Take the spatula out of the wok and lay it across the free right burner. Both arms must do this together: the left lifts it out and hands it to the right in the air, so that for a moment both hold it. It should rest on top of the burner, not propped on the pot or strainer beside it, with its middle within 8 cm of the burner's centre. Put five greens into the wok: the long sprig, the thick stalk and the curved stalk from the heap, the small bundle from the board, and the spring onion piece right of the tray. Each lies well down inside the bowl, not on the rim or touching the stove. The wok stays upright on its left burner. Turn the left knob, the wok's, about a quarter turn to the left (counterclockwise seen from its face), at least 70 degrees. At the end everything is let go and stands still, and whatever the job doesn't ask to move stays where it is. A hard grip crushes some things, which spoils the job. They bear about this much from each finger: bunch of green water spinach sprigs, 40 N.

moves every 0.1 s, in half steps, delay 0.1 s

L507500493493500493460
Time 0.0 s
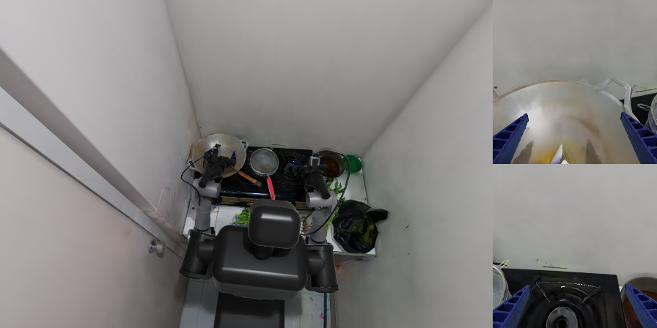C561 R580770413494527596600502505104e584792299 L474770425526526593596501473104e448794313

L514498484488500486460
L521494475482500476460e481490519
L524496470476500473473e471486522
L524496468476500475486
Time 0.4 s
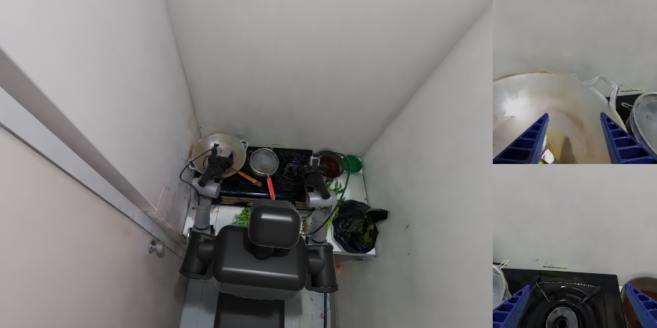C561 R580770413494527596600502505104e584792299 L478771421530532590595484474054e447793316

L528494468476500473500
L526494468476500471500e485486522
L526492468476500471500e473484520
L521498467476498473500
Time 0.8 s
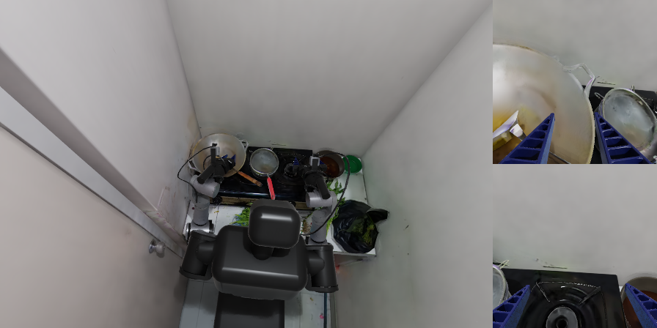C561 R580770413494527596600502505104e584792299 L483770414538541583589460479046e446790321

L524496468476498473500
L523498466476500471500e484490513
L523498466476498471500e471488508
L515502467474498476500
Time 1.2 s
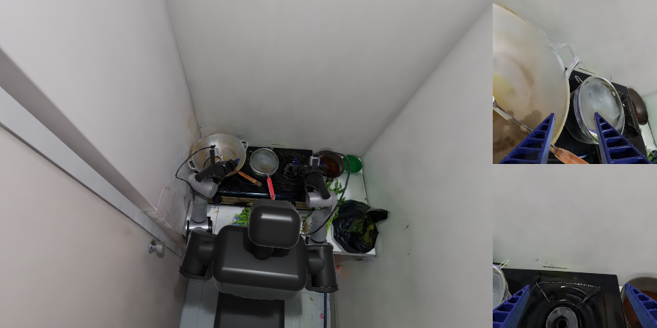C561 R580770413494527596600502505104e584792299 L489769407547547575578439489046e445789323

L519504465474500476500
L515504467474496474500
L515506465474496472500e476498491
L511510466472494474500e462498487
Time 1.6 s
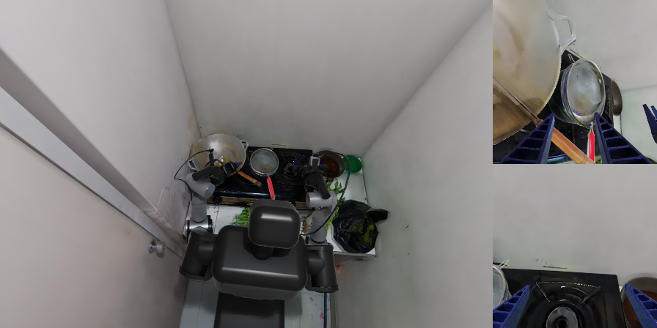C561 R580770413494527596600502505104e584792299 L493770400555550566564424504046e445788324

L502518469472494478500
L498524472472494478500
L490532473469492478500e474506474
L489538481467492481500e462502473
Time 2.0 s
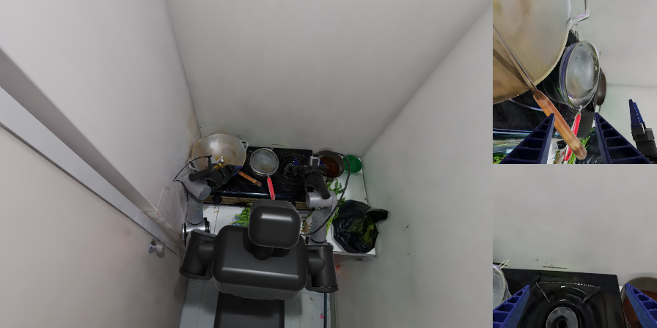C561 R580770413494527596600502505104e584792299 L494773394562553558549416523046e441789321

L487536492473492484500
L492524497482494488500
L498518502484494486500e472496486
L502516502484494484500e464492487
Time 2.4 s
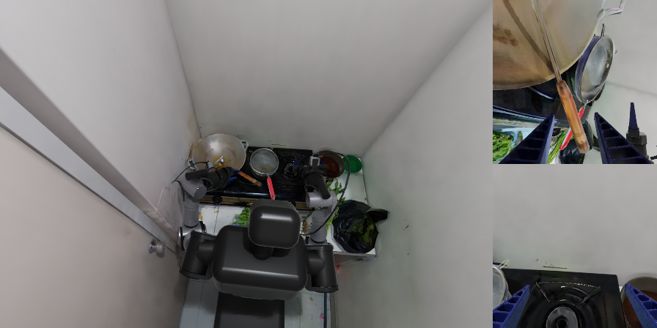C561 R580770413494527596600502505104e584792299 L492779392566555551538417540046e437790317

L498522502484496488500
L503514504487498492500
L505510505488496490500
L509508505488498488500e487496496
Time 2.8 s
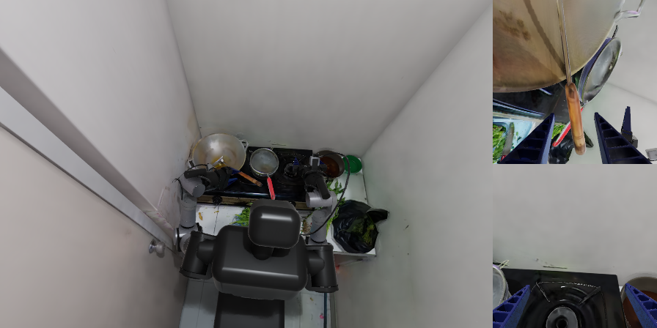C561 R580770413494527596600502505104e584792299 L493783392569555547530419550046e433789315

L509510507488496486500e483494494
L503510506493498493500
L500504502
hold
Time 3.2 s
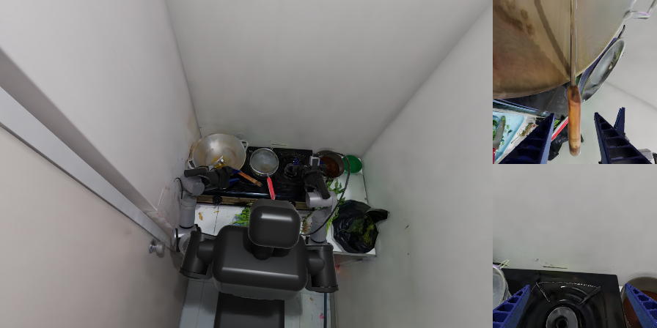C561 R580770413494527596600502505104e584792299 L494784393572553545524420556046e431789315

hold
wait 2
L509506509
L518514514
L524516511
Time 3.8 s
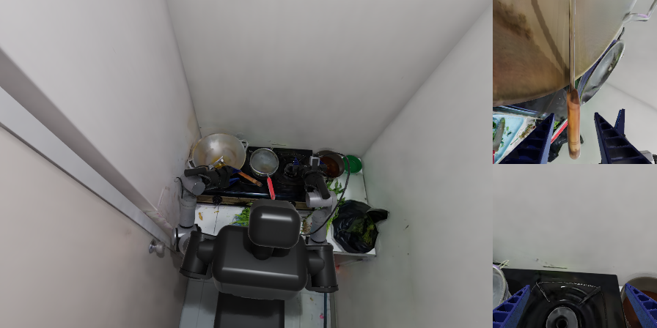C561 R580770413494527596600502505104e584792299 L495785394572553545524420555046e432789315

L520512509
L515510508
L513510506
L513508506
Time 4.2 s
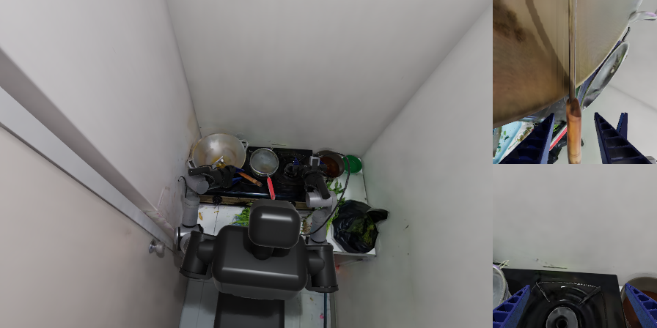C561 R580770413494527596600502505104e584792299 L498788396572553545524420555046e434789316

L513508506
L511508506498498500500
L509506505
L506500501
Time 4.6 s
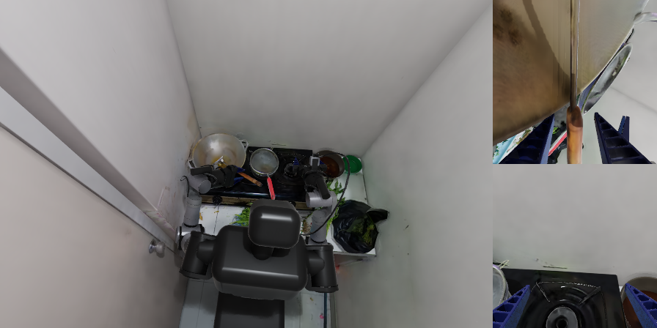C561 R580770413494527596600502505104e584792299 L500789397571553545524421556046e435790316

hold
hold
hold
L502500500500500498460
L502500500500500500460
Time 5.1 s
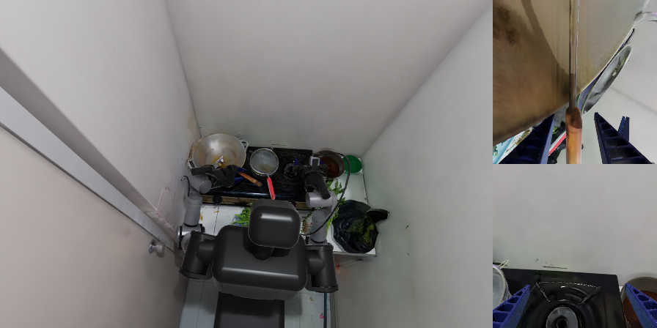C561 R580770413494527596600502505104e584792299 L501789397572553545524421556039e436790316

L500502500500500500469
L500502500500500500485
L500500500500500500485
L500500500500500500485
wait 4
R476496491498492498460 L500490500503502504490
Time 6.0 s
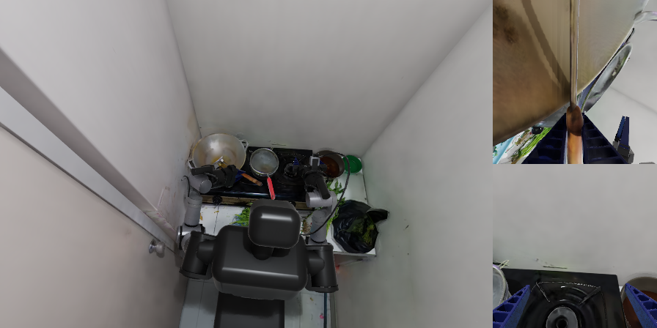C561 R580770413494527596600502505104e585792299 L501789397572553545524421556016e436789317

R451492485493484497460 L500478502505502507490
R435486481493478495460e541482516 L505470503510504511490
R430484480493476495467e547478517 L507472503510504511490
R434488477493478493479 L506474501508504511490
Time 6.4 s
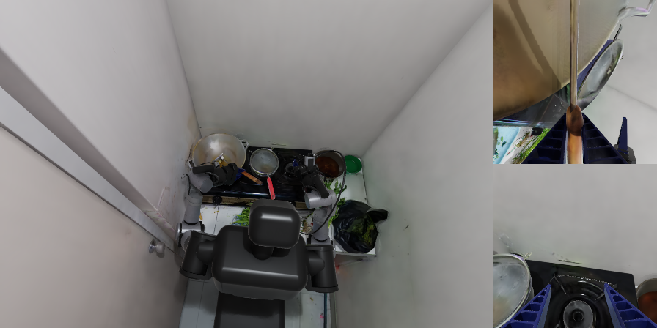C561 R570769410484532593599501517052e588790302 L501785398570554547528419552016e435788320

R432486480493478495492 L509472505510504513490
R430486478493476495500 L514470510510504515490
R432486480493476495500 L514470510510504515490
R432486478493476495500 L510470513510506515490
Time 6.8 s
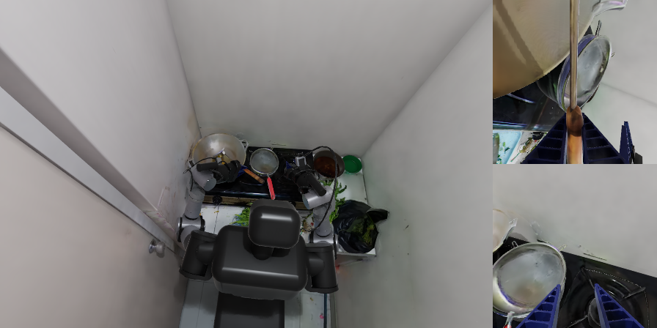C561 R556767405470538587594499533038e592786307 L504779400566557549535419547016e435784326

R432486478491476495500e512472539 L506470515510506515490e485464537
R434488477491478495500e514468540 L505470519510504515490e483462535
R434486477493478493500 L507472519510502511490
R432486476493478493500 L507474517509502509490
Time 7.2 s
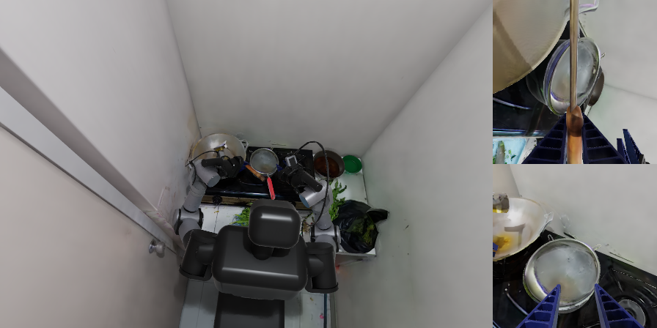C561 R542764400457544579588498548038e593781315 L505773403562559551544420540016e433778333

R432484476493478495500 L502476516510502511490
R458490486496486499500e516472524 L499486508505502507490e486476516
R460492488496486499500e522468523 L499492504503502506490e484478513
R455496484493484495500 L501490508503502506490
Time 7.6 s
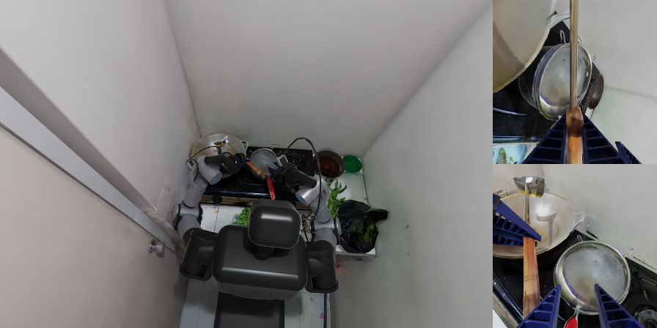C561 R531762396449549571580499559038e592775322 L506770405560560553549420535016e433773337

R451492485495484495500 L503486508505502503490
R460494490495488497500 L501490506503500504490
R473496492496490499500e516472516 L499496504
R477502497496492499500e524472511
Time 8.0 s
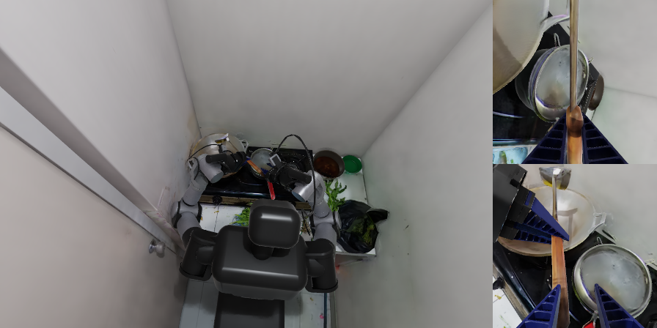C561 R522761393443553563574499567038e592771327 L507767407559560553551420533016e432771339

R482506505497492496500 L496502501e484490500
R480508503498492498500 L496502501e482488501
R500500500500500500500 L500500500500500500490
R500500500500500500500 L500500500
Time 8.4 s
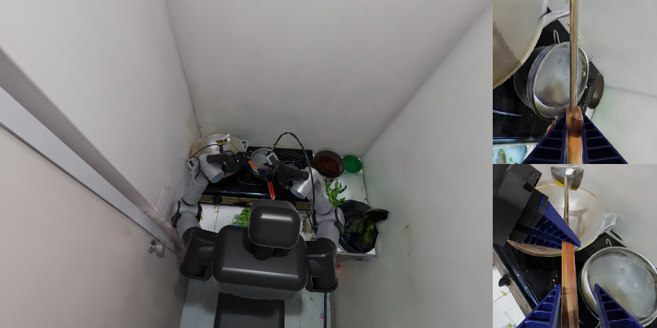C561 R519761394441554560571499571038e594767328 L508768406560561552550421534016e432771339

L494496503
L496496501
hold
hold
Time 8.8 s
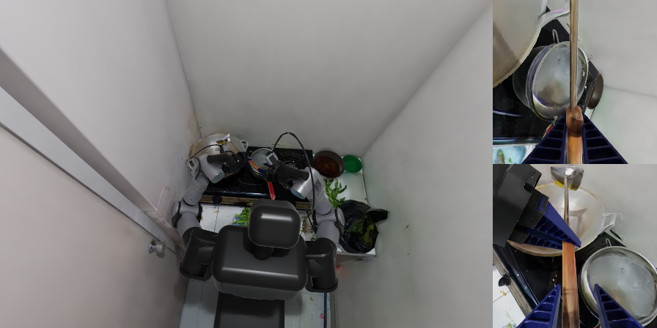C561 R519762394441554560571499570038e594767328 L508768406560560553550420534016e433771339

hold
hold
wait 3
R484510504498494498500
R471518506495490495500
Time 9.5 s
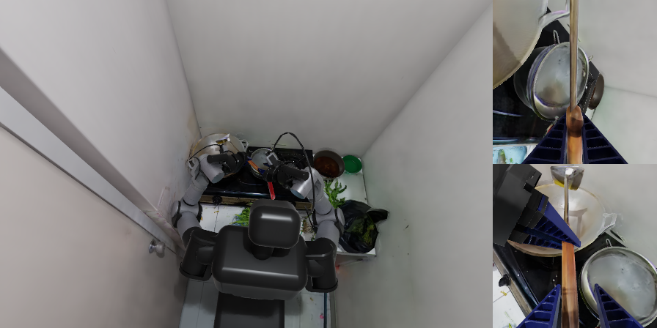C561 R518762394441555559570499571038e594767329 L508768406560561553551421534016e432771339

R469522511493492497500
R474520514496494499500
R480518513e497492507
R489510508500498498500e505490505
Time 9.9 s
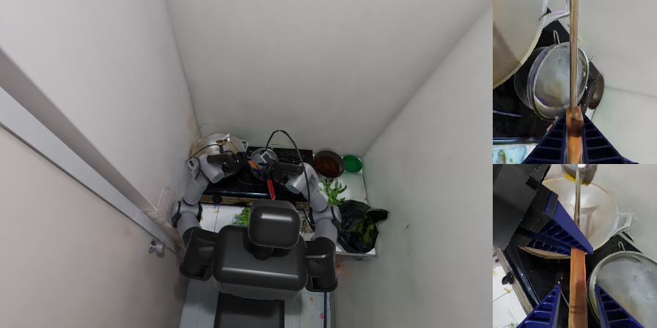C561 R512766396438557554566500575038e591766331 L508768406560561553551421534016e432771339

R495510507
R493510509
R491510509
R491508509
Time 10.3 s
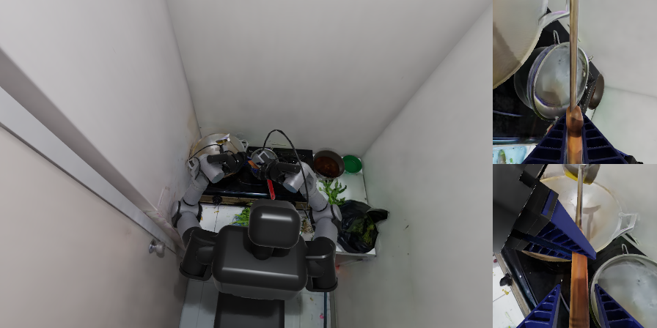C561 R510768397438558553565500576038e590766331 L508768406560561553551421534016e432771339

R493508509
R493510507
R495506505
R498504502
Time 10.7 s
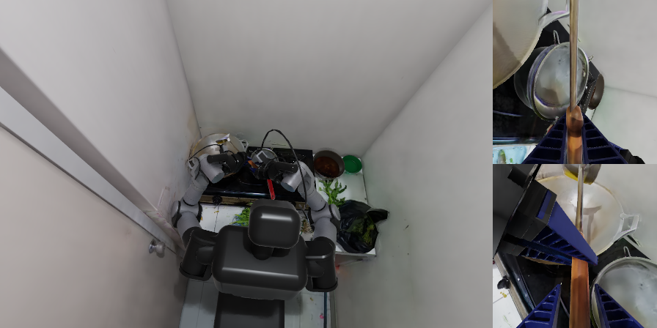C561 R509769399438558553565500576038e589766332 L508768406560561553551421534016e432771339

hold
hold
hold
R502500502500500500462
R500500502500500500462
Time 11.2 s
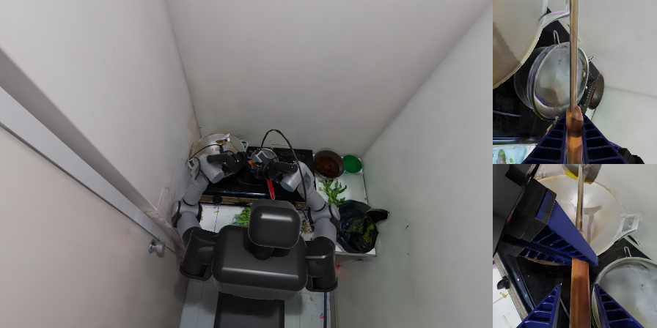C561 R508769399438558553565500576031e589766332 L508768406560561553551421534016e432771339

R500500500500500500476
R500500500500500500483
R500500500500500500483
R500500500500500500483
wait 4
L502500500500500498540
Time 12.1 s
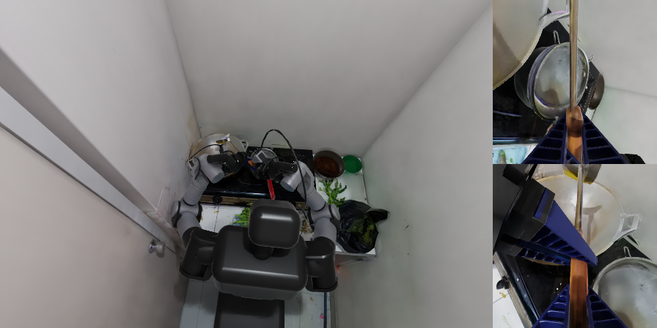C561 R509770399438558553565500576017e589766332 L508768406559561553551421534016e432771339

L502500500500500498540
L502502500500502500533
L502500500500502500513
hold
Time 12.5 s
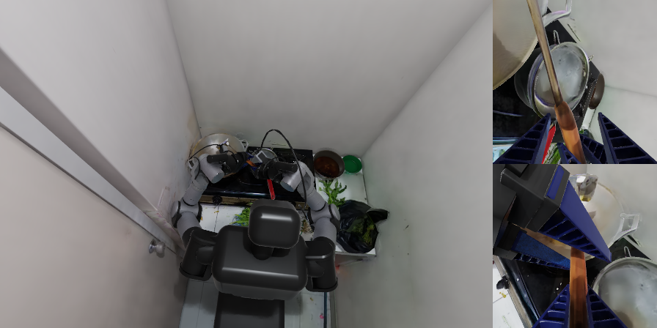C561 R509770399438558553565500576017e589766332 L508768406560561553551421533055e432771339

hold
hold
hold
R508502503500502500490 L500498502497496492500
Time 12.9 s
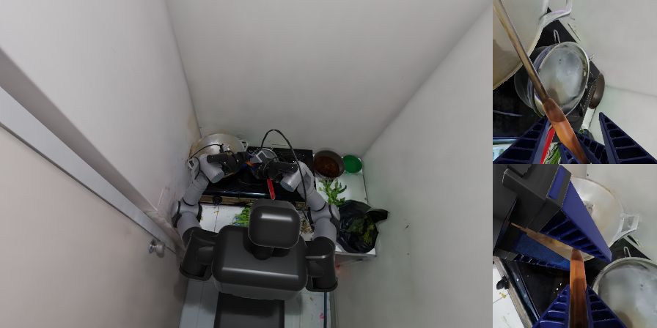C561 R509769399438558554565500576017e589766331 L508768406560561552551421534056e432771339

R517502508500504500490 L501496504496490486500
R532506511500508500490 L497498507495484481500
R541506514500510502490 L495500505492482475500
R549506515502512502490 L488510498494480471500
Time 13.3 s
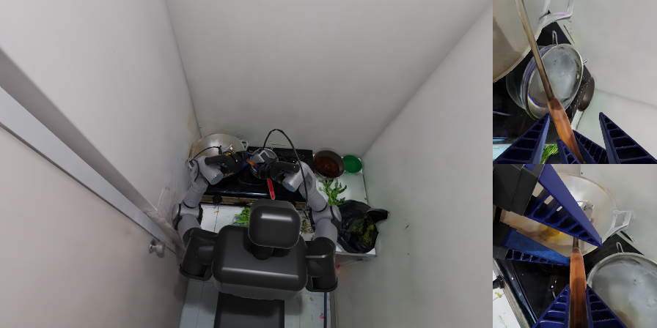C561 R513770401440558555568500573017e591767330 L508767407562555556538417540056e433775335

R553504516502514502490 L481518493498478470500
R550504513503512504490 L468536476503482479500
R548506511502512502490 L461546465508486489500
R546508509502512500490 L460546463509488493500
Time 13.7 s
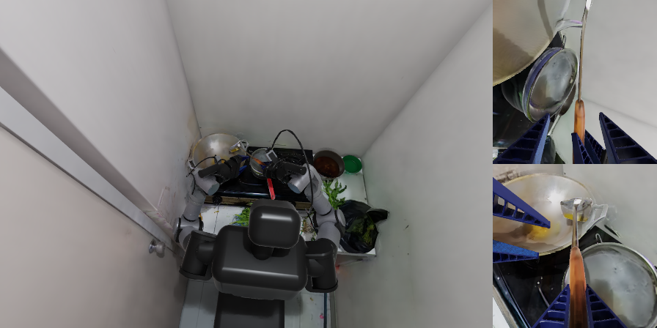C561 R522771403444556561573500568017e595769326 L503772405563544565517411543056e433786321

R544508508502510502490 L462544461512494502500
R541508506502510502490 L460546459514498510500
R541508504502510502490 L457548458514498512500
R531502508502508502490 L472532472509498509500
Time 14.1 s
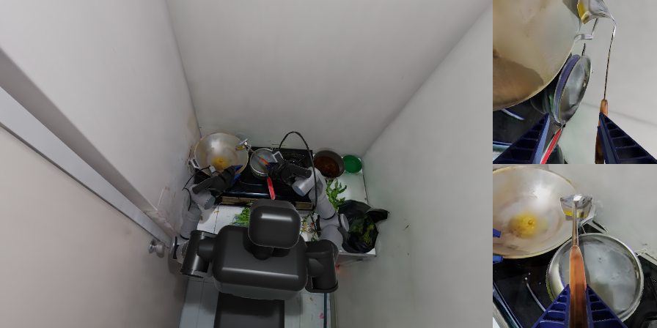C561 R529773404447555565578500563017e599771322 L495780397559538571518408534056e429792302

R534502509502510502490 L473532470510500513500
R542506508504512501490 L466536463515504520500
R544508508504512501490 L466542463511502519500
R543510506502512502490 L464538463511502523500e490488429
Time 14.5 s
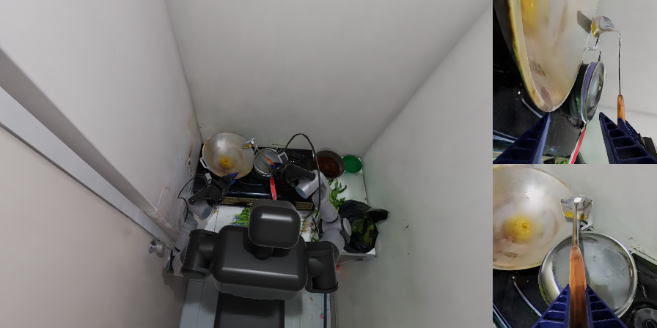C561 R536775405451553569582500558017e602773318 L489787391556537574528407525056e426791287

R547512505500512502490 L461540457516504528500
R539510506500510502490 L471530470511502519500
R537510507502510502490 L471532468509502521500
R547518505502512500490 L464534461514506528500
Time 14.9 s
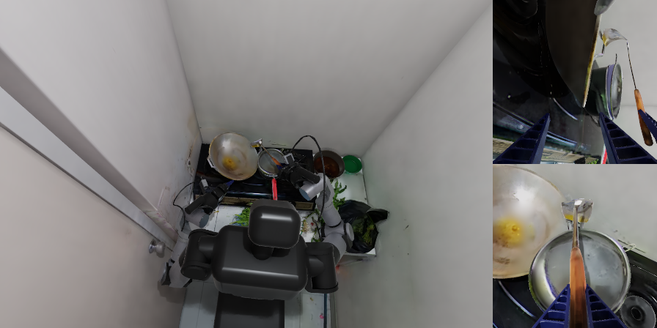C561 R544777406456552573586501552017e604775313 L482793384551538577544411515056e424788273

R559524503498514498490 L461542455513506532500
R557526502498514498490 L461540457513504534500
R556526498498514498490 L463536457515504534500
R555526492498512498490 L465536457513506532500
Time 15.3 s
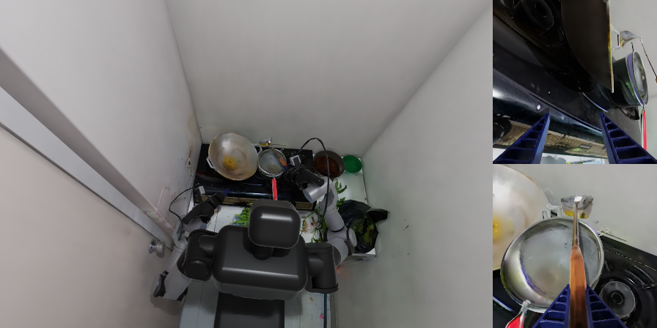C561 R555782406463553576590501543017e607777307 L474800377544540580564423503056e421781260

R553522486498510498490 L466534459511506533500
R552526482495508497490 L466532461513504534500
R547532479495508497490 L468530462513504534500
R543534477496510499490e502516461 L468530462511504533500
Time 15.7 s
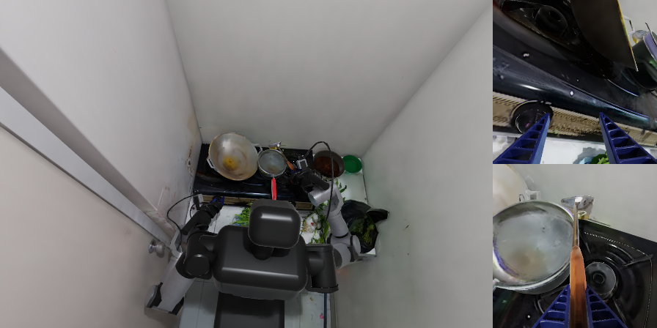C561 R565788403469556577593500537017e610778300 L466807369537542583581442493056e420772249

R535540479496510499490e494520460 L468528464511504533500
R530546481498510498490 L466530465511504535500
R520550487498510498490 L466528465511502535500
R513548490498510498490 L471526466511502531500
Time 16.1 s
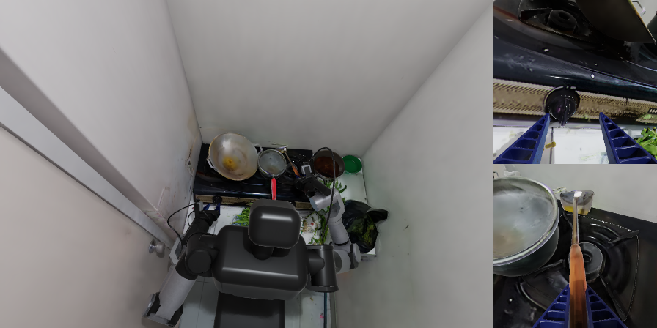C561 R572796400475558578595500530017e609782293 L459811363529541587593466485056e422765241

R503532493 L483518478505502518500
R501524496498504500490 L483518482504500516500
R502520498 L483514482507502519500
R500522498498504500490 L485516480505500518500
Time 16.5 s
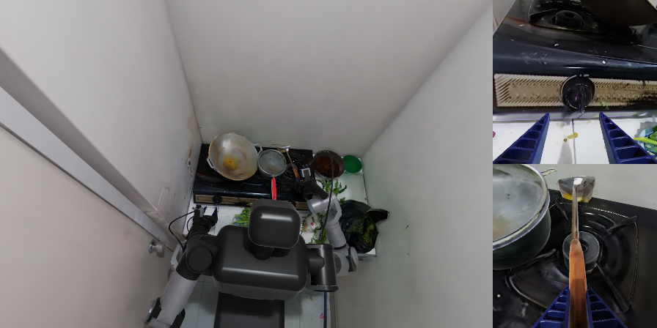C561 R573802399479558579596499526017e607784290 L455814359523540589597482482056e425761236

R500518498 L486512486504500514500
R500510498 L493508491501500506500
R502504500 L493508491501500508500
R500502500 L492508489504502512500
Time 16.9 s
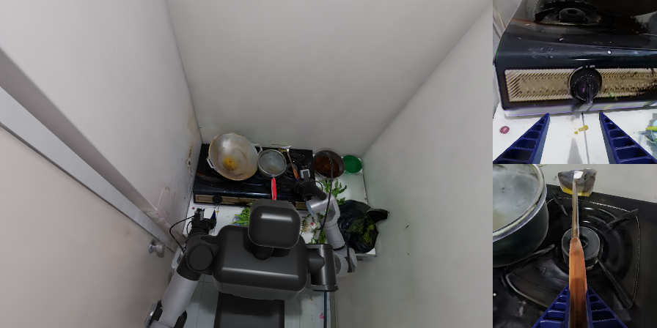C561 R573804399480559579597500525017e606785289 L453816357520539590598491482056e428760234

L490510487504500512500
L490510487501500510500
L493508491501500508500
L495506495
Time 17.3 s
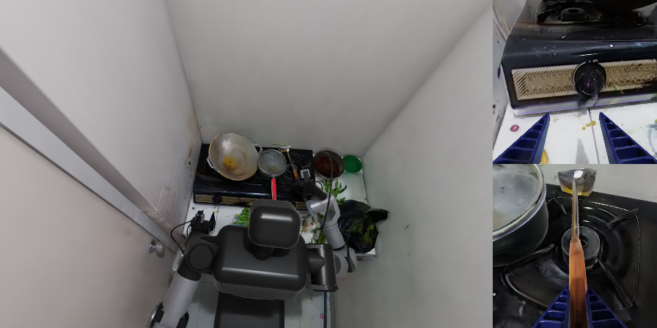C561 R573804399480559579597500525017e606785289 L451817355518537591598499481056e430759232

L499504496
L499502496
hold
hold
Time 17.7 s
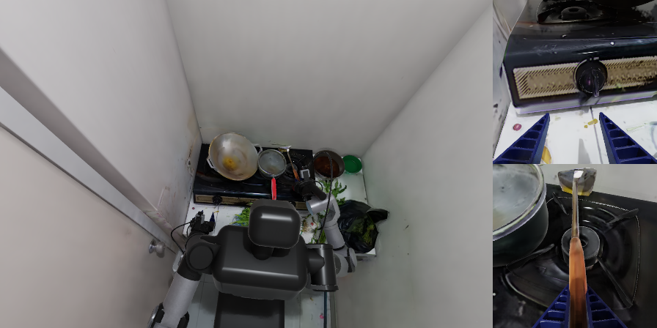C561 R573804399480559579597500525017e606785288 L451817354518538591598501481056e430759232

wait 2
R500506500506500501490
R502512500510500503490
R502512498507500503490
R502510500508500503490
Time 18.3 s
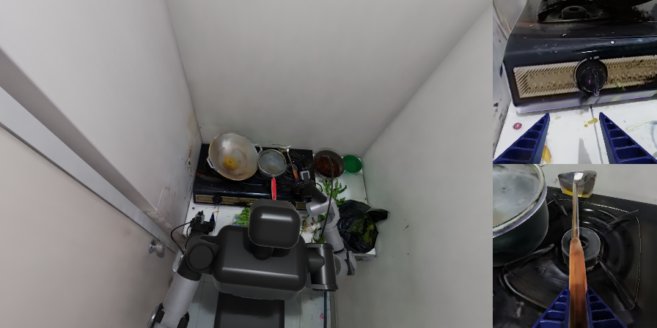C561 R573806399479555581597499525017e605786285 L451817354518538591598501481056e430758232

R502512500512500502490
R504516497510502503490
R502512498
R502508500
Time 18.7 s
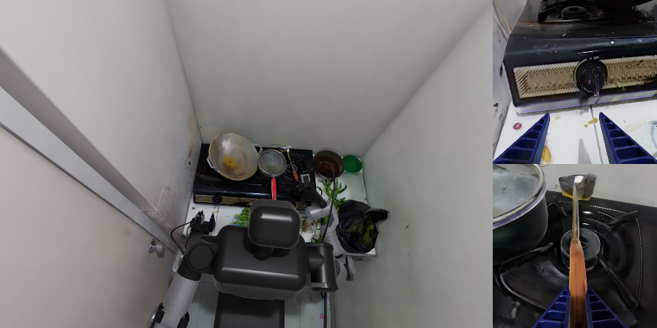C561 R573808399479549585597499525017e603788280 L451817354518538591598501481056e430758232

R502508500
R500508498
R500510498
R500510500
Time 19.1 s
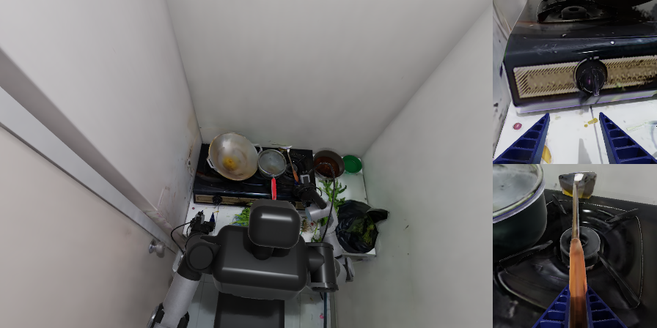C561 R573809399479548585597499525017e602788279 L451817354518538591598501481056e430758232

R502510500
R500500500
R500500500500500500490
hold
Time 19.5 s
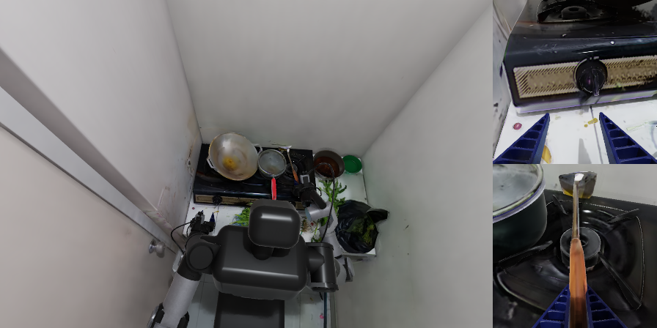C561 R573809399479548585597499525017e602788279 L451817354518538591598501481056e430758232

hold
hold
hold
R500500500500500500520
R500500500500500500520
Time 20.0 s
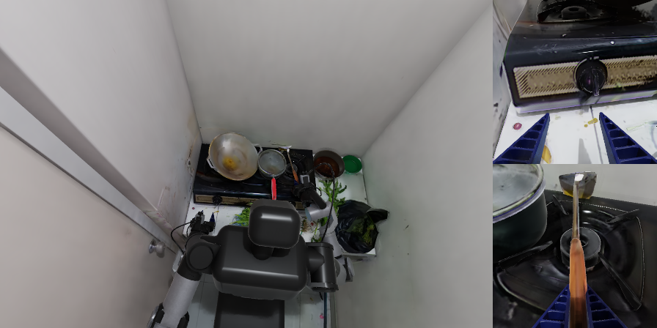C561 R573809399479548585597499525018e602788279 L451817354518538591598501481056e430758232

R500500500500500500516
hold
hold
hold
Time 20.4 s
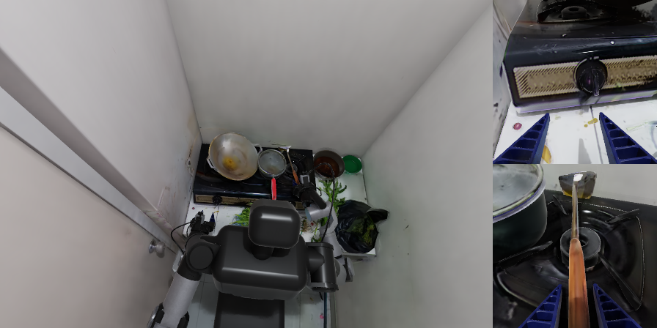C561 R573809399479548585597499525035e603788278 L451817354518538591598501481056e430758232

hold
R500478486501494496500
R500454472503490492500
R491430465508482485500
R474420463511474478500
R461426471513472476500
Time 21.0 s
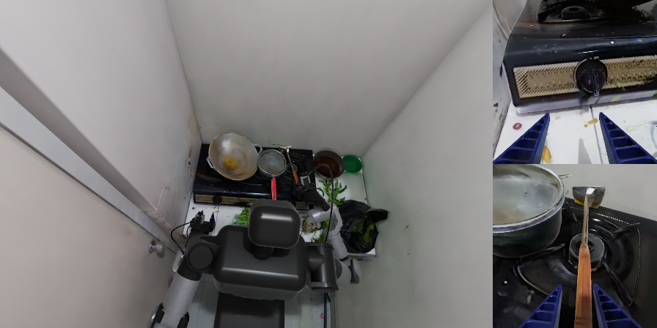C561 R571800393474547584593491534035e608784277 L451817354518538591598501481056e430758232

R450436479511470476500
R441446486511470476500
R440450491511470476500
R436460491511470478500
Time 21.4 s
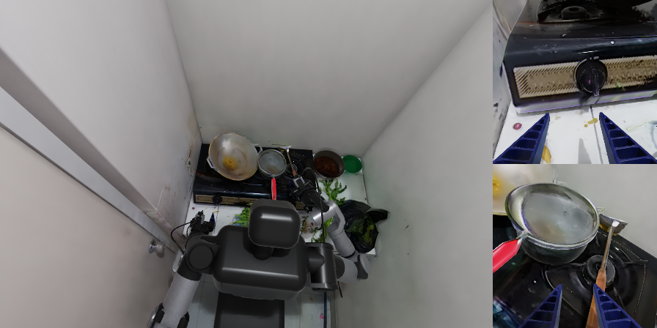C561 R561788389464547581581472552035e615778282 L451817354518538591598501481056e430758232

R436464493511470478500
R432474494511470476500
R433476496513470476500
R433484496511470476500
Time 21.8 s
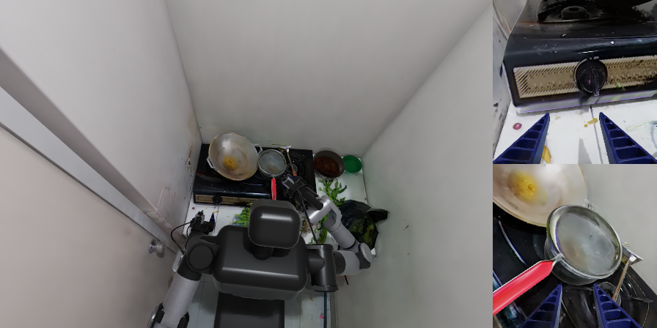C561 R548782388455547576562456564035e617774292 L451817354518538591598501481056e430758232

R433490498511472476500
R434500502511472476500
R432506502511470476500
R434512504511472476500
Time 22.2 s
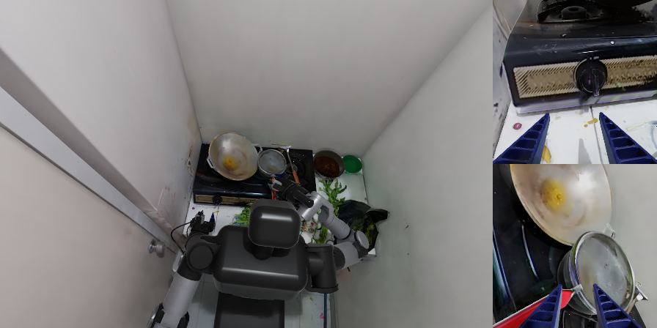C561 R534781388448550569539441571035e615771303 L451817354518538591598501481056e430758232

R436516503511472476500
R436524503509472476500
R434528508511472478500
R441530509509474480500
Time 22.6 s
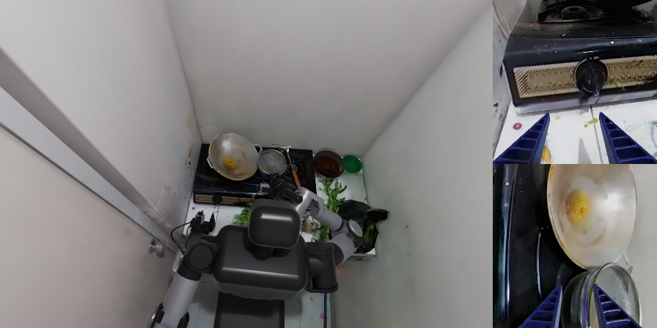C561 R521785388444554562513431572035e610770313 L451817354518538591598501481056e430758232

R453530509508480483500
R463526508506484485500
R476516503503490492500
R483514507503494495500
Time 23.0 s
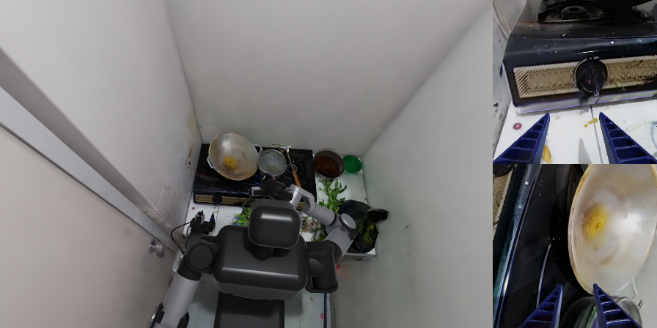C561 R512791390442558557495428569035e605769319 L451817354518538591598501481056e430758232

R485516508503494495500
R487516506501494496500
R489512506501494496500
R488510504501496496500
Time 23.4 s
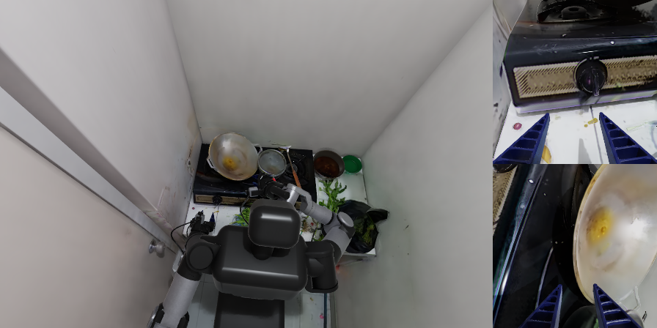C561 R509794391442559556490427567035e603770320 L451817354518538591598501481056e430758232

R490510503502496498500
R491510505502496498500
R493510505501496496500
R492504503
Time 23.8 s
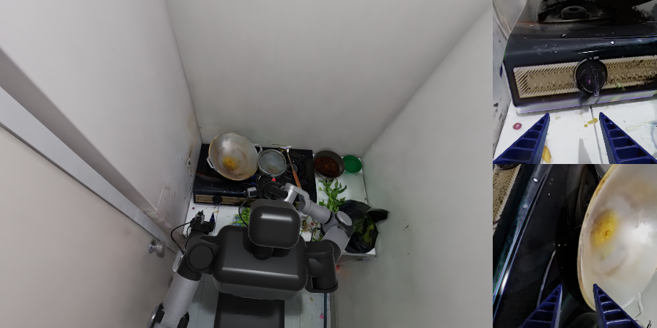C561 R507796392441560554486426566035e602770321 L451817354518538591598501481056e430758232

hold
hold
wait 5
R497504505
R493506507
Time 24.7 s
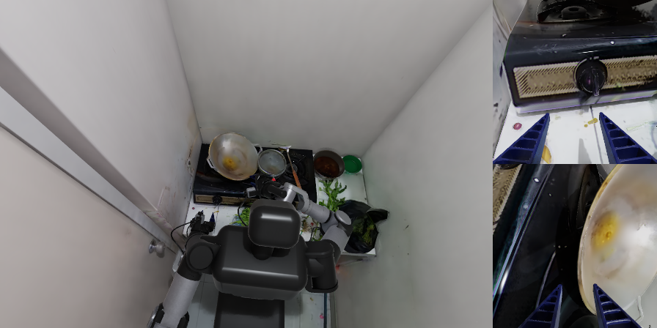C561 R507797392441560554485426566035e601770322 L451817354518538591598501481056e430758232

R493506507
R493504509
R493506509
R493506507
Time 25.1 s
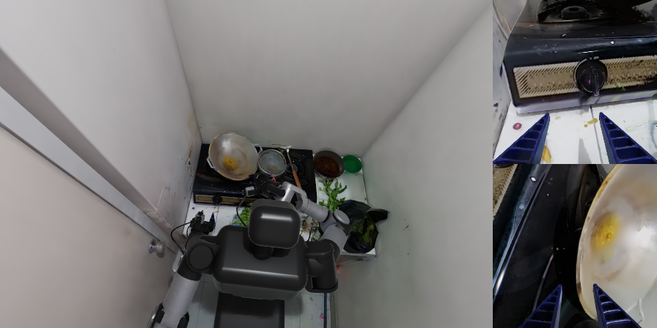C561 R505798394441560554485426566035e600770322 L451817354518538591598501481056e430758232

R493508507
R491508509
R493506507
R493506507
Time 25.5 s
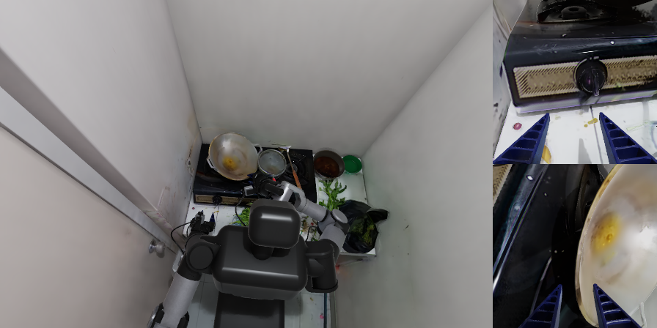C561 R504799395441560554485426566035e598771323 L451817354518538591598501481056e430758232

R493508507
R493508507
R493508507
R491508507
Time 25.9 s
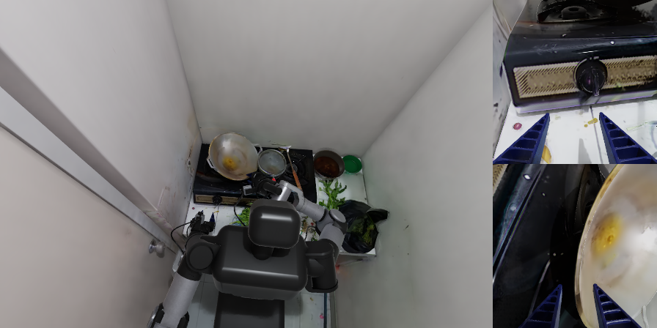C561 R502800397441560554485426566035e596771324 L451817354518538591598501481056e430758232

R493508505
R493508507
R493508507e499494506
R493508507e499492508
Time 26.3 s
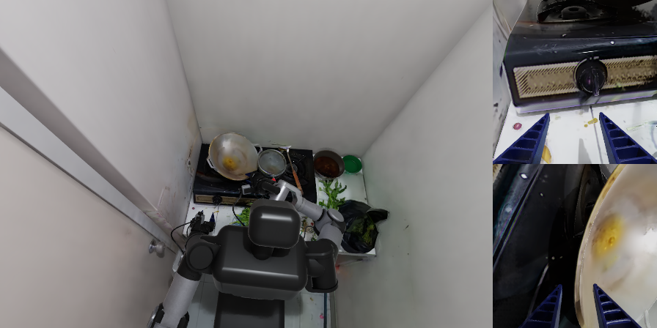C561 R500802398441560554485426566035e595771325 L451817354518538591598501481056e430758232

R495508507
R495510509
R493508507
R493508507
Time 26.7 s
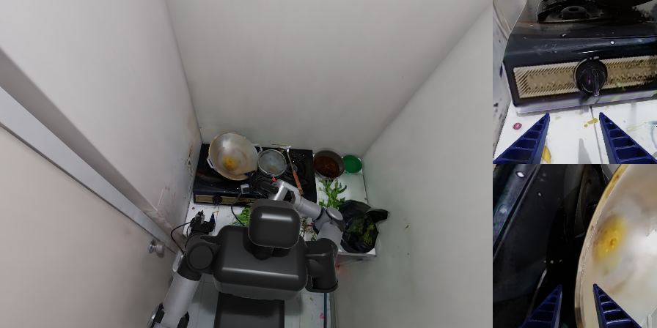C561 R499804400441560554485426566035e594771326 L451817354518538591598501481056e430758232

R491508507
R493508507
R496504503
hold
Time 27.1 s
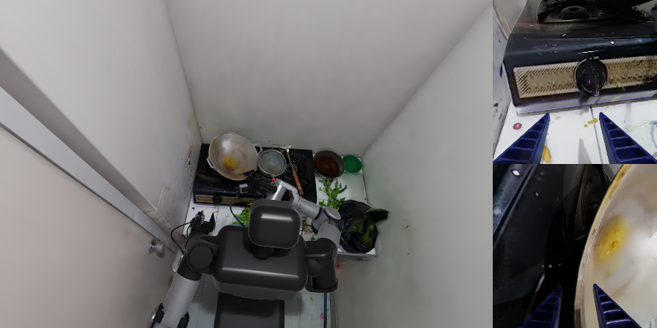C561 R498805401441560554485426566035e592771326 L451817354518538591598501481056e430758232

hold
hold
R500500500500500502464
R500500500500500502464
R502500500500500500478
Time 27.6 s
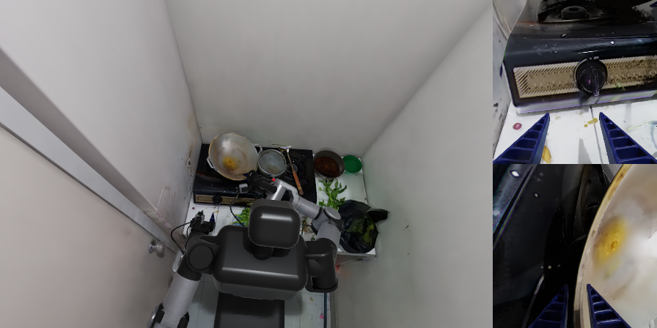C561 R497805401441560554485426565015e592771326 L451817354518538591598501481056e430758232

R502502500500500500492
R502502500500500500492
R502502500500500500493
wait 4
R496496499
R490490499502502502493
R486484500
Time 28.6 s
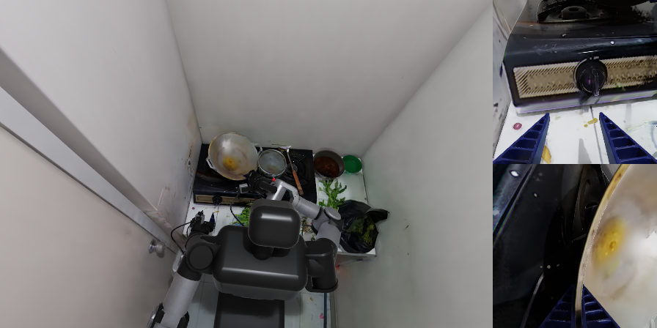C561 R497805401441559555485425565008e592771326 L451817354518538591598501481056e430758232

R484482500505502503493
R482478501505500505493
R482476503507500505494
R482474505507502505494
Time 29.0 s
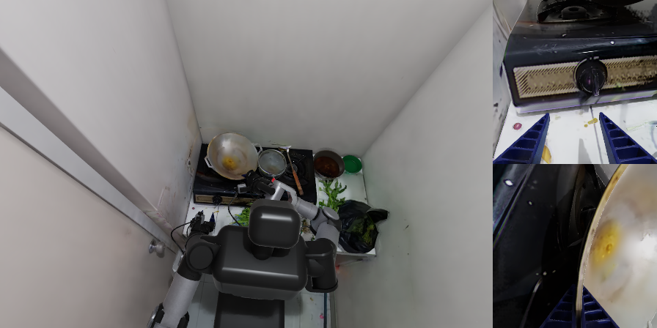C561 R495803401441558557487424564007e590772326 L451817354518538591598501481056e430758232

R482474505507502505494
R488480504
R495486505
R497488505
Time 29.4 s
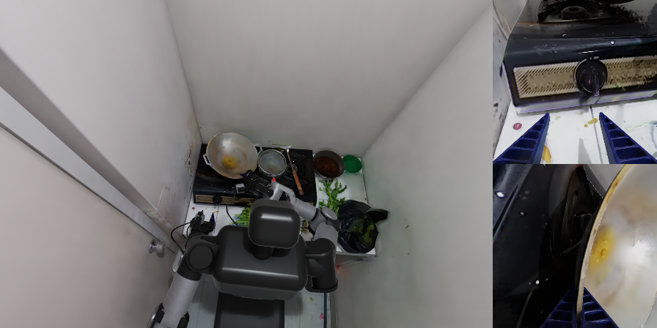C561 R493801401441555559489422562006e589773326 L451817354518538591598501481056e430758232

R497488505
R497488505
R497488505
R499490504
R499490504
R489488506
R481486505503498504494
R474486504503496506494
R475488506503496506494
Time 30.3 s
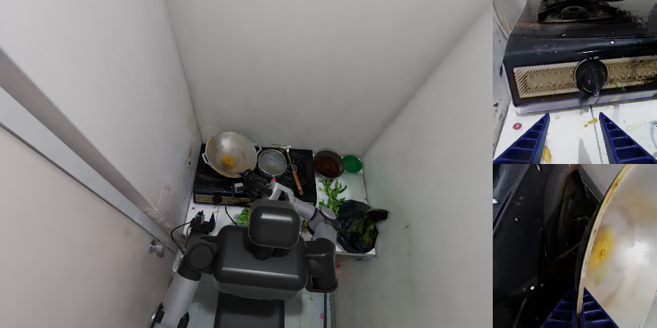C561 R491799402440554559490422562006e587773327 L451817354518538591598501481056e430758232

R472488504503496506494
R474488504503498506494
R474484502502496500494
R472480502501494496494
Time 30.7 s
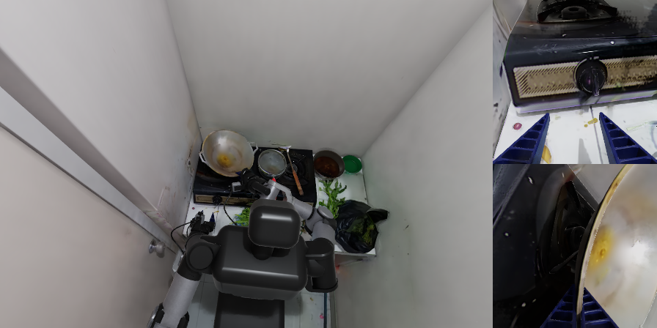C561 R486798403437552558491421561006e584773328 L451817354518538591598501481056e430758232

R476478500501494492494
R481482497500494488494
R485480496501492480494
R485478494500490472494
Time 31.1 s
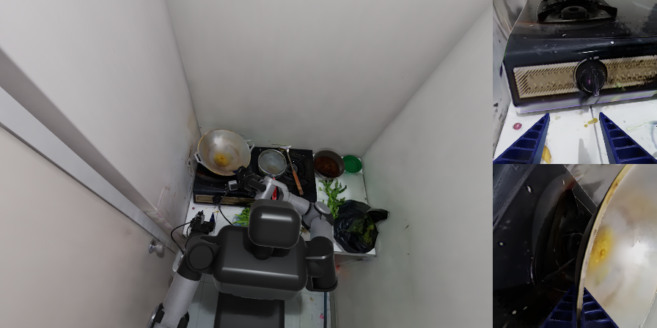C561 R483795403440557556483423561006e580768333 L451817354518538591598501481056e430758232

R487478494497492468494
R491480495497492468494
R493484497498494476494e472436532
R496488501499496482494e483444525
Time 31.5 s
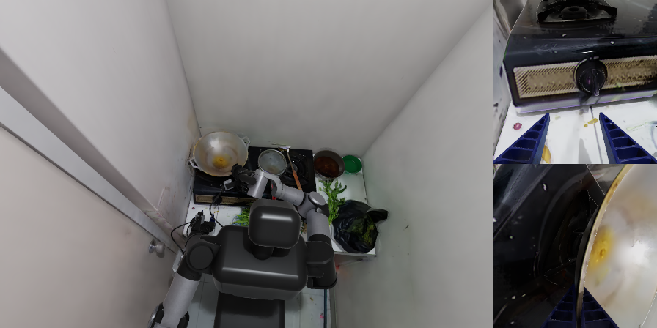C561 R481791401450570551464430561006e573758340 L451817354518538591598501481056e430758232

R500494502503498490494
R503498504
hold
hold
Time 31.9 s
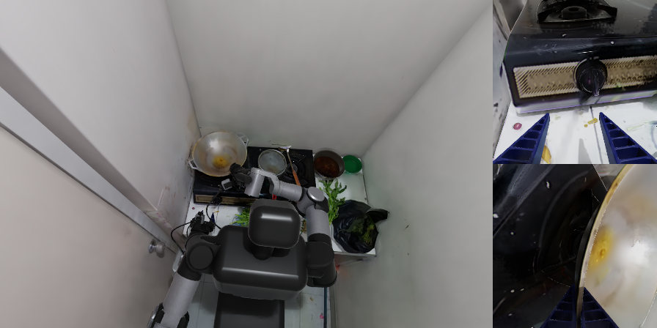C561 R481790401454573551459432561006e571752343 L451817354518538591598501481056e430758232

hold
R498506500
R498510498
R498508498
R496510499
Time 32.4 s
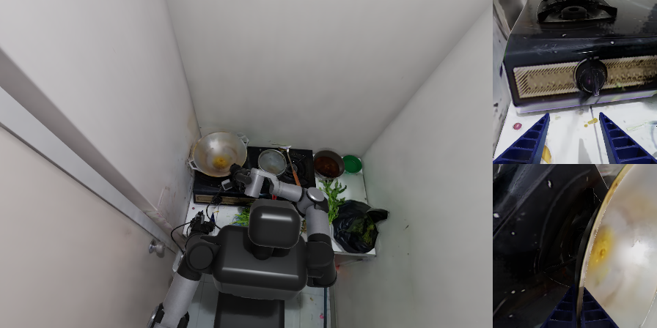C561 R481791401454573551459432561006e571752343 L451817354518538591598501481056e430758232

R494512499e501488504
R498512498e503486506
R500508502
R500508502
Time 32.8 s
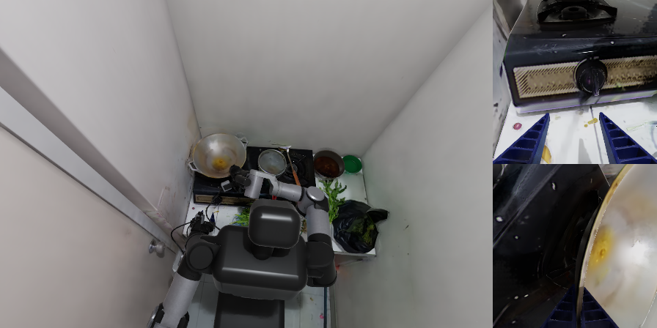C561 R480794401454573551459432561006e571751343 L451817354518538591598501481056e430758232

R500510502
R500510502
R500508502
R500508500
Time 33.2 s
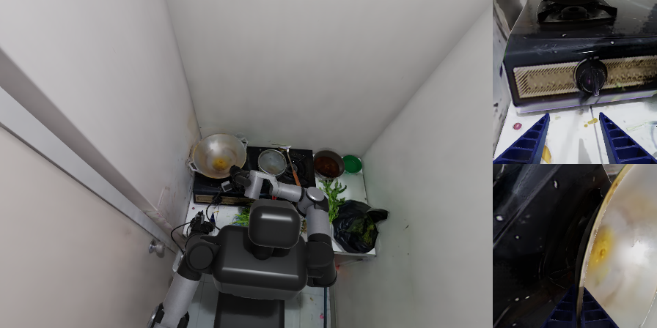C561 R480795401454573551459432560006e572752343 L451817354518538591598501481056e430758232

R500508500
R500510498e501492504
R502512498e503490504
R504514499
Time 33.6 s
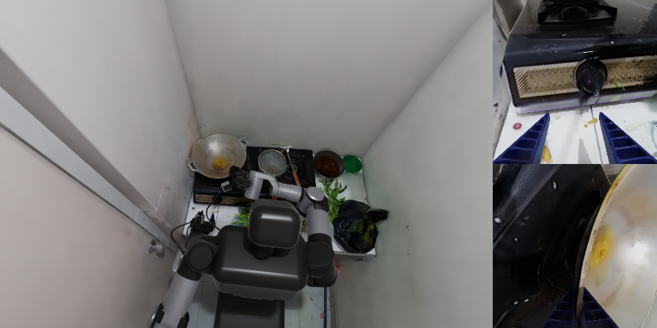C561 R479796401453572551459431560006e572752343 L451817354518538591598501481056e430758232

R504516497
R504518497
R504520497
R505522495
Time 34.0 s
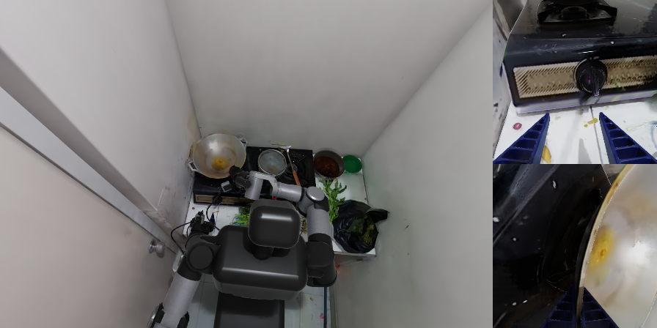C561 R479796402453572552459431559006e572751343 L451817354518538591598501481056e430758232

R505522495
R505524495
R505522493
R500500500500500500494
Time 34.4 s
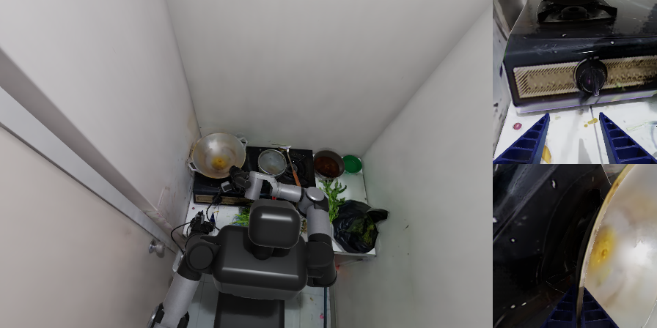C561 R479797402453571552460430559006e572752343 L451817354518538591598501481056e430758232

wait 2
R502504498
R502504498
R502504500500500500540
R502504500500500500540
R502506498498500498540
R502506498498500498525
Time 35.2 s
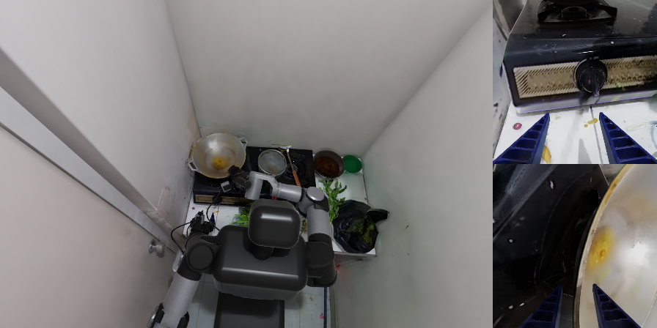C561 R479797402452571552460430559041e572752343 L451817354518538591598501481056e430758232

R502502500500500500511
hold
hold
hold
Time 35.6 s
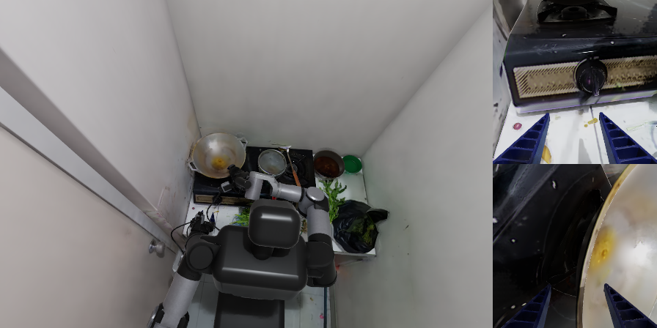C561 R479797402452571552460430559059e573752343 L451817354518538591598501481056e430758232

hold
R516484487498502500500
R531466477496504503500
R556446471493508507500
R579442470488514512500
R578452482486516512500
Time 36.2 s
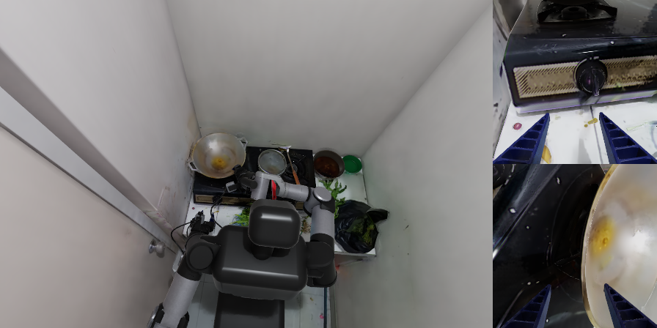C561 R488790397453572551465432564059e580750342 L451817354518538591598501481056e430758232

R567466488488514512500
R566472492488514512500
R542482496491508507500
R544484500491510507500
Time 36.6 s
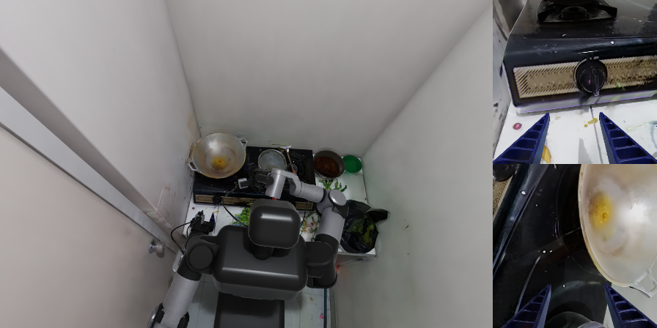C561 R502784395452573548477436574059e593748339 L451817354518538591598501481056e430758232

R561486499487514510500
R571482504486518512500
R569486502486518512500e544508471
R571488504486516512500e544510469
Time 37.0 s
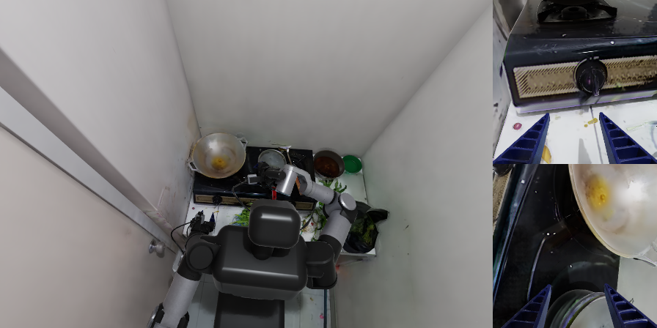C561 R514781394452574546489443581059e602747335 L451817354518538591598501481056e430758232

R569490502486516512500
R572492506486518512500
R572496506486516512500
R574496507486516512500
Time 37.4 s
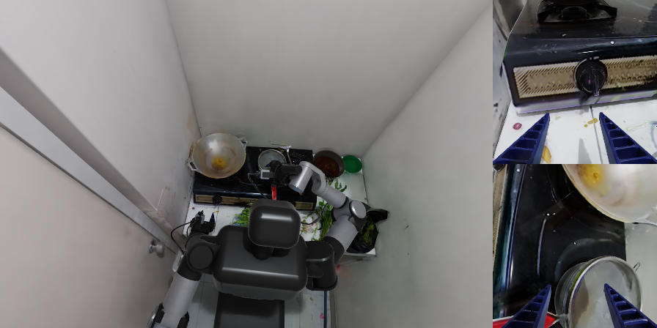C561 R528780395450575543503452588059e610748328 L451817354518538591598501481056e430758232

R574500505486518512500
R574502507486518512500
R570504508486516512500
R570508512484518513500
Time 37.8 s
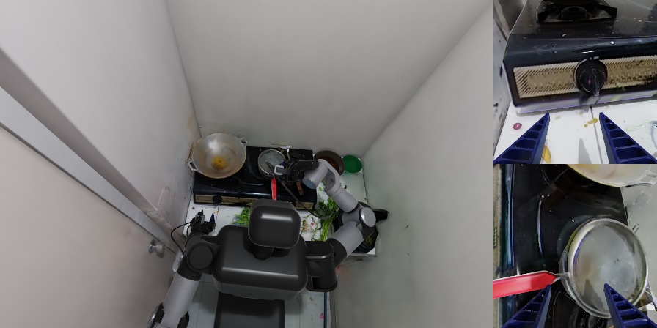C561 R543780395448575541518463591059e617747321 L451817354518538591598501481056e430758232

R570514512480520513500
R558514510484516513500
R549520515484516513500
R548528521478520515500
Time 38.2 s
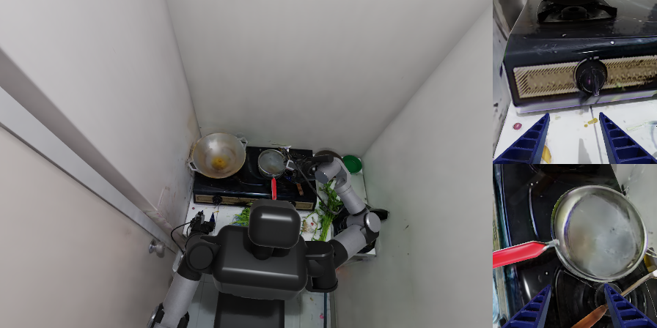C561 R555783397446576537531477592059e620748317 L451817354518538591598501481056e430758232

R530544526476520516500
R510550525480516513500
R497546519483510511500
R500524512491506507500e481520511
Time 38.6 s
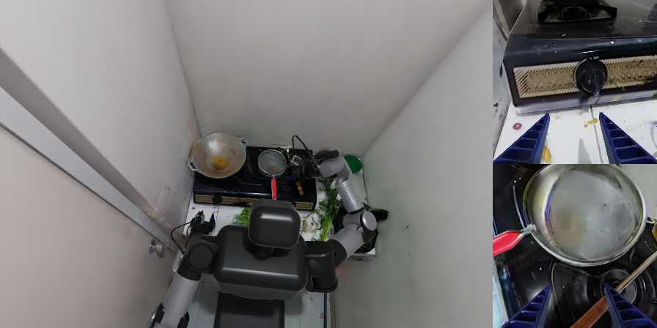C561 R560792402443575533544495590059e618751319 L451817354518538591598501481056e430758232

R497520508e487518506
R495522507
R493524505498502502500
R494520503
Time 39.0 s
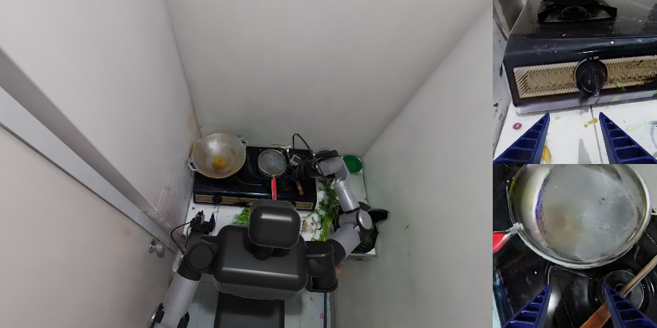C561 R559797404442575532546498589059e615754321 L451817354518538591598501481056e430758232

R497516505
R496514503
R496514503498502500500
R496516503
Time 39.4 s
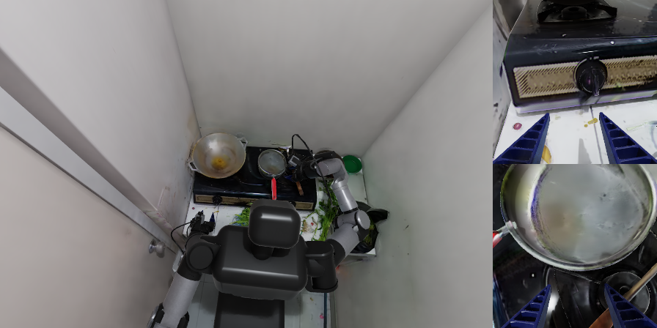C561 R558800404441575532547499588059e614755321 L451817354518538591598501481056e430758232

R496512503
R498506500
hold
hold
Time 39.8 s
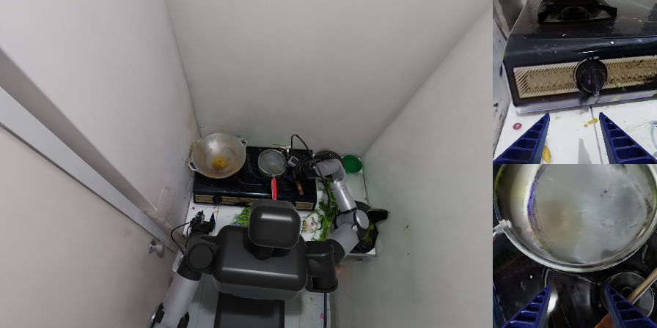C561 R558802405441575532547500588059e613756321 L451817354518538591598501481056e430758232

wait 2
R495502505
R489502508
R487500508
R487500508
R485502510
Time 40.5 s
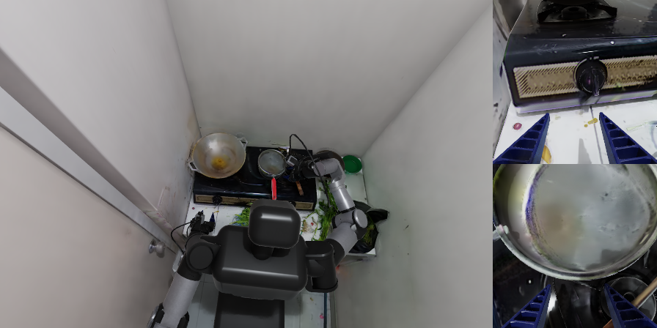C561 R556802406441575531547500588059e612756322 L451817354518538591598501481056e430758232

R485502510500498500500
R487500510500494500500
R487498508500492500500
R485498508498492502500
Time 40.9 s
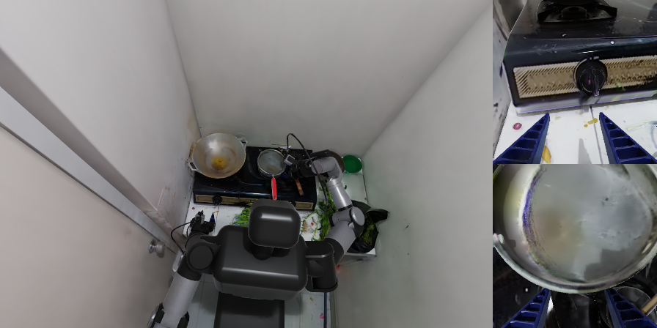C561 R553803408441575530545499589059e609756325 L451817354518538591598501481056e430758232

R485498508498492502500
R487498508500492500500
R485498508500492500500
R485498508500492500500
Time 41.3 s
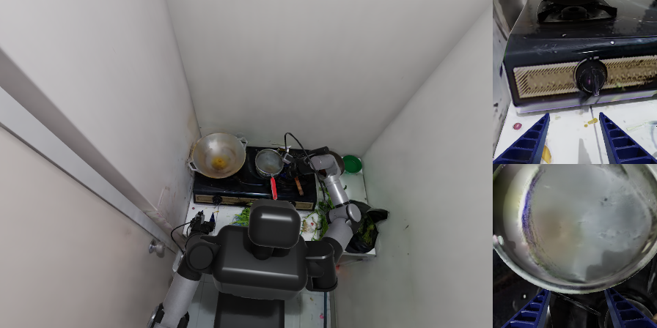C561 R551803409439575526539500592059e606755328 L451817354518538591598501481056e430758232

R485498508500492500500
R490498503
R490496503498494500500
R489498506498492500500
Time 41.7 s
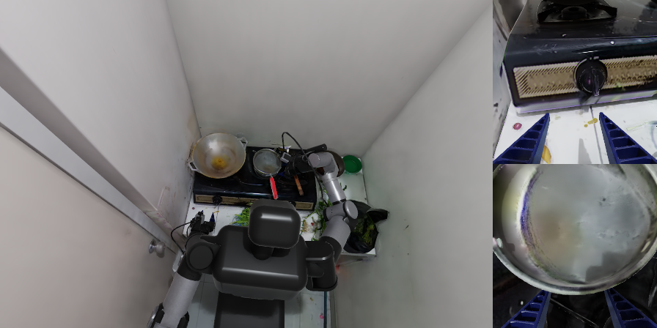C561 R548803411438575523535500594059e603754331 L451817354518538591598501481056e430758232

R489496506
R490498503500496500500
R489498506500492500500
R490498503
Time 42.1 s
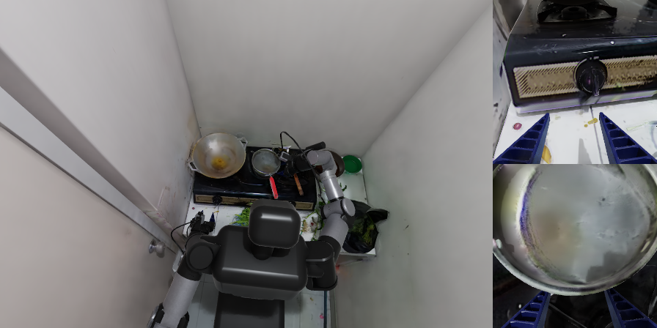C561 R546803412437575520531500595059e600752333 L451817354518538591598501481056e430758232

R496498503
hold
hold
hold
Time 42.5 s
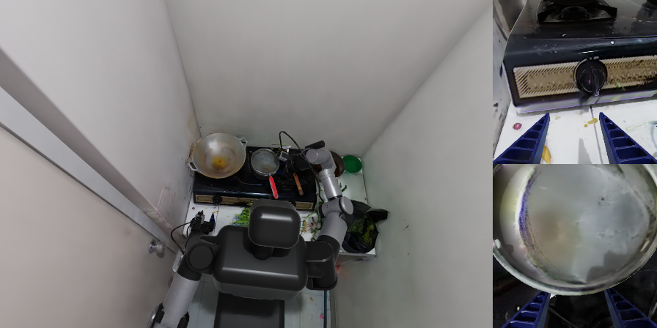C561 R546803412436575519529500596059e599752335 L451817354518538591598501481056e430758232

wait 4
R513480492498508498465
R524462484493514497465
R532462469491522495477
R534470455489530496495
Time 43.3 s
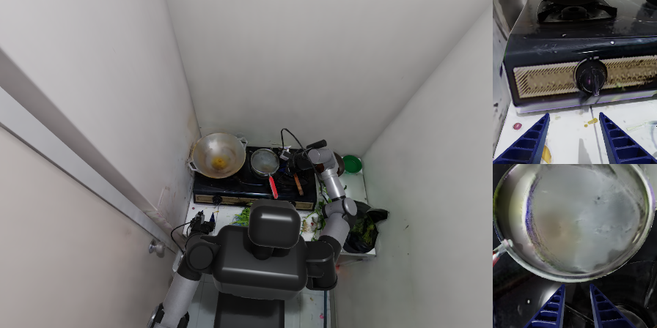C561 R549798410439576521537504593026e603751332 L451817354518538591598501481056e430758232

R530488443489532494500
R524500440489532494500
R519510439489530496500
R519514439489530496500
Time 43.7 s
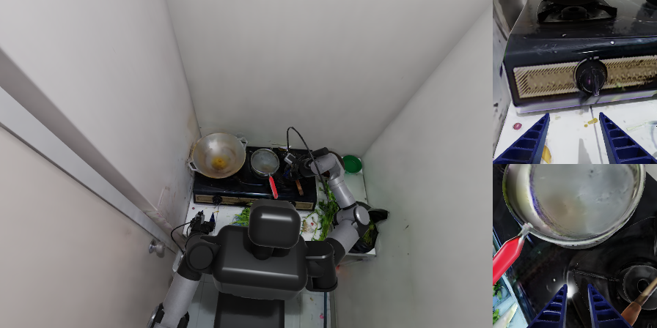C561 R554796398448581528559510580024e614751323 L451817354518538591598501481056e430758232

R519520437487532494500
R519524437487532494500
R519526437489532494500
R519526437489532494500e519514463
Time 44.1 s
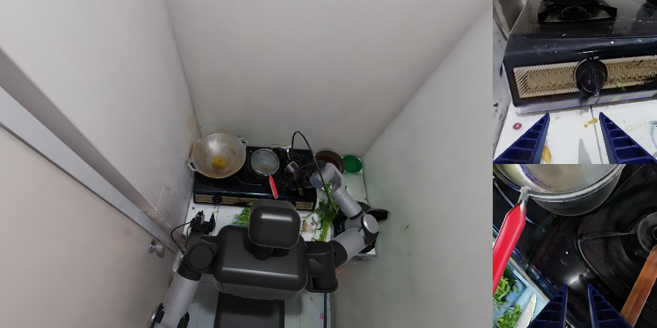C561 R558800386458585531577515562024e621752315 L451817354518538591598501481056e430758232

R519524437487532494500e515514465
R517524439487532496500
R522526440487532494500
R521528438487532494500
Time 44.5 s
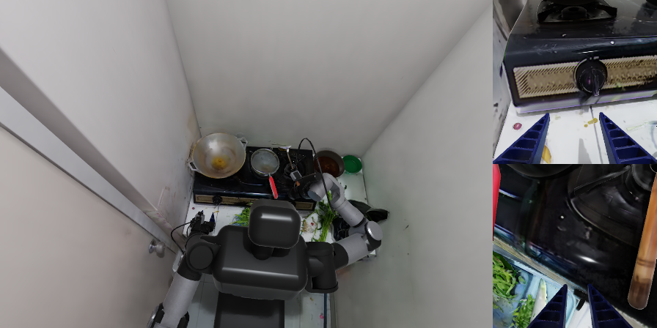C561 R562805373470590532590517539024e624754308 L451817354518538591598501481056e430758232

R521528438487532494500
R521528438487532494500
R524528440487532494500
R524530440487532494500
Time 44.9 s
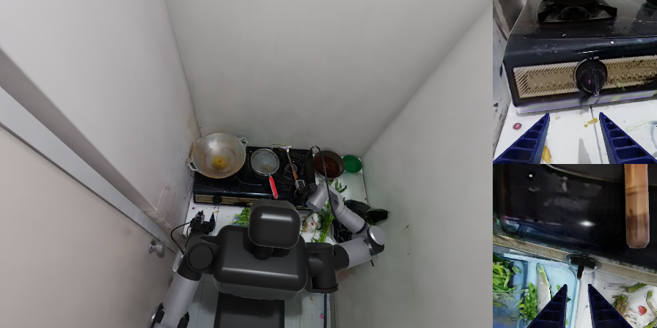C561 R567811361481594529598516514024e626755302 L451817354518538591598501481056e430758232

R524530440485532494500
R522530442485532494500
R524530444487532494500e511488480
R524530442487532496500e515484478
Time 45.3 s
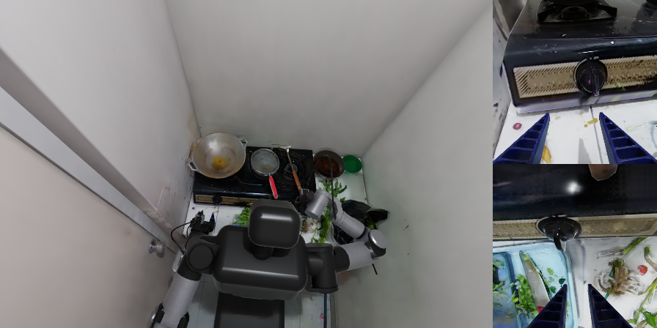C561 R571817349491597522599512488024e627756298 L451817354518538591598501481056e430758232

R524534444487532494500
R522536444485534494500
R519538449487530496500
R516536457490524497500e508492485
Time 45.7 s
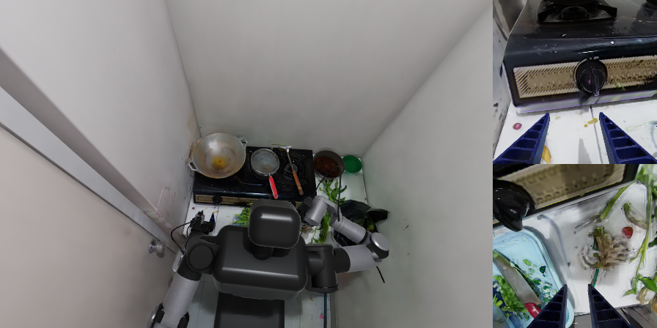C561 R576824338499599514593506464024e629755294 L451817354518538591598501481056e430758232

R511530464492520497500e507488491
R509518478493512497500
R504516487496506499500
R504520489498508498500
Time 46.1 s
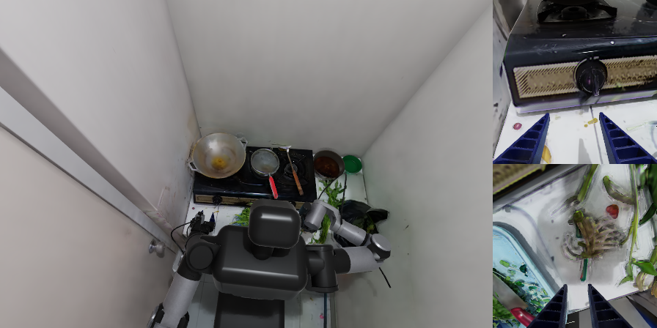C561 R578829332502600509588502453024e630755292 L451817354518538591598501481056e430758232

R504520489498508498500
R503516490498506500500e502494500
R503514492498506500500e504492501
R505514493
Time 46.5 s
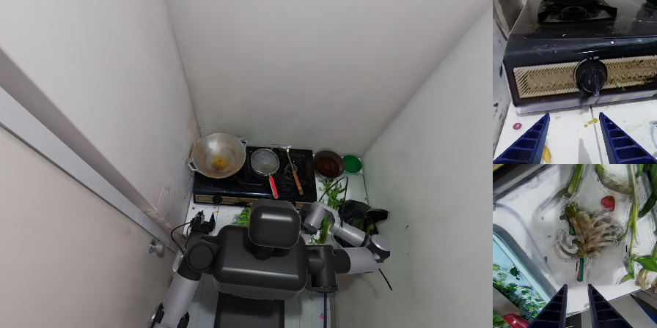C561 R578832330503600507586501448024e629756291 L451817354518538591598501481056e430758232

R501514496498504498500
R501514494
R502506498
hold
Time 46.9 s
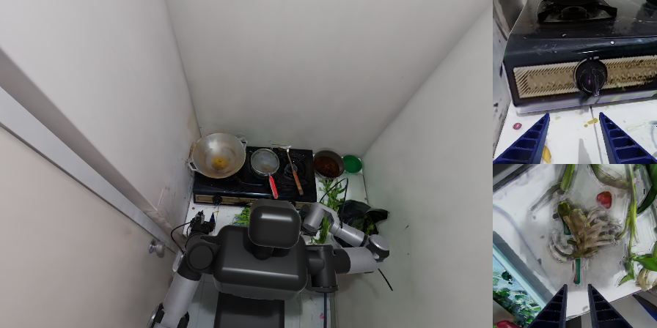C561 R579835329504600506585500447024e629756291 L451817354518538591598501481056e430758232

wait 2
R500508498500504500500
R499512496
R499510496
R500510498
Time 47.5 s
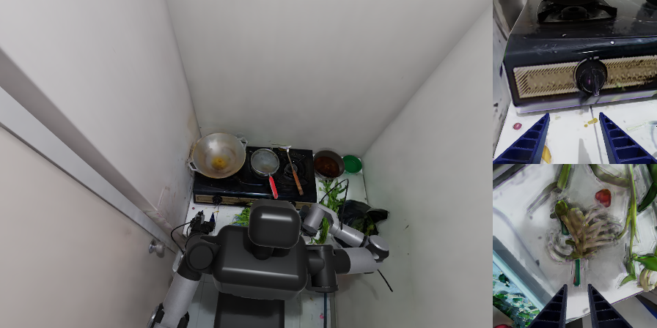C561 R579836329504600506584500445024e629757290 L451817354518538591598501481056e430758232

R500514498500502500500
R499512496
R499512496
R500514498500502500500
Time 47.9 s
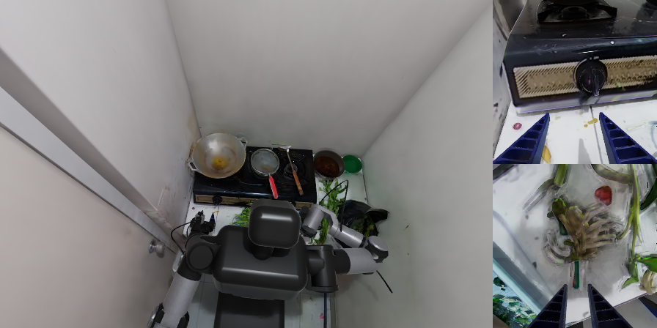C561 R579838328504600506583500445024e629758290 L451817354518538591598501481056e430758232

R500510498
R500510500
R500514500
R500512500
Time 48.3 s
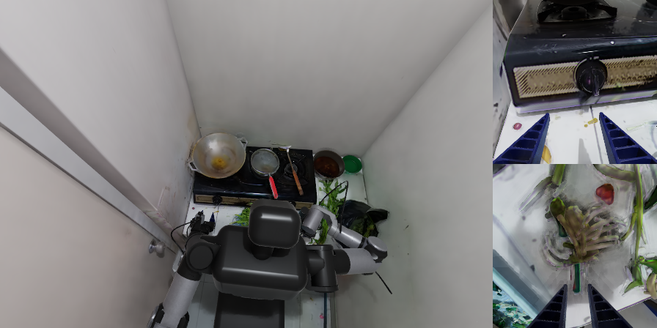C561 R579841328504600506583500444024e628759289 L451817354518538591598501481056e430758232

R500508500
R502506500
R502506500
R500506500
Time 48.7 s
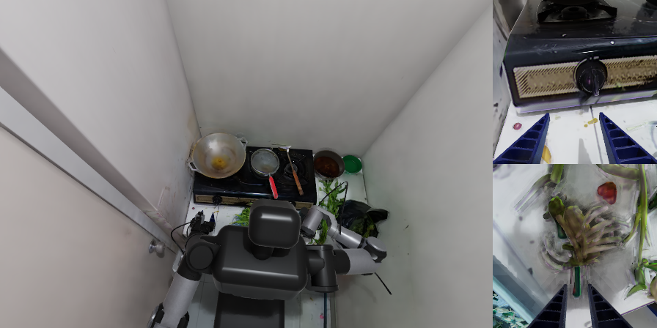C561 R579842328504600505583500444024e628760289 L451817354518538591598501481056e430758232

R500504500
R500504500
R502506502
R500506500
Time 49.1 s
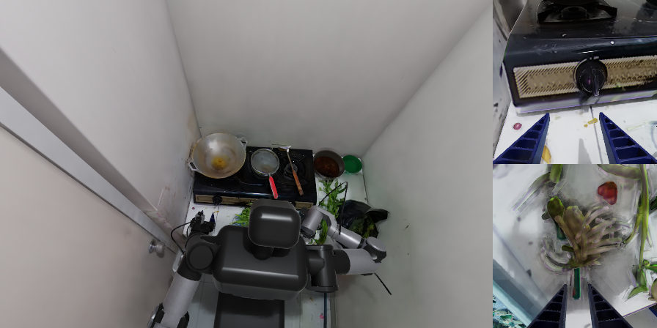C561 R579843328504600505583500444024e628760289 L451817354518538591598501481056e430758232

R500506500
R500500500
hold
R500498500
R500496500
hold
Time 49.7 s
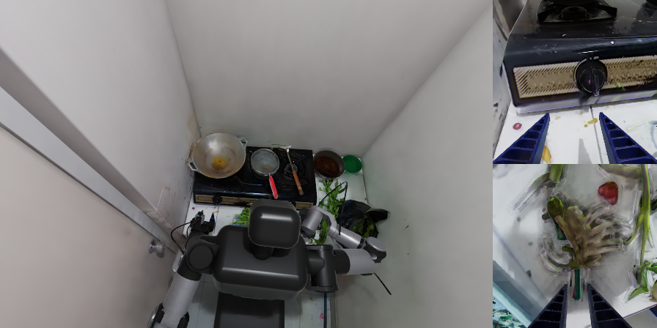C561 R579843328504600505583500444023e628760289 L451817354518538591598501481056e430758232

hold
hold
hold
R502500502500500500477
R502500500500500500477
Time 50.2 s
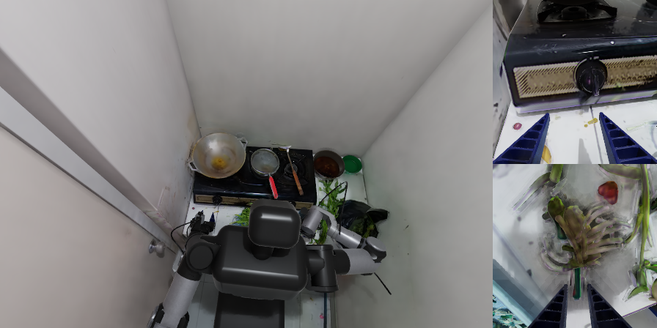C561 R579843328504600505583500444017e628760289 L451817354518538591598501481056e430758232

R500500500500500500489
R498500500500500500494
R500500500500500500494
R500500500500500500494
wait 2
R496482503502498502494
R492462503
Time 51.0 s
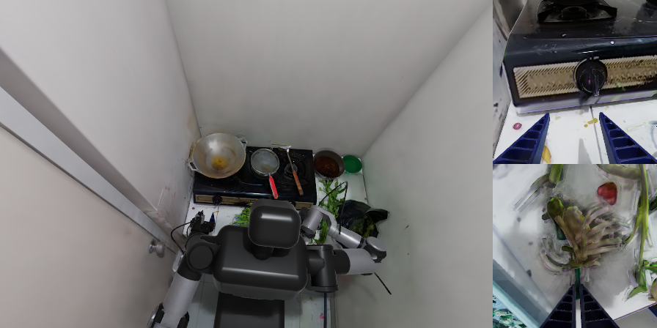C561 R579842328504600505583500444007e628760290 L451817354518538591598501481056e430758232

R482438517505492503494
R474426530509488505494
R463416550513486506494
R456412559511482508494
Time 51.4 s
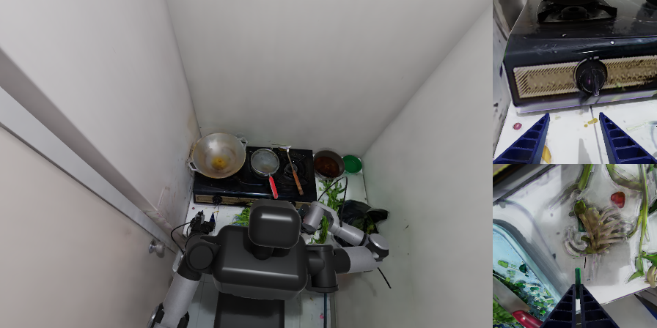C561 R574830332500600509586504449007e629756294 L451817354518538591598501481056e430758232

R450412570513480508494
R450416572515482508494
R446420573515480508494e482460569
R444422573513480508494e480452570
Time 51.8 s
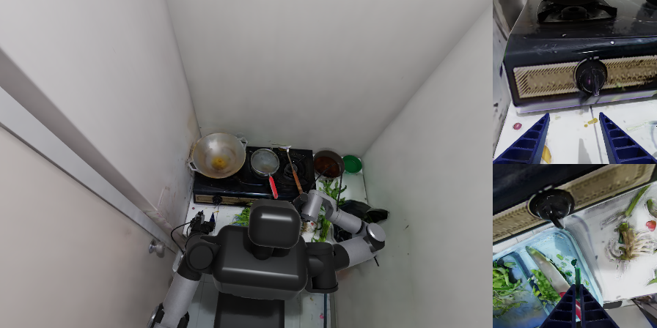C561 R564812345492598517592514463007e625752306 L451817354518538591598501481056e430758232

R444426573513480506494
R440428574513482506494
R438430572513482506494
R436430572515480506494e460454560
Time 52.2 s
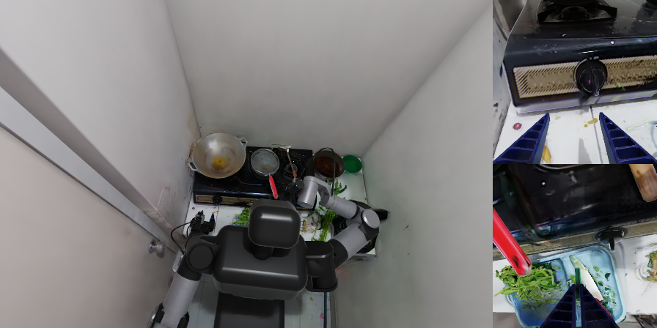C561 R552797360484596525595521478007e619745320 L451817354518538591598501481056e430758232

R432434571515480504494e456446559
R432438571514482500494
R438452558510484501494
R448462548510488501494
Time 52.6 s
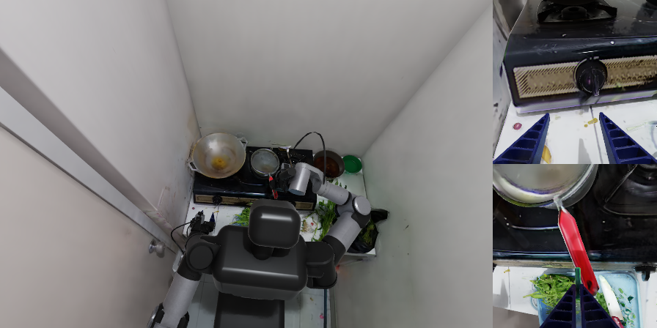C561 R537784374478592531597525494007e609737331 L451817354518538591598501481056e430758232

R452468543508490499494e462466530
R468478527506492499494e477464520
R468480529506492497494
R457480535508490497494
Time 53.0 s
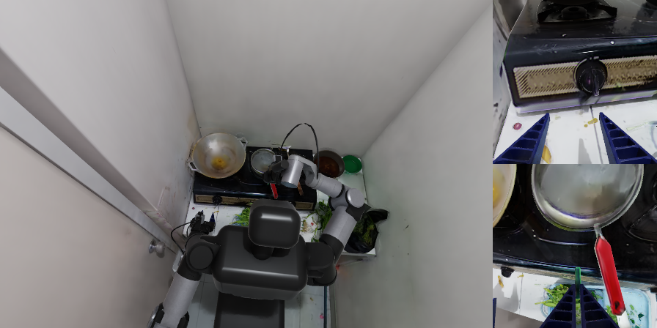C561 R529778382476590535597525503007e602732337 L451817354518538591598501481056e430758232

R446474542510490499494
R464484528506492499494
R462488528506492497494
R451490538509490495494
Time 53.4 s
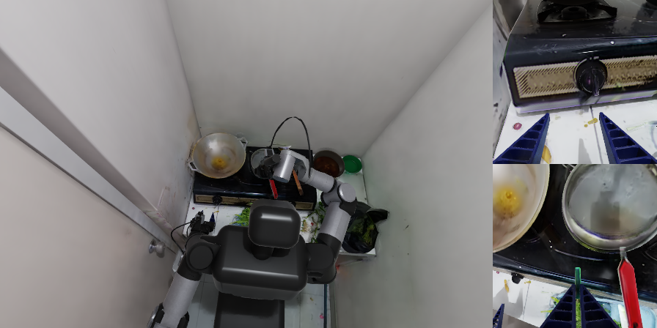C561 R520774388474589538597523511007e593729342 L451817354518538591598501481056e430758232

R441486541512488496494e446478518
R464490528506492497494e467480509
R464498528507492495494
R448504534511490494494
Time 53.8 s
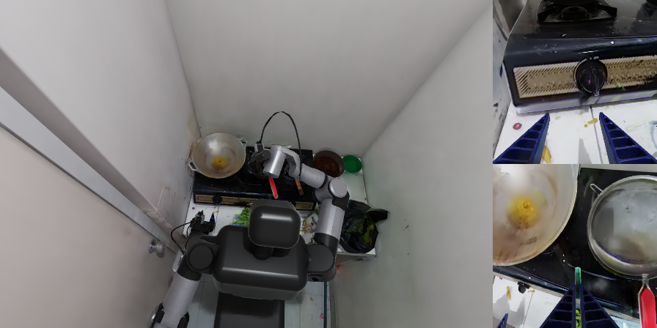C561 R510772395474587542596520519007e584726345 L451817354518538591598501481056e430758232

R437504538511488494494
R461502526507492495494
R463510526507492495494
R450520532511490494494
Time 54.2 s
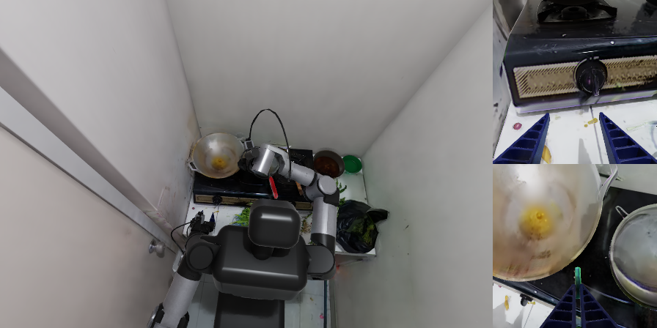C561 R500772402473585546595515528007e574725346 L451817354518538591598501481056e430758232

R440526533511488492494
R463518522507492495494
R469524521507494495494
R460536528511490492494
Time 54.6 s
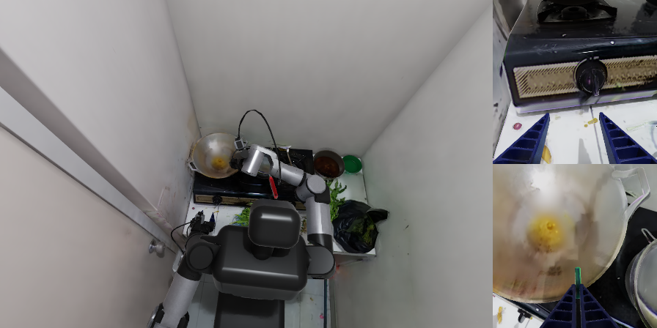C561 R490776407473582550593509535007e564727347 L451817354518538591598501481056e430758232

R449546528511488492494
R471530520507494495494
R476536518505494495494
R471546522507492495494
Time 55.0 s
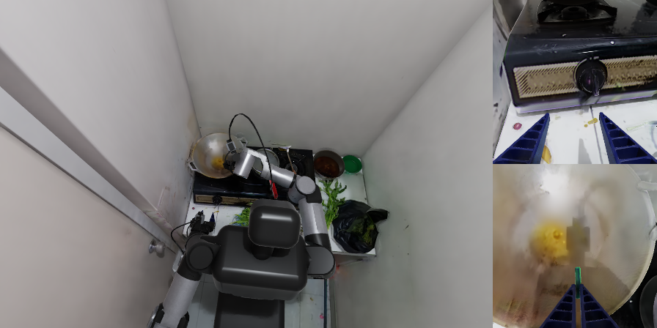C561 R482783412473580553591503542007e556730346 L451817354518538591598501481056e430758232

R470554517507494495494
R480544515505496495494
R491526507
R497522508
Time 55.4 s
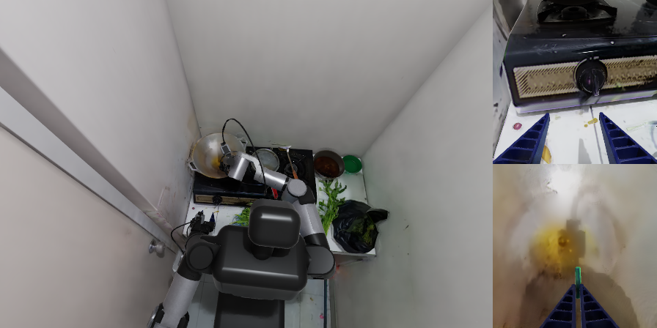C561 R476792415472578556589498546007e549734344 L451817354518538591598501481056e430758232

R497524508502498498494
R497528505
R497522505e494496499
R497518505502498500494e496494499
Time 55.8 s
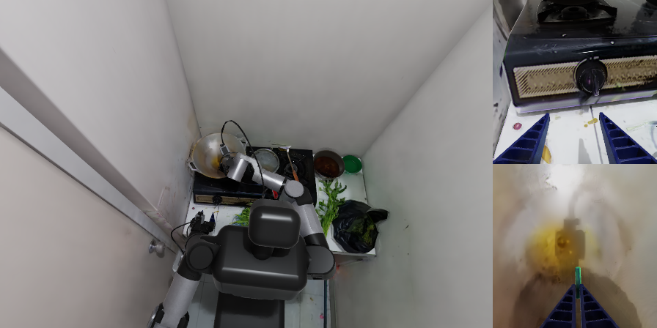C561 R475796416472578556588497547007e547735344 L451817354518538591598501481056e430758232

R501512508
R501514506
R499518504
R498516502
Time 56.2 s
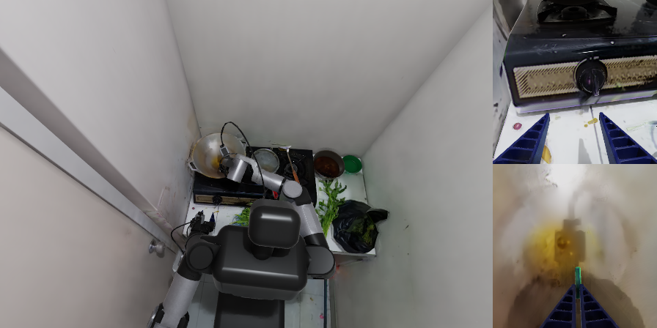C561 R474799417472578556588497548007e546735343 L451817354518538591598501481056e430758232

R500508502
hold
hold
hold
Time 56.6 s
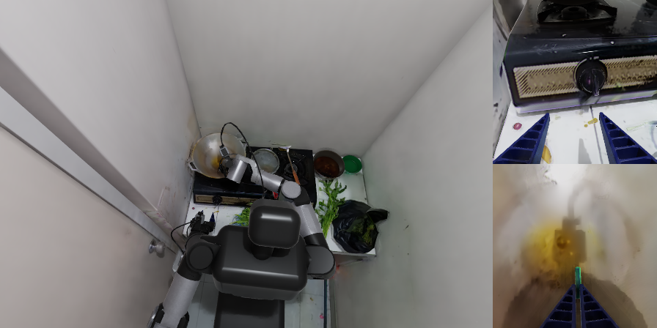C561 R474800418472578556588497548007e546736343 L451817354518538591598501481056e430758232

R500502500502500498516
R500502500502500498516
R500500500500500500512
hold
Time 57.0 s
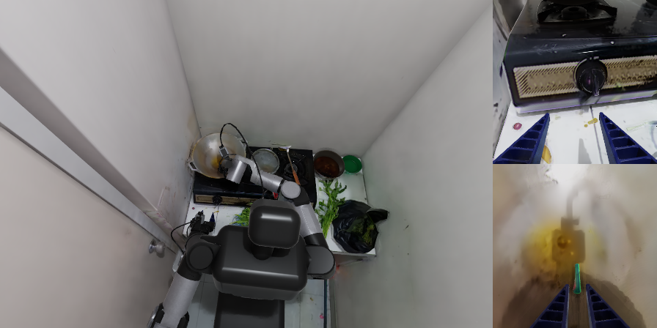C561 R474800417472578557588496548021e545736343 L451817354518538591598501481056e430758232

hold
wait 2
R504476489500494500500
R511452480502490498500
R512428458505480495500
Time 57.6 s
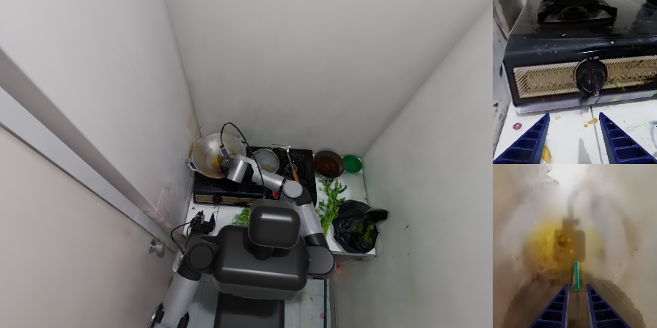C561 R475797416472578556587496550021e549734344 L451817354518538591598501481056e430758232

R509418436505470493500
R507428424505464493500
R506444420507462493500
R508472420507462491500
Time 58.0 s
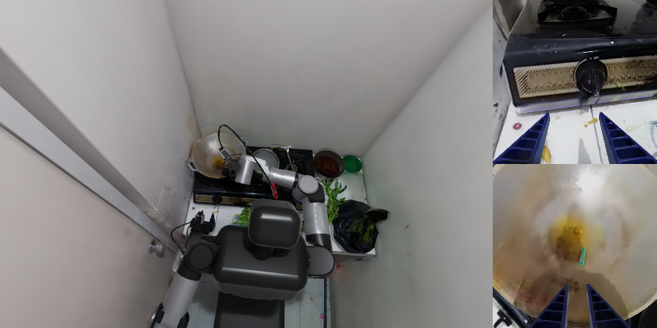C561 R478783404464577552574490566021e562727346 L451817354518538591598501481056e430758232

R509486424507464491500
R507498448503478493500
R507510450503478495500
R509522440505472493500
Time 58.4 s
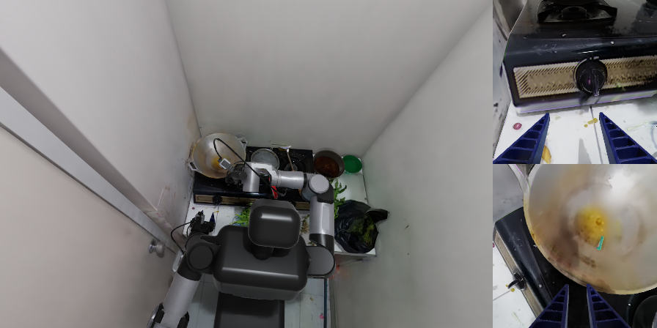C561 R480780391457577547558483580021e570724347 L451817354518538591598501481056e430758232

R511524448505478493500
R509530450503478493500
R510540446505474493500
R511542448503476493500
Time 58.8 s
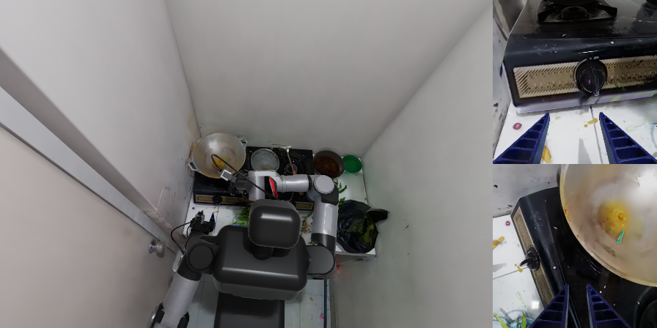C561 R481785381453577542542478588021e576726346 L451817354518538591598501481056e430758232

R511544448503476493500
R513548450505476493500
R513550448503476492500e518534495
R511550448503476492500e516536496
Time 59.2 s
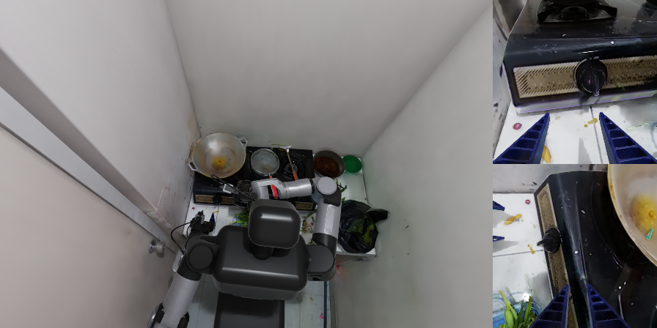C561 R483794371450578536525473593021e580730345 L451817354518538591598501481056e430758232

R511552448505476493500
R511554448503476493500
R513556450503476493500
R511558452505476493500
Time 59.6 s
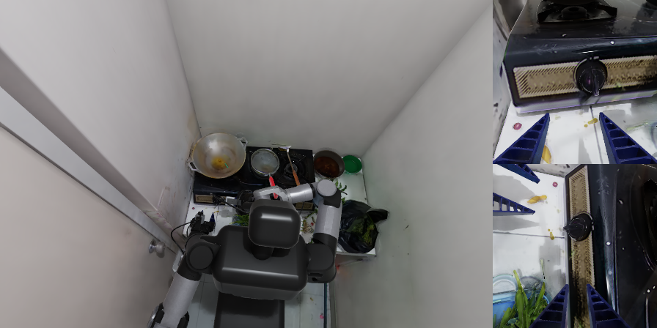C561 R485804361448580530507468595021e583736345 L451817354518538591598501481056e430758232

R513560450503476492500
R511560452503476493500
R510558456503478493500
R508554458501482494500
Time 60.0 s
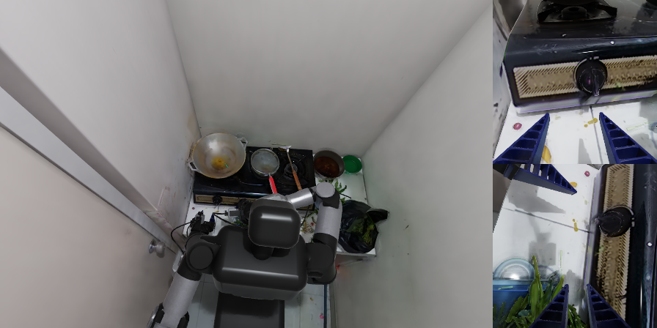C561 R487815352447581525489465593021e585741343 L451817354518538591598501481056e430758232

R505542467501486496500e501532492
R505524479500492498500e503524493
R504522485500496498500
R503524490500494498500
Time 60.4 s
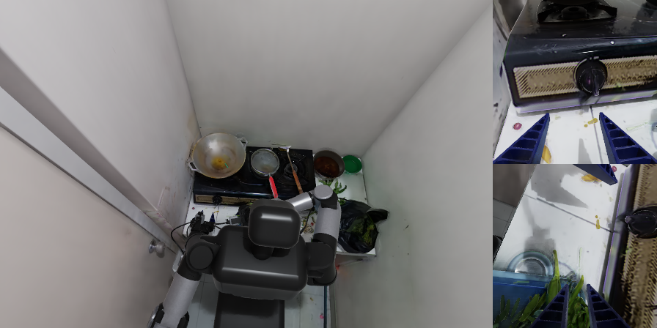C561 R488822347447582521481464591021e585746342 L451817354518538591598501481056e430758232

R502526488500494498500
R503522492
R503518490500496498500
R503516490
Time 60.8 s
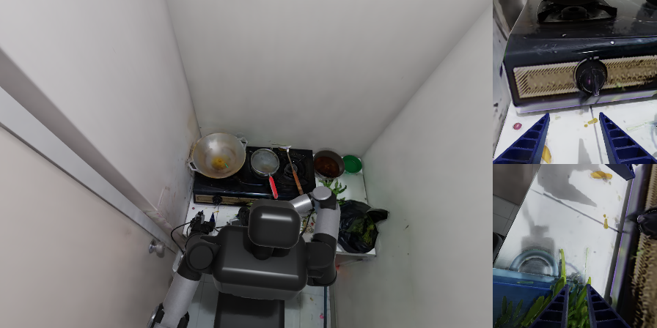C561 R488826345447582520478464590021e585748342 L451817354518538591598501481056e430758232

R501516492500496498500
R501518492
R501514494
R501508494
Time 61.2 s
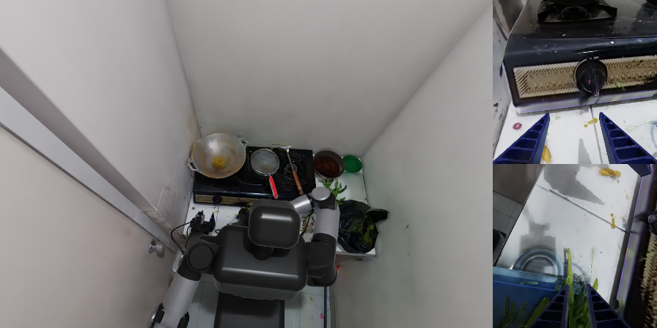C561 R488829344447583519476464590021e584749341 L451817354518538591598501481056e430758232

R501504496
R500502498
hold
R499508496
R497512496
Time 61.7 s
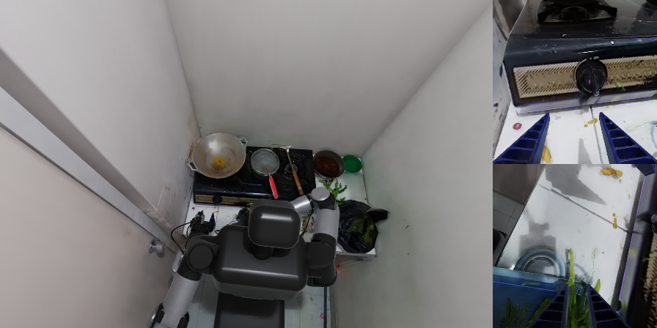C561 R488829344447583519475464590021e584750341 L451817354518538591598501481056e430758232

R497514496
R497514496
R497514496
R497512496
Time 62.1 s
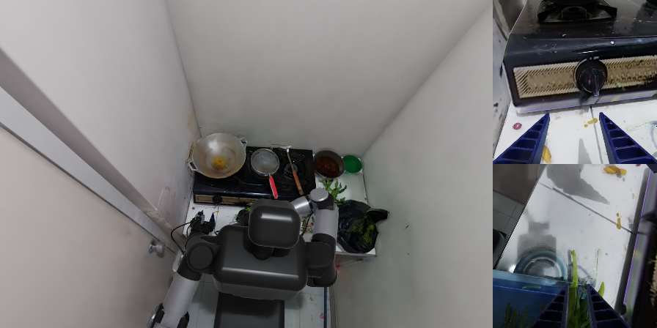C561 R488832344447583519475464590021e583752341 L451817354518538591598501481056e430758232

R496512499
R494514499498502500500
R496514501
R494512501
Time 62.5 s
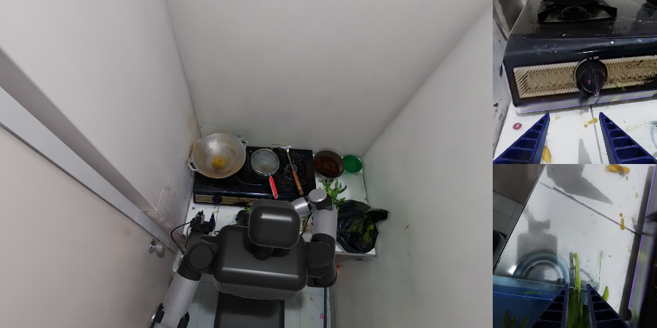C561 R487834344447583519476464590021e582753340 L451817354518538591598501481056e430758232

R494514501
R494512501
R498508500
hold
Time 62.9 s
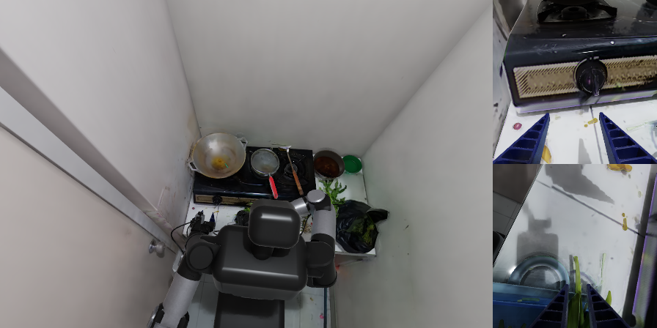C561 R486836344447583519476465591021e581755340 L451817354518538591598501481056e430758232

hold
hold
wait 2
R500500500500500500478
R500500500500500500478
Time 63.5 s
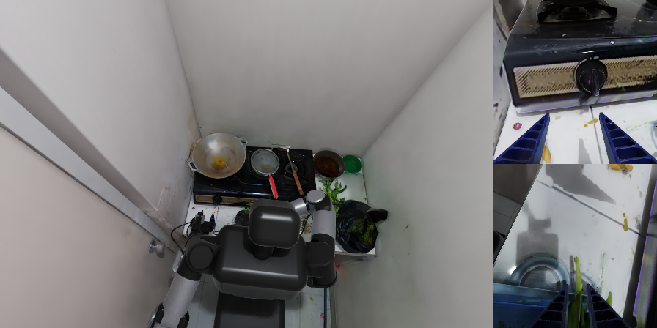C561 R486836344447583519476465591016e581755340 L451817354518538591598501481056e430758232

R500500500500500500490
R500500500500500500490
R500500500500500500490
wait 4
R498482500
R494466501498504502491
R488438516497510507491
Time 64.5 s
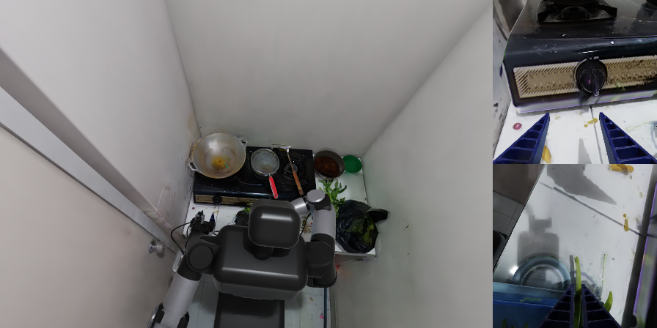C561 R485835343448583518477465591010e581754341 L451817354518538591598501481056e430758232

R486422528495516509491
R481406547496522515491
R480404556492526517491
R481406563492530517491
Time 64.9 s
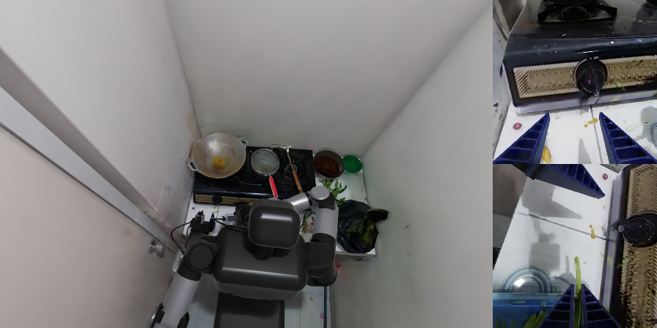C561 R482819350444580521491469595010e582748342 L451817354518538591598501481056e430758232

R482406569492532517491e505484503
R482412571490532518491e502490502
R482416573488532518491
R485422575490532518491
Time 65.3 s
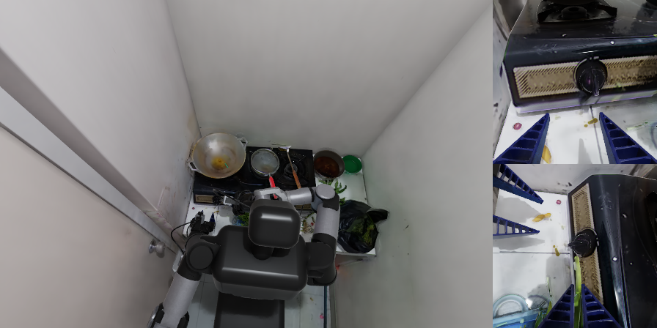C561 R479801363440575529516476596010e583744343 L451817354518538591598501481056e430758232

R483422579492532517491
R483426577490530518491
R483426579490532518491
R484432581490532518491
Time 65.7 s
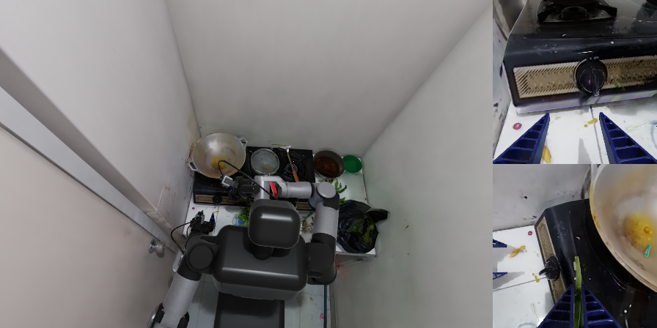C561 R475787378439570537540487591010e580740345 L451817354518538591598501481056e430758232

R482436582490532518491e467494507
R485446575490530516491e466498505
R486456567492526515491
R490466554494520511491
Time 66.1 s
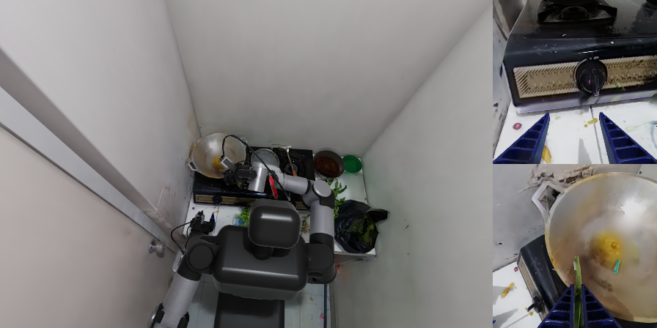C561 R472775394440565546559498580010e574738346 L451817354518538591598501481056e430758232

R490470556494522513491
R487470563494526515491
R491480550496518511491
R491486552496520513491
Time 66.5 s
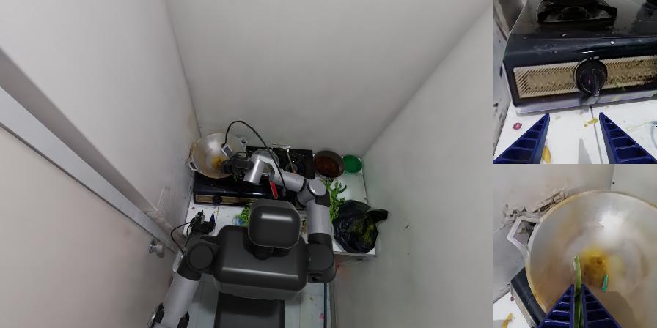C561 R470770405442562552571508570010e568737346 L451817354518538591598501481056e430758232

R489492564495528519491
R492494542496518513491
R496506539496518511491
R492514556496526517491
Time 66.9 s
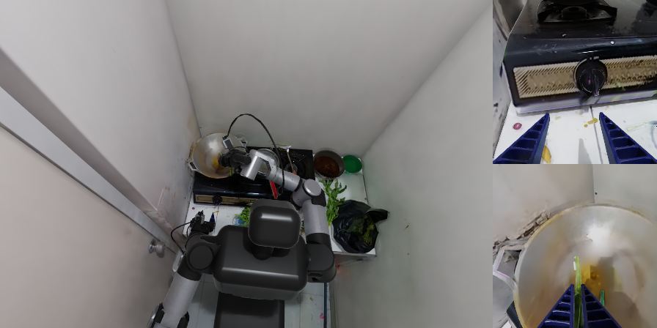C561 R468770416444558559580517558010e563738346 L451817354518538591598501481056e430758232

R495532559497530519491
R498546555495530519491
R499536533496518513491e483506496
R500542524497514508491e487506496
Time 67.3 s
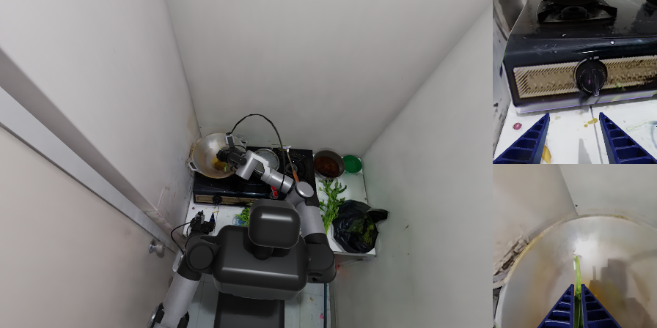C561 R467776426449553568586529541010e556742345 L451817354518538591598501481056e430758232

R500546530501516508491
R498554525499514508491
R501542520497512507491
R500532514497508505491
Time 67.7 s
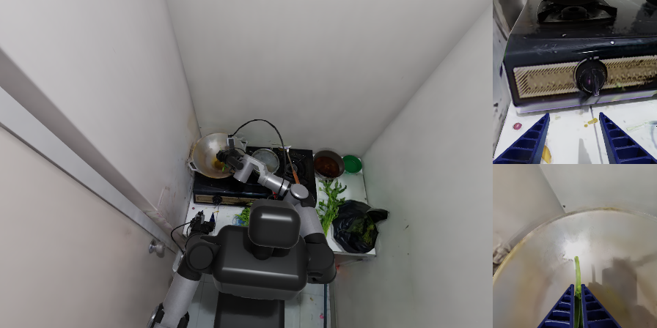C561 R466784432453550573588535533010e553745343 L451817354518538591598501481056e430758232

R499526508e492496499
R501524508500504502491e496492501
R503514508
R501512506
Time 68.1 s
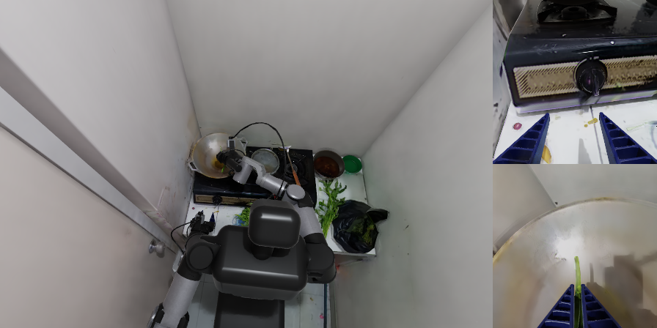C561 R466790433455550574588537529010e550746343 L451817354518538591598501481056e430758232

R499512504500502502491
R501514504
R501516504
R499510504498502502491
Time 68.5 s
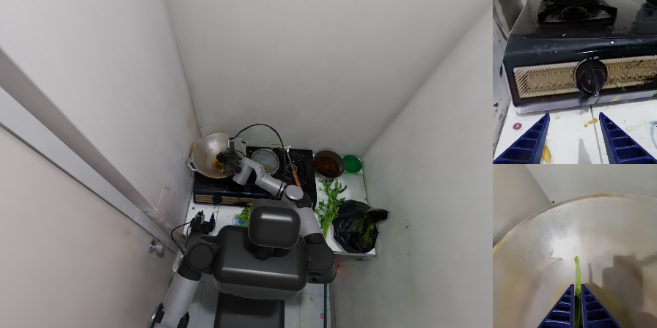C561 R466792434455549574588537529010e549746342 L451817354518538591598501481056e430758232

R500506502e498488502
Re501486504
R502496502
hold
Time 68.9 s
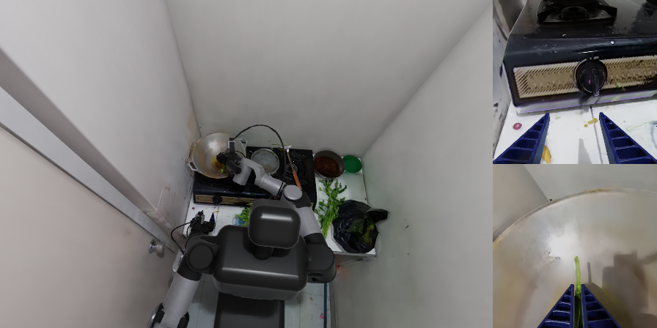C561 R466794434455550574588538528010e548745342 L451817354518538591598501481056e430758232

hold
hold
hold
R500498500500500500514
R500498500500500500513
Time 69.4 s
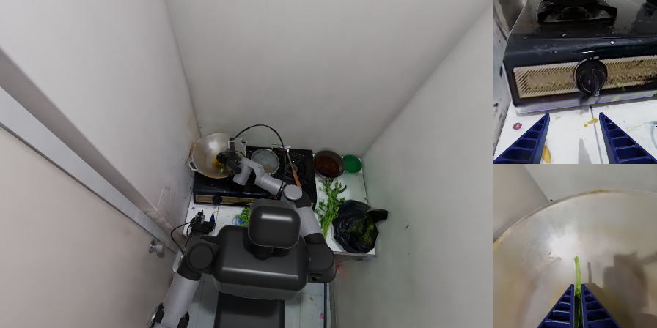C561 R466794434455549574588538528011e548745342 L451817354518538591598501481056e430758232

R500500500500500500510
hold
hold
hold
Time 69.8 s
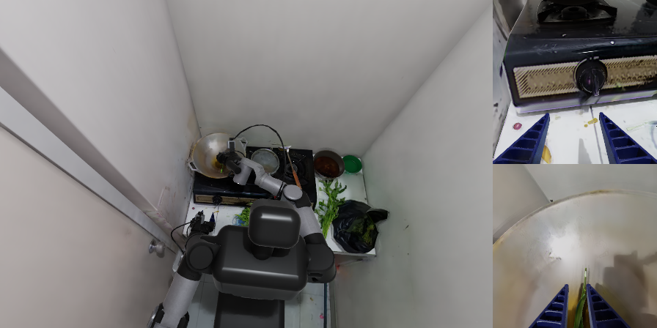C561 R466793434455549574588538528021e549745342 L451817354518538591598501481056e430758232

R506478489499496496500
R515456476501494492500
R521440448502486486500
R523438422501480480500
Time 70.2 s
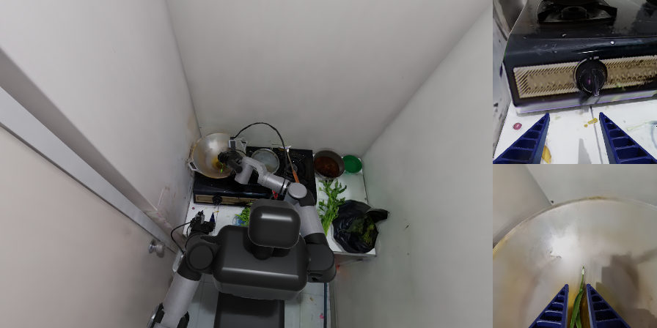C561 R469788431456552573589534530021e554742344 L451817354518538591598501481056e430758232

R523452422501480480500
R516468427501482482500
R520480432501484482500
R510486458503490490500
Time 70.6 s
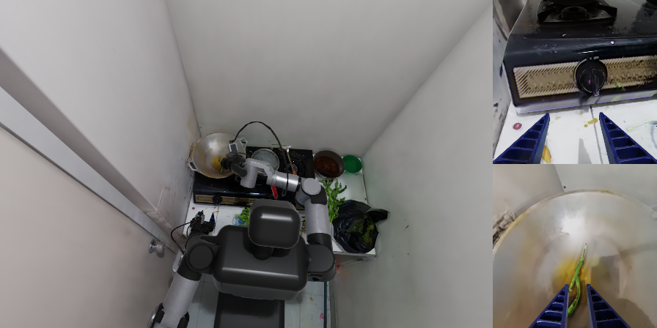C561 R474780416455558567589521541021e566735347 L451817354518538591598501481056e430758232

R512492458501490490500
R520496441500486484500
R522492432501482480500
R520500430501482480500
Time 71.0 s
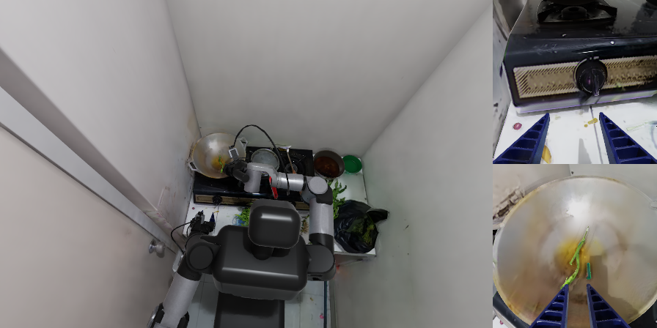C561 R478779405455563564587512549021e571731347 L451817354518538591598501481056e430758232

R520506430501482480500
R518512433501482482500
R519518437501482482500
R519528437499482480500
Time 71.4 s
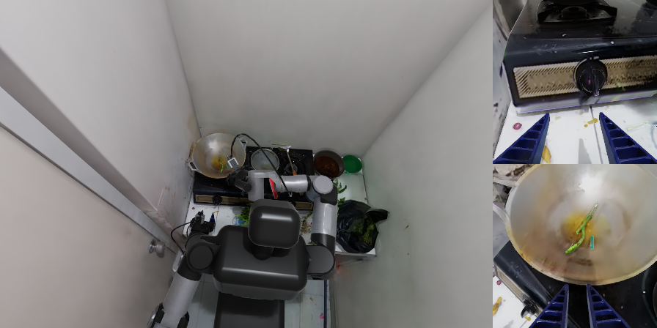C561 R482780392457569558581500559021e575727346 L451817354518538591598501481056e430758232

R518530441499484480500e502508500
R516536445499484482500e500514500
R512544444500482484500
R514548445499482482500
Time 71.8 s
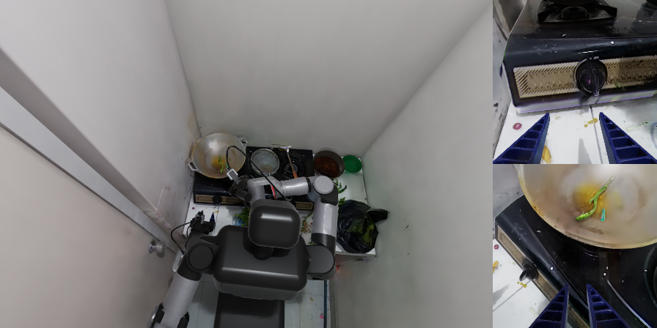C561 R486787380461575553573490568021e576727346 L451817354518538591598501481056e430758232

R513552448499484480500
R511554452499484482500
R511556452499482482500
R508536471498490488500
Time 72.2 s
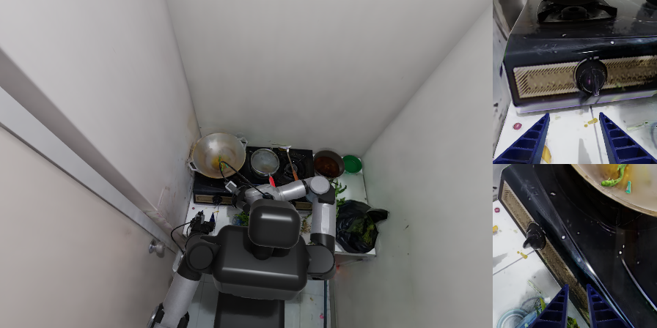C561 R489798370465580549562481576021e574729346 L451817354518538591598501481056e430758232

R506538473499490490500
R509550466500486486500e486530500
R512564456497484482500e480536499
R504538473499490490500
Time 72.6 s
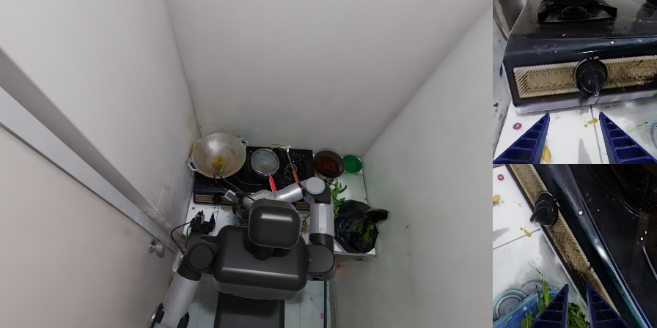C561 R490807363469584545553476581021e571733347 L451817354518538591598501481056e430758232

R505538477501492490500
R504548475500490488500
R506554471498488488500
R505542479499492492500
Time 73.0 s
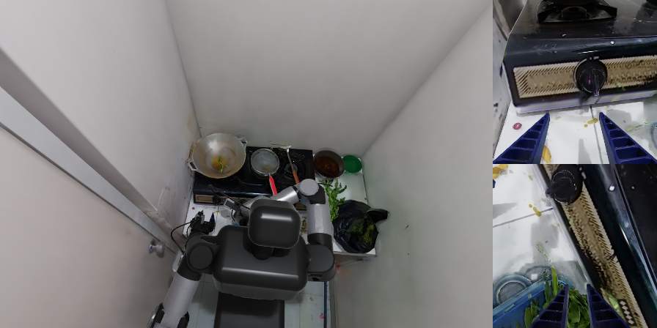C561 R492816357473586543545472585021e567737346 L451817354518538591598501481056e430758232

R502524488499496496500
R501520492499496496500
R499522492
R499524490499496496500
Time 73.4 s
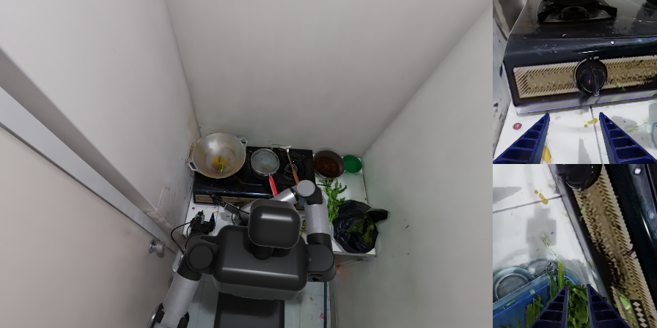C561 R492822355474587542541471586021e565740346 L451817354518538591598501481056e430758232

R499520492
R499516494e497518496
R499516494500498498500
R499516494
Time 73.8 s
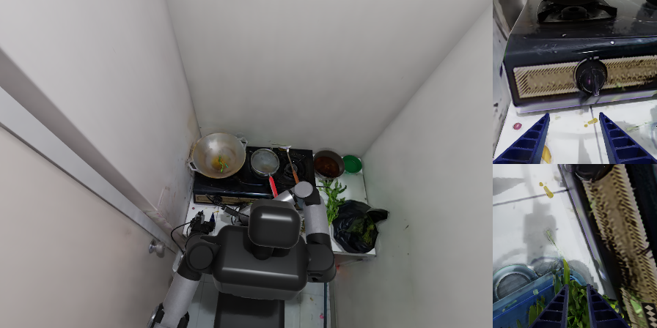C561 R492826354475588541539470587021e564742345 L451817354518538591598501481056e430758232

R499514496
R499510496500498498500
R497504496
R498502498
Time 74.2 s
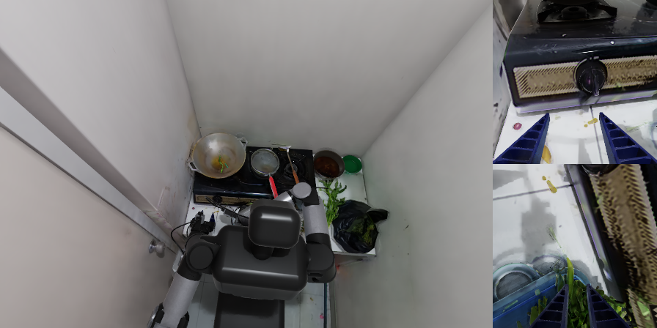C561 R492828353476588541538470588021e563744345 L451817354518538591598501481056e430758232

hold
hold
R498506498498500500493
R498512498498502502493
R500512498500502500495
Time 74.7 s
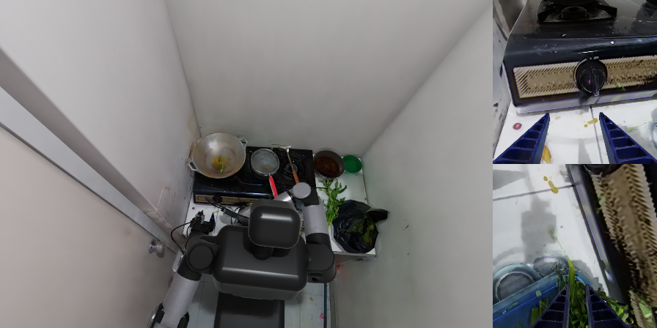C561 R492829353476588540538470588017e563744345 L451817354518538591598501481056e430758232

R500512498500502500500
R500512500
R500512500
R498512500498502502500
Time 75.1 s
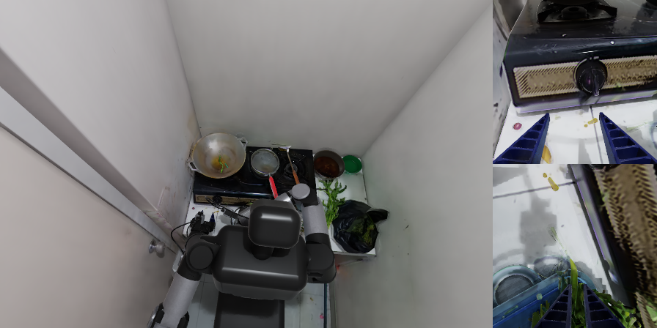C561 R492831353476588541539470587014e563746345 L451817354518538591598501481056e430758232

R496514501
R500512502
R498510502
R497512505
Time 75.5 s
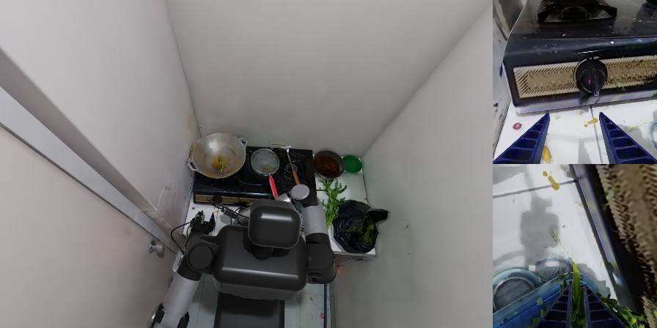C561 R491833353476588540540471587014e563747344 L451817354518538591598501481056e430758232

R496512503
R498508502
R498506502
R500504502e503514495
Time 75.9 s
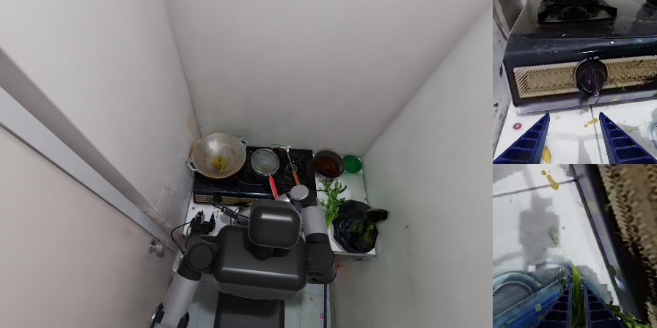C561 R491835354476588540540471587014e562748344 L451817354518538591598501481056e430758232

Re503514495
hold
hold
hold
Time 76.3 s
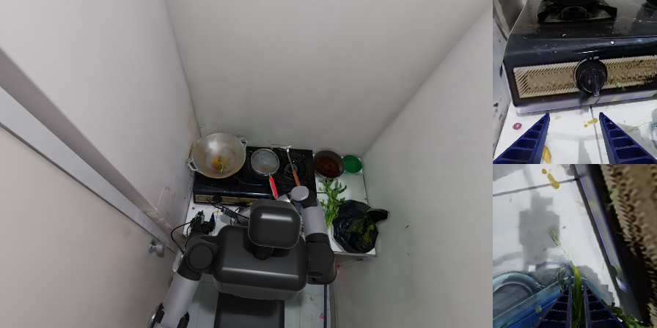C561 R491835354476588540540471587014e563750343 L451817354518538591598501481056e430758232

R500500500500502500485
R500500500500500500485
R498500500500500500491
R498500500500500500491
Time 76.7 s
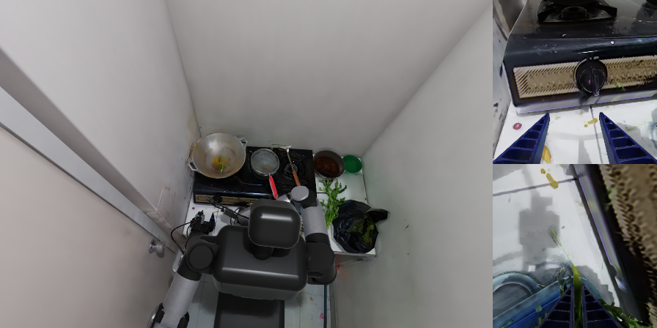C561 R491835354476588540540471587010e563750343 L451817354518538591598501481056e430758232

R500500500500500500491
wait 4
R498494498
R496490499
R492480499
R490474497
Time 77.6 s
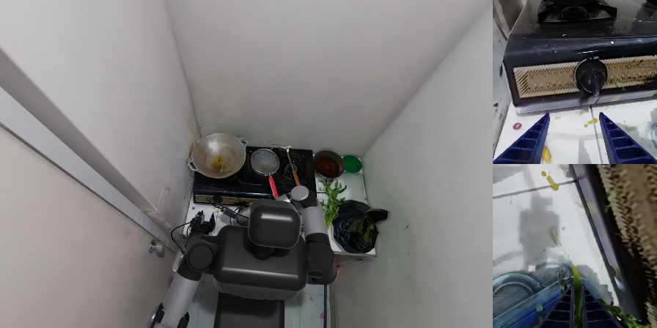C561 R491834354476588540540471587010e562749344 L451817354518538591598501481056e430758232

R488470498
R488470498
R492482499
R496492499
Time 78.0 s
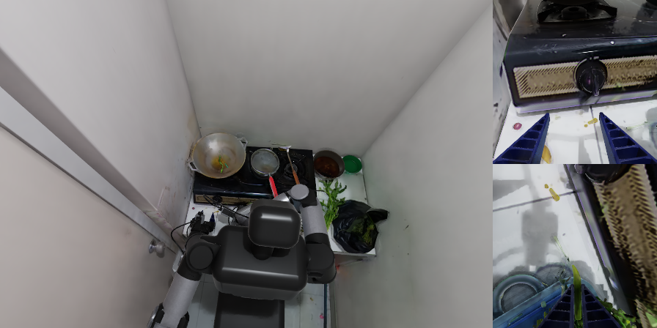C561 R489829353476588540540471587010e561747344 L451817354518538591598501481056e430758232

hold
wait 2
R497472507500502502491
R496448515501504504491
R489418534501508510491
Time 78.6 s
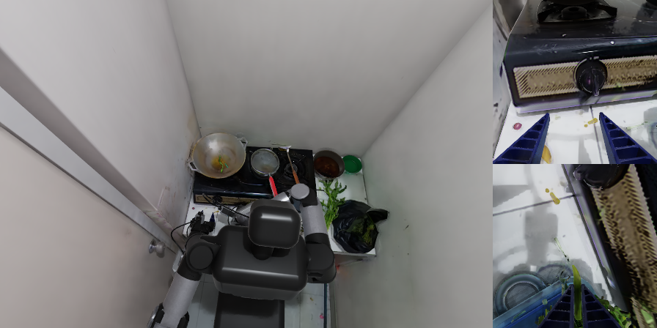C561 R488825353476588540541472587010e561744345 L451817354518538591598501481056e430758232

R486402544502510512491
R482394557504510514491
R481398561504510514491
R480400568504514514491
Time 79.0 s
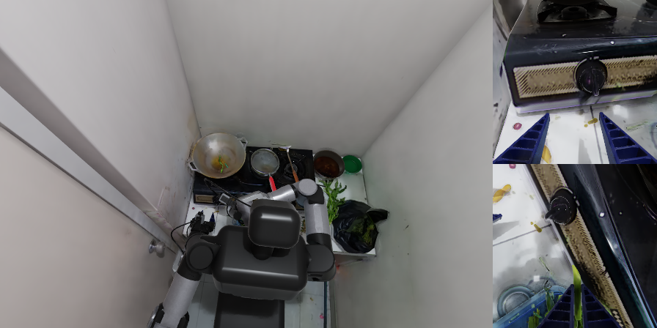C561 R485806362471586543549475584010e564736346 L451817354518538591598501481056e430758232

R480402570502514516491e506474501
R481408576502514516491e504480501
R481414580502516516491
R481434576502514514491
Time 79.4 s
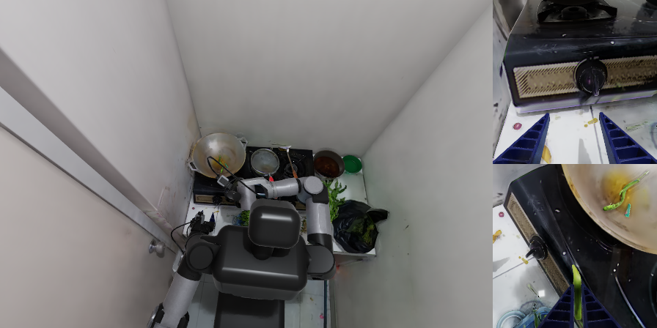C561 R481787377467582547559479578010e566730347 L451817354518538591598501481056e430758232

R482454569502512512491
R485466565501512510491
R490476542501508506491
R491492546501508508491
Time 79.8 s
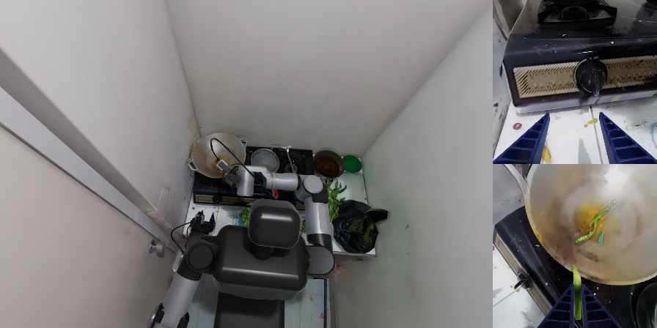C561 R478778390465579551566483573010e563727347 L451817354518538591598501481056e430758232

R485502561503510510491
R489506574501512510491
R493506548501508506491
R497520545501510506491
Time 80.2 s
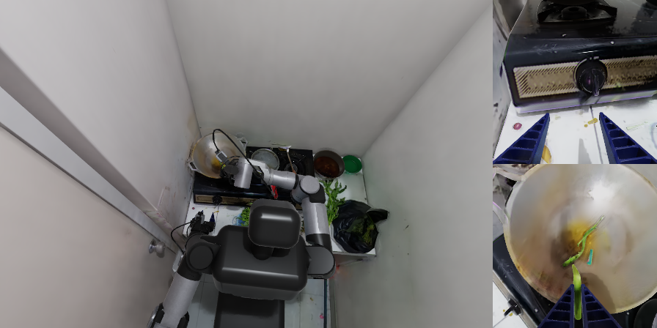C561 R475777401463575554572486568010e560728346 L451817354518538591598501481056e430758232

R490532554501510510491
R495544563501510508491
R498530543501508504491
R499538535501506504491
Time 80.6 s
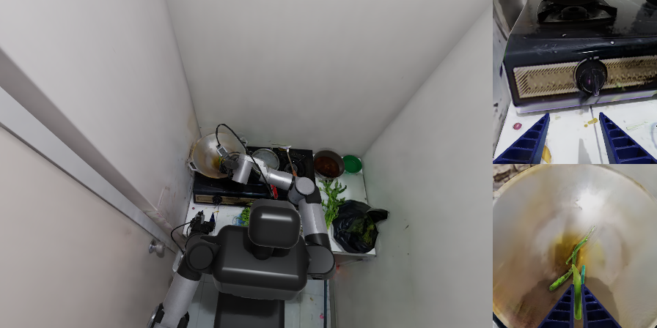C561 R473783412462573557576489564010e557732346 L451817354518538591598501481056e430758232

R494546539503506506491
R500554538501508504491
R498544531501506504491e481510495
R503526518e492498499
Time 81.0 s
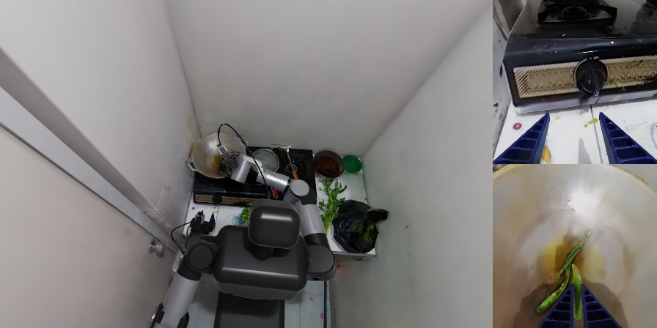C561 R472791419462571560579492560010e553737345 L451817354518538591598501481056e430758232

R504520512
R497520510
R499526510500502500491
R501522508
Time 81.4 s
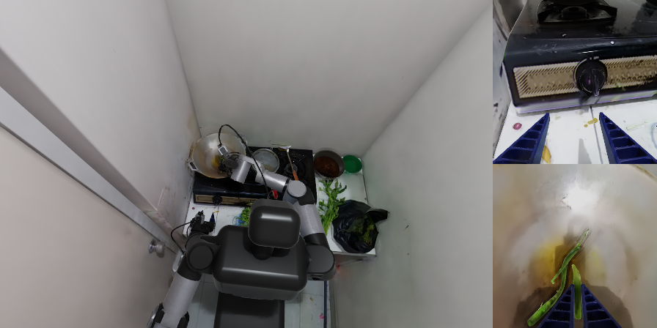C561 R471795421462570560580492560010e551737344 L451817354518538591598501481056e430758232

R503520508
R501518506
R501516506500502502491
R501516506
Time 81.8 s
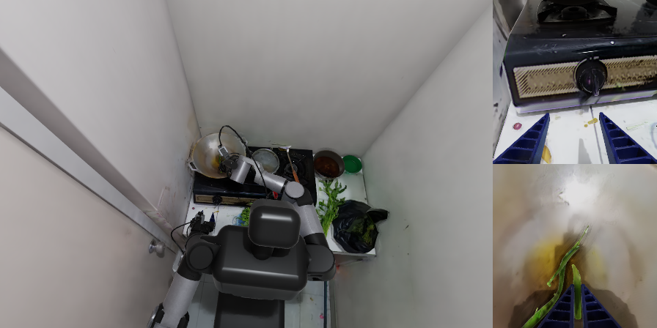C561 R471799422462570561581493559010e549739344 L451817354518538591598501481056e430758232

R503514506e496492501
R503508504e496490501
R505500507
R503500504
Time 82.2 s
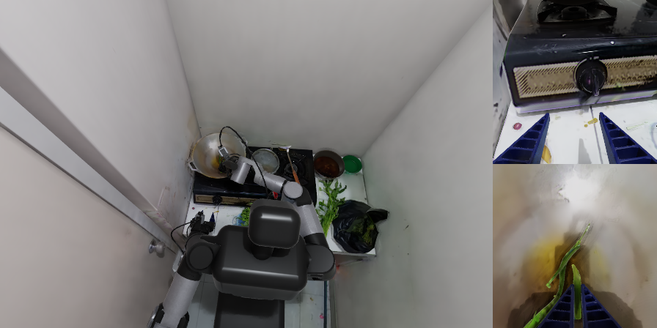C561 R471801423462570561581493558010e549739344 L451817354518538591598501481056e430758232

hold
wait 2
R500500500500500500514
R500500500500500500513
R500500500500500500511
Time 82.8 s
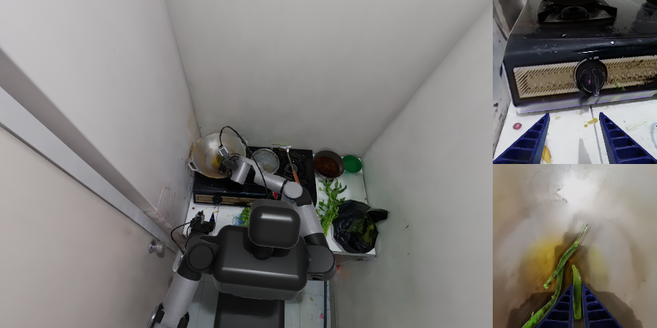C561 R471801423462570561581493558016e549739344 L451817354518538591598501481056e430758232

hold
hold
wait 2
R507478491498498498500
R511454480
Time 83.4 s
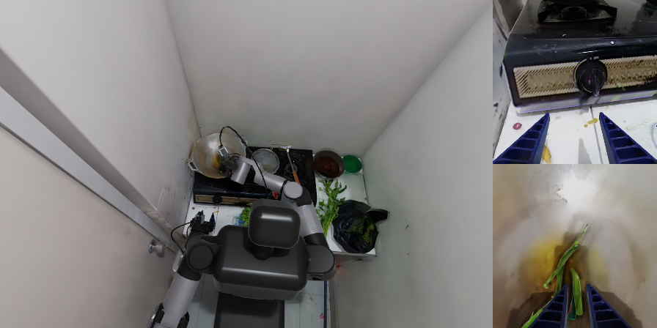C561 R472800423462570560581493559022e550738344 L451817354518538591598501481056e430758232

R518430459495494495500
R519422437491490491500
R517434435491490493500
R515452437491490493500
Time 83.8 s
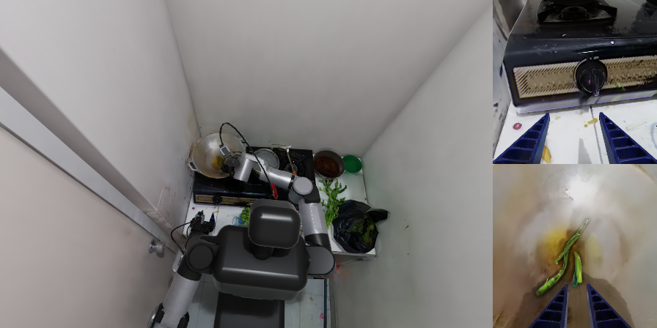C561 R476788413463575555578493562022e557730346 L451817354518538591598501481056e430758232

R519464437491492493500
R509472464495494497500
R510486460495494495500
R520492442491492491500
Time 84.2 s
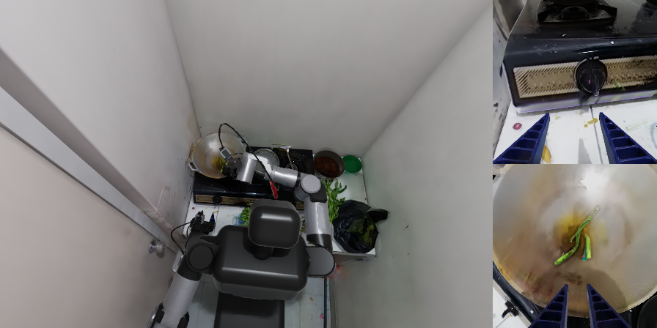C561 R479782403464579549575493566022e562725347 L451817354518538591598501481056e430758232

R520488430491490491500
R510490460495494495500
R510504458495494495500
R518518445491492493500
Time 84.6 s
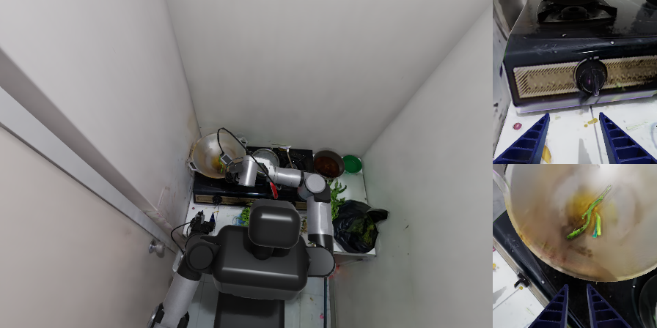C561 R482781392466584543571493570022e566722346 L451817354518538591598501481056e430758232

R522524432489490492500
R514514459493496495500
R513522462495496495500
R519534453493494491500
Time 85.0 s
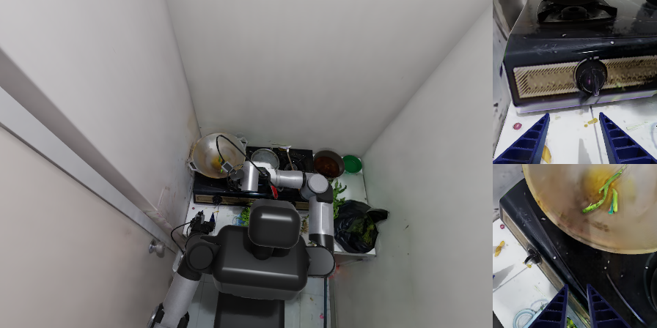C561 R485784382468587537567494574022e568723347 L451817354518538591598501481056e430758232

R522544440490490489500
R515526463495494495500
R515530465495496495500
R518538457493494493500e504528501
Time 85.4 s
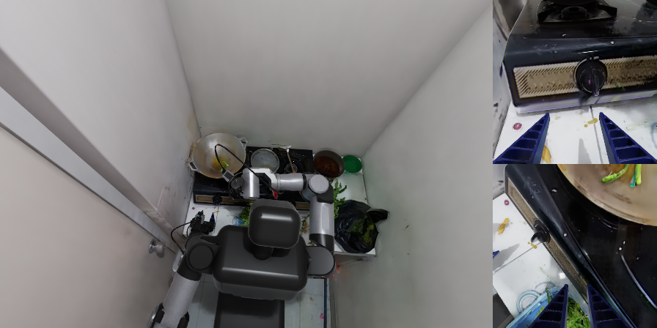C561 R488791372471590531563494577022e570725347 L451817354518538591598501481056e430758232

R520548444490492489500e502534502
R511528464495496495500
R511530466495496495500
R516542457493494493500
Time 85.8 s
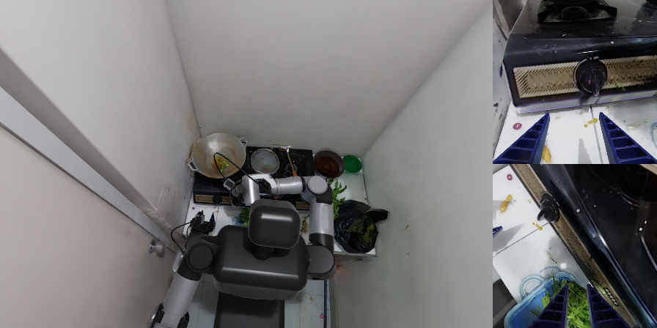C561 R491798364474593526560494580022e570729347 L451817354518538591598501481056e430758232

R520552446491492491500
R513532466495496495500
R511532468495496495500
R514544458495494493500
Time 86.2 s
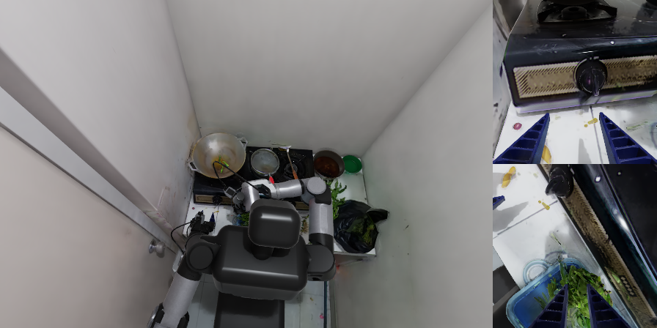C561 R494806356477595521557495582022e570733347 L451817354518538591598501481056e430758232

R518554447493492491500
R511532468495494495500
R510534472495496495500
R511544466495496495500
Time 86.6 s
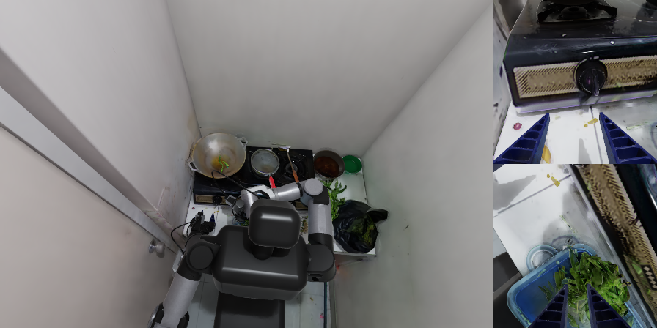C561 R496814348481597517553496585022e569737346 L451817354518538591598501481056e430758232

R512548460493496493500
R509538468493496495500
R504520485e499522496
R503518490e499520496
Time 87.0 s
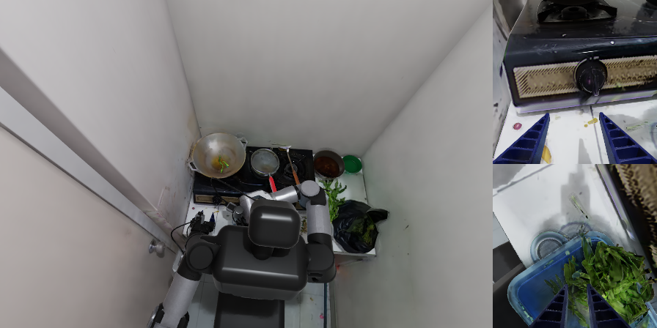C561 R498822342484598512551497586022e568741346 L451817354518538591598501481056e430758232

R501520490500498498500
R504522487
R503518492
R503516492498500498500
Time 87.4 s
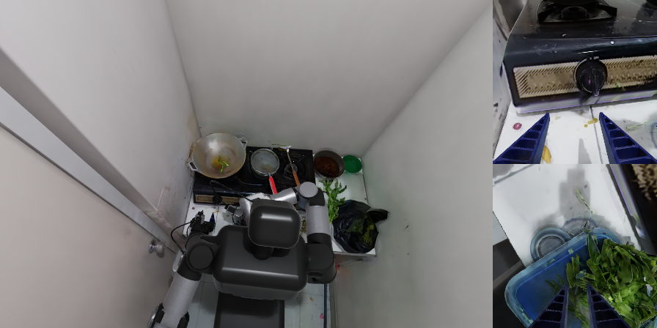C561 R499825340485598512550497587022e567744345 L451817354518538591598501481056e430758232

R501514492
R501514494
R501516494498498500500
R501512494
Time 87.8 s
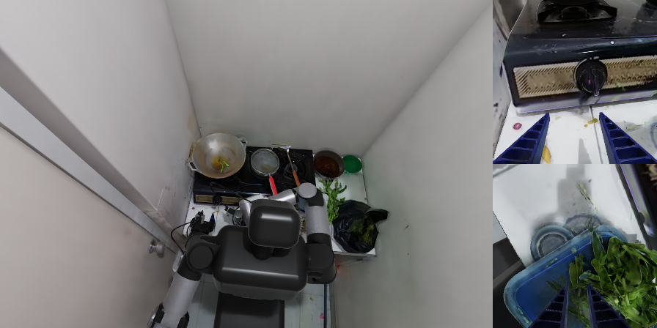C561 R499828339486598511549497587022e567745345 L451817354518538591598501481056e430758232

R502504498
hold
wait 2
R500506500
R500512500498504500500
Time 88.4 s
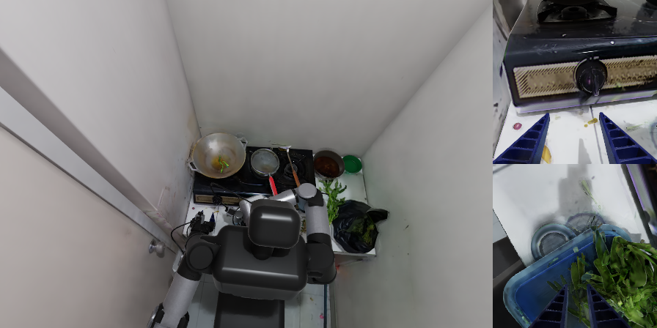C561 R499829338486598510549498587022e567746345 L451817354518538591598501481056e430758232

R500512500
R500512500
R500514500500502500500
R500510502
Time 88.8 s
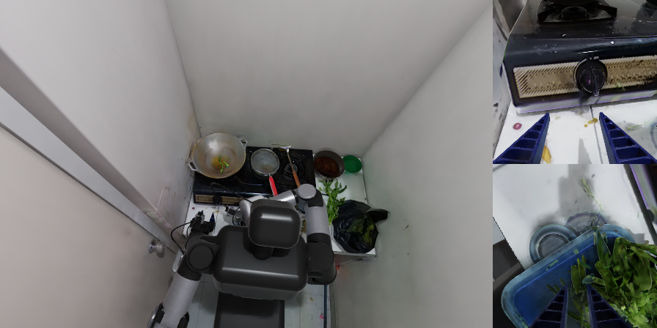C561 R499831338486598510550499586022e567747344 L451817354518538591598501481056e430758232

R500510502
R500512502500502500500
R500510500
R498510500
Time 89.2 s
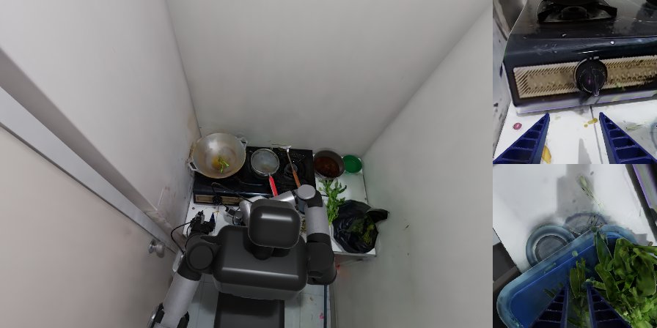C561 R499833338486598510551499586022e567749344 L451817354518538591598501481056e430758232

R498514500
R500512500
R500508502
R500506502
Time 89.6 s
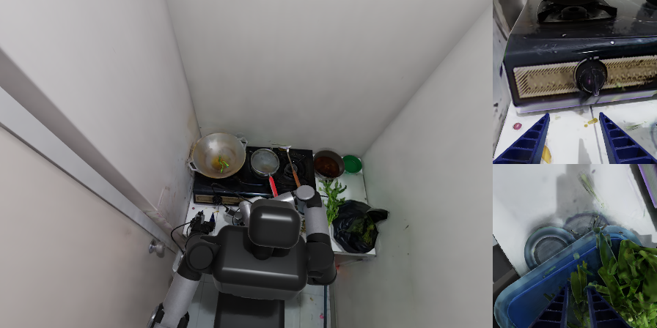C561 R498835338486598510552499586022e567750344 L451817354518538591598501481056e430758232

R500508502
R500508500
R500510500
R500510500
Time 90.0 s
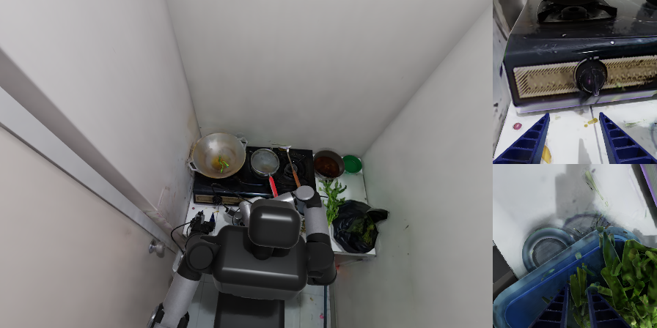C561 R498837339486598510552499586022e566750343 L451817354518538591598501481056e430758232

R500506502
R500500500
hold
R500498500
R500496500
hold
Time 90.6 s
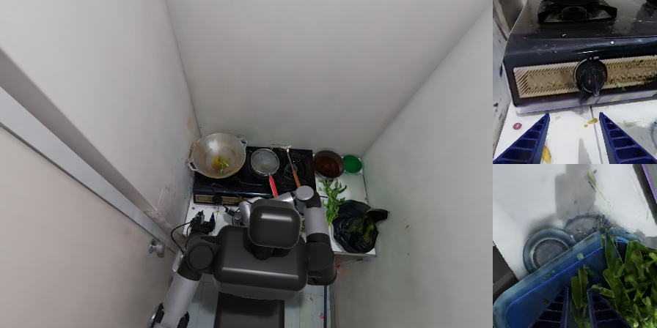C561 R498837339486598510552499586022e566750343 L451817354518538591598501481056e430758232

hold
hold
hold
R500500502500500500478
R500500500500500500478
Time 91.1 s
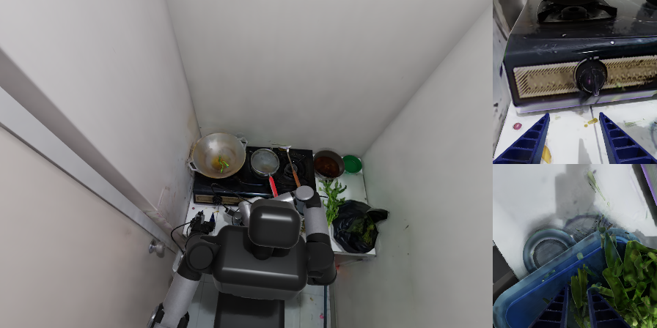C561 R498837339486598510552499586019e566750343 L451817354518538591598501481056e430758232

R500500500500500500485
R500500500500500500485
R500500500500500500485
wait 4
R499496496
R497492492
R492484487
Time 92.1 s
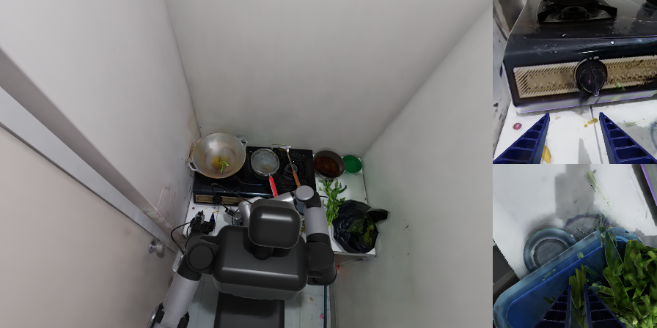C561 R498836338486599510552499586016e566750343 L451817354518538591598501481056e430758232

R489480483
R489478481
R489480481
R492488489
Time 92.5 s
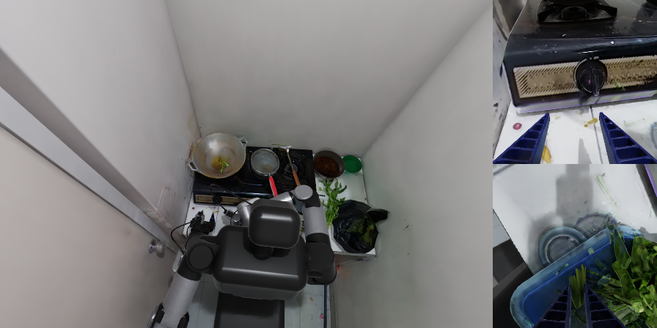C561 R496832335486599510552499585016e564749344 L451817354518538591598501481056e430758232

R497496496
hold
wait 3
R497476510502502502490
R493454521503502504490
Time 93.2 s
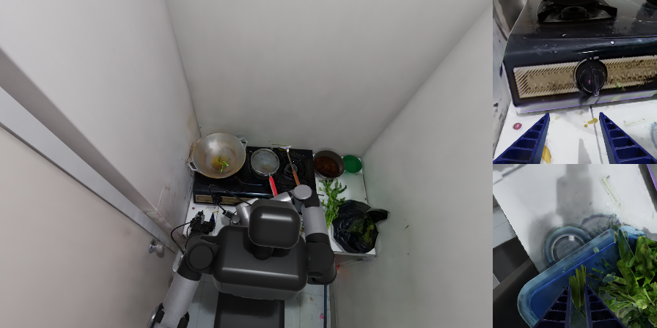C561 R495830334486598510552499586016e563748344 L451817354518538591598501481056e430758232

R484432545507504509490
R481424561510506511490
R476420570510508511490
R475422574510510511490
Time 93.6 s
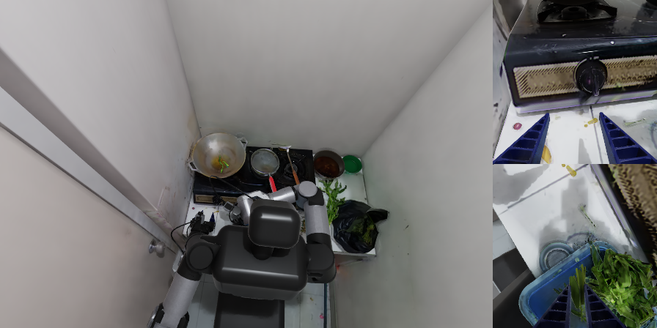C561 R493817343481597515555498584016e565741346 L451817354518538591598501481056e430758232

R475422578510510511490
R477424578510510511490
R475426580512510510490
R475426578512510510490
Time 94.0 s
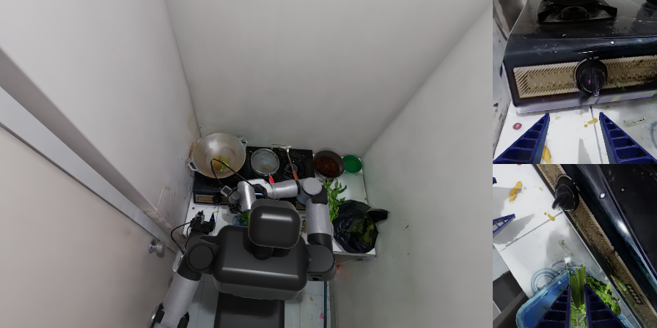C561 R487801359475594523560497580016e566733347 L451817354518538591598501481056e430758232

R475428580510510513490
R474428583510510513490e492482499
R474432585510512513490
R472436585512512514490
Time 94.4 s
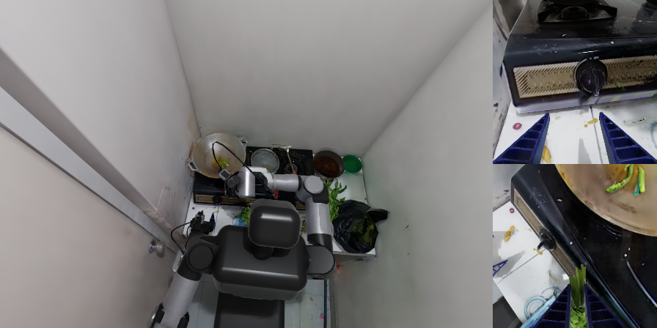C561 R482787375469590532566496575016e565728347 L451817354518538591598501481056e430758232

R475452580512510512490
R478468570510508511490
R479474566510508511490
R480488568510510511490
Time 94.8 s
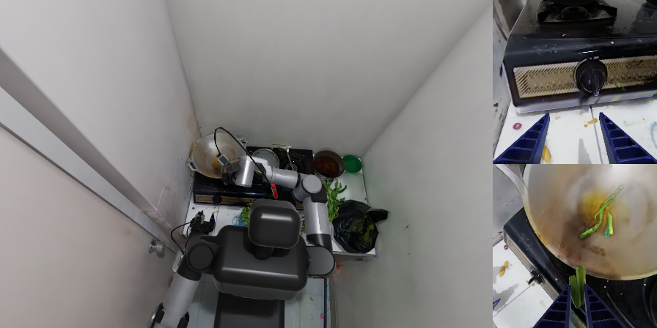C561 R477778391464584541571496570016e561726347 L451817354518538591598501481056e430758232

R478502570510510513490
R482512567510510511490
R485528563509508509490
R484540559510508511490
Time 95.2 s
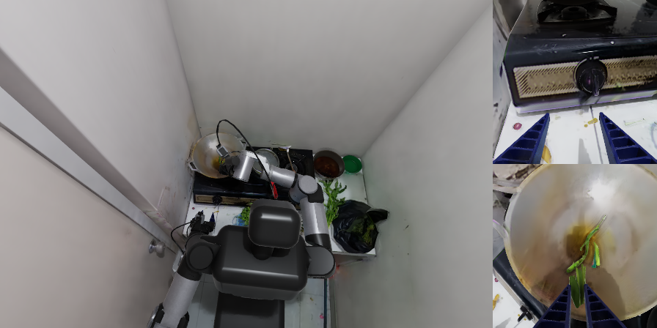C561 R473777405460577550576497565016e558728346 L451817354518538591598501481056e430758232

R488548556507508509490
R489554548505506507490
R492556540505506505490
R497552533505504503490
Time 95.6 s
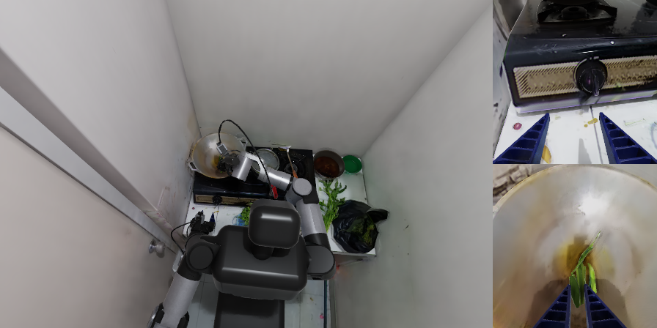C561 R469786415458571556579499561016e554734345 L451817354518538591598501481056e430758232

R496542525505504503490e489512496
R500524514e496500499
R501520508
R497520508
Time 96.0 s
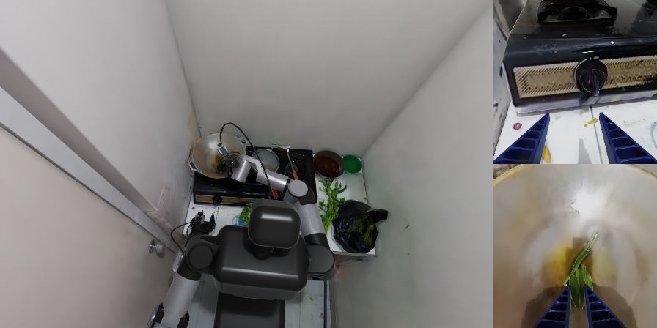C561 R469793419457569558581499559016e552737345 L451817354518538591598501481056e430758232

R499526508500500502490
R501522506
R503520506
R499516506
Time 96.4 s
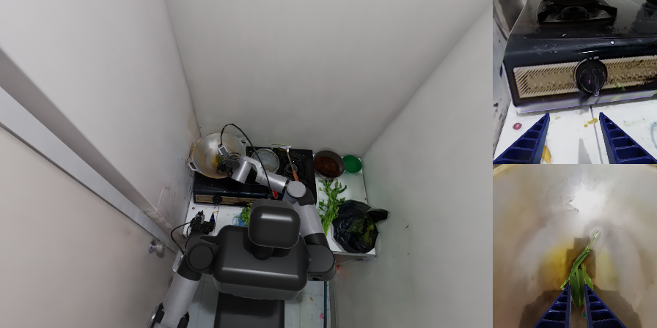C561 R468797421457568559581500559016e551739344 L451817354518538591598501481056e430758232

R499518506e494496499
R501518504e494496499
R503510506
R500504502
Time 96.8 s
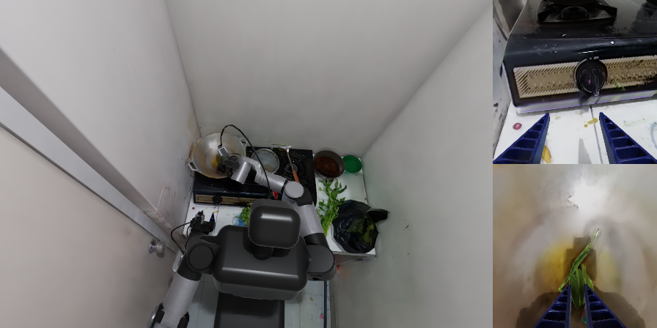C561 R468799422457568559581500559016e550739344 L451817354518538591598501481056e430758232

hold
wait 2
R500502500502500500514
R500502500502500500513
R500502500500500500511
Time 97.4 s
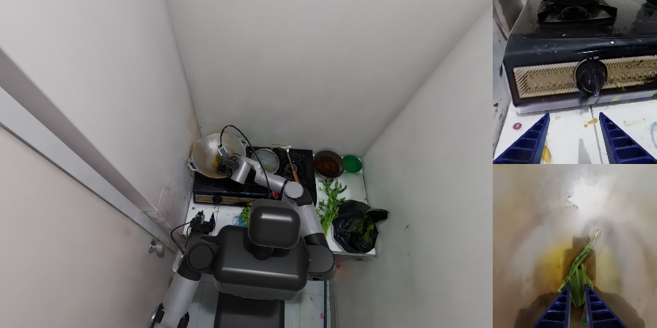C561 R468800422457568559581500559022e549739344 L451817354518538591598501481056e430758232

hold
hold
hold
hold
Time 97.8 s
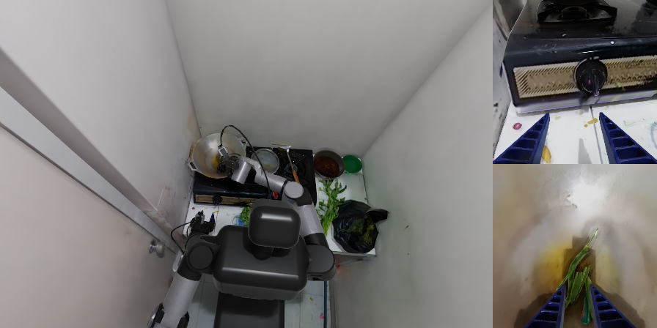C561 R468800422457568559581500559028e550738344 L451817354518538591598501481056e430758232

R509476491
R515454480
R531432463498502498500
R541424446496502499500
R542438443498502498500
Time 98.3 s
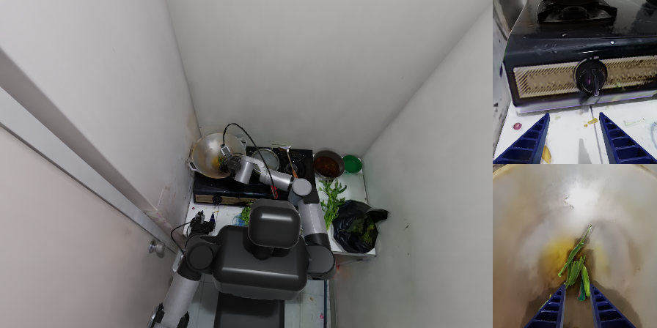C561 R473791416459570559582501557028e558734346 L451817354518538591598501481056e430758232

R539458446498502498500
R539468448495502497500
R524476468
R525486466
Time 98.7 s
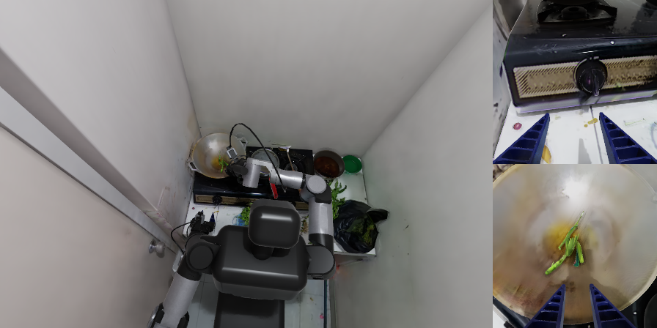C561 R482782406461572558583501555028e570728347 L451817354518538591598501481056e430758232

R542494453498502498500
R549494446495504497500
R527496466
R528506468498502498500e524512497
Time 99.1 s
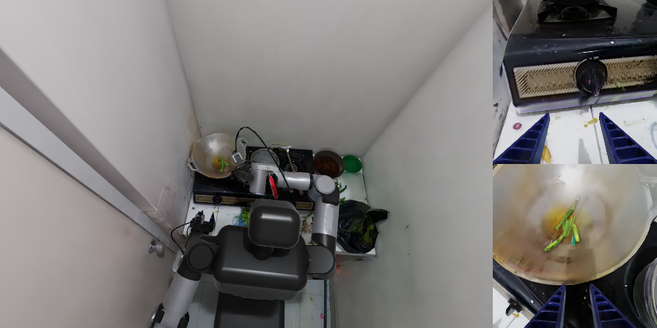C561 R489781398463573557584501554028e577726346 L451817354518538591598501481056e430758232

R540518456495504497500e534520495
R547524447493504497500
R528512468
R526520472498502498500
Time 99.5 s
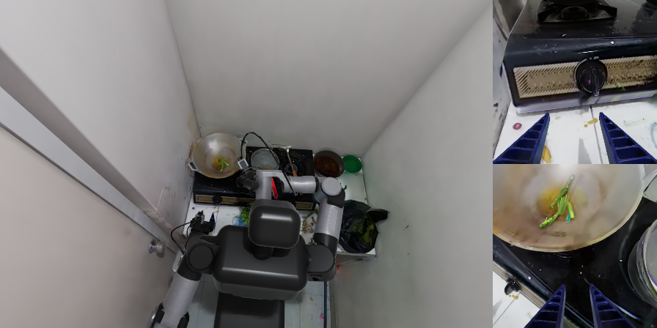C561 R496784389465576555586502552028e583728345 L451817354518538591598501481056e430758232

R537530462498504498500
R545542451495504497500
R528526470
R526528472497500496500
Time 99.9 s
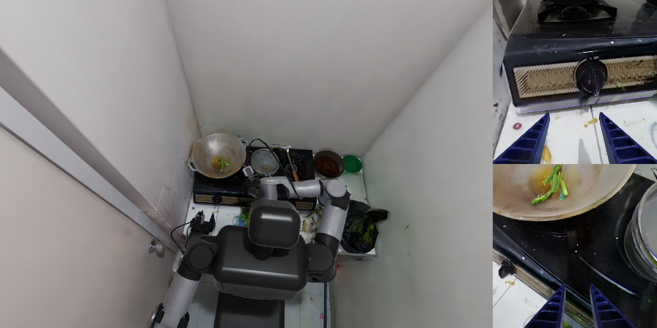C561 R503789382467577555587502549028e589731343 L451817354518538591598501481056e430758232

R535536464497502496500
R544548453495504497500
R528530472e519526491
R528532472497502496500e517528489
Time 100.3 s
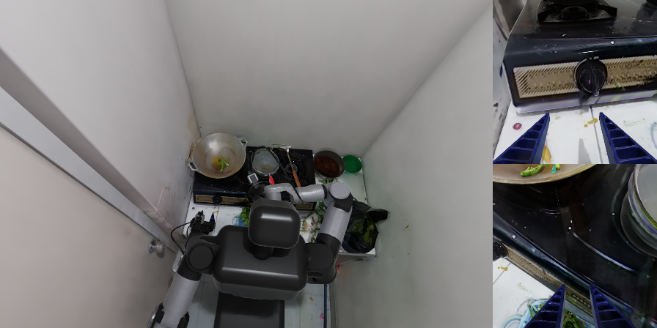C561 R509796375469578554588502548028e594734341 L451817354518538591598501481056e430758232

R533538465
R542548453495502497500
R526532470
R524532474497502496500
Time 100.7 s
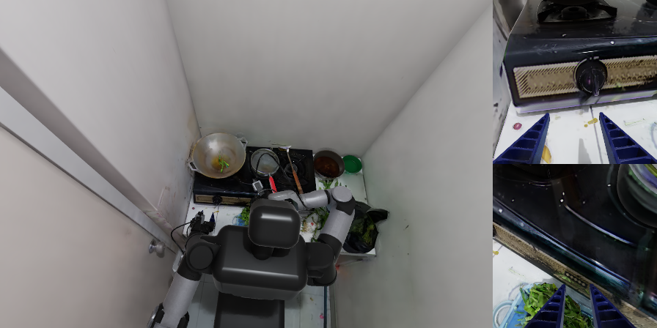C561 R515803369471580553588501547028e598739338 L451817354518538591598501481056e430758232

R534540467498504498500
R542552453495504497500
R526534472
R522536472495502497500e514532482
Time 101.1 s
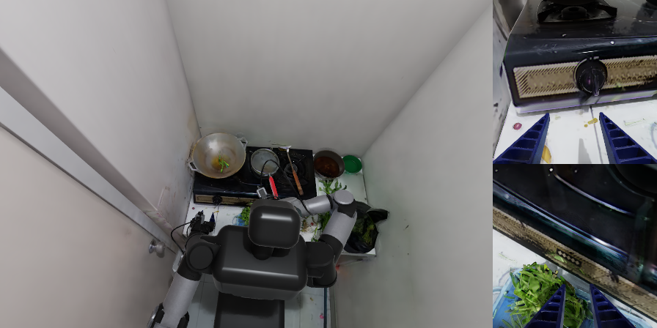C561 R521811362473581553590501545028e602744335 L451817354518538591598501481056e430758232

R526542472
R527546466
R524540472498502498500
R514522484
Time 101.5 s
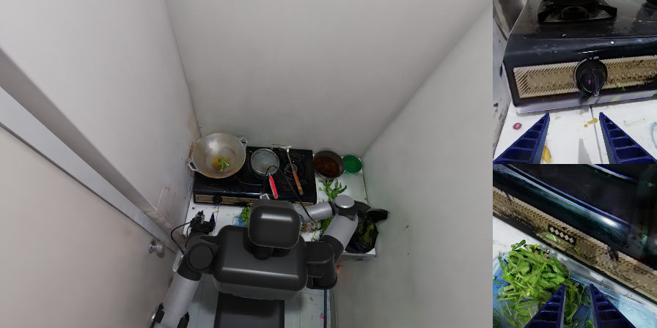C561 R526818357474581552590500544028e605750331 L451817354518538591598501481056e430758232

R508520489
R507522491498502498500
R508526487
R505518493
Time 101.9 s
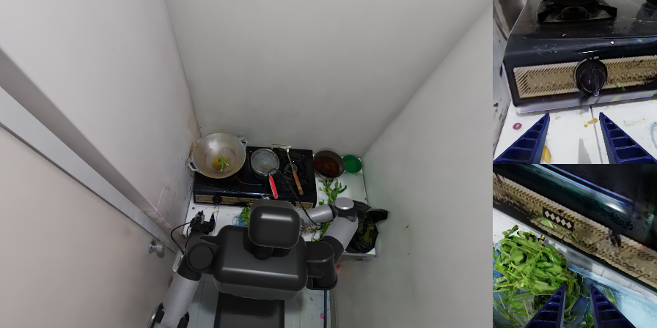C561 R527823355475582551590500543028e606752330 L451817354518538591598501481056e430758232

R505516493
R505516493
R505516493
R505516493
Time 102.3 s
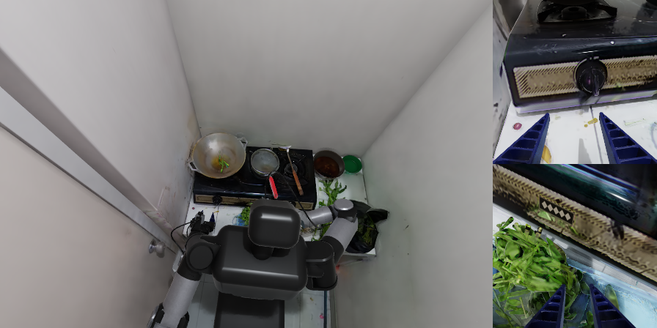C561 R528825353476582551590500543028e606754328 L451817354518538591598501481056e430758232

R503512495
R504506497
hold
hold
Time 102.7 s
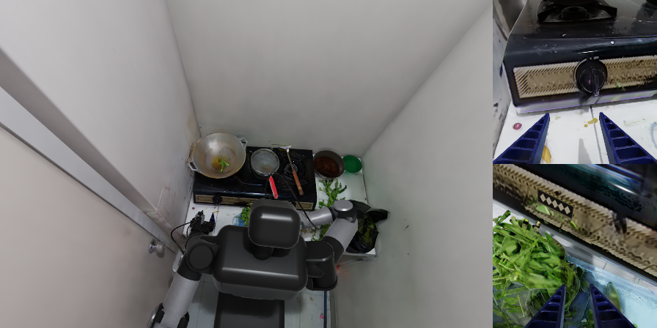C561 R528827353476582551591500543028e607755328 L451817354518538591598501481056e430758232

hold
R502508500500502498495
R500514500500502498495
R500512500
R500512500
R500514500
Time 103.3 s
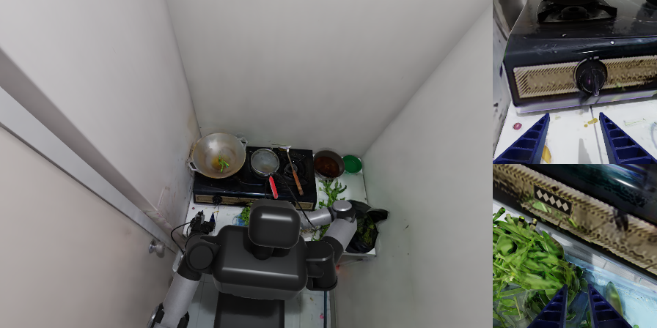C561 R528829353477583551591500542023e606756328 L451817354518538591598501481056e430758232

R500514498
R500512498
R500514500
R500512500
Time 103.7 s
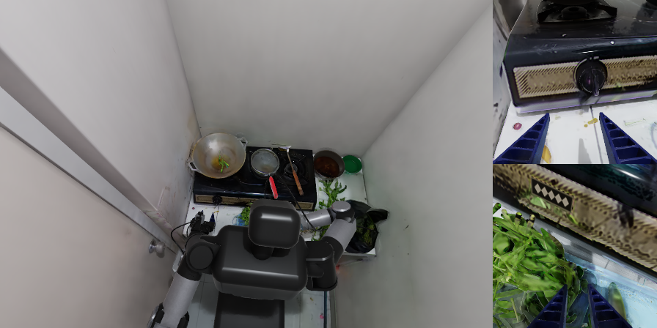C561 R528831353477583551591500542023e606758327 L451817354518538591598501481056e430758232

R500508500
R500506500
R500506500
R500506500
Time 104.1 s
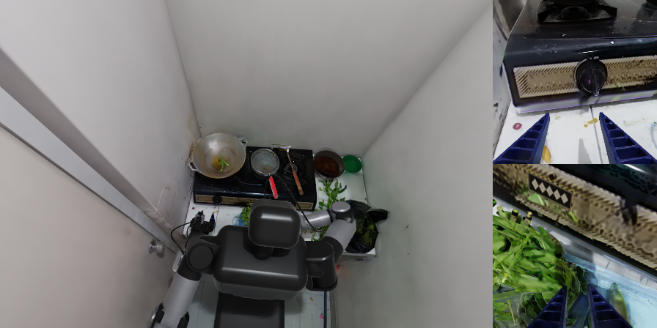C561 R528833353477583551591500542023e606758327 L451817354518538591598501481056e430758232

R500504500
hold
hold
hold
R500502500500498500476
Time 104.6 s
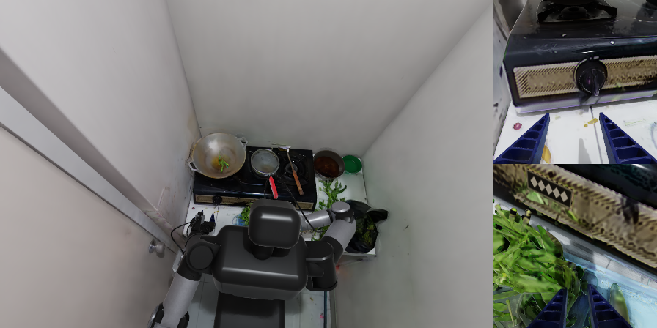C561 R528834353477583551591500542023e606758327 L451817354518538591598501481056e430758232

R500502500500498500476
R502502498500500500488
R502500498500500500490
R502500498498500500490
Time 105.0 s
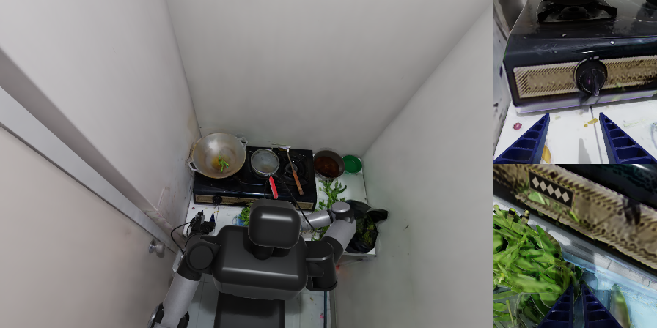C561 R528834353476582551591500542011e606758327 L451817354518538591598501481056e430758232

R502500500498500500490
hold
hold
hold
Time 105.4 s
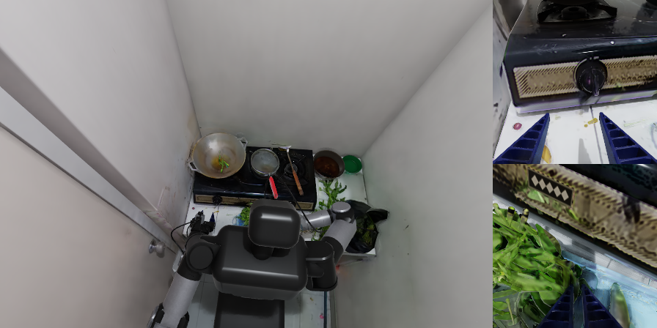C561 R528834352476583551591500542011e606758327 L451817354518538591598501481056e430758232

hold
R500494500
R500488500
R500478502
R498470502
R498466502
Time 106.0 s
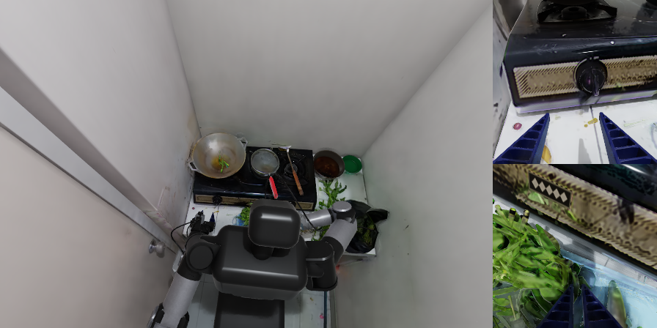C561 R529831352477583550591500542011e606757327 L451817354518538591598501481056e430758232

R498466502
R499478504
R496490503
hold
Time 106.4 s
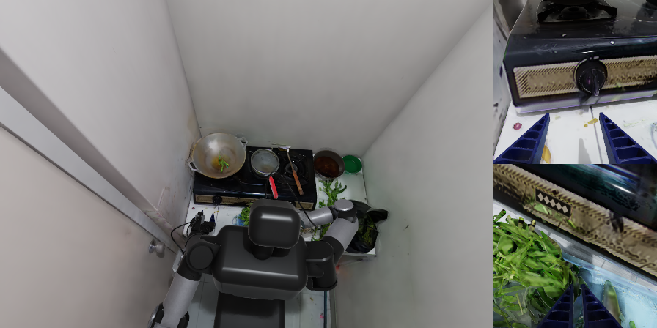C561 R529827352476583550591500542011e607754328 L451817354518538591598501481056e430758232

hold
R498496500
R498496500
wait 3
R494476511
R487454520
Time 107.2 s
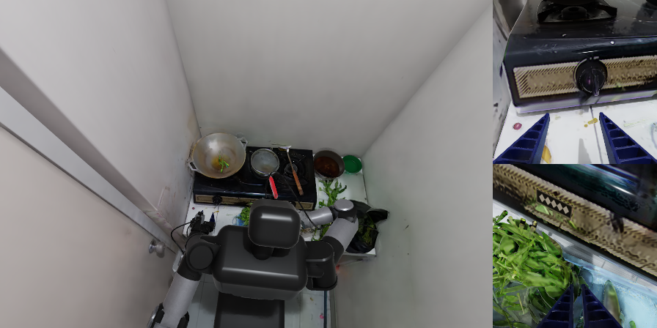C561 R529826352476583550591500542011e606753329 L451817354518538591598501481056e430758232

R468428543505498503490
R454418555507496503490
R448414570507496503490
R448418570507496503490
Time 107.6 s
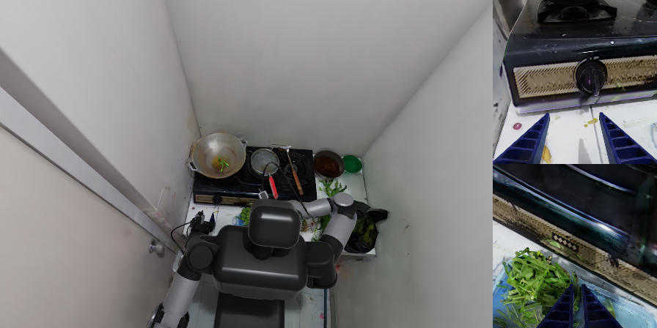C561 R522812361475582551590501544011e602746335 L451817354518538591598501481056e430758232

R446418575507498503490e460474528
R444422573505498503490e455478525
R442424575505498505490
R442424575507498505490
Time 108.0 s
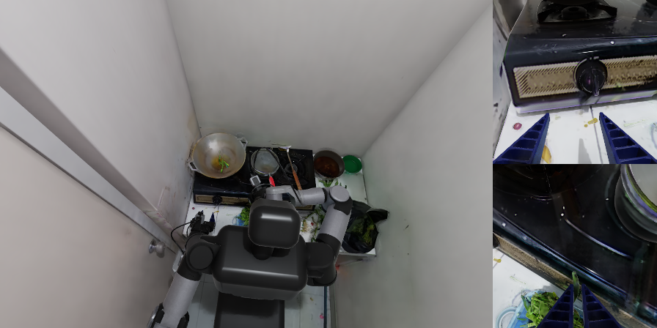C561 R511796375472580553589501546011e593739341 L451817354518538591598501481056e430758232

R440428575507498503490
R439434578507498503490
R445450569507498503490
R454466557507498503490
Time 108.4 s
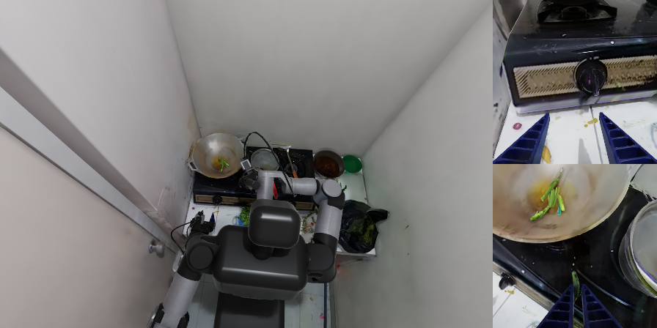C561 R499782390469577556588500548011e583733345 L451817354518538591598501481056e430758232

R455476553505498503490e454504507
R471484537e468508505
R471496537504500501490
R460504546506498501490
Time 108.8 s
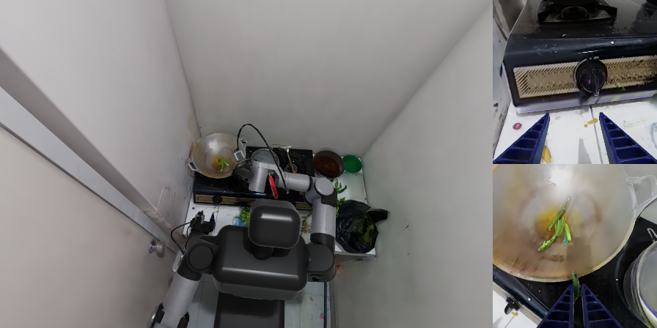C561 R491777400467574558587500549011e574732346 L451817354518538591598501481056e430758232

R451506554506496501490
R471504539
R475516534504500501490
R464530542506498501490
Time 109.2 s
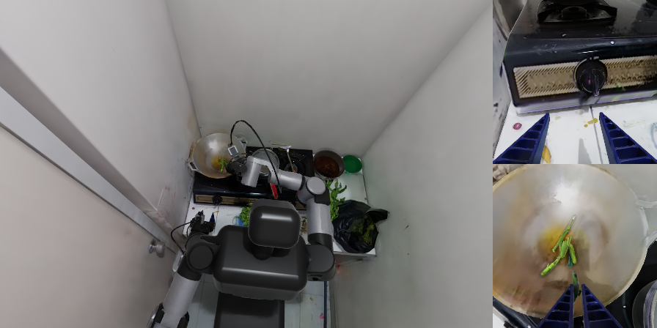C561 R483778408465571561586499551011e566733347 L451817354518538591598501481056e430758232

R458540547506496499490
R477528534
R482534529504500499490
R476544532
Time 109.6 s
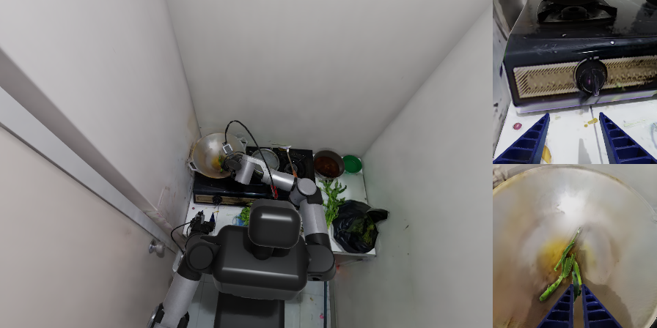C561 R476784416463569563585498553011e559736346 L451817354518538591598501481056e430758232

R478554528502498500490
R486542528
R494526515502500500490
R497522508
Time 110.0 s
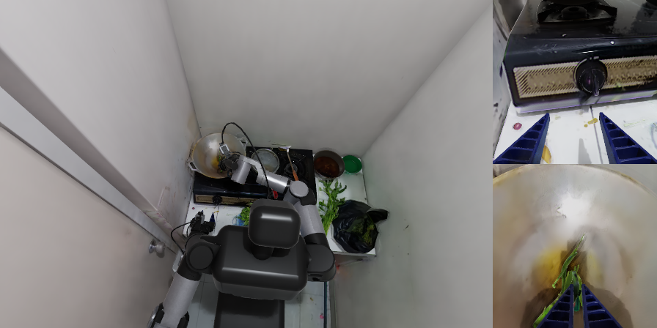C561 R472791421462567564584497553011e552739345 L451817354518538591598501481056e430758232

R497526507e494498499
R497528507e492496499
R499520508
R499518506
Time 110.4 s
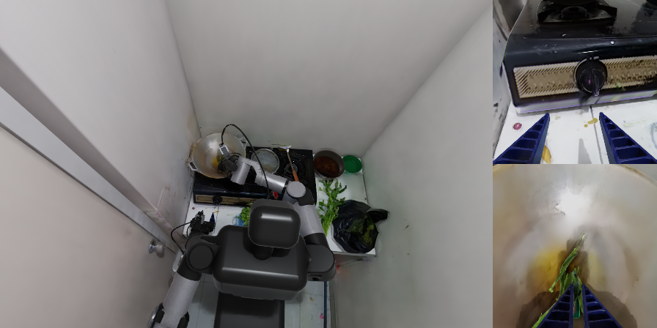C561 R471796423462567564585497553011e551739344 L451817354518538591598501481056e430758232

R499518504
R499520504
R499518504502500500490
R499516504
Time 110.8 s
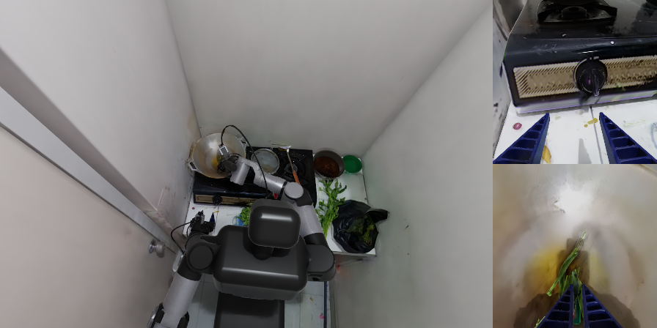C561 R470798424462567564585496553011e549740343 L451817354518538591598501481056e430758232

R500510500e498494500
R500506500e500490502
hold
hold
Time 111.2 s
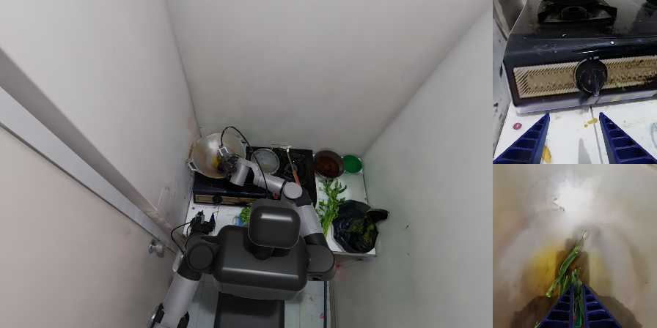C561 R470800424462566565585496553011e548740343 L451817354518538591598501481056e430758232

hold
hold
R500500500500500500514 L516504512496500501472
R500500500500500500513 L534508523490502501472
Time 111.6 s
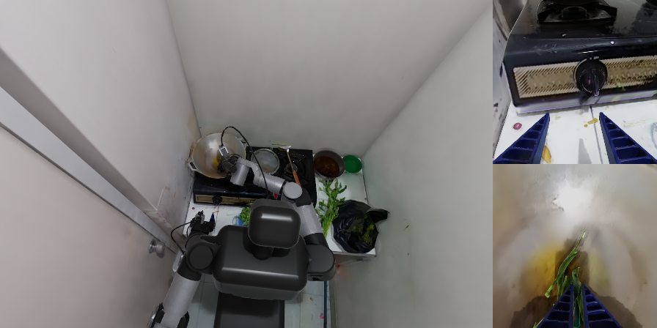C561 R470800424462566565585496553012e549740343 L451818354517538591598501481051e431760233

R507480493500500500510 L548506537488502502484
R512460484 L551506545488500502500
R520448473 L539506543492496499500
R524446460498498500500 L524508537494494499500
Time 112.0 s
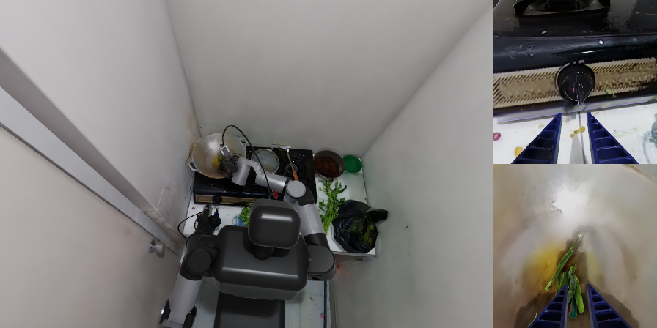C561 R472795422463567565585496553022e553737345 L459820361517547587598501481030e436771237

R523454464 L514510526496494501500
R522460460 L509512523496492501500
R531464451498500502500 L505516521496492501500e510528525
R531466453 L505514521496492501500e496524527
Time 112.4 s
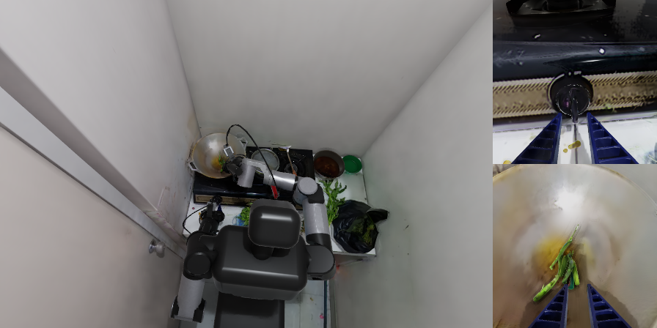C561 R478787414463567564585497553022e563732347 L462822367512549586599500486030e443779242

R531466453498498500500e548474499 L503510510
R535462450 L503502504
R532460457498498500500 L500502500
R526466458 Le475496506
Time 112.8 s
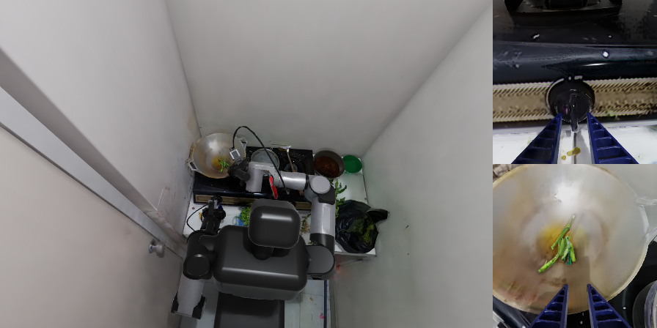C561 R486780405462568562585498553022e573727346 L462823369509550586599501489030e442782245

R525468466 Le469494507
R520472469 L502502498
R517476475498500500500
R512482482
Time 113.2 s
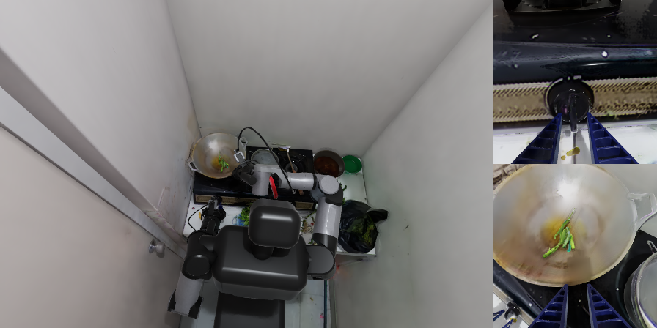C561 R491774398462569562585499553022e580724345 L462823369510550586599501488030e439781246

R510484488
R508488489 Le473494506
R508488489e508506499 Le471494508
R506490489e508506499
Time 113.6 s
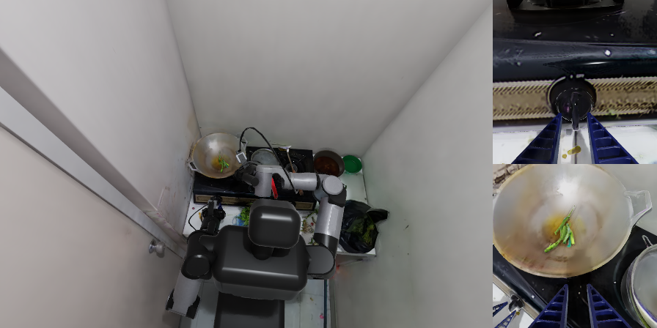C561 R493772395462569561585499553022e582722345 L462824369509551586599500489030e437781247

R507492491
R509490491
R507492493
R501494496
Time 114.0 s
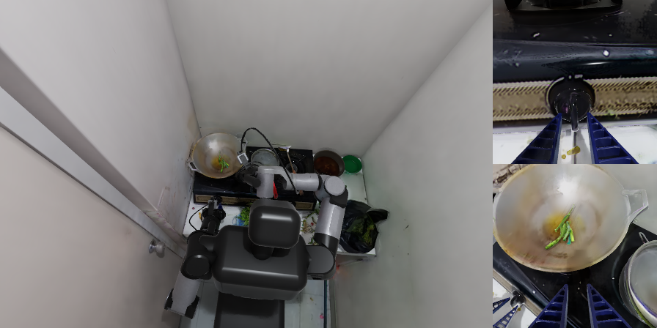C561 R494770393462569561585500553022e583723345 L462823369509551586599500489030e436781247

Le484496504
Le486496504
hold
hold
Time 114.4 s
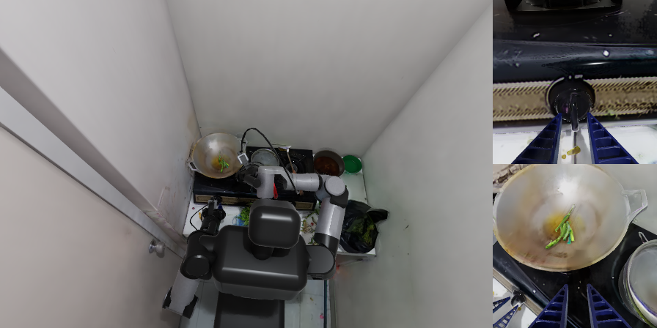C561 R494770393462569561585500553022e584722344 L462823369509551586599501489030e434780248

hold
L500500500502500498471
L500500500502500500471
L500500500500500500485
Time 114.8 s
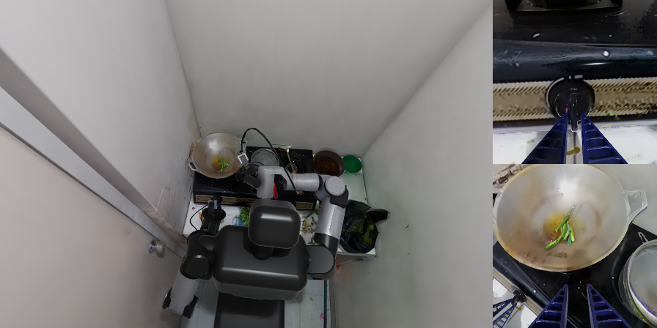C561 R494770393462569561585500553022e584722344 L462823369509550586599500489012e434780248

L502500500500500500493
L502500500500500500493
L502502500500500500493
hold
hold
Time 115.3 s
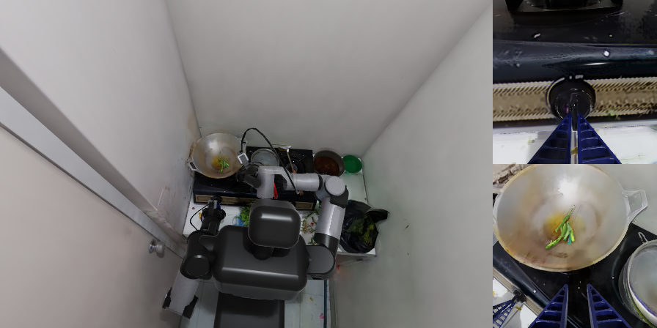C561 R494770393462569561585500553022e584722344 L462823369509550586599501489008e435780247

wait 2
L502500500497488476493
L500500498495474454493
L500500498494460432493
L500500498492452416493
L500500498489448413493e531500489
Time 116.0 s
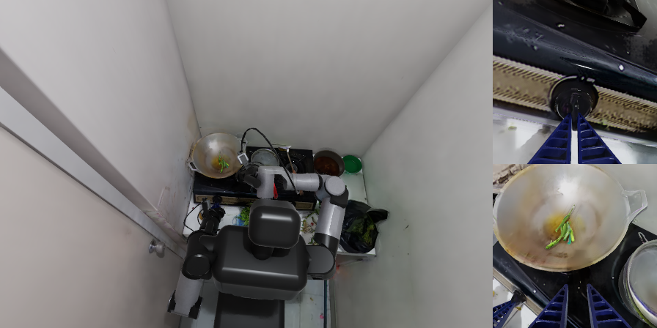C561 R494770393462569561585500553022e584722344 L462823369510550586592462512008e440781245

L500500498489448413493e527500492
L500500500492452416493
L500500500492452418493
L500500498492460432493
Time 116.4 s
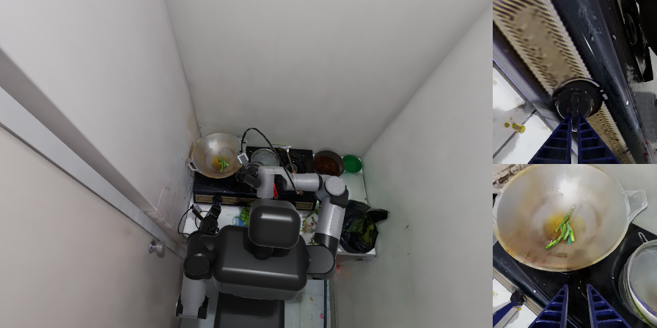C561 R494770393462569561585500553022e584722344 L462823369510550586542419542008e447781244

Re500500500 L500500498497480466493e495498497
L500500500498482470493e486496498
L500500500497488480493
L500500500499496494493
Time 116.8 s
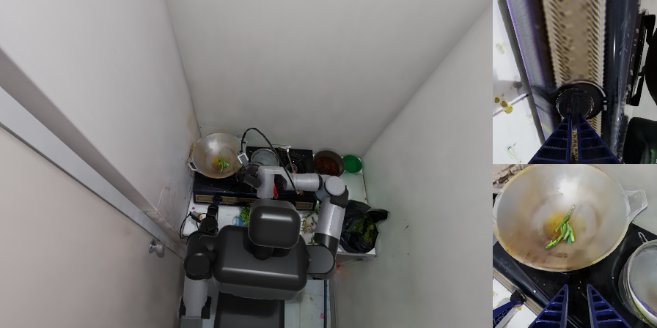C561 R494770393462569561585500553022e584722344 L462823369510550586508413549008e450781243

hold
hold
L500500500500500498521
L500500500500500498521
L498500500500500500516
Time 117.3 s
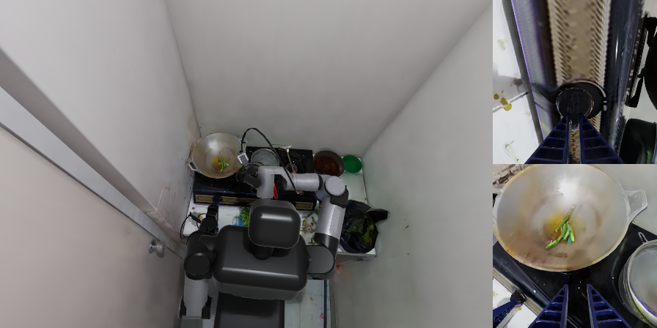C561 R494770393462569561585500553022e584722344 L462823369510550586506413550019e450781243

hold
hold
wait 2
L500492484506500501500
L497482468512500500500
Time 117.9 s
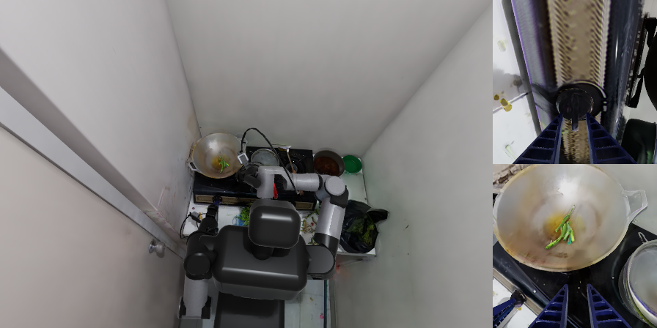C561 R494770393462569561585500553022e584722344 L462823369510549586506413549028e449780242

L497478454518500497500
L497472452524500497500e463434453
L498482456520500497500
L501486464516500498500
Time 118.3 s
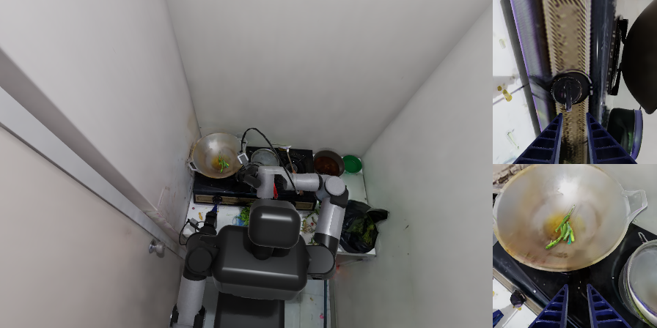C561 R494770393462569561585500553022e584722344 L461817361510536593505407536028e445770234

L501494480508500499500
L501502492
hold
hold
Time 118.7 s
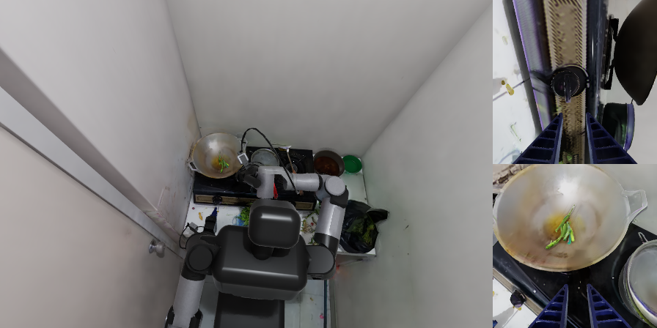C561 R494770393462569561585500553022e584722344 L461817357511531594504405531028e442766231

hold
hold
hold
hold
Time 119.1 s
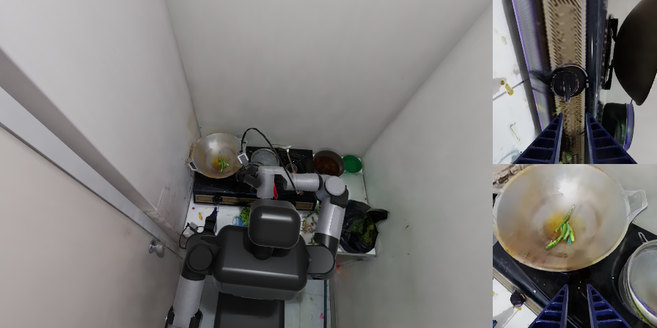C561 R494770393462569561585500553022e584722344 L461816357511531594504405531028e442766231

hold
hold
hold
hold
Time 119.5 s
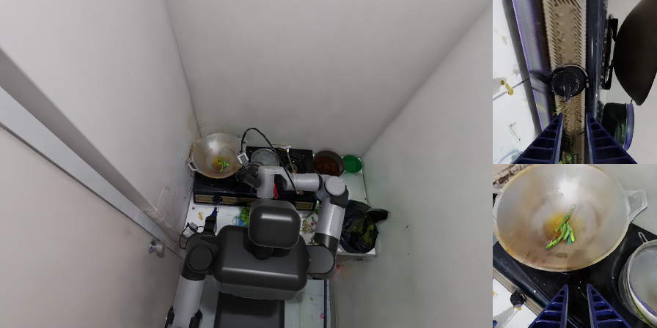C561 R494770393462569561585500553022e584722344 L461816357511531594504405531028e442766231

hold
hold
hold
hold
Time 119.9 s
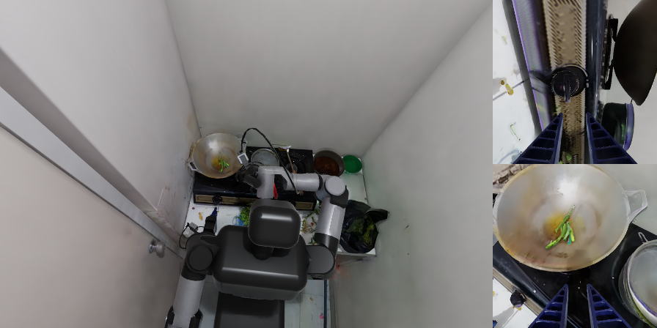C561 R494770393462569561585500553022e584722344 L461816357511531594504405531028e442766231

done
